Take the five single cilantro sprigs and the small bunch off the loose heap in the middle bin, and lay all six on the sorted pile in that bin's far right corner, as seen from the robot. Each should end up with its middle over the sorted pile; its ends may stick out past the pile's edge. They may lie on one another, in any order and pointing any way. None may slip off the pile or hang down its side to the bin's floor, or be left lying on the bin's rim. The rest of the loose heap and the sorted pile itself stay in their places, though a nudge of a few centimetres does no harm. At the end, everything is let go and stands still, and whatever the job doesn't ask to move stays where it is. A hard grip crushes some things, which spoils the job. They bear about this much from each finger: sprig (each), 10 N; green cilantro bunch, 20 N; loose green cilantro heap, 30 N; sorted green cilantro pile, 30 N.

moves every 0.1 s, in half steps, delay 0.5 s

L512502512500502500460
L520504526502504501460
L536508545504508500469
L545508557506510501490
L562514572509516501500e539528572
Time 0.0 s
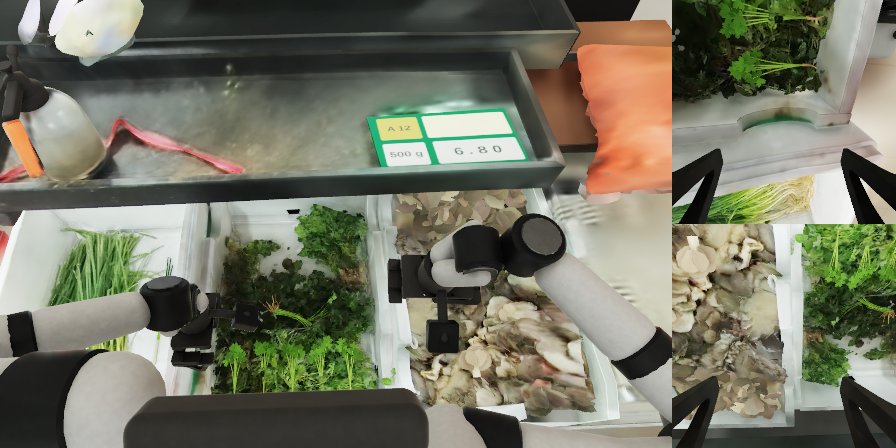C547 R537652349500595532400499502090e597622276 L438690344497600500508500400089e389602289

L574518583512520500500e548530577
L584530586513526501500
L591538586513528501500
L584544578509526501500
L578548569507524500500
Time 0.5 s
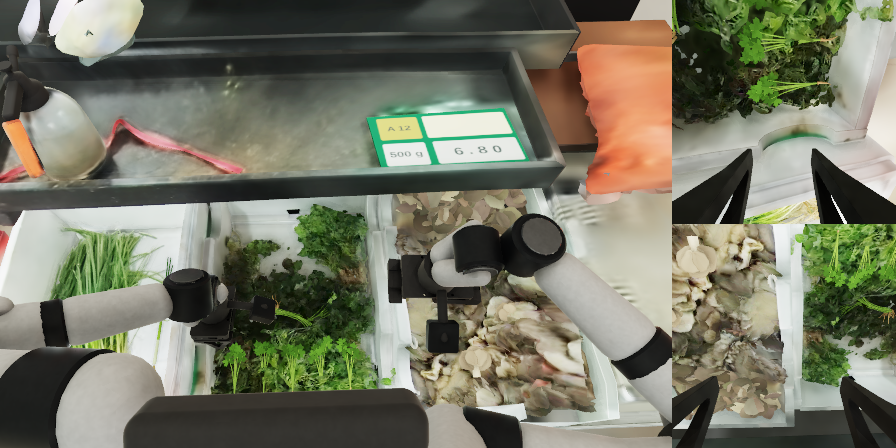C547 R537652349500595532400499502090e597622276 L447692355497600503500503400044e394608299

L563544555506518501500
L554538546504514500500
L541528536503510499500
L529524529503506499500
L514514515
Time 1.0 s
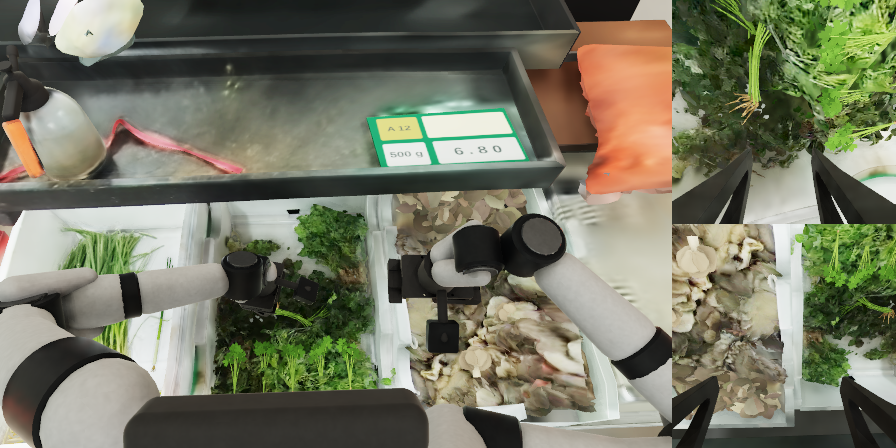C547 R537652349500595532400499502090e597622276 L467700376498599514479513403044e407617315

L504506505
L498502503
L497502505
L497500505
L497500505
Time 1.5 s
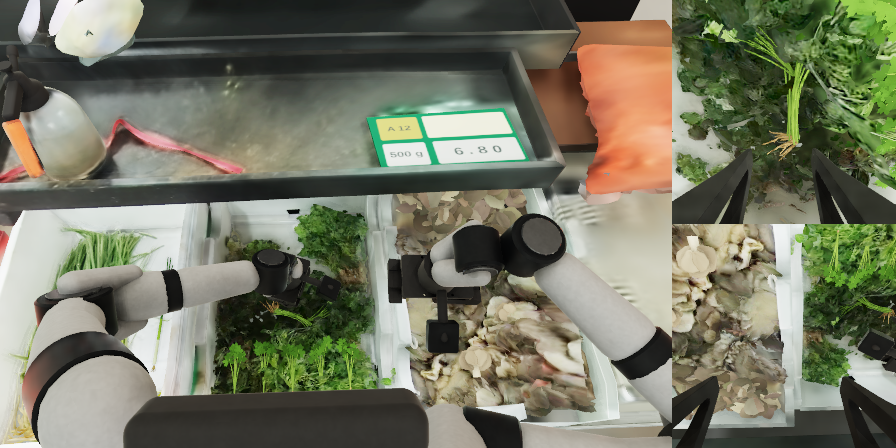C547 R537652349500595532400499502090e597622276 L476707384499599517471516405044e415623321

L496502502
hold
hold
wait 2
L497520501
L496542500
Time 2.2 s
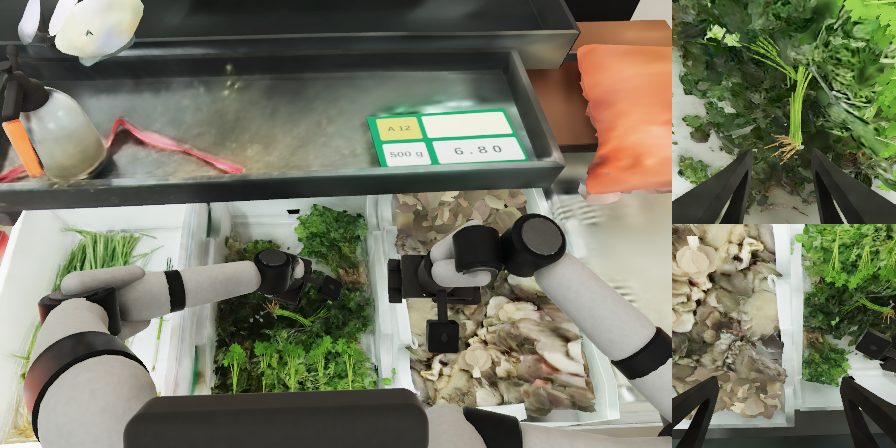C547 R537652349500595532400499502090e597622276 L476707384499599517471516406044e416625321

L495566497
L501574494
L504550493
L504540493
L504542500
L505544499
L507538492
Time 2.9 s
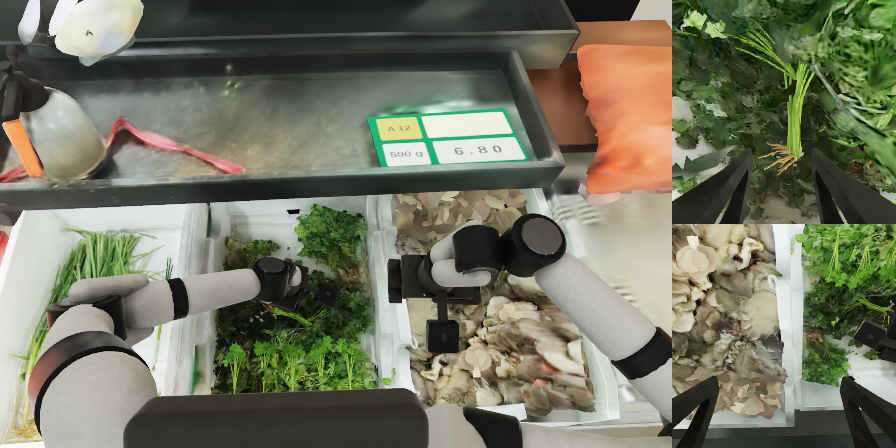C547 R537652349500595532400499502090e597622276 L473718385498598517472516405044e417629321

L510514499501500498471
L508500502501500498471
L503498502501500498483
L504498500
L504498500
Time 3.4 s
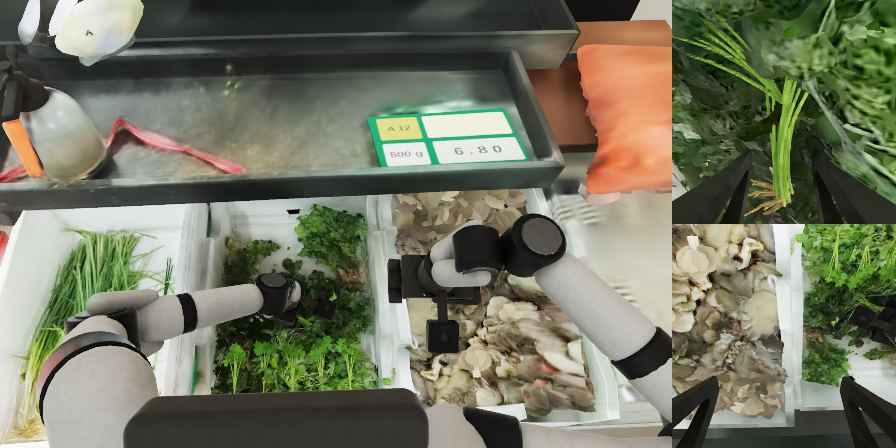C547 R537652349500595532400499502090e597622276 L473728383498599516472515405044e420635321

hold
L503482502500500500506
L501466505
L497444517
L492434525
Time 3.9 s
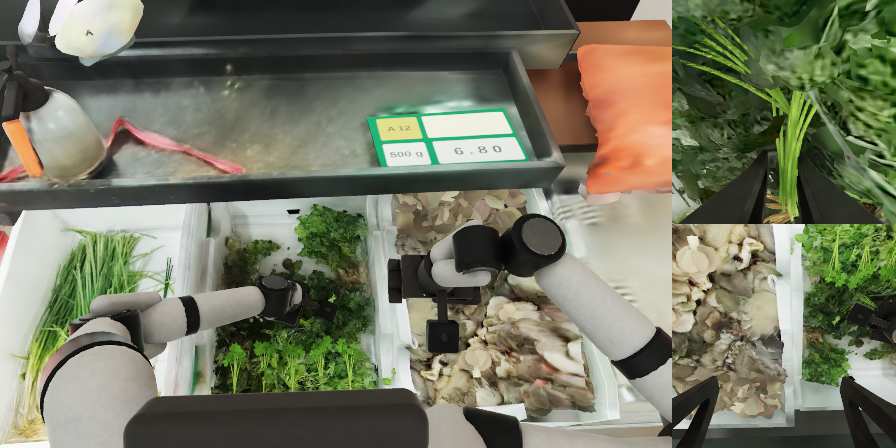C547 R537652349500595532400499502090e597622276 L474728384499599517472516405020e420635321

L488434537
L492438542
L495464525
L499486506
L498502496
L499504495
L499504495
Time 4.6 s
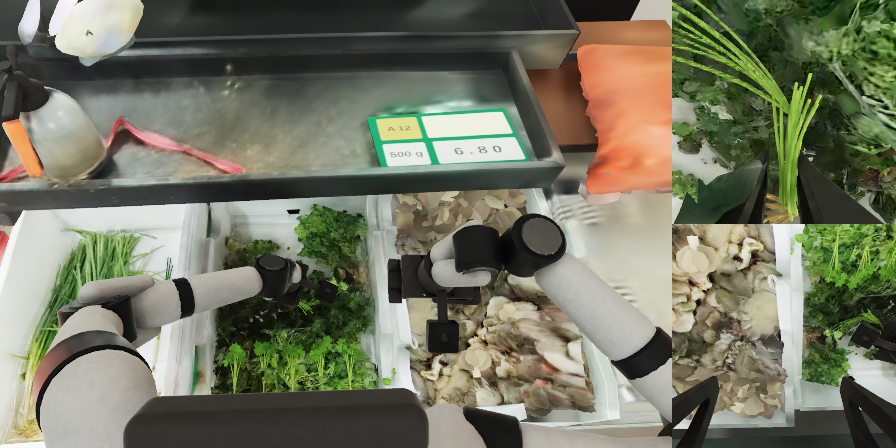C547 R537652349500595532400499502090e597622276 L474714391499598518472517406020e419630322

L499504495
L498504496
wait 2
L500490512503502502500
L498480527510504503500
L503470550520510505500
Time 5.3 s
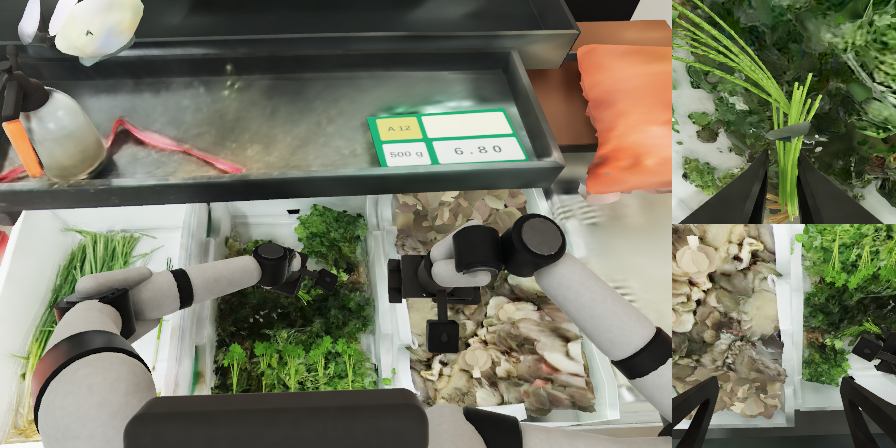C547 R537652349500595532400499502090e597622276 L474711392499598518472517405020e419627323

L510462566530514508500
L518468580538516511500
L524476589544518512500
L528500591546522513500
L530518592547522514500
L525538580540518512500
L525544573532516509500
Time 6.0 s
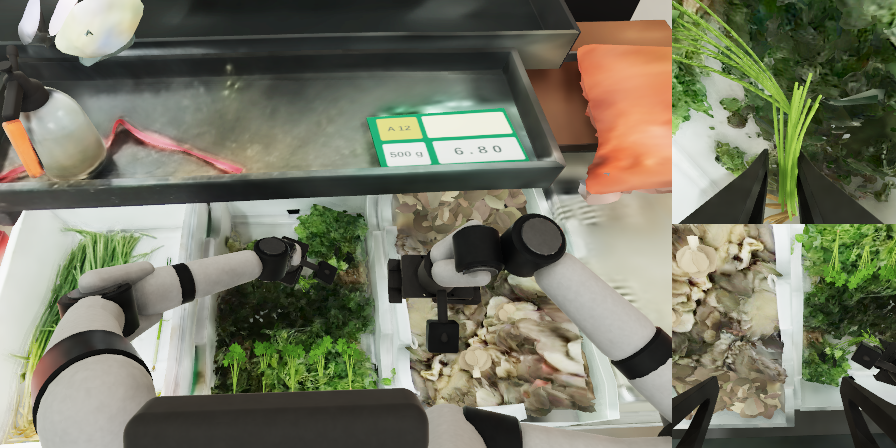C547 R537652349500595532400499502090e597622276 L474706404495594535464531412020e423627325

L521536559517510503500
L519530546507506500500
L517518533
L520514521
L516508509
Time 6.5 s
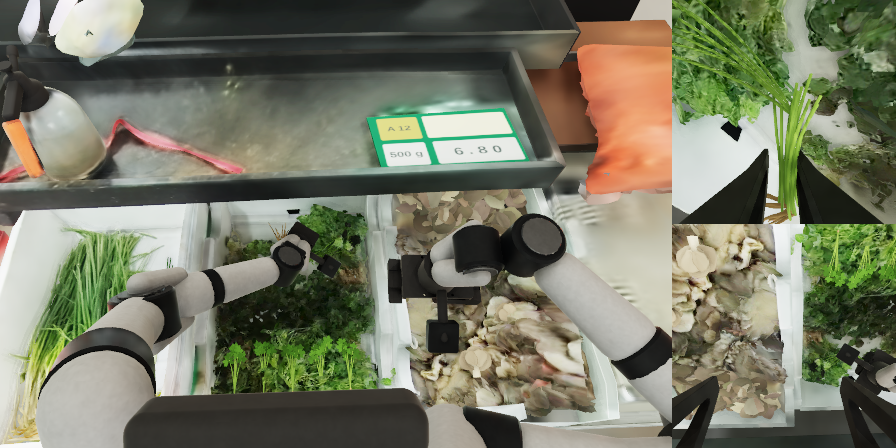C547 R537652349500595532400499502090e597622276 L476711427492574567446554435019e436633328

L517500503
L509500501
L511496502
L505496503
L503496502
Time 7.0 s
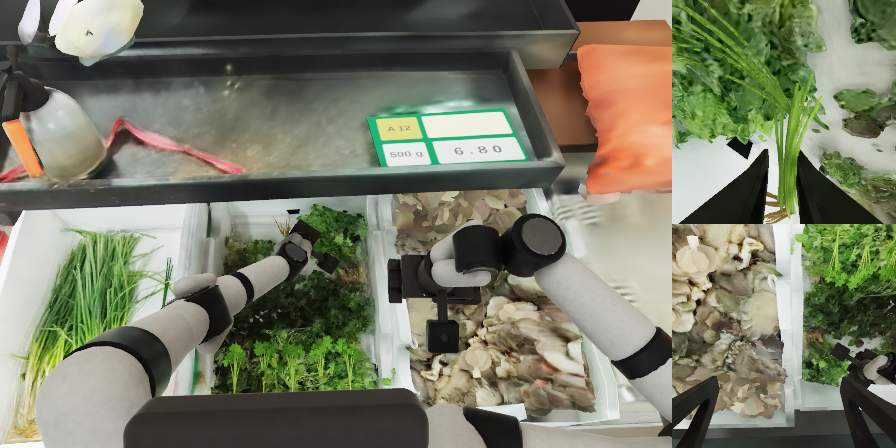C547 R537652349500595532400499502090e597622276 L476717435493572569445555437019e449637330

L503496502
hold
hold
L500500500500500500519
L500500500500500500519
L500500500500500500512
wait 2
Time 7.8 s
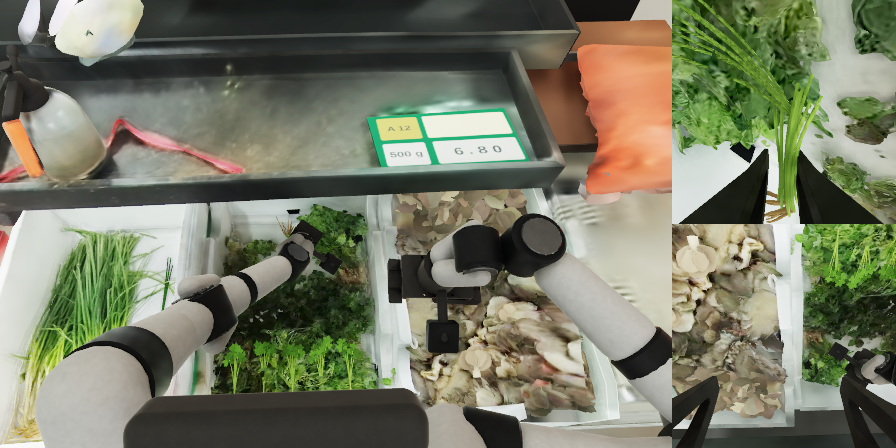C547 R537652349500595532400499502090e597622276 L478716435494572570445556438019e451637330

hold
hold
L500486488
L501474475
L490458462
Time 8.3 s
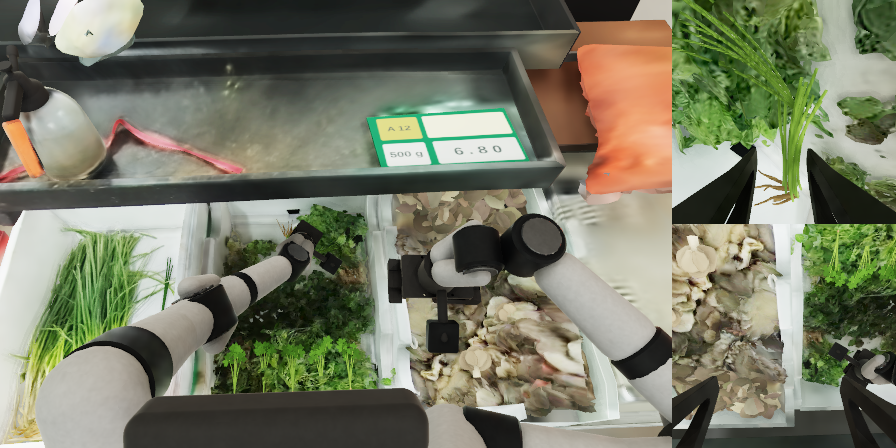C547 R537652349500595532400499502090e597622276 L478716435494572570445556438037e448636330

L473446456
L459436439
L453428430
L439424422498496503500
L429424419496496502500
L419428417487498502500
L412432418482498503500
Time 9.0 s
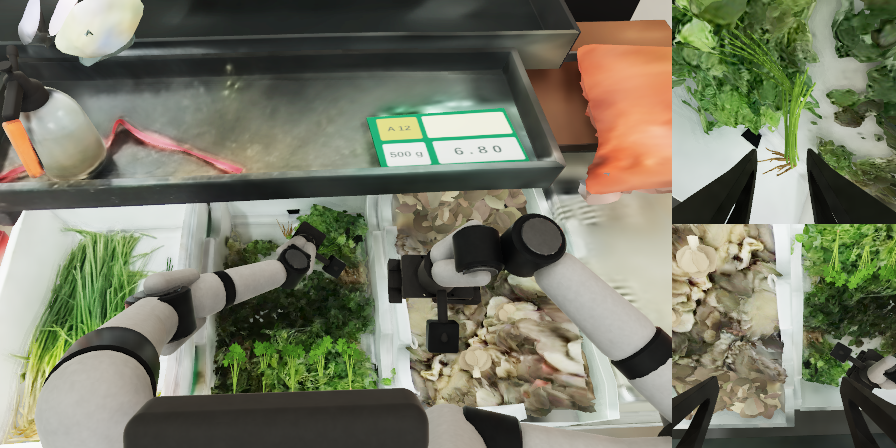C547 R537652349500595532400499502090e597622276 L479706423496571570445557439037e433630327

L402438422479498504500
L402446419476500502500
R500500500500500500460 L393456418474498501500
R500500500500500500460 L389460421473498503500
R500500500500500500461 L385468423473498503500
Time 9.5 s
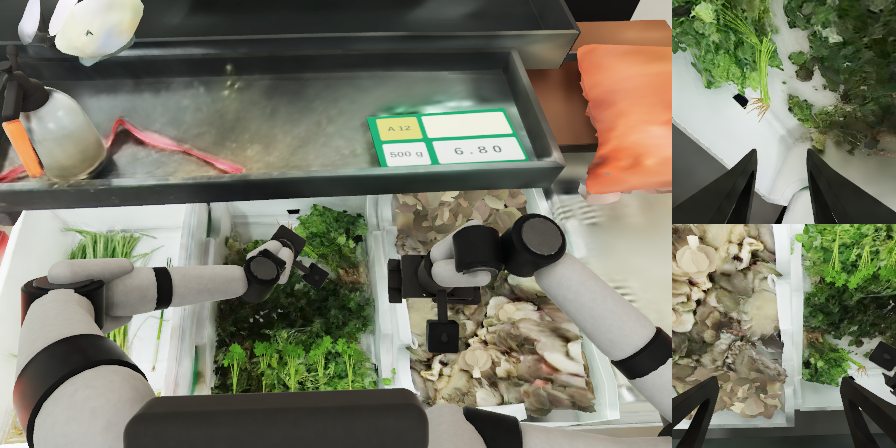C547 R537652349500595532400499502090e597622276 L466688402496576564445552435037e411612316

R500500500500500500482 L384472425473500503500
L379480426472498500500
L378484431472498500500
L382492440477498500500
L381492451482496503500
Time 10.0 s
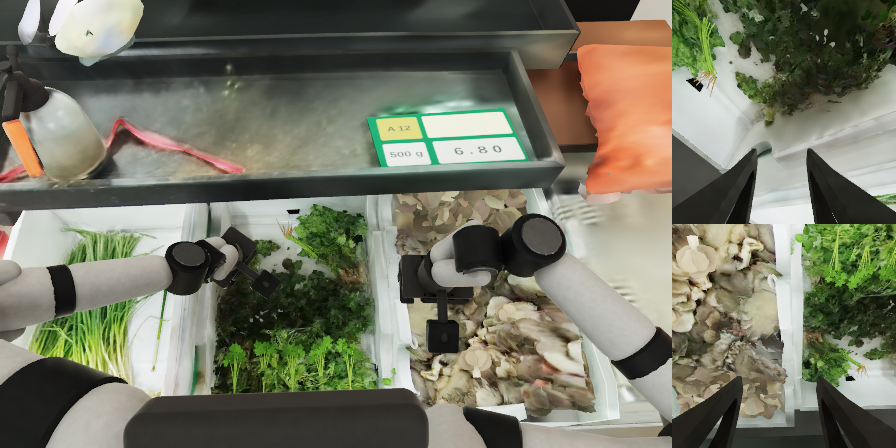C547 R537652349500595532400499502039e597622276 L444677382498589546443536426037e396594296

L401498455485498503500
L416500462487498499500
L436500474491498499500
L446504477493498500500
L473502486
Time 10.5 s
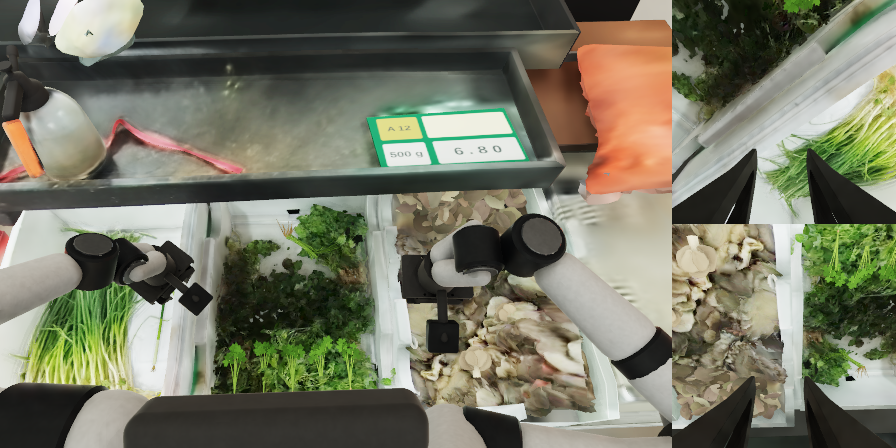C547 R537652349500595532400499502035e597622276 L417675365499597524441519421037e392586278

L486500496
L496498500
hold
hold
hold
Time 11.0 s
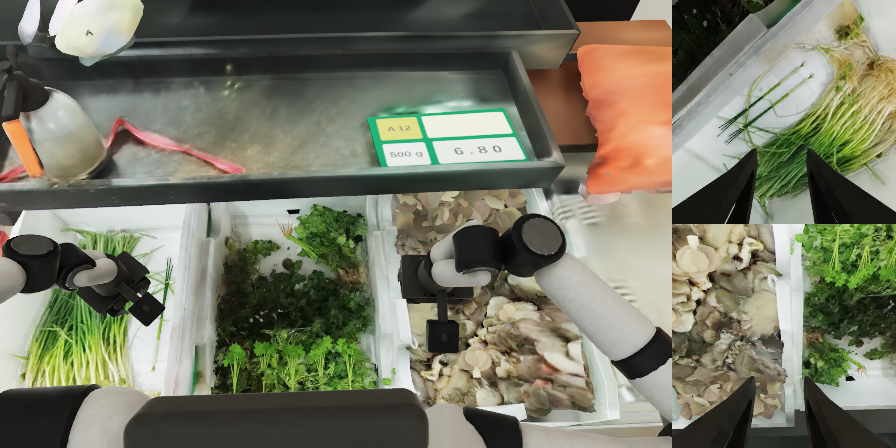C547 R537652349500595532400499502035e597622276 L403676359499598517442514420037e391584273

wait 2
Re500500500
R502500504e500500500
R507502509499504502500e502500501
R511504513499508502500e502500501
R512506519500510504500e503502502
R516506524499512506500e502502504
R519506527499512506500e502502504
R519506530498514508500e503502506
R521508531498516508500e504504505
R523508532499518509500e504506505
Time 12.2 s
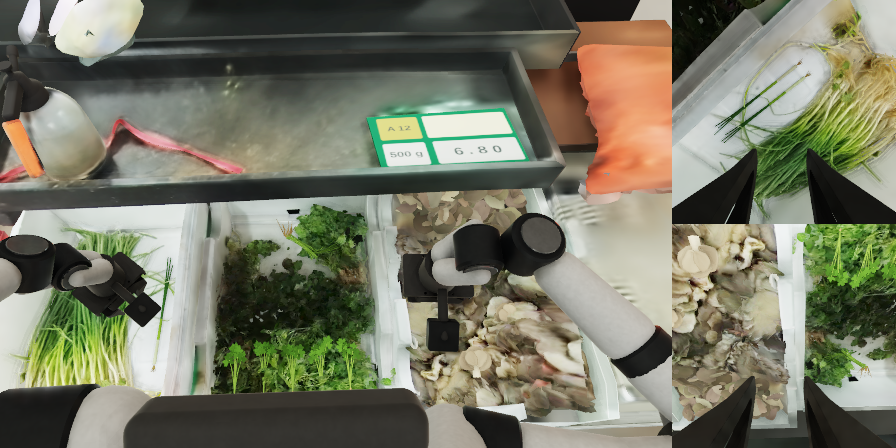C547 R538653351500595531400499504035e597622277 L403676359499598517442514420037e391584273

R524508535501518510500e503506506
R523510537501518510500e502506508
R520514537498518511500e503504511
R520512537498518511500e502504513
R517512538500518512500e502504513
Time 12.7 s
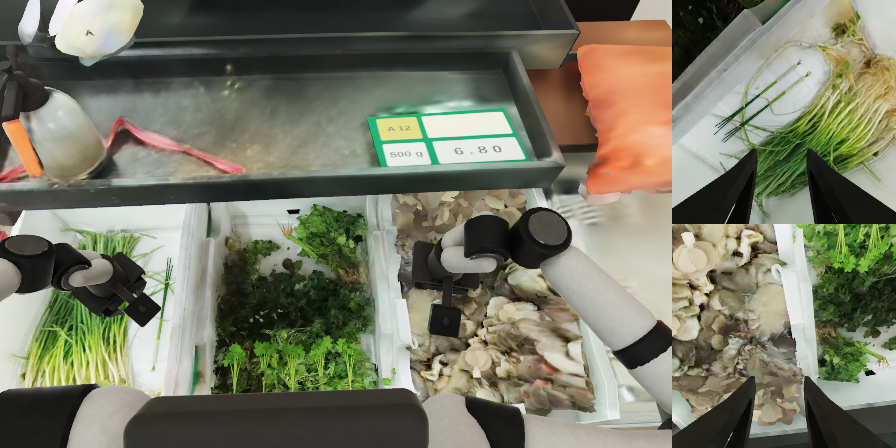C547 R543655357498596529402493516035e597623278 L403676359499598517442514420037e391584273

R514514539500518512500e501504514
R511520537498516511500e500504516
R506520536498514511500e499504518
R499518537500514512500e498504520
R494522534500514512500e498504520
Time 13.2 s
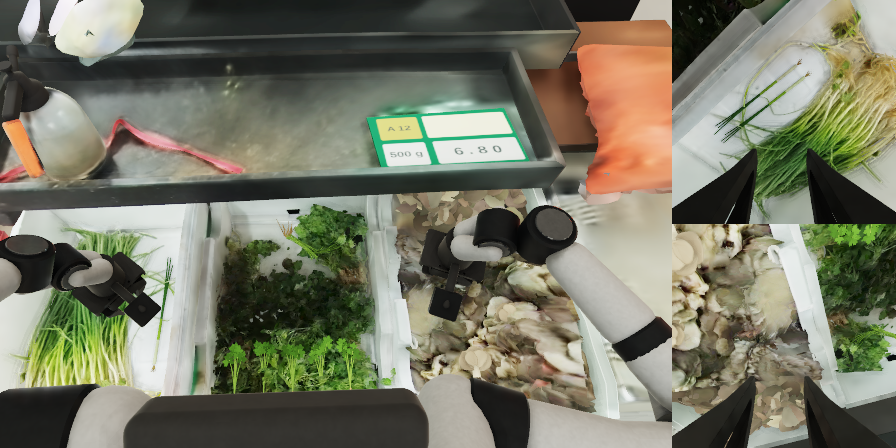C547 R547659366494596528406485530035e598624280 L403676359499598517442514420037e391584273

R488524532499510509500e495502520
R481528528498508508500e493502524
R473524526499508509500e493502524
R470522524500506507500e493500524
R464528518e490498524
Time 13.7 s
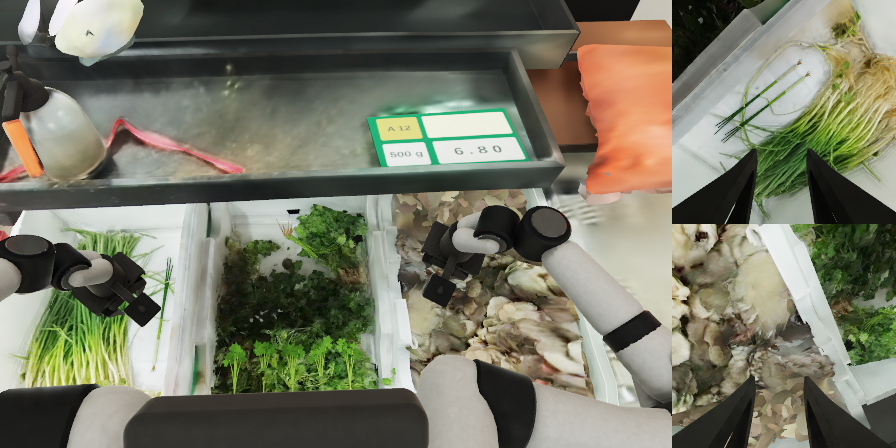C547 R548666373489596527412478542035e597625284 L403676359499598517442514420037e391584273

R457528514500500504500e489496526
R450526510e489494526
R449526507502498501500e486492527
R444528500502494501500e486492527
R445526495503492499500e485490526
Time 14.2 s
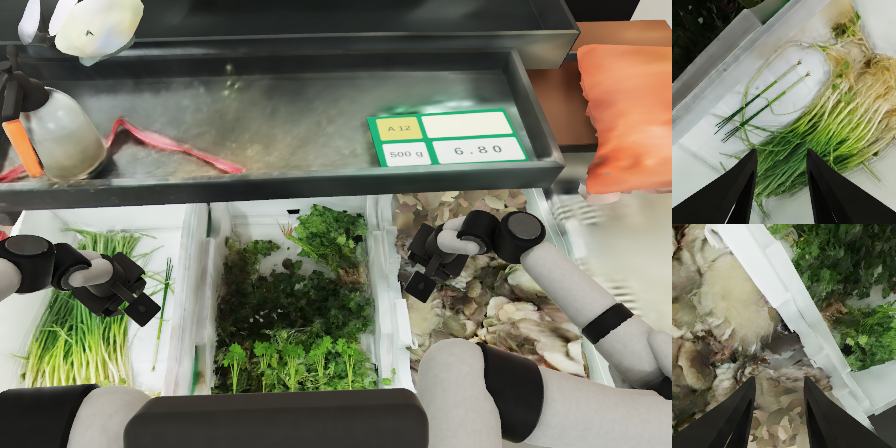C547 R541674378485596524416475547035e596625290 L403676359499598517442514420037e391584273

R443526490502492497500e485486526
R442526484503490495500e482484527
R446524482504488493500e483484525
R450524478506486494500e482482522
R453526473506486494500e483480520
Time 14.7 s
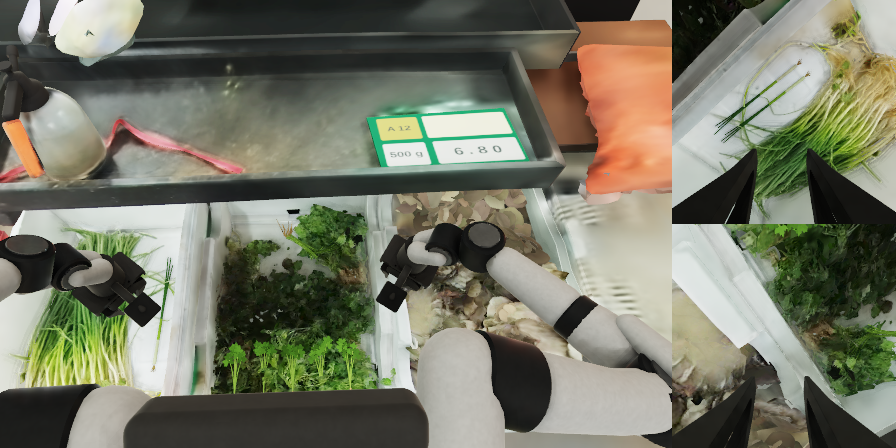C547 R528683377483596523414474544035e593623296 L403676359499598517442514420037e391584273

R460526469505486491500e483480520
R464524470506484490500e482480519
R468524467506484490500e483478518
R475524464506484490500e485478514
R479522464508484491500e486478512
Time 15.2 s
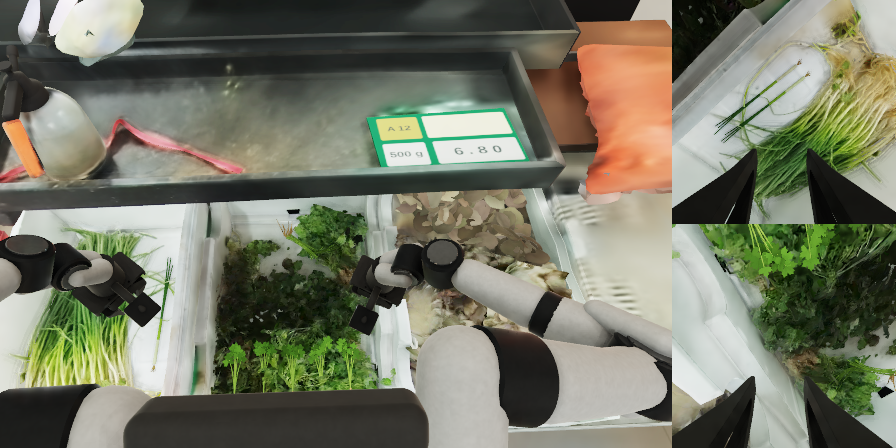C547 R515691370485596523409478534035e589619302 L403676359499598517442514420037e391584273

R485522466508484491500e487478511
R492522467506484490500e487478511
R495520469506486490500e488480509
R498518471505486491500e489480507
R501518470504486493500e490482506
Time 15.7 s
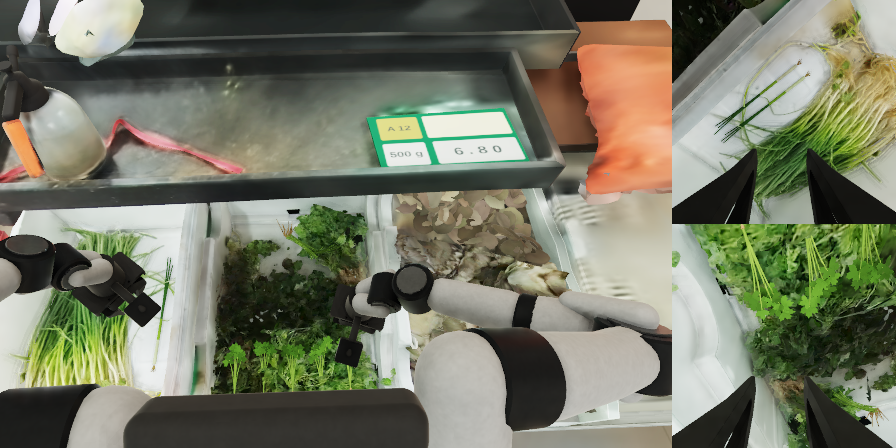C547 R508698361490596526403485520035e585615305 L403676359499598517442514420037e391584273

R505516475505488491500e491482504
R506514478504490493500e491486504
R504512481503492495500e494488503
R505510487503494495500e495490501
R504508489502494497500e496492502
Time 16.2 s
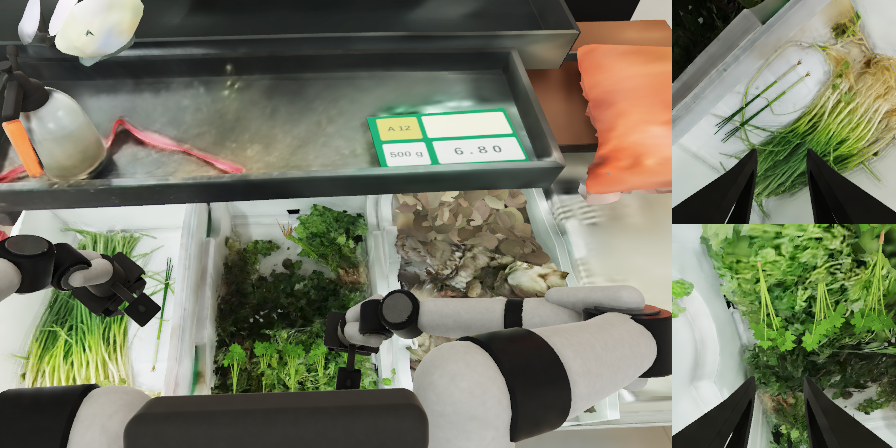C547 R507703352494596528401492507035e582610307 L403676359499598517442514420037e391584273

R504506493e497494501
R505504496e500498500
R502504497
R502504497
R503504495
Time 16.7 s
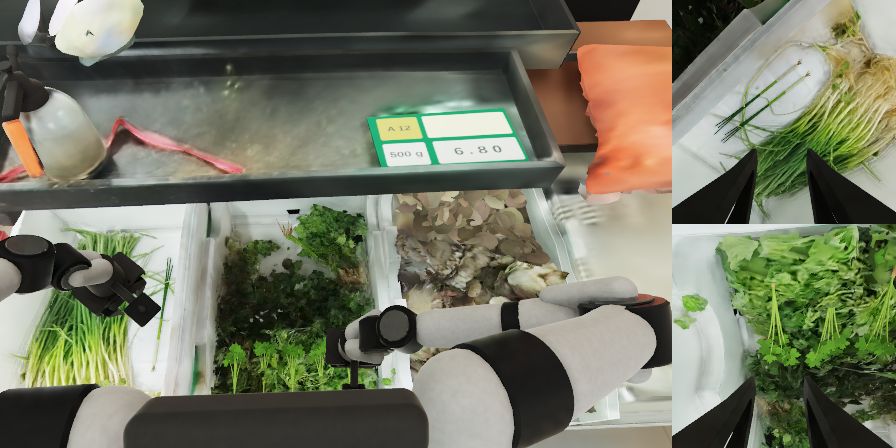C547 R507705348496595530400496500035e581607308 L403676359499598517442514420037e391584273

R502504497
R502504497
R501502498
hold
R503518495
R506534494501498498500
R506554490
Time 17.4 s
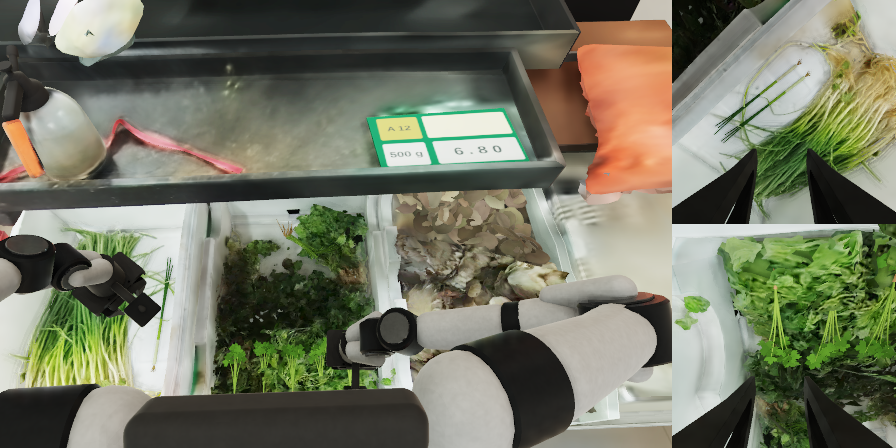C547 R508705348497595530400497499035e580607308 L403676359499598517442514420037e391584273

R503566483
R502568485500498500500
R501566487
R497550494
R496536495
R495516497
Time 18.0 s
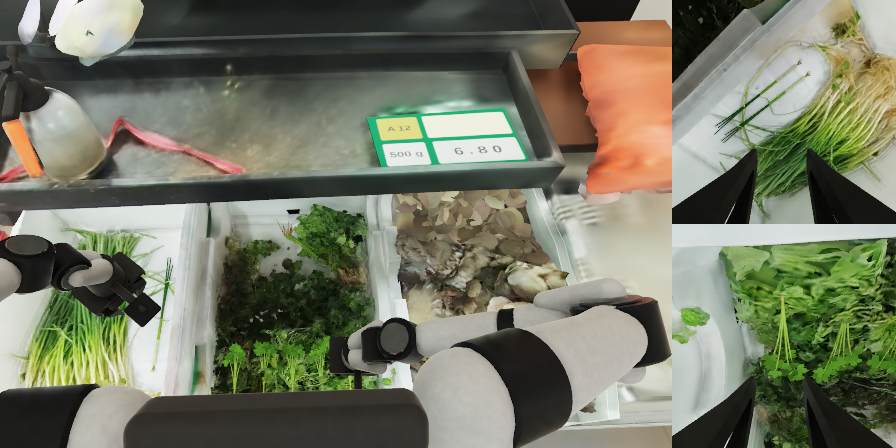C547 R510714347497595532400498499035e579611309 L403676359499598517442514420037e391584273

R497506498
hold
hold
hold
R498504499
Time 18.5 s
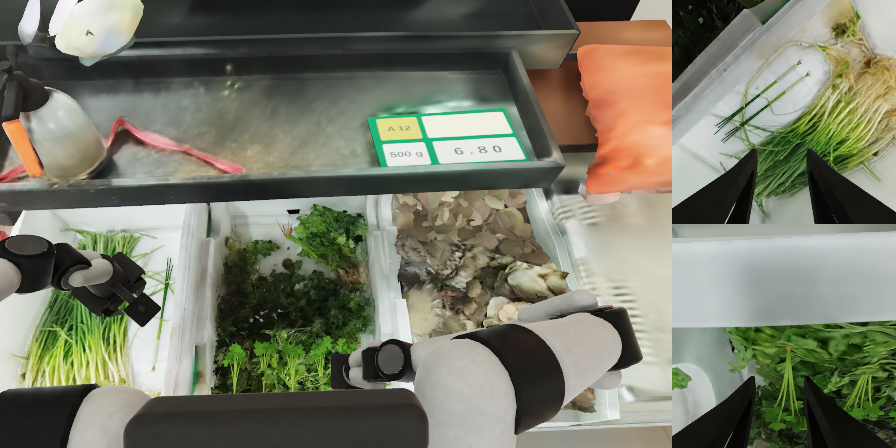C547 R510725346497595532400498498035e578619311 L403676359499598517442514420037e391584273

R500506500
R500508500
R499508502
R499510502
R499508502
R501508503
R499508502
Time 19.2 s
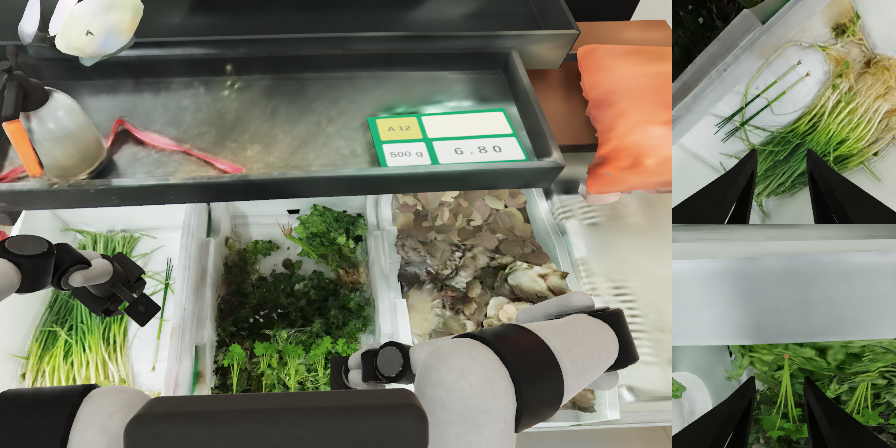C547 R510726345497595532400498498035e577620311 L403676359499598517442514420037e391584273

R499508502
R498508503
R498508503
R500500500
R500500500
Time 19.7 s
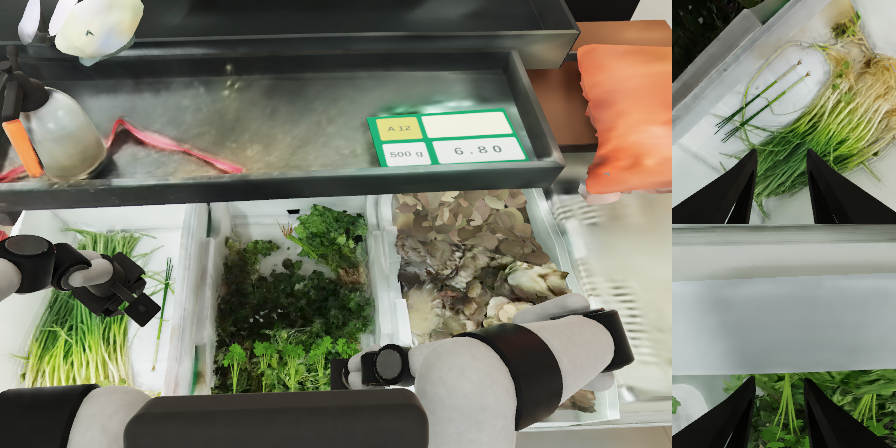C547 R510729345497595532400498498035e577621312 L403676359499598517442514420037e391584273

R500498500
R500496500
R501494498
R503496499
hold
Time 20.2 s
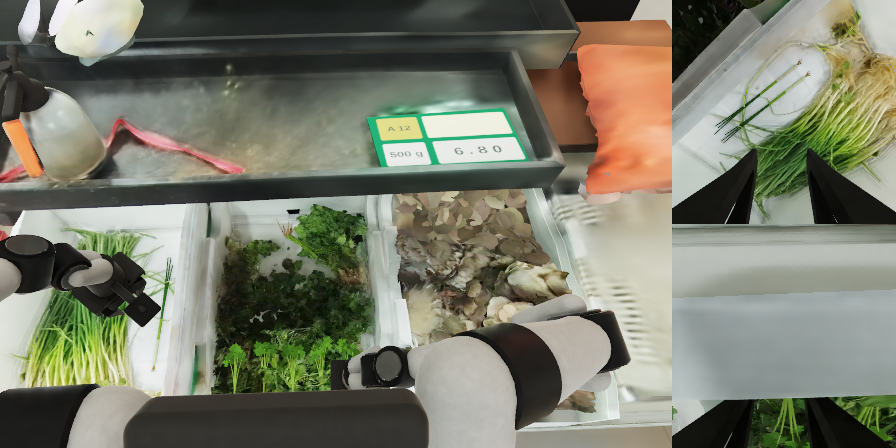C547 R510730345497595532400498498035e577622312 L403676359499598517442514420037e391584273

R503498499500500500473
R503498499500500500473
R501500498500500500485
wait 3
R500484500
R501466503
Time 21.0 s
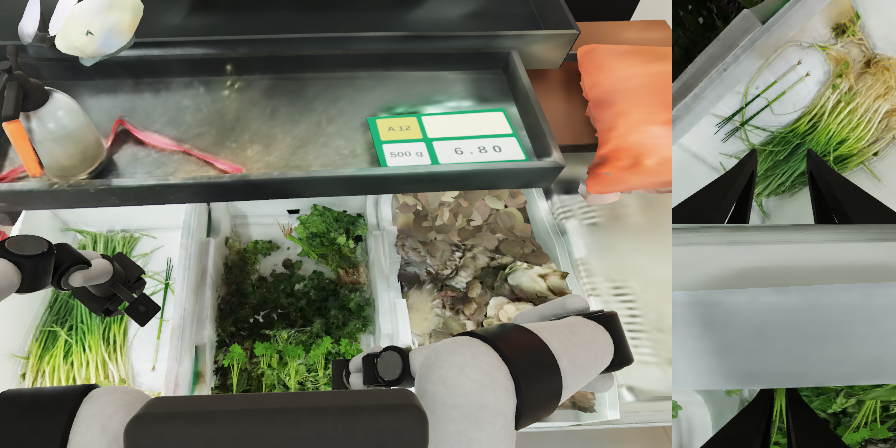C547 R510729345497595532400498498008e577621311 L403676359499598517442514420037e391584273

R499446513
R503436527
R503434541
R499432557
R498452550
R498474527
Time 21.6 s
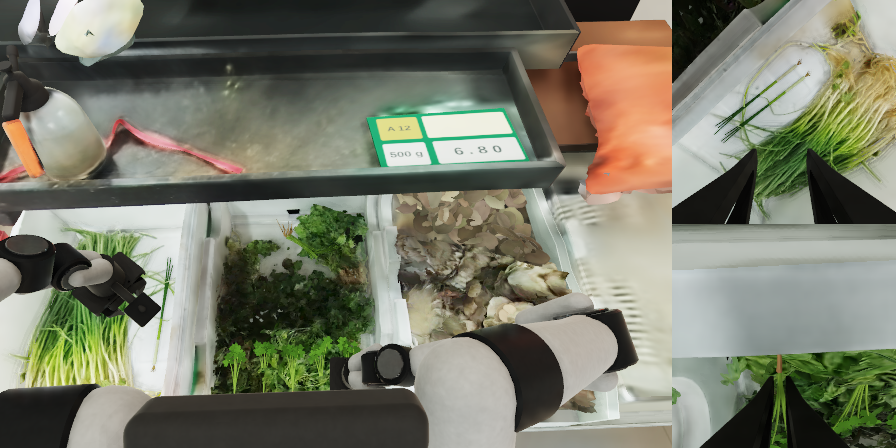C547 R509724345496595532400496497009e578619311 L403676359499598517442514420037e391584273

R499490509
R499492506
R499492509
R499492509
R498492511
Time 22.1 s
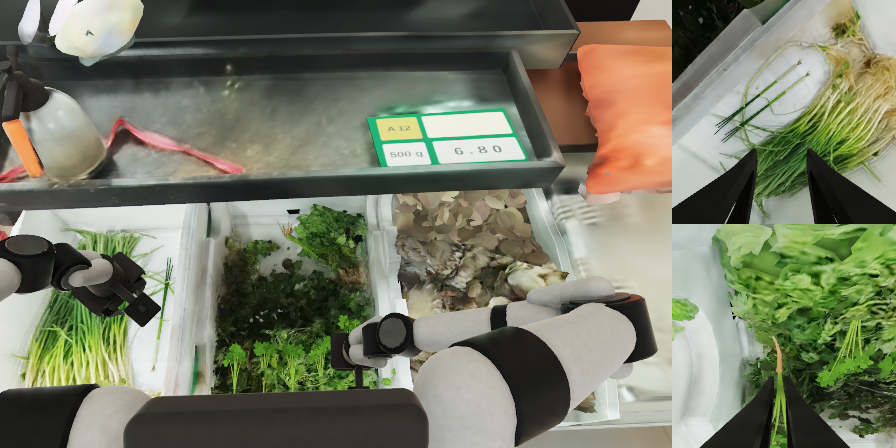C547 R510714352497595532400498497009e578611311 L403676359499598517442514420037e391584273

R499494506
R499496502
R498498503
R501498503
hold
hold
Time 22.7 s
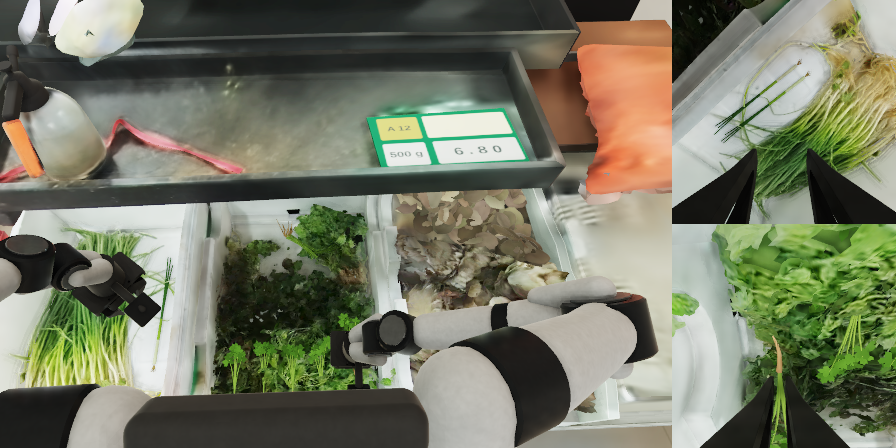C547 R510713352497595532400498498009e578611311 L403676359499598517442514420037e391584273

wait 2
R498490515501500498500
R495480532503500499500
R489468561510498499500
R487464578514498499500
R476466595518498501500
R469468607521496501500
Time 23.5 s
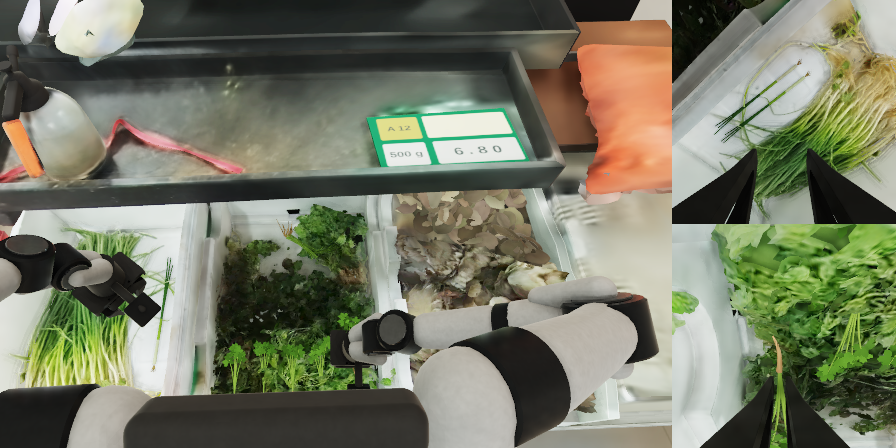C547 R510713352497595531400498498009e578611311 L403676359499598517442514420037e391584273

R462474624526494499500
R453478630530494501500
R451492631530494501500
R451504627527494502500
R454522621524494503500
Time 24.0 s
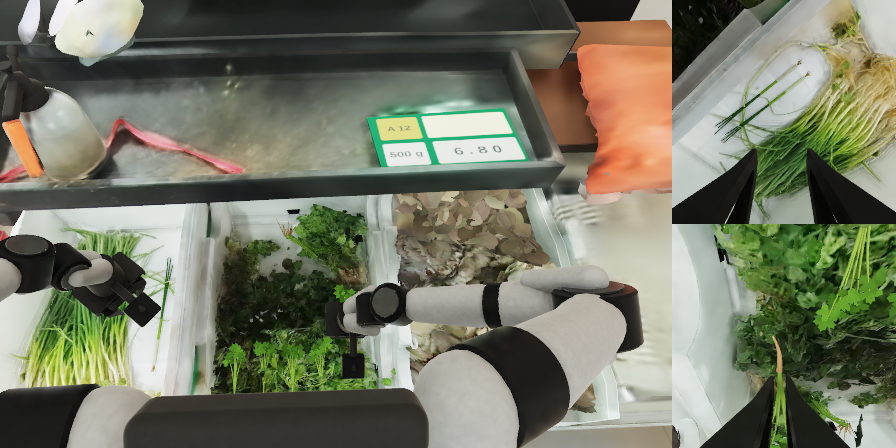C547 R506705372498591542400499497009e574611316 L403676359499598517442514420037e391584273

R452526620522494502500
R458536603516494500500
R460540588511494502500
R468538570503496502500
R475536555
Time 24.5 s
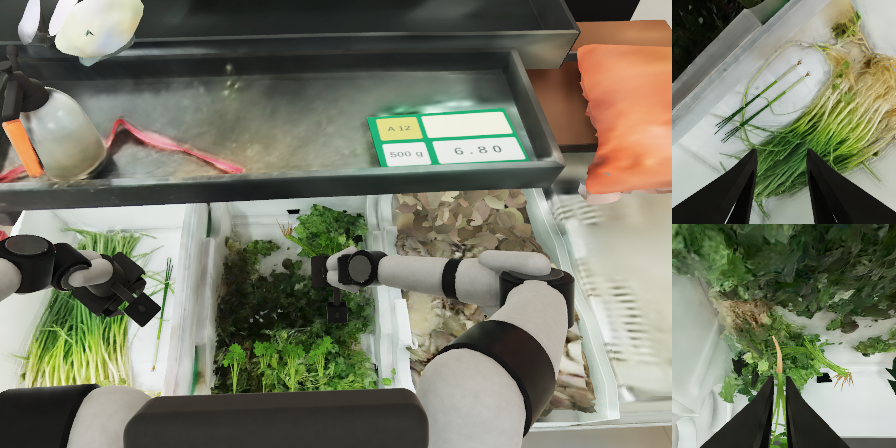C547 R498703406496577563400500494009e560619326 L403676359499598517442514420037e391584273

R474526536
R478520522
R484512507
R488504500
R494502499
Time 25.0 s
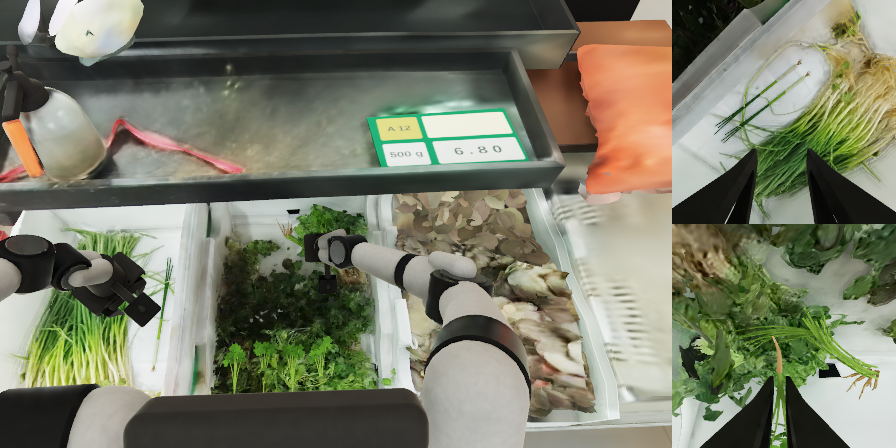C547 R493711429495572569400500493009e541629332 L403676359499598517442514420037e391584273

R497502498
hold
hold
R496502500
hold
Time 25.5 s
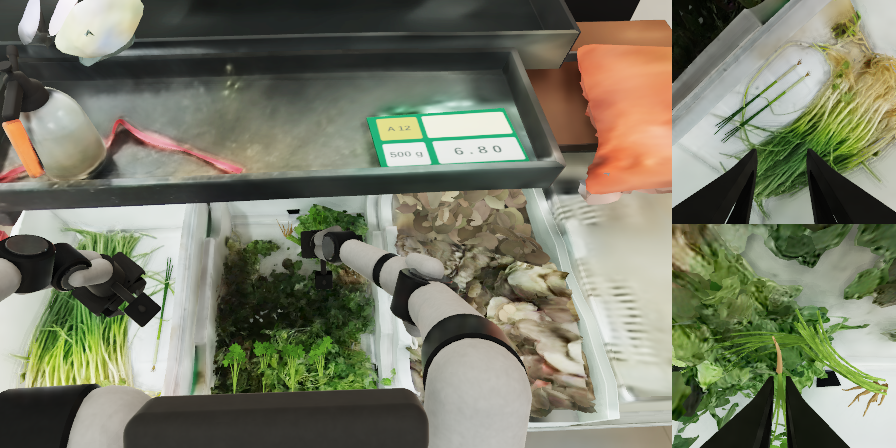C547 R491714432494572569400500492009e532631334 L403676359499598517442514420037e391584273

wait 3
R502500501500500500511
R502500501500500500511
R502500501500500500506
hold
hold
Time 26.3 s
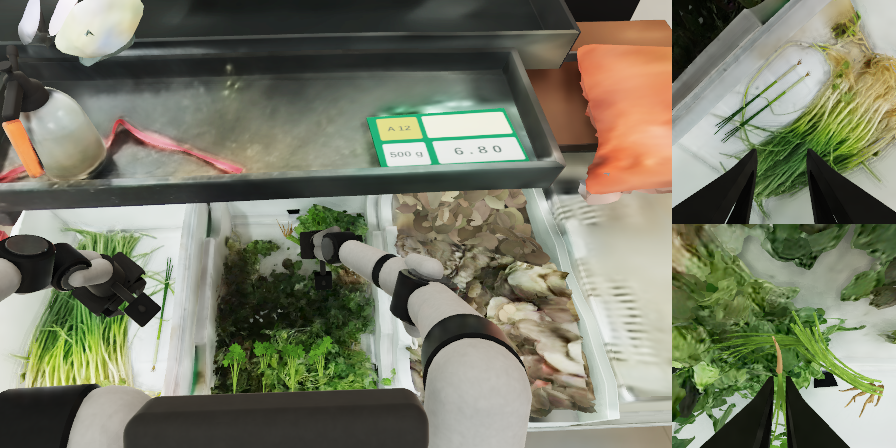C547 R490714432494572569400500491009e532631334 L403676359499598517442514420037e391584273

hold
R501488487
R503476472
R508470447
R520464435
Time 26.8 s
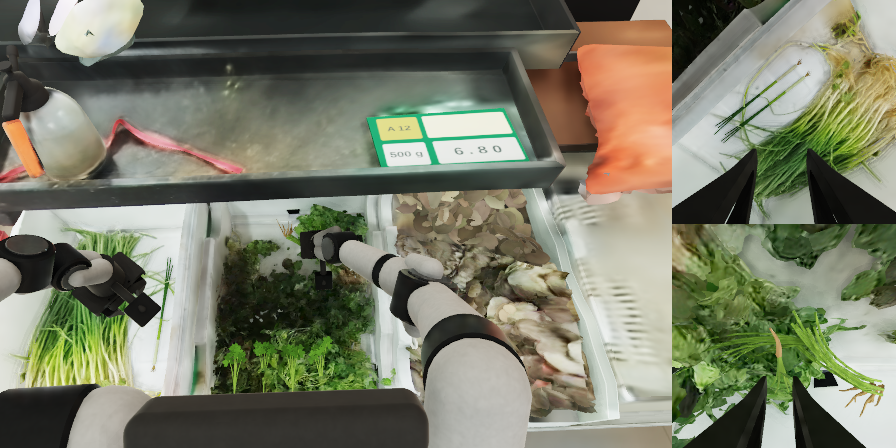C547 R490714432494572569400500491019e534631333 L403676359499598517442514420037e391584273

R522466408494502494518
R523470390487504495517
R519478374480504498510
R520488368476504497500
R521502362473504495500
R519508361471506494500
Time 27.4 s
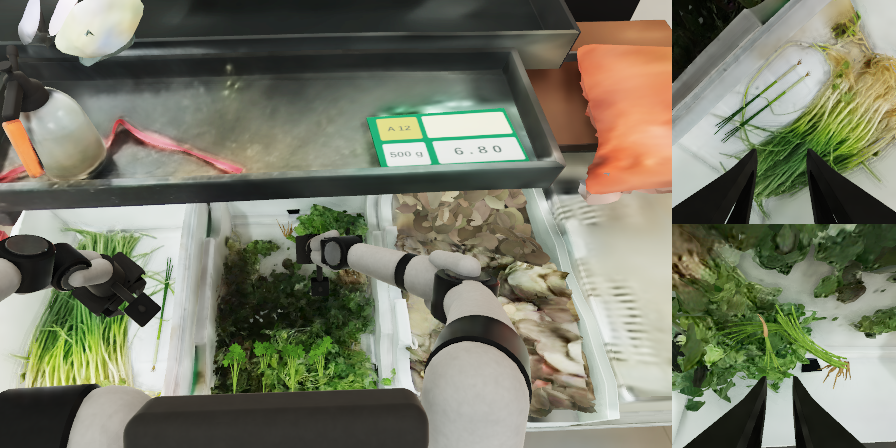C547 R489705418492573568400498491026e548626331 L403676359499598517442514420037e391584273

R516518359470506496500
R516524359470504496500
R517536364472504497500
R518542371474506496500
R517544392480506498500
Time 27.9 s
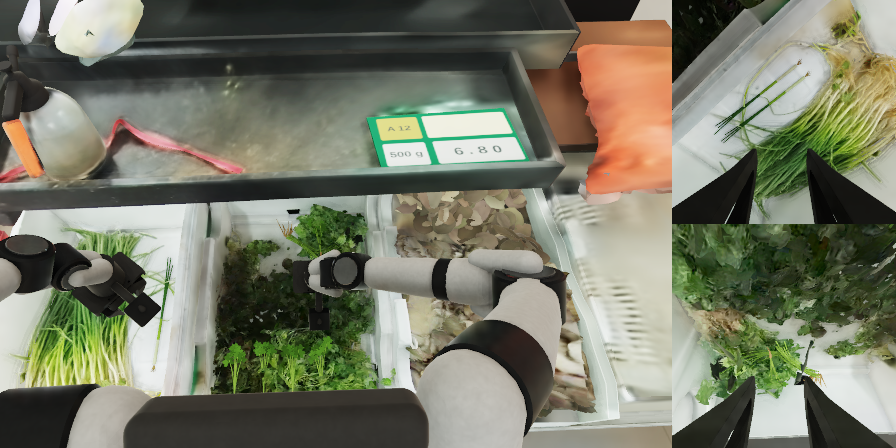C547 R489700387494585552400497493036e564617324 L403676359499598517442514420037e391584273

R515548400483502497500
R514542425490502497500
R513534443495502497500
R510522464
R511516474
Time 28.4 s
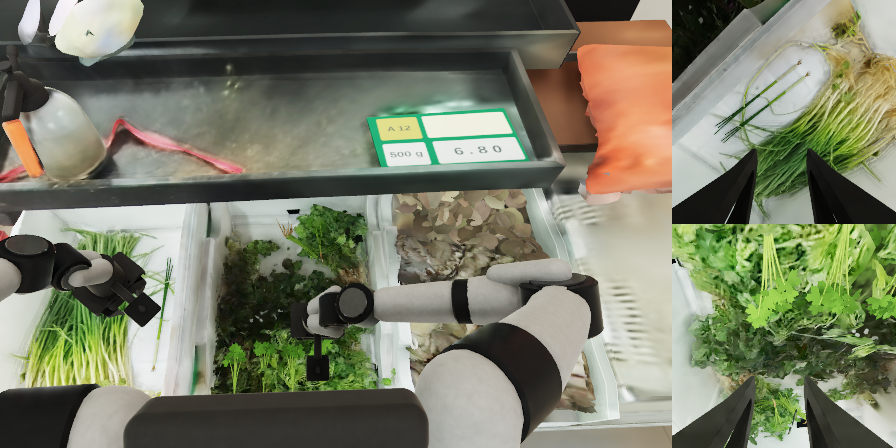C547 R490705359495593535400496497036e570615320 L403676359499598517442514420037e391584273

R510510483
R510510483
R510510483
R510510483
R506508485
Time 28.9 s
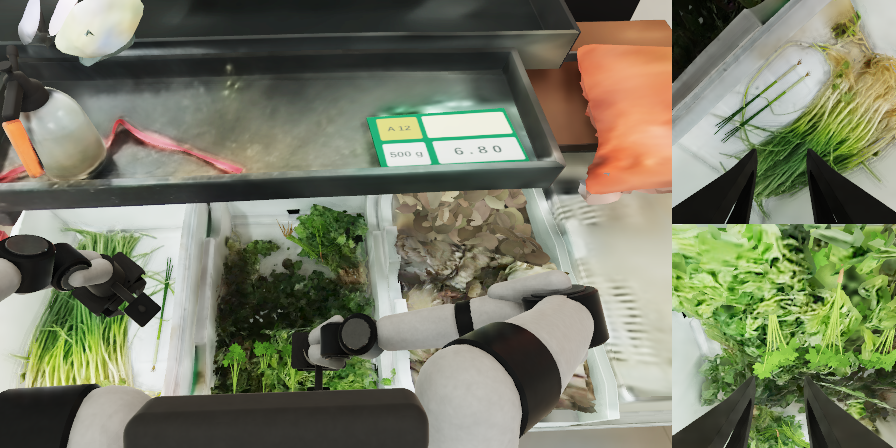C547 R491711350495594532400496498036e571618318 L403676359499598517442514420037e391584273

R502504492
R500502496
R500502496
hold
hold
hold
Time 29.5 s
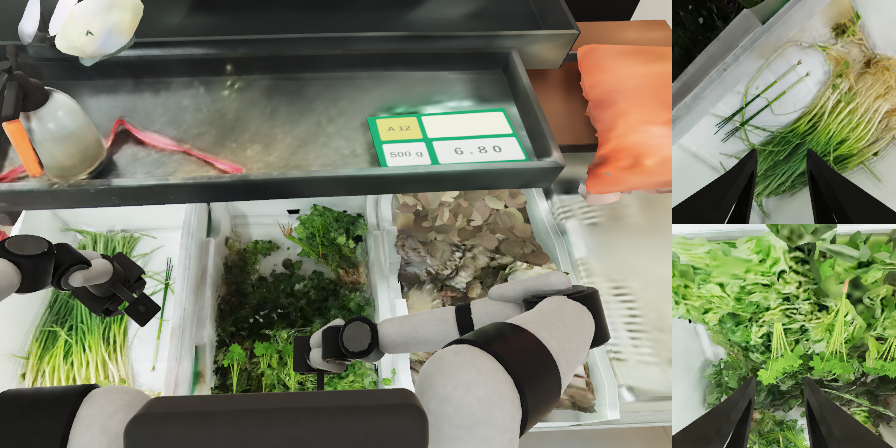C547 R492712348496595532400497498036e571618318 L403676359499598517442514420037e391584273

hold
R504520493
R506540485500498500500
R507558481498496499500
R505562487
R499554495
R499546495
R496532500
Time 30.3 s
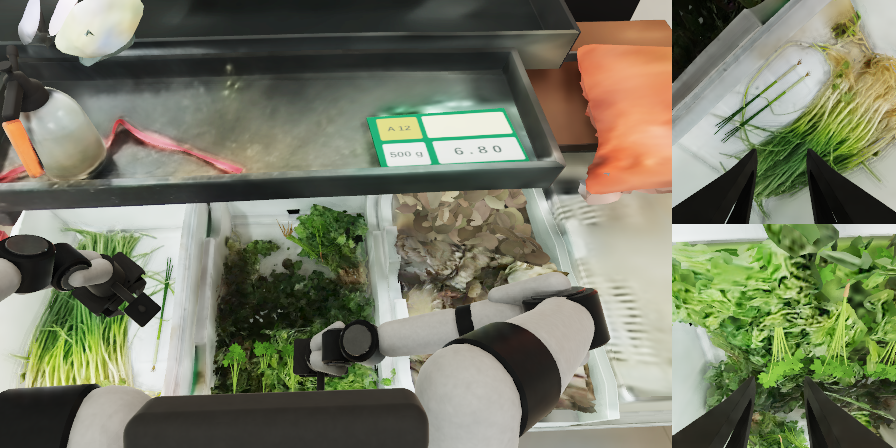C547 R493715346497595531400498498036e571620318 L403676359499598517442514420037e391584273

R496522502
R496512502500498500473
R496504502500498500473
R498502503500498500485
R500502504
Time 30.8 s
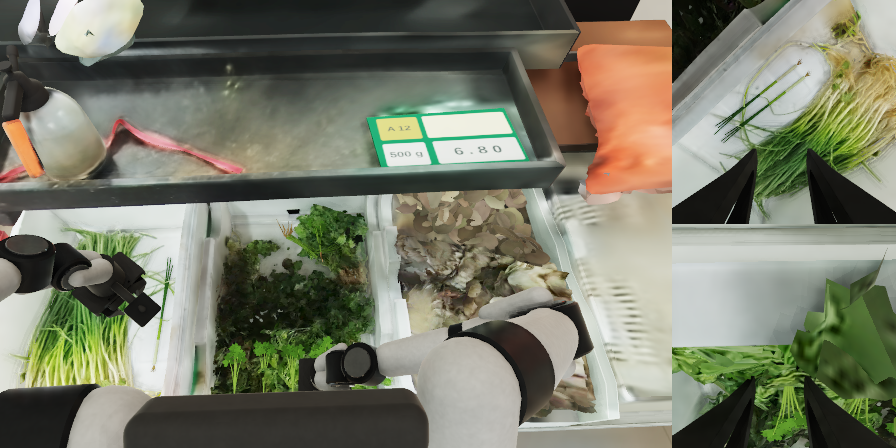C547 R494727344497595531400498497036e569627318 L403676359499598517442514420037e391584273

R500500504
hold
R498484503
R499468506
R497446517
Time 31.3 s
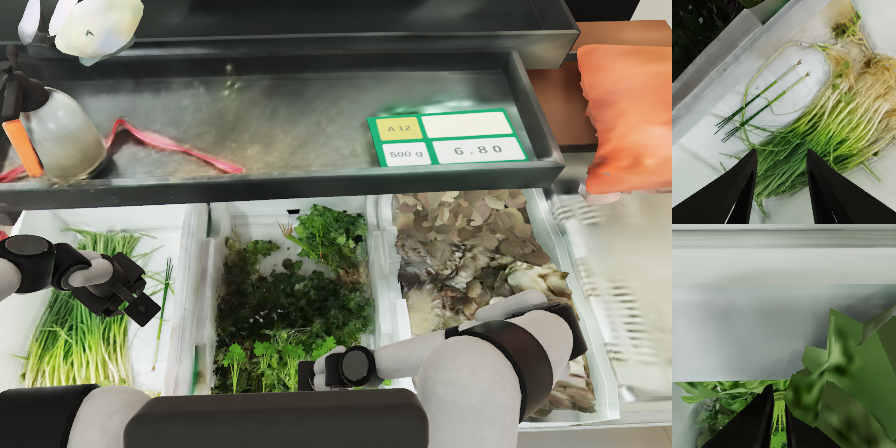C547 R494729344497595531400498497008e569628318 L403676359499598517442514420037e391584273

R500432528
R499430546
R496428562506504501500
R499452546506504501500
R497476521
R497490510
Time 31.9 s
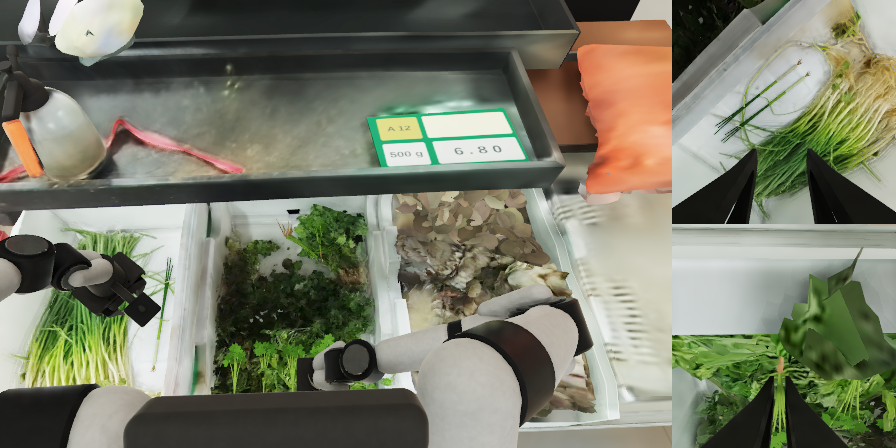C547 R494722343497596529400499494008e570624318 L403676359499598517442514420037e391584273

R497490510
R497490510
R497490510
R497492510
R497496505
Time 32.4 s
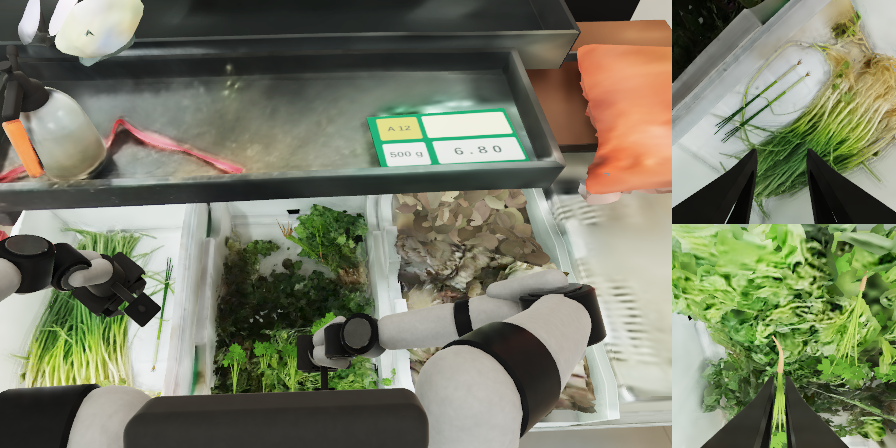C547 R494714351497595531400499496008e570618318 L403676359499598517442514420037e391584273

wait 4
R500490516
R498480531503502502500
R499470560510504503500
R502466575511506504500
R506464604518508506500
R506466612519510507500
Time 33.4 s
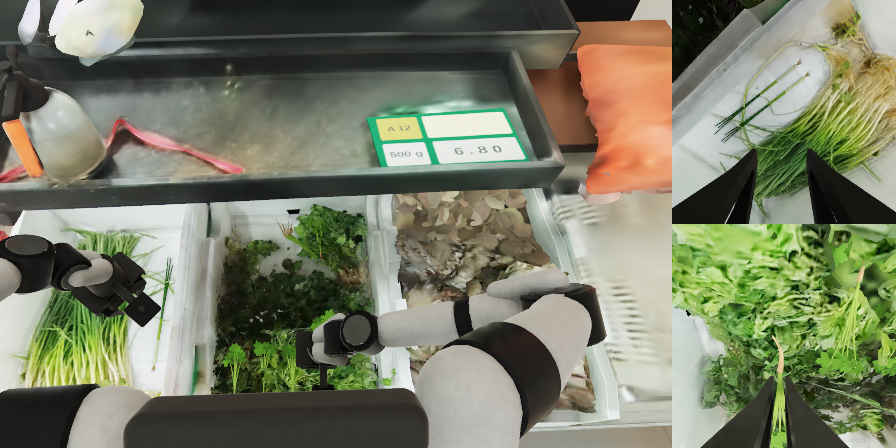C547 R493713352497595531400498496008e570617319 L403676359499598517442514420037e391584273

R506476627524512507500
R504480635527512509500
R504492639527512509500
R504506635526512511500
R502520631524510510500
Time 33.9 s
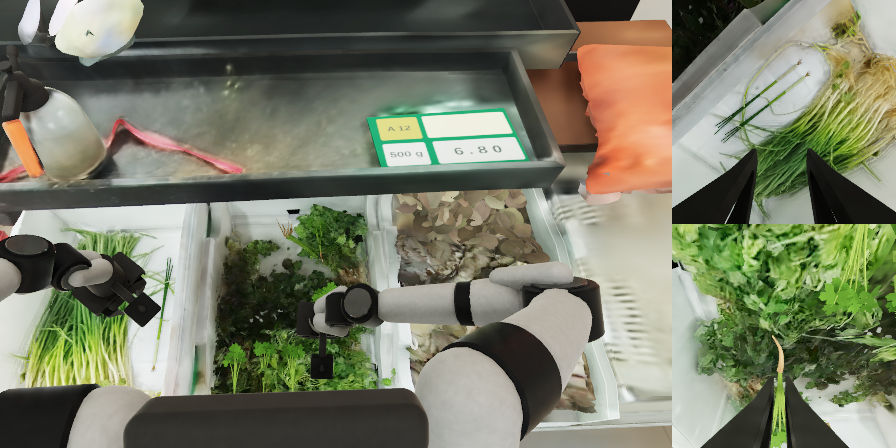C547 R494705371496591541400494503008e569616320 L403676359499598517442514420037e391584273

R498528626523510509500
R492534612515506506500
R486538594509502505500
R483536571
R481534556
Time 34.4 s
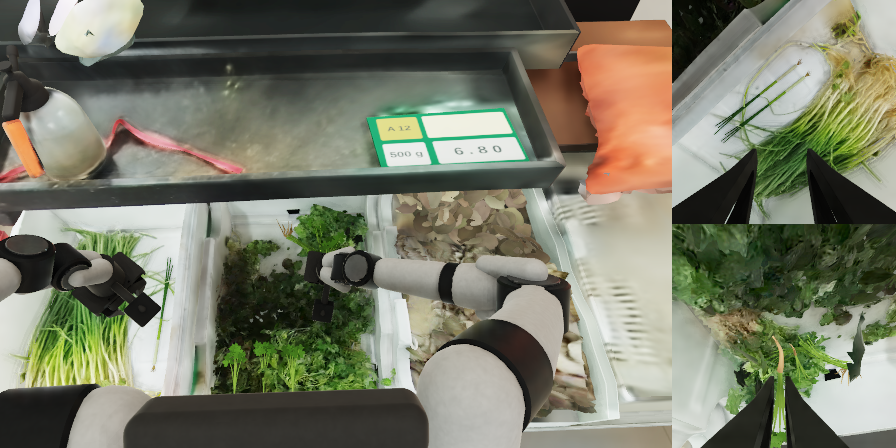C547 R496703406495580560402485511008e560622326 L403676359499598517442514420037e391584273

R480526537
R483518525
R488510509
R492504502
hold
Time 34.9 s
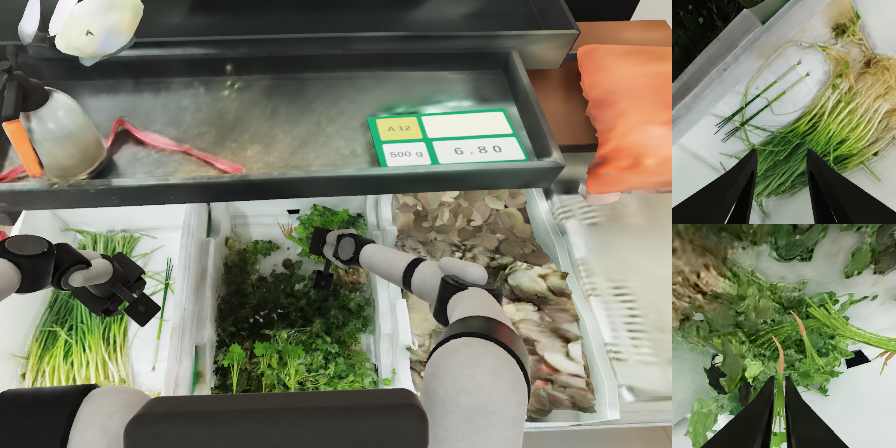C547 R497711430495575566403481515008e545631331 L403676359499598517442514420037e391584273

hold
hold
R500500500503498499511
R498500499503498499511
R498500499501498498507
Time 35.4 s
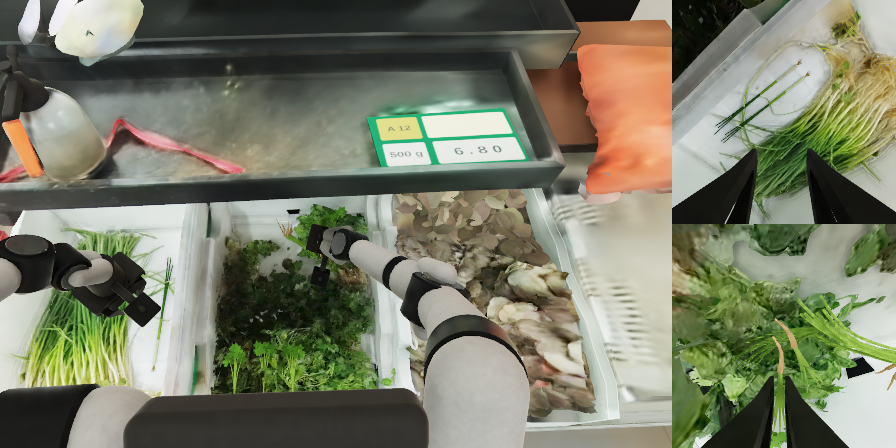C547 R495714433495575566403480514008e536633333 L403676359499598517442514420037e391584273

hold
hold
hold
R500488484
R501476470
R501466447
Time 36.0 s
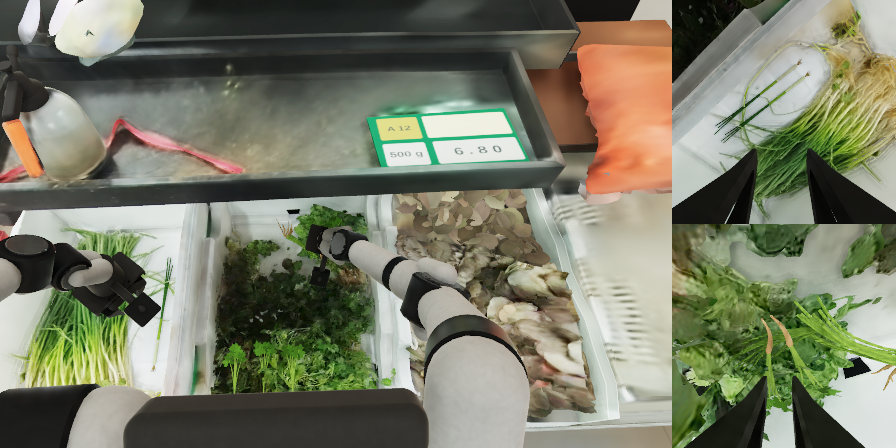C547 R494714433494574567403480513018e538633333 L403676359499598517442514420037e391584273

R505458436
R497464407493500496518
R491468390485498494518
R482474378482494492510
R477480373480490491500
R474494366476490490500
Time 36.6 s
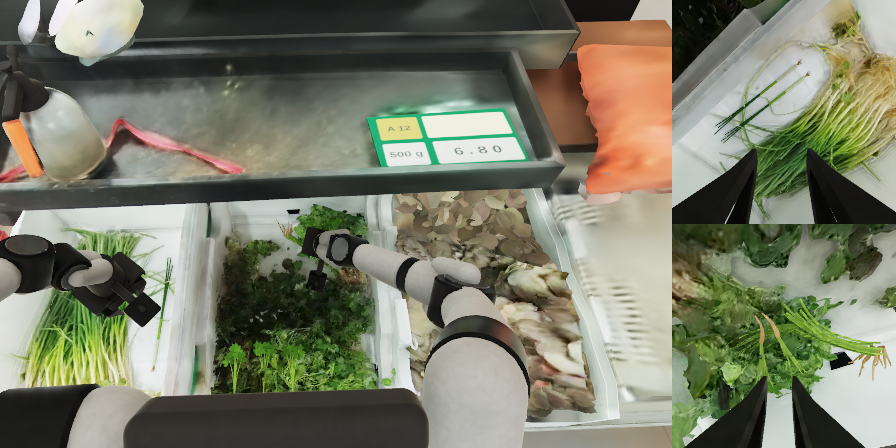C547 R491707423492574567403479511018e548630331 L403676359499598517442514420037e391584273

R474502366472490488500
R473510365474490489500
R471516364474488489500
R477530366476490490500
R482534378480492491500
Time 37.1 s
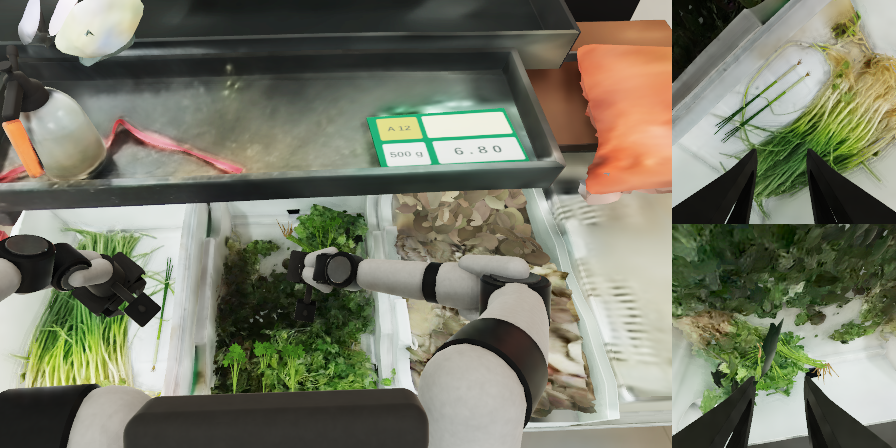C547 R484701393492584554401486507035e560622326 L403676359499598517442514420037e391584273

R489538393483494493500
R490540406484494495500
R497536431490498497500
R502530450
R501518470
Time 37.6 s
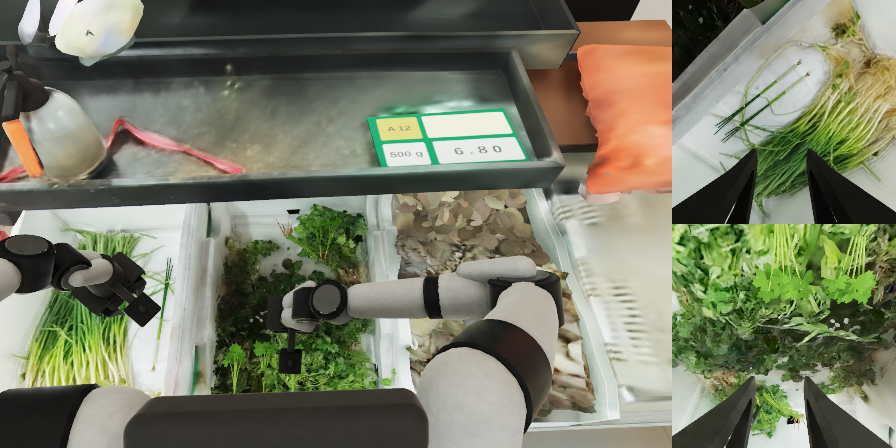C547 R478704362496593538400495500035e562620325 L403676359499598517442514420037e391584273

R502508485
R501502494
R501502494
R501502494
R500502493
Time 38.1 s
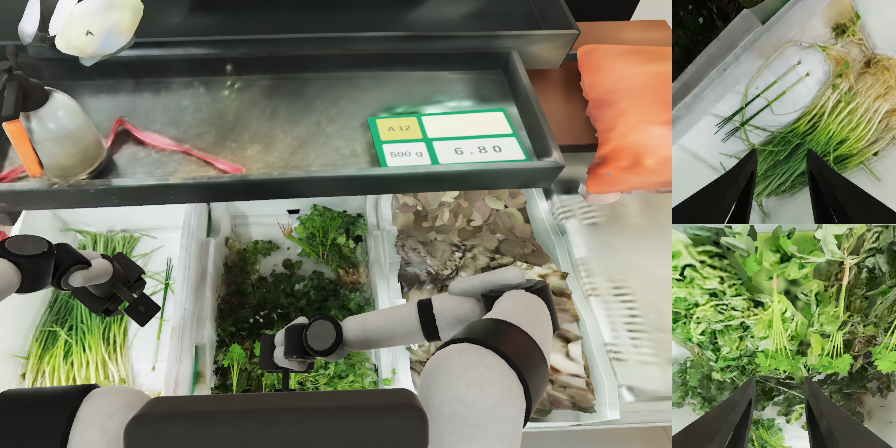C547 R477712347496595531400497498035e561624324 L403676359499598517442514420037e391584273

R501502494
R502502497
hold
hold
hold
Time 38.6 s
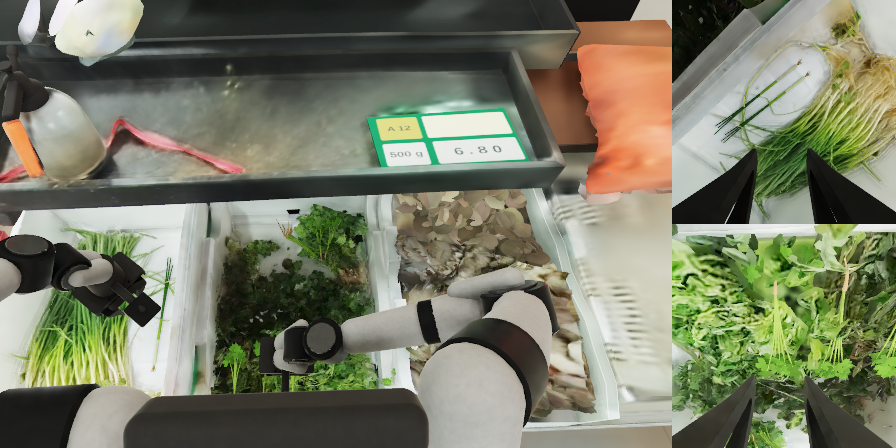C547 R477712347497595531400497498035e561625324 L403676359499598517442514420037e391584273

hold
R504520493
R505540487500498500500
R507560481
R507564488500498500500
R501554494
R499548495
R496532500
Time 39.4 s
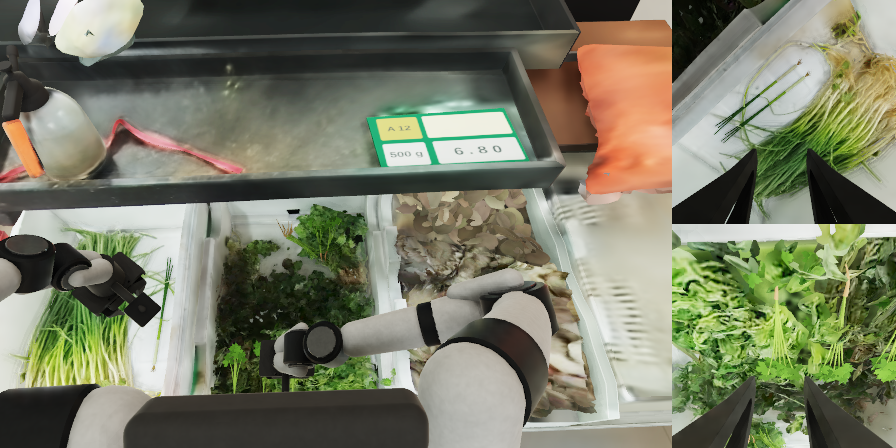C547 R477715345497595531400498497035e560626324 L403676359499598517442514420037e391584273

R498524499
R497512501500498500472
R499506502500500500472
R497502501500500500485
hold
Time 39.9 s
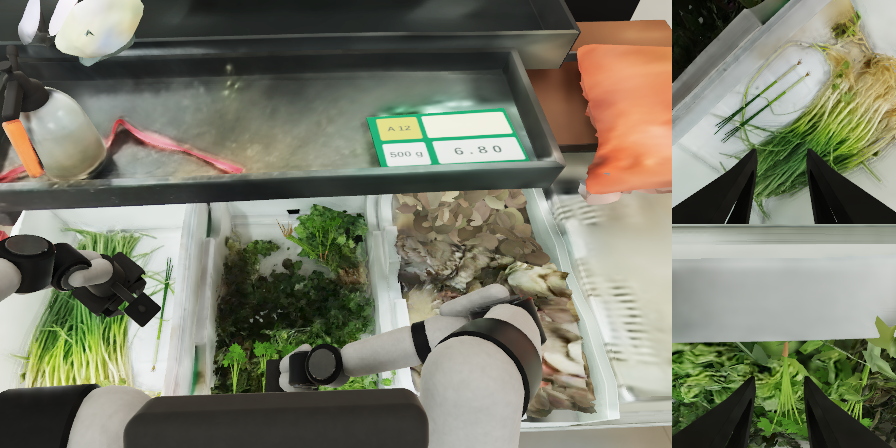C547 R479727343498595531400499497035e559633323 L403676359499598517442514420037e391584273

hold
hold
R501486505
R500468504
R497446517
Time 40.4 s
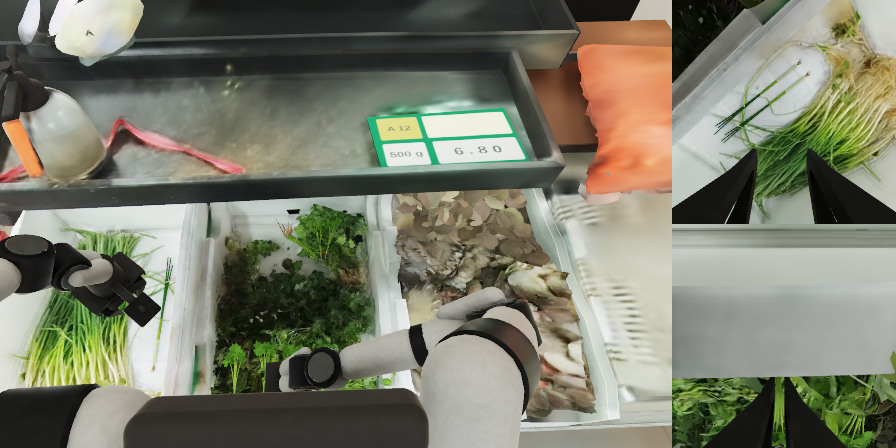C547 R478728343497595531400498496007e558633323 L403676359499598517442514420037e391584273

R499432530
R499430548
R492426560
R496452542
R495476520
R497490510
R495490509
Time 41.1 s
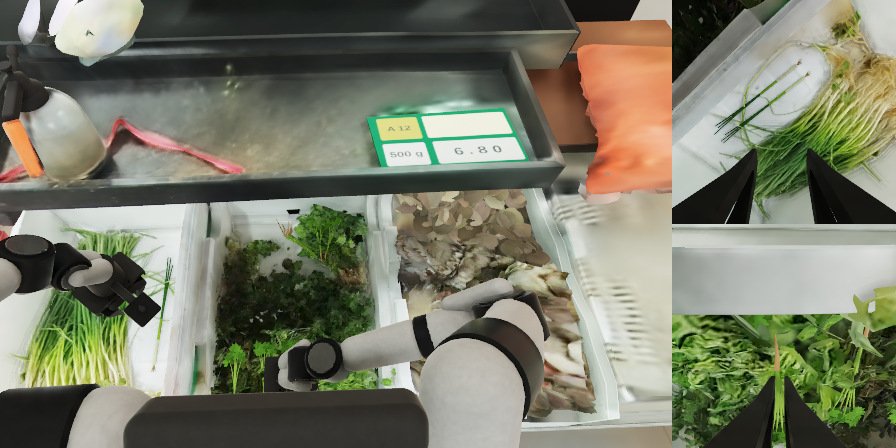C547 R478719345497595530400499495007e560629324 L403676359499598517442514420037e391584273

R495490509
R495490509
R497492510
R497494505
R499496502
hold
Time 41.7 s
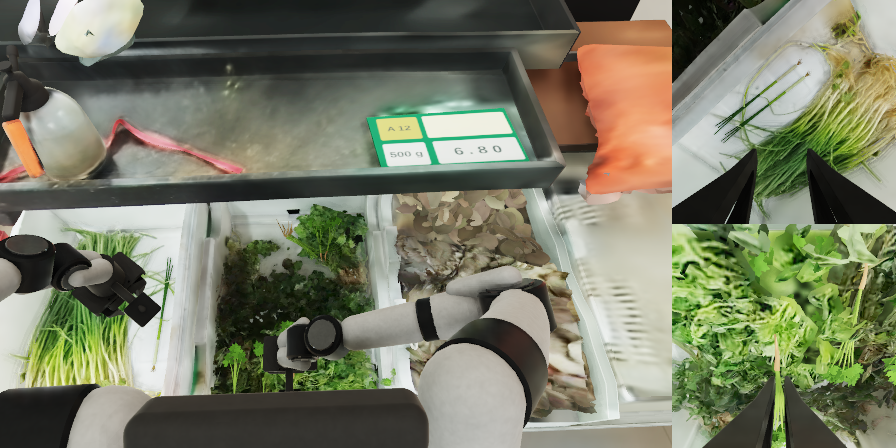C547 R478714350498595531400499496007e560624325 L403676359499598517442514420037e391584273

hold
hold
hold
hold
R501490514501500503500
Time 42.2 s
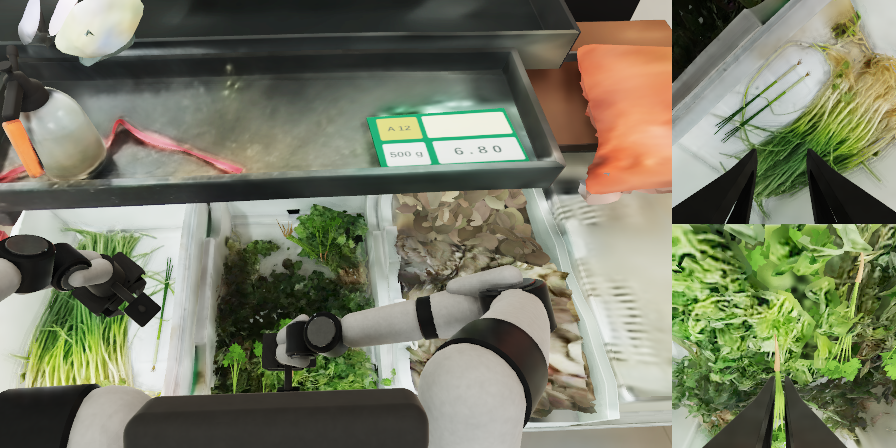C547 R478713351497595531400498496007e560624325 L403676359499598517442514420037e391584273

R499482530502502504500
R505474551507508504500
R508468565509510505500
R524468586512514507500
R534470599516516509500
R543476611518520513500
R548480619520522514500
R551486623521524515500
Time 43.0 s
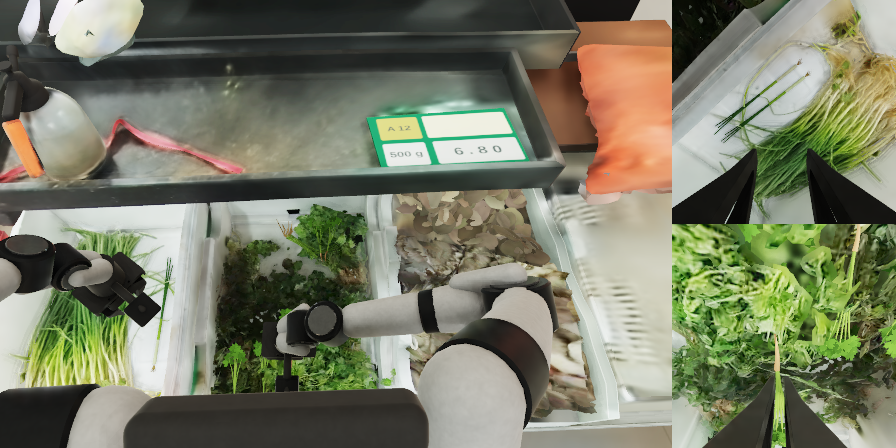C547 R477708358496594534400495500007e561622325 L403676359499598517442514420037e391584273

R551494623522526513500
R548506619520524514500
R545512621520522514500
R531520616518518513500
R526528613516518512500
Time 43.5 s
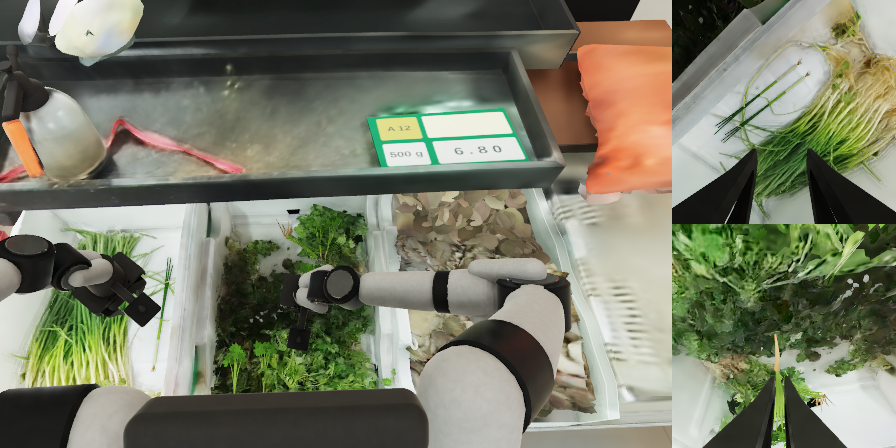C547 R487701386492587548403483515007e563621324 L403676359499598517442514420037e391584273

R514534594509510508500
R502538580505502503500
R489536561
R485532549
R483524532
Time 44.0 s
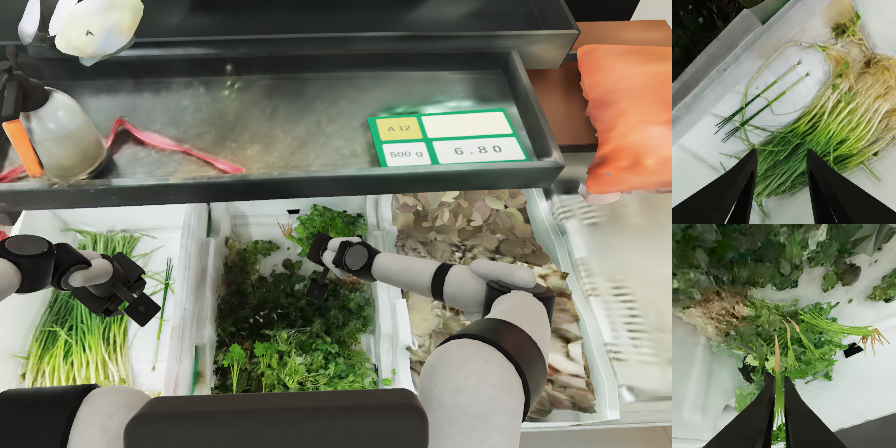C547 R499703417495578563410469531007e558627327 L403676359499598517442514420037e391584273

R485518521
R488510509
R490506501
R497504498
R497502498
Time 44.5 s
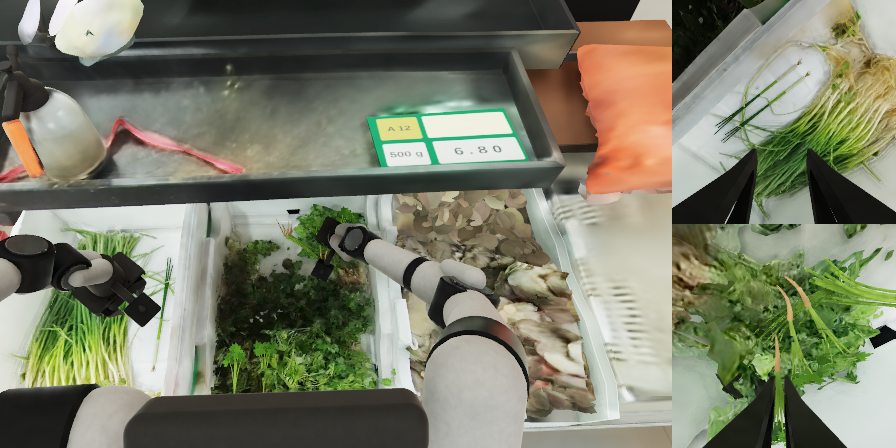C547 R501710434495576565411467532007e545633332 L403676359499598517442514420037e391584273

hold
R498504499
R498504499
hold
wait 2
R498500499500500500512
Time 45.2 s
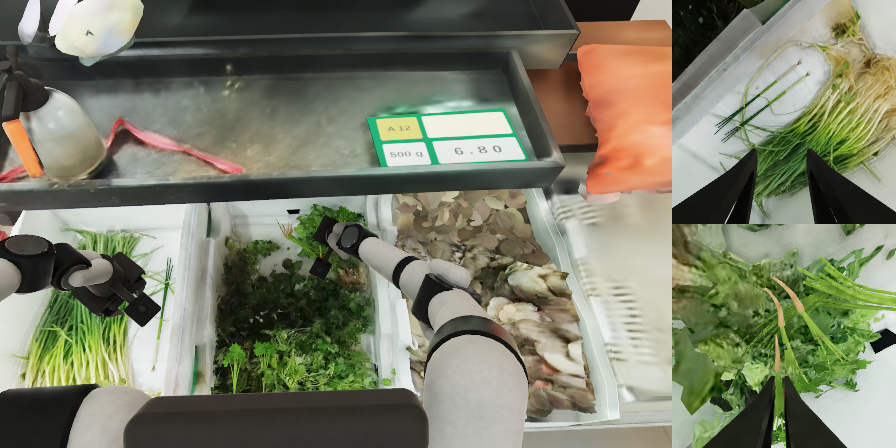C547 R500711435494576565411467532007e540634333 L403676359499598517442514420037e391584273

R500502500500500500512
R500502500500500500508
hold
hold
hold
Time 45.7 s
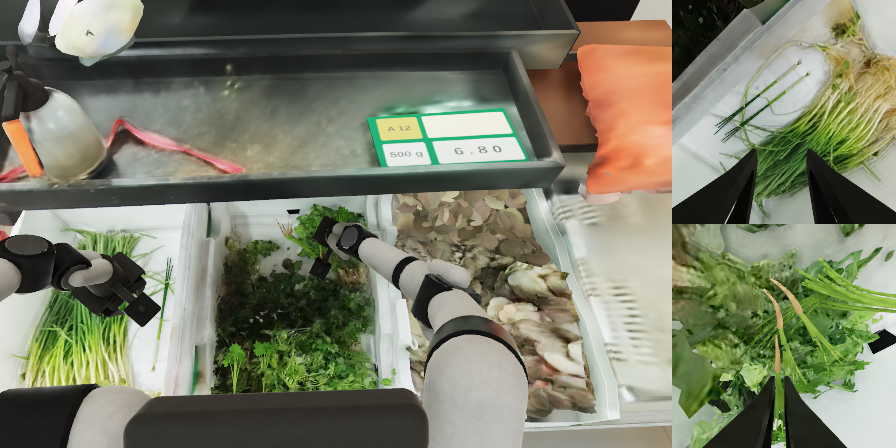C547 R500711435494576565411467531011e540634333 L403676359499598517442514420037e391584273

R501488487
R499474474
R494470448
R494462439
R478466415496496495518
R468470400491494492518
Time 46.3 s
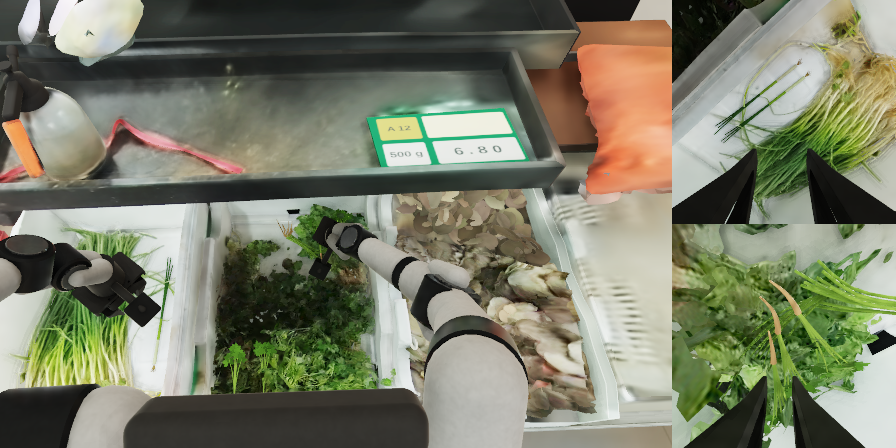C547 R499711434493576565411465531018e543633332 L403676359499598517442514420037e391584273

R455480388486488489510
R448482383484484488500
R446492382482482487500
R445498381480480486500
R444506379480480483500
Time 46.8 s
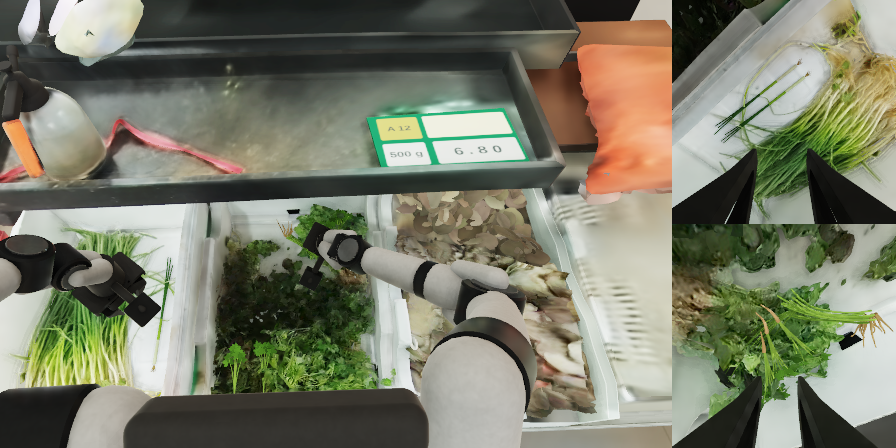C547 R492702416493577563410468529035e555629328 L403676359499598517442514420037e391584273

R441510375478478482500
R437520370477476484500
R437524370478476487500
R450532376482480487500
R457536380484482488500
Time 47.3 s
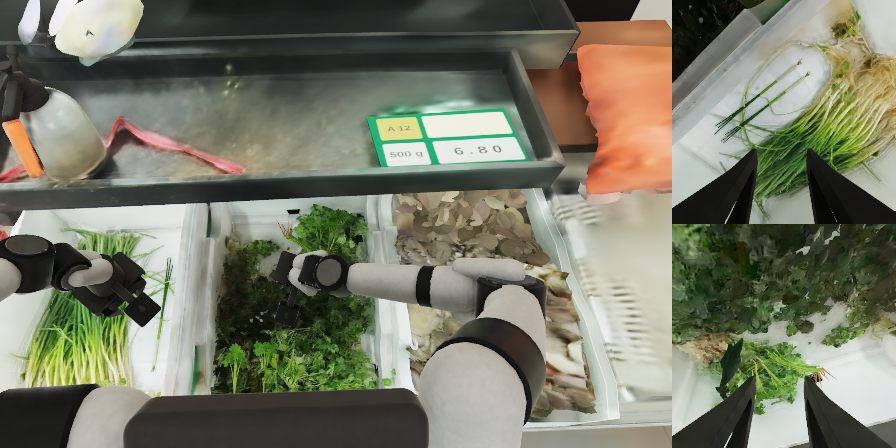C547 R478699388493586550404481519036e557624327 L403676359499598517442514420037e391584273

R470538397486486492500
R480538412490490494500
R494532436496496495500
R500530449
R501516470
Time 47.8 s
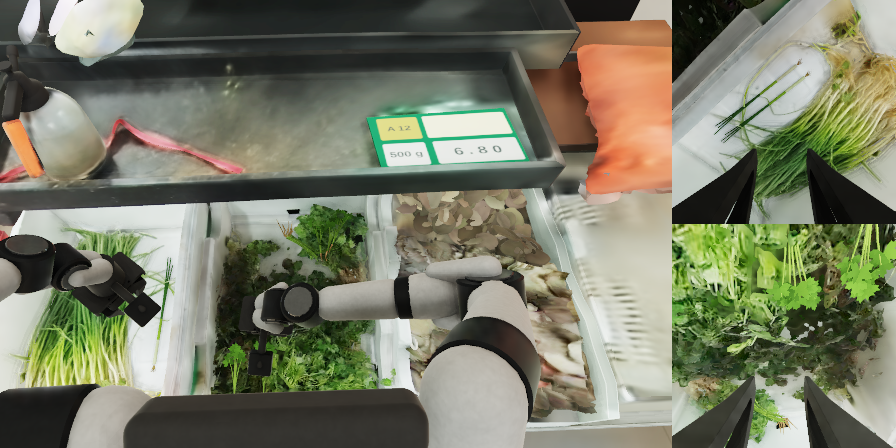C547 R464705360496593535400494503036e552625329 L403676359499598517442514420037e391584273

R503508483
R503504490
R503504490
R503504490
R503502495
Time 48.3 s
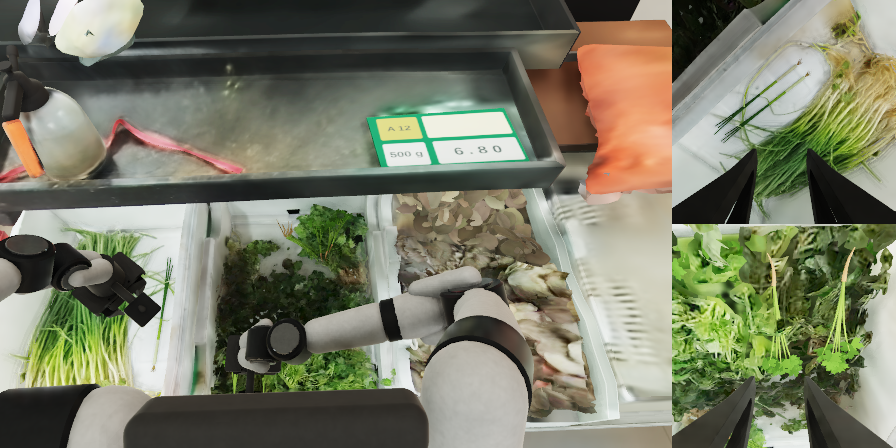C547 R461711347496595532400496500036e549630329 L403676359499598517442514420037e391584273

hold
hold
hold
R504520493500498500500
R506540485498496499500
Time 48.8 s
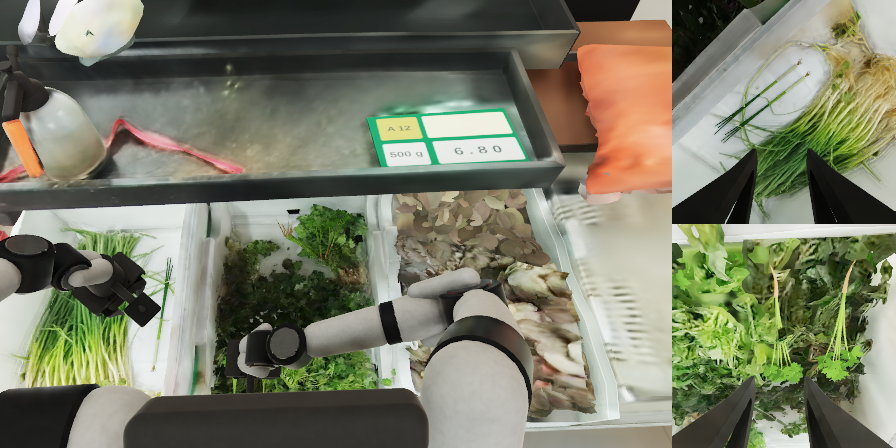C547 R462712346497595531400497500036e549631328 L403676359499598517442514420037e391584273

R505560480498494499500
R504566486499492497500
R499558490498494499500
R497548494
R496532495
R499524495
R497512498500498500472
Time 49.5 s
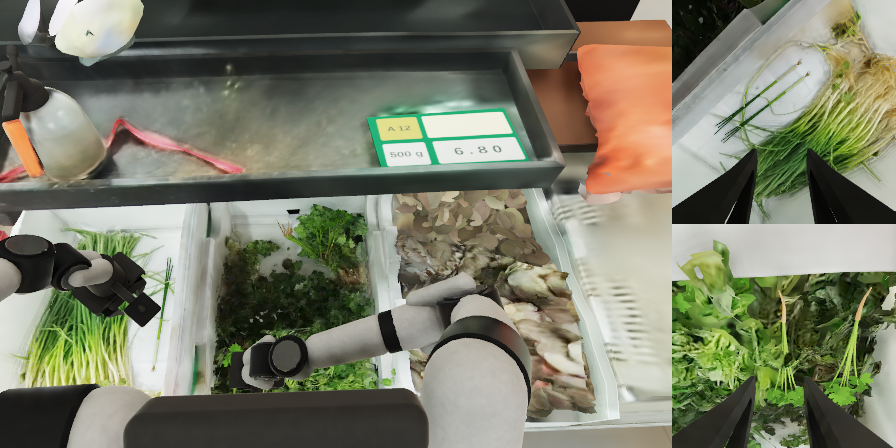C547 R463721343498595531400499496036e548634328 L403676359499598517442514420037e391584273

R498508499500498500472
R497504498500498500485
R498504499
hold
hold
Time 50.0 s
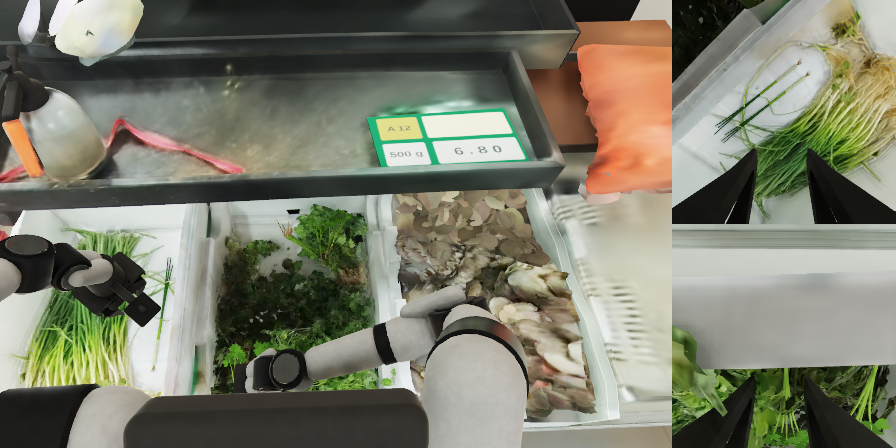C547 R463728342498595531400499496023e546638327 L403676359499598517442514420037e391584273

R502486501
R500468504
R498446515
R498434531
R497428549
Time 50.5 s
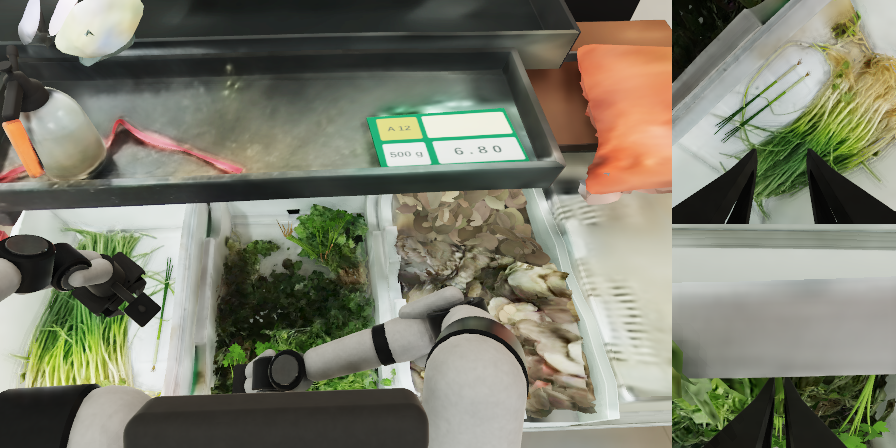C547 R463729342498595531400499495007e546638327 L403676359499598517442514420037e391584273

R492426560
R494452541
R496476523
R497488510
R495488509
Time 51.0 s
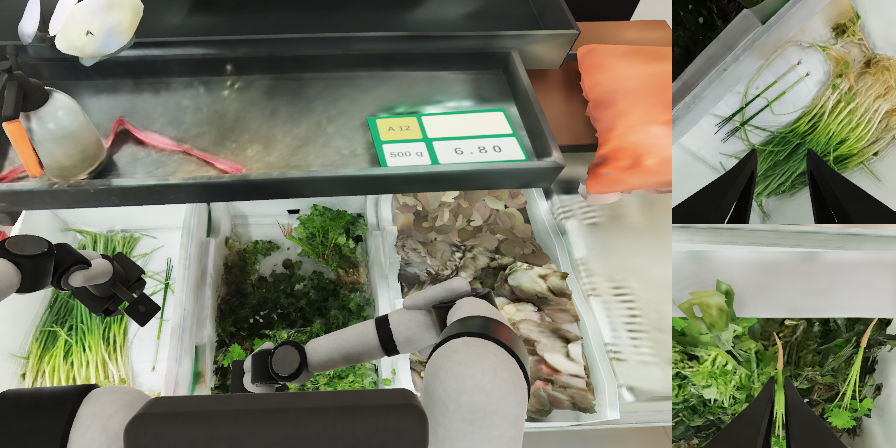C547 R463719344497595530400499493007e547634328 L403676359499598517442514420037e391584273

R495488509
R495488509
R495490509
R499494506
R499496502
hold
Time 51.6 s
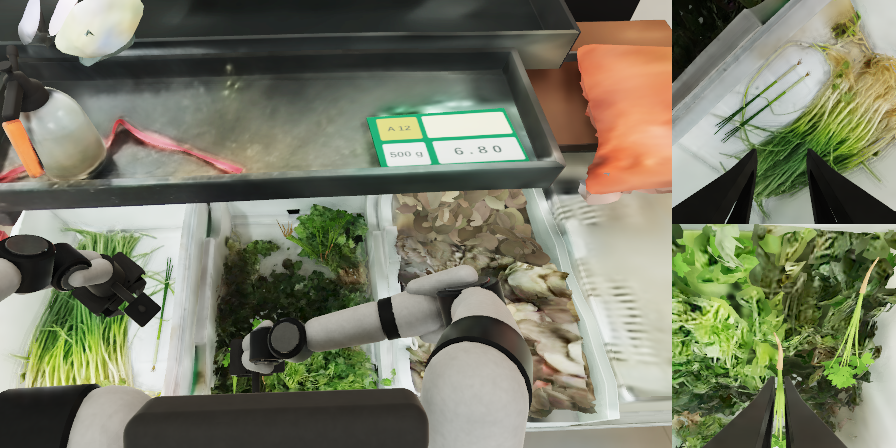C547 R463714348498595531400500493007e548629329 L403676359499598517442514420037e391584273

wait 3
R500490516
R501482531503502502500
R510472554508502502500
R519470567511502502500
R530468587514504504500
R540470598516506505500
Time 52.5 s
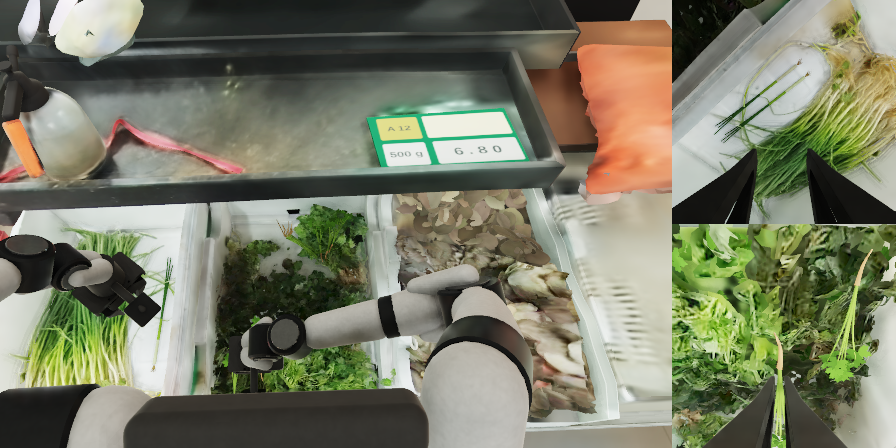C547 R462713349497595530400499494007e548628329 L403676359499598517442514420037e391584273

R557476612519508504500
R563480621523508504500
R566486625524508503500
R565492622524506503500
R561500622523506504500
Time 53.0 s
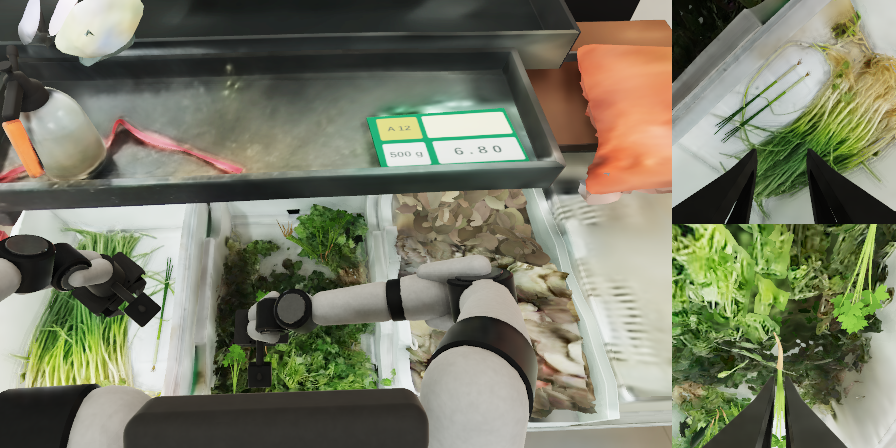C547 R466705365495592538400496497007e551624330 L403676359499598517442514420037e391584273

R560508619523506504500
R553518615519506504500
R540530605514502504500
R521534594510500503500
R512538582506500501500
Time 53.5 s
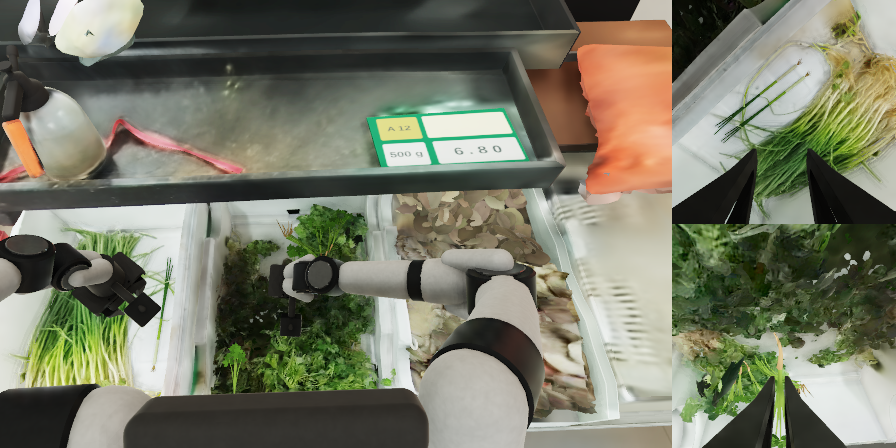C547 R480701396494583555400492502007e554621329 L403676359499598517442514420037e391584273

R497538561
R489534547
R484524530
R485518521
R486512508
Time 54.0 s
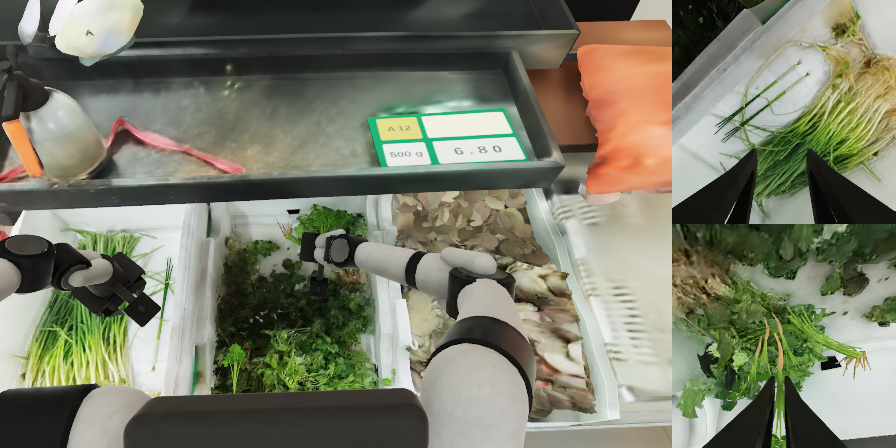C547 R493707424496575565401489506007e547626331 L403676359499598517442514420037e391584273

R488506500
R493504496
R499504497
R498504499
R497504498
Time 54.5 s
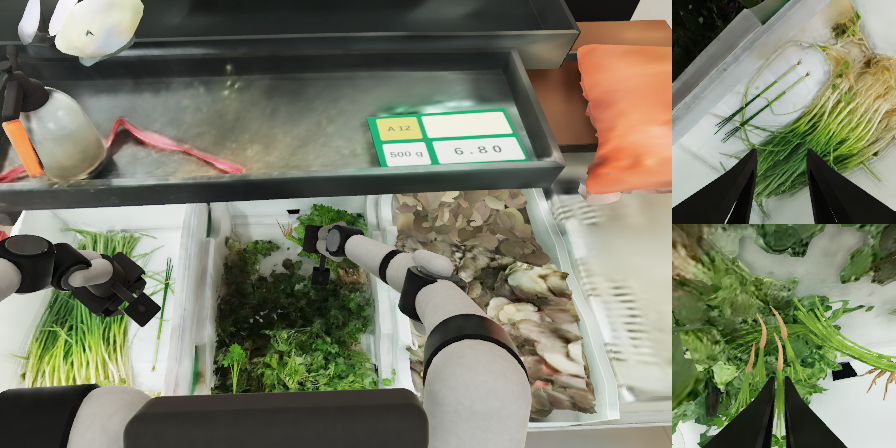C547 R492712432495575566401489506007e534630334 L403676359499598517442514420037e391584273

R498502499
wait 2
R498502499500498500512
R498502499500498500512
R503502499500500500508
hold
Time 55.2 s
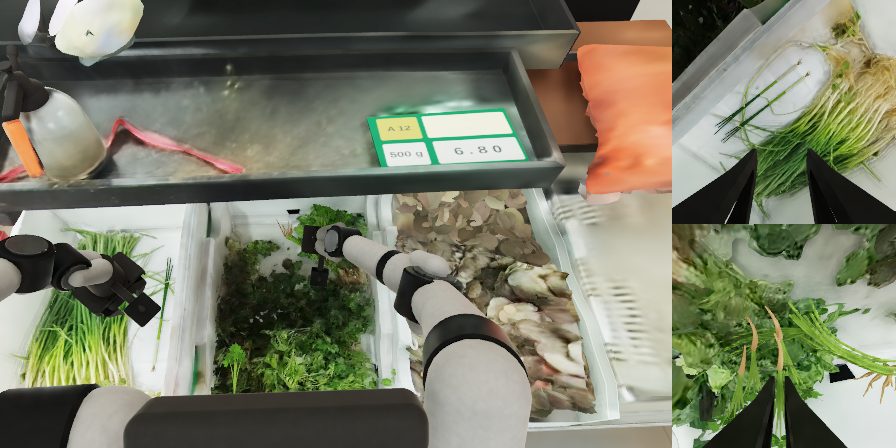C547 R492712432495575566401489505007e533630334 L403676359499598517442514420037e391584273

hold
hold
R497488485
R496476472
R492466451
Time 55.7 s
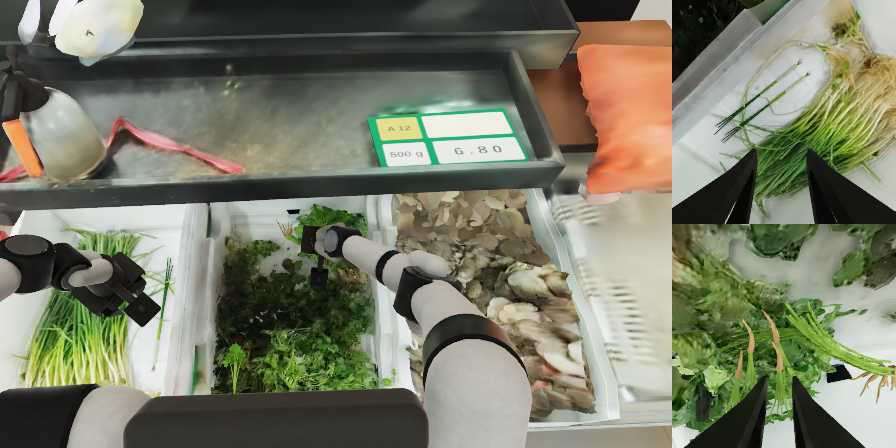C547 R491712432494575566401488504018e534630334 L403676359499598517442514420037e391584273

R491456444
R472460418498500496518
R459468404491498495518
R445476393487496495510
R437480391485496494500
R433492386481496493500
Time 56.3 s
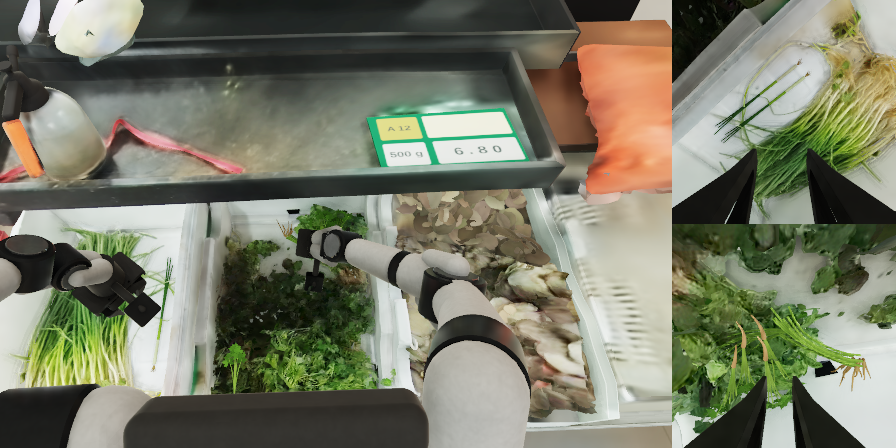C547 R487706423492575565401487504018e543627332 L403676359499598517442514420037e391584273

R431498385478494494500
R429504384478494494500
R421508379480492495500
R424516376480492495500
R428524374478492494500
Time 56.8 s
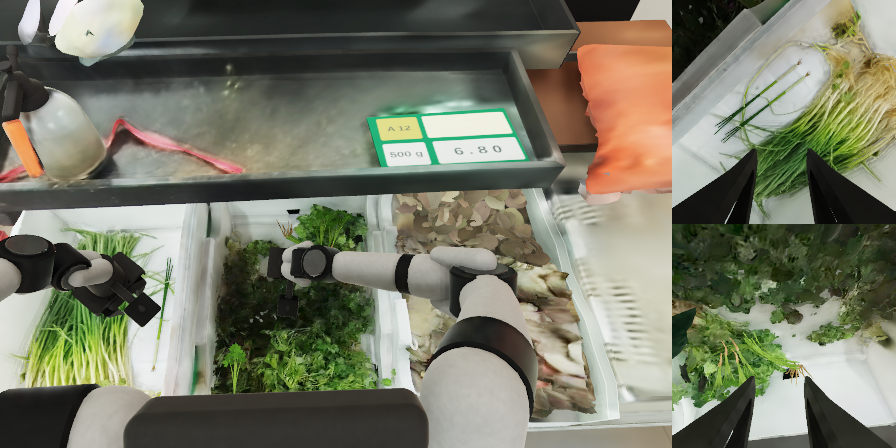C547 R473700397494583556400491503036e549623331 L403676359499598517442514420037e391584273

R439534376478494494500
R446536380482494494500
R463540397486496496500
R475540409489496498500
R489534436
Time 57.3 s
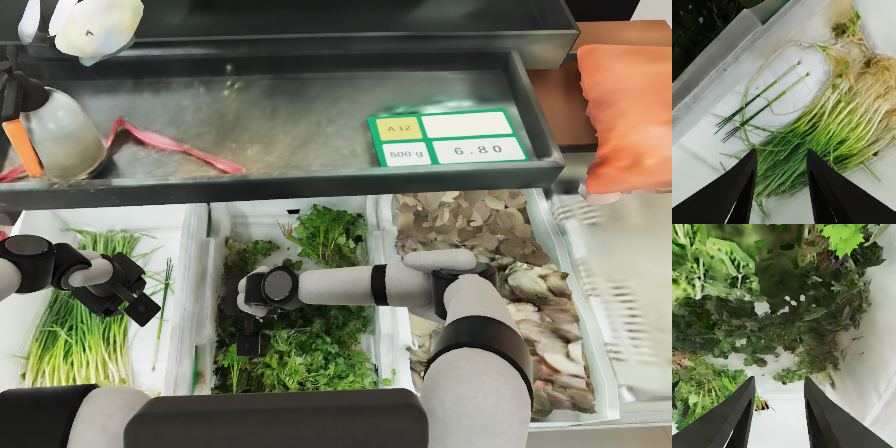C547 R455701370495591541400496499036e543626332 L403676359499598517442514420037e391584273

R499530451
R502516473
R503506483
R502502492
R504504493
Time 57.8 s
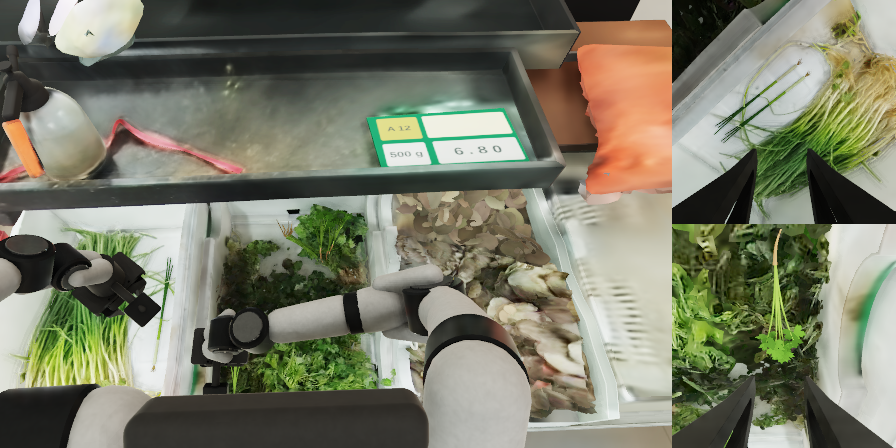C547 R446710348496595531400497496036e536633331 L403676359499598517442514420037e391584273

R503504495
R503504495
R503504495
R502502497
hold
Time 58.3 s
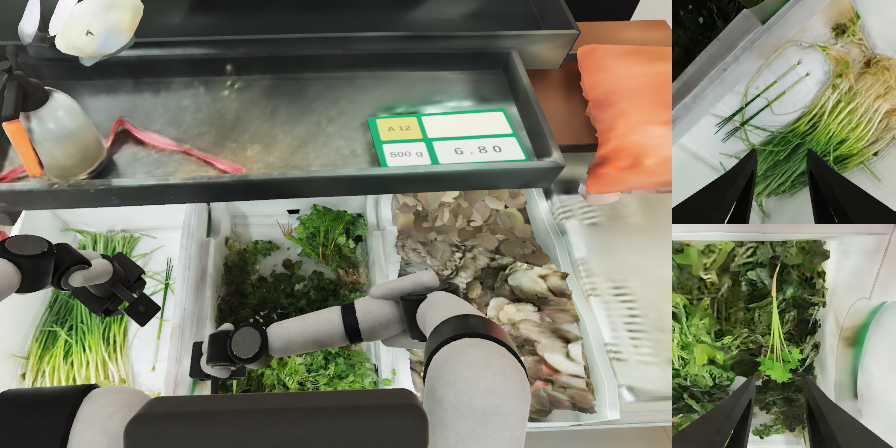C547 R446711345496595531400497496036e535635331 L403676359499598517442514420037e391584273

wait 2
R502520492
R505540487501498498500
R507560481499496497500
R505566487498496499500
R501558494
R500548496
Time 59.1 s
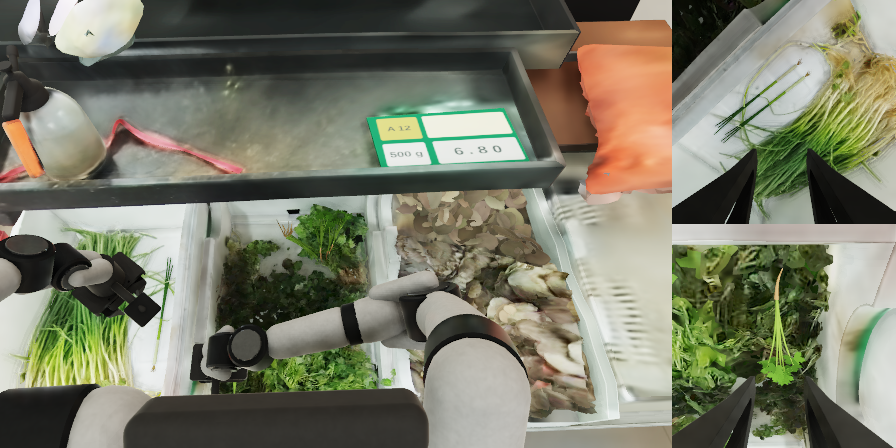C547 R446712344496595531400498496036e535636330 L403676359499598517442514420037e391584273

R498534496
R498526496
R497514498500498500473
R498506499500498500473
R499504497500498500486
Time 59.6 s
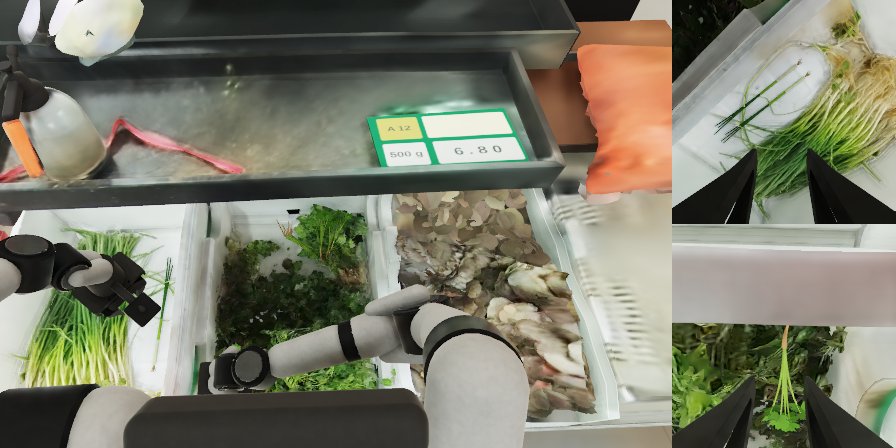C547 R447726341497595531400499494036e533641328 L403676359499598517442514420037e391584273

R501504498
hold
hold
R502486501
R500470504
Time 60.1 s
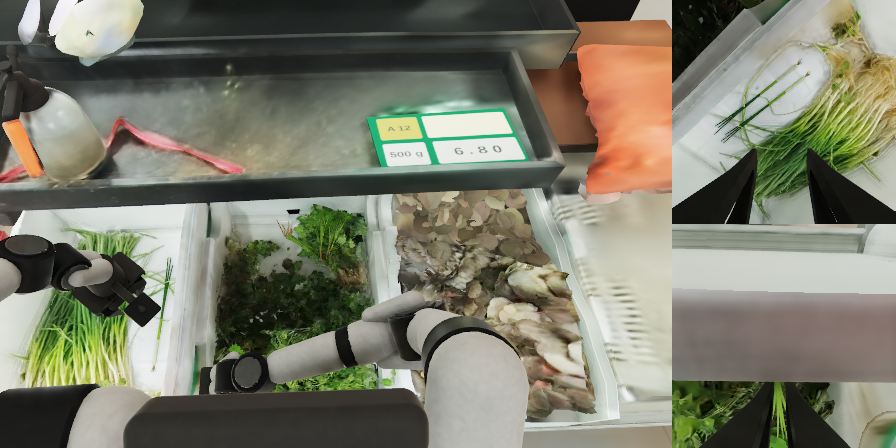C547 R447728341497595531400499494009e532643327 L403676359499598517442514420037e391584273

R498446515
R499434530
R496426551
R493428559
R497454540
R499478521
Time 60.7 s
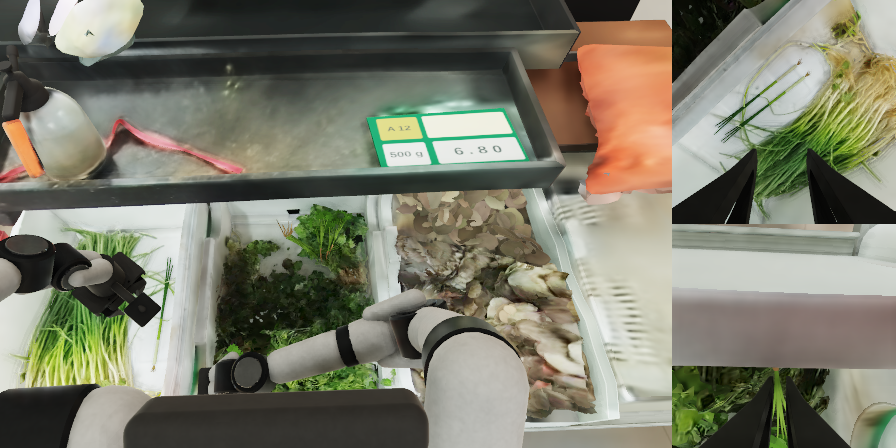C547 R447725339497595531400499491009e533640328 L403676359499598517442514420037e391584273

R499490509
R498490508
R496490507
R496490507
R496490507
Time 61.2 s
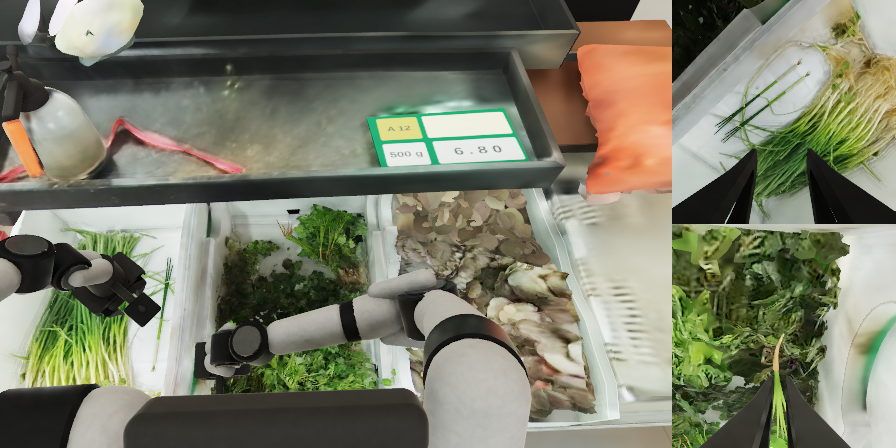C547 R447714347497595532400500492009e534634331 L403676359499598517442514420037e391584273

R498494503
hold
hold
hold
hold
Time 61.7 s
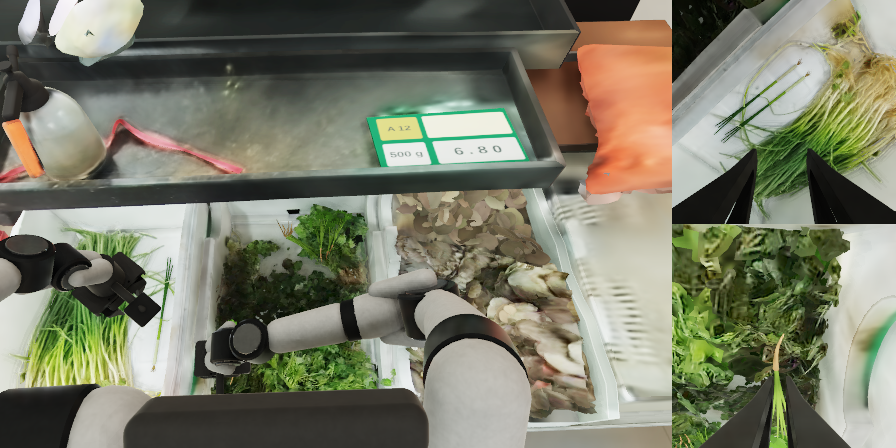C547 R446713348497595532400499492009e534634331 L403676359499598517442514420037e391584273

R501490514
R503480530502502501500
R513472552505506503500
R523470563507506504500
R541472575509508505500
R554470585512510507500
R571474595514514508500
R579476602516516509500
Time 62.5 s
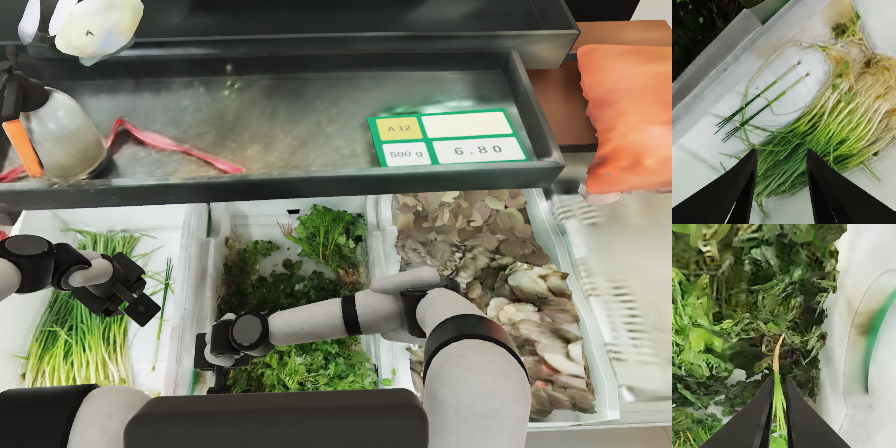C547 R447710353497595532400498495009e537632331 L403676359499598517442514420037e391584273

R585482604518516508500
R585486604520516509500
R587492605520518509500
R591496609520520509500
R588504610517518510500
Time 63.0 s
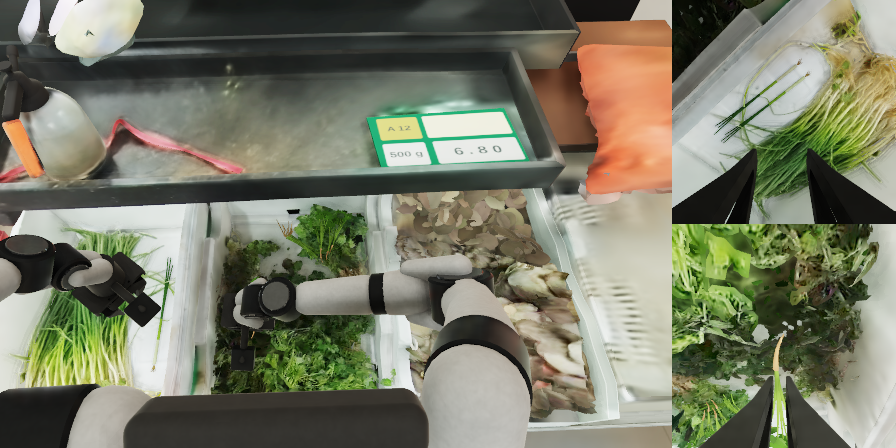C547 R461703374494591540401492505009e546626331 L403676359499598517442514420037e391584273

R583512607516516509500
R576522603513514505500
R565528599511510504500
R543532588507504504500
R523534576
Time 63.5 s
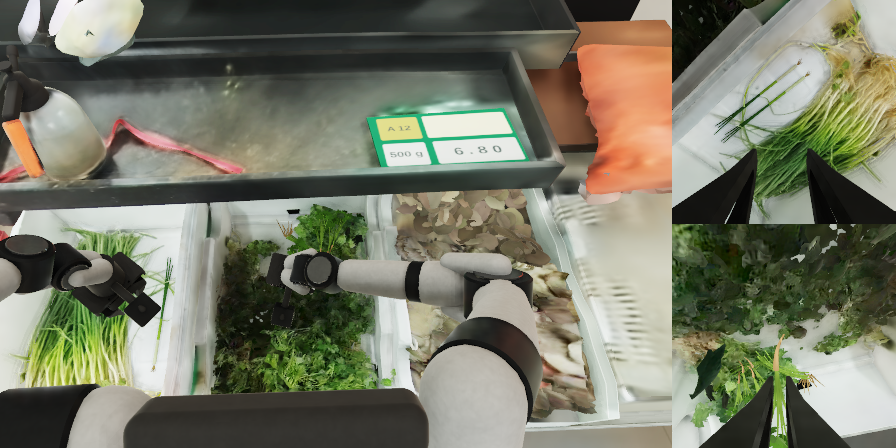C547 R480700400493583555404480517009e554624329 L403676359499598517442514420037e391584273

R505534559
R495532548
R487526530
R484520519
R486512508
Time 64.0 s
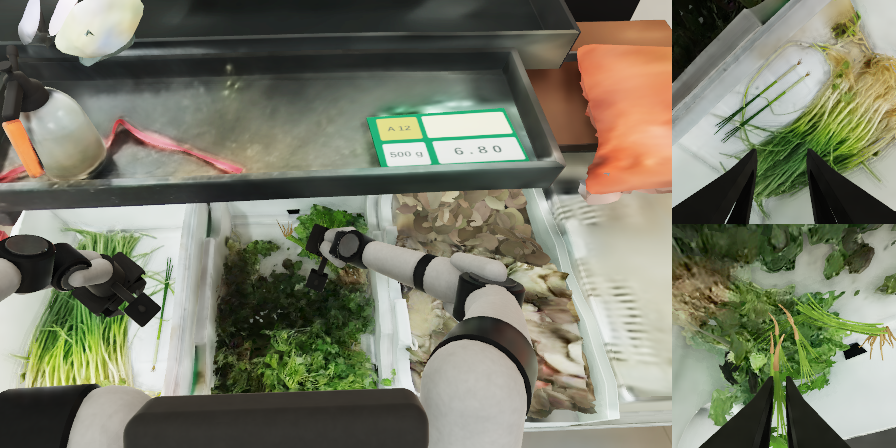C547 R498706425495578562406475525009e550628330 L403676359499598517442514420037e391584273

R490506501
R497504498
R497502498
hold
hold
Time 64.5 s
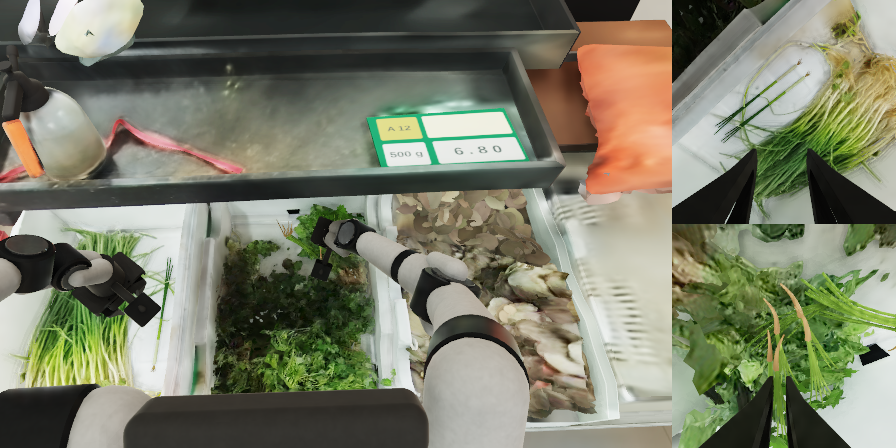C547 R498711433495578562406475524009e539631333 L403676359499598517442514420037e391584273

R500504500
hold
hold
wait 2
R498500499500502500510
R500500500500502500510
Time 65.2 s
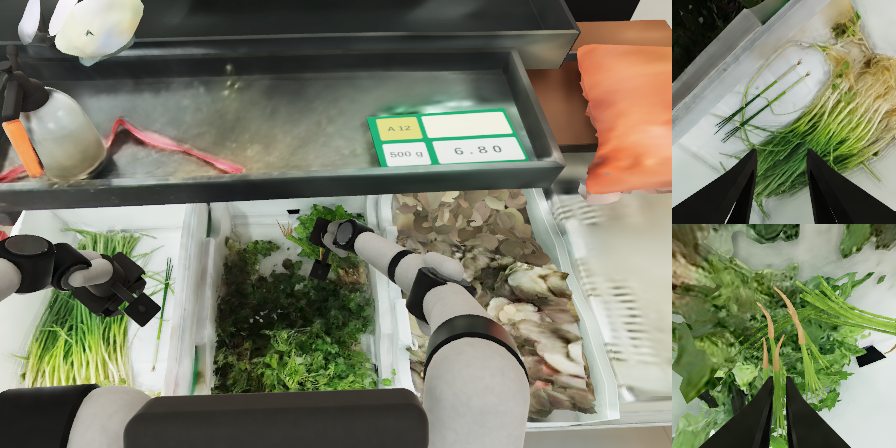C547 R497711433494578562406475523009e538631334 L403676359499598517442514420037e391584273

R500500500500500500506
hold
hold
hold
R501488491
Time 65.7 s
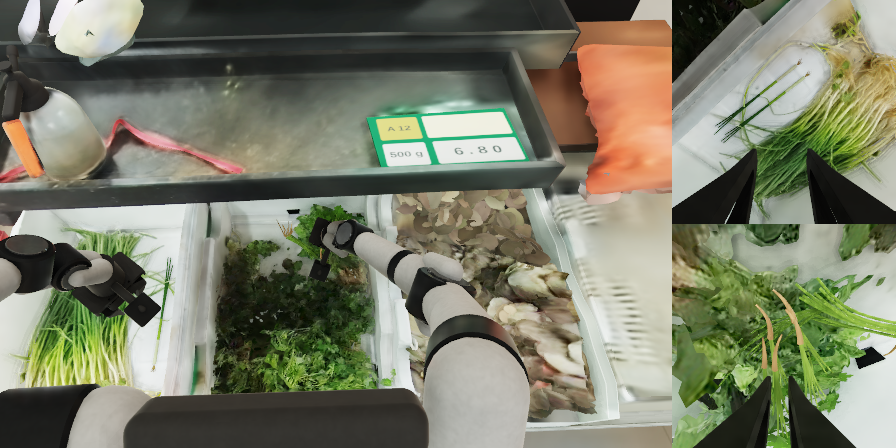C547 R497711433494578562406475523018e538631334 L403676359499598517442514420037e391584273

R502476480
R510464464501500498540
R519458456500500496540
R521450445500500496540
R520444438500502496520
R520452435498500496508
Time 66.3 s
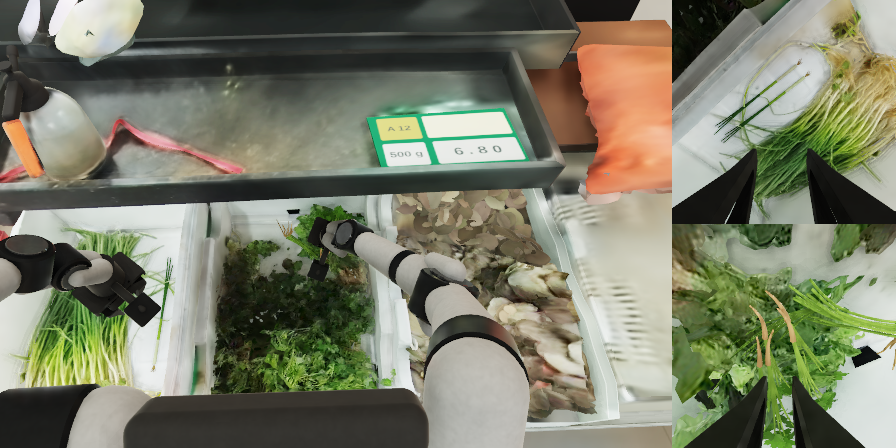C547 R495709431492578562407473523018e542630333 L403676359499598517442514420037e391584273

R523462442
R524476451
R516486456
R510500471
R509508484
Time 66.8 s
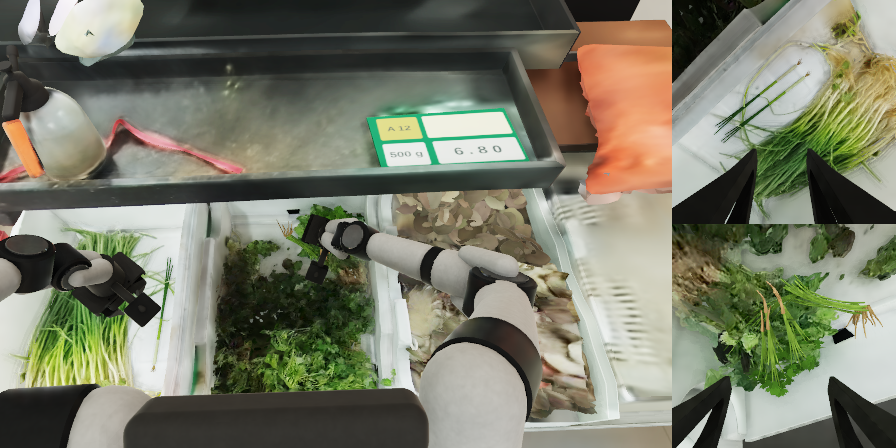C547 R496694418492578562407472523072e557622328 L403676359499598517442514420037e391584273

R509514489
R509516489
R509516489
R507514488
R507510492
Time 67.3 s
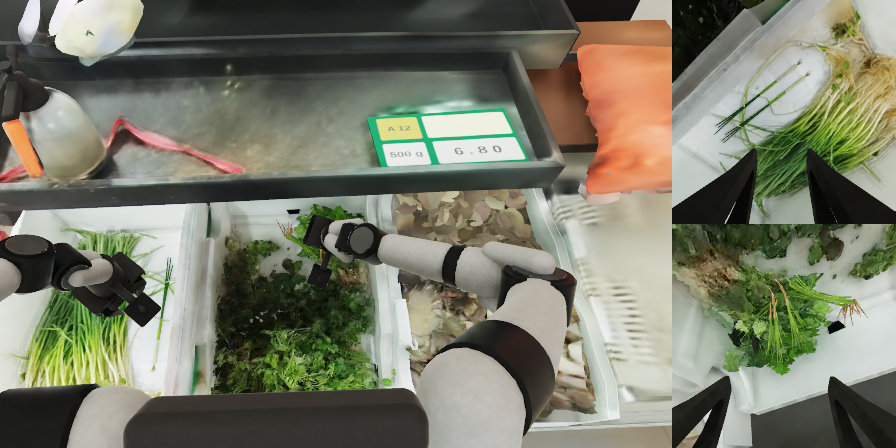C547 R497688412493577563406473522072e564616325 L403676359499598517442514420037e391584273

R502504497
hold
hold
hold
hold
hold
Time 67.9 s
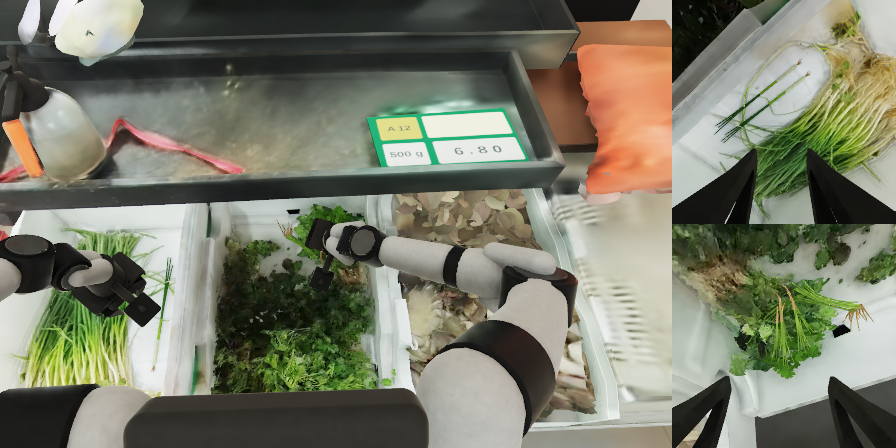C547 R499690411494578562406474523072e564616325 L403676359499598517442514420037e391584273

hold
hold
hold
hold
hold
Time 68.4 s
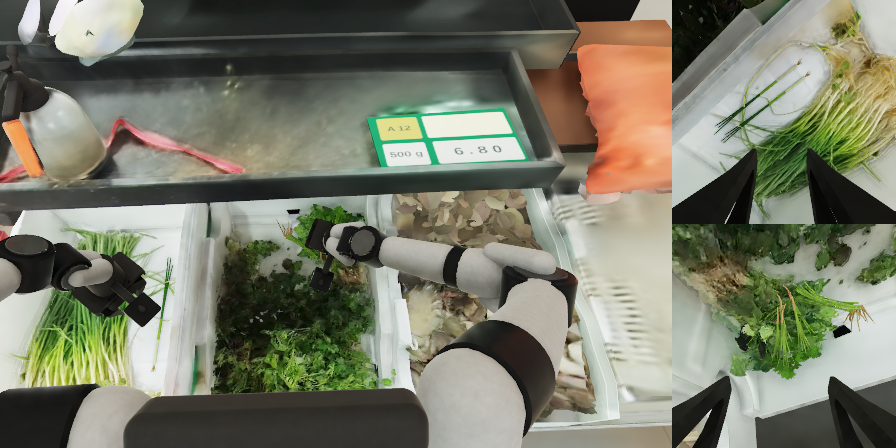C547 R499690411494578562406474523072e564616325 L403676359499598517442514420037e391584273

hold
hold
hold
hold
hold
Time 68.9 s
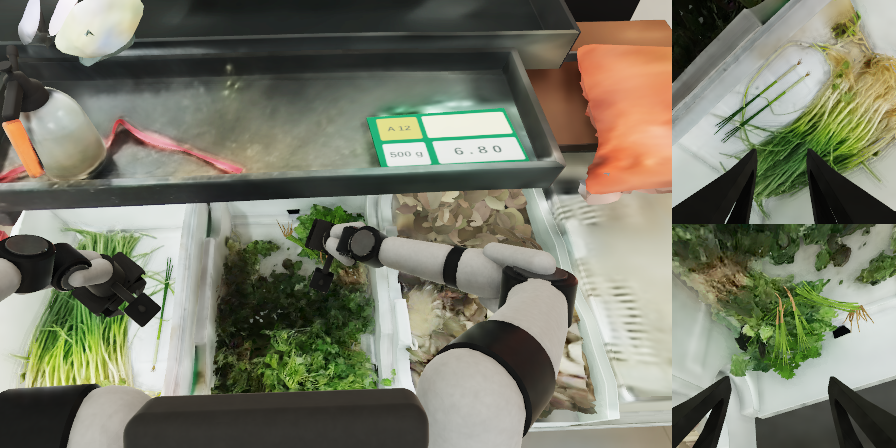C547 R499690411494578562406474523072e564616325 L403676359499598517442514420037e391584273

done
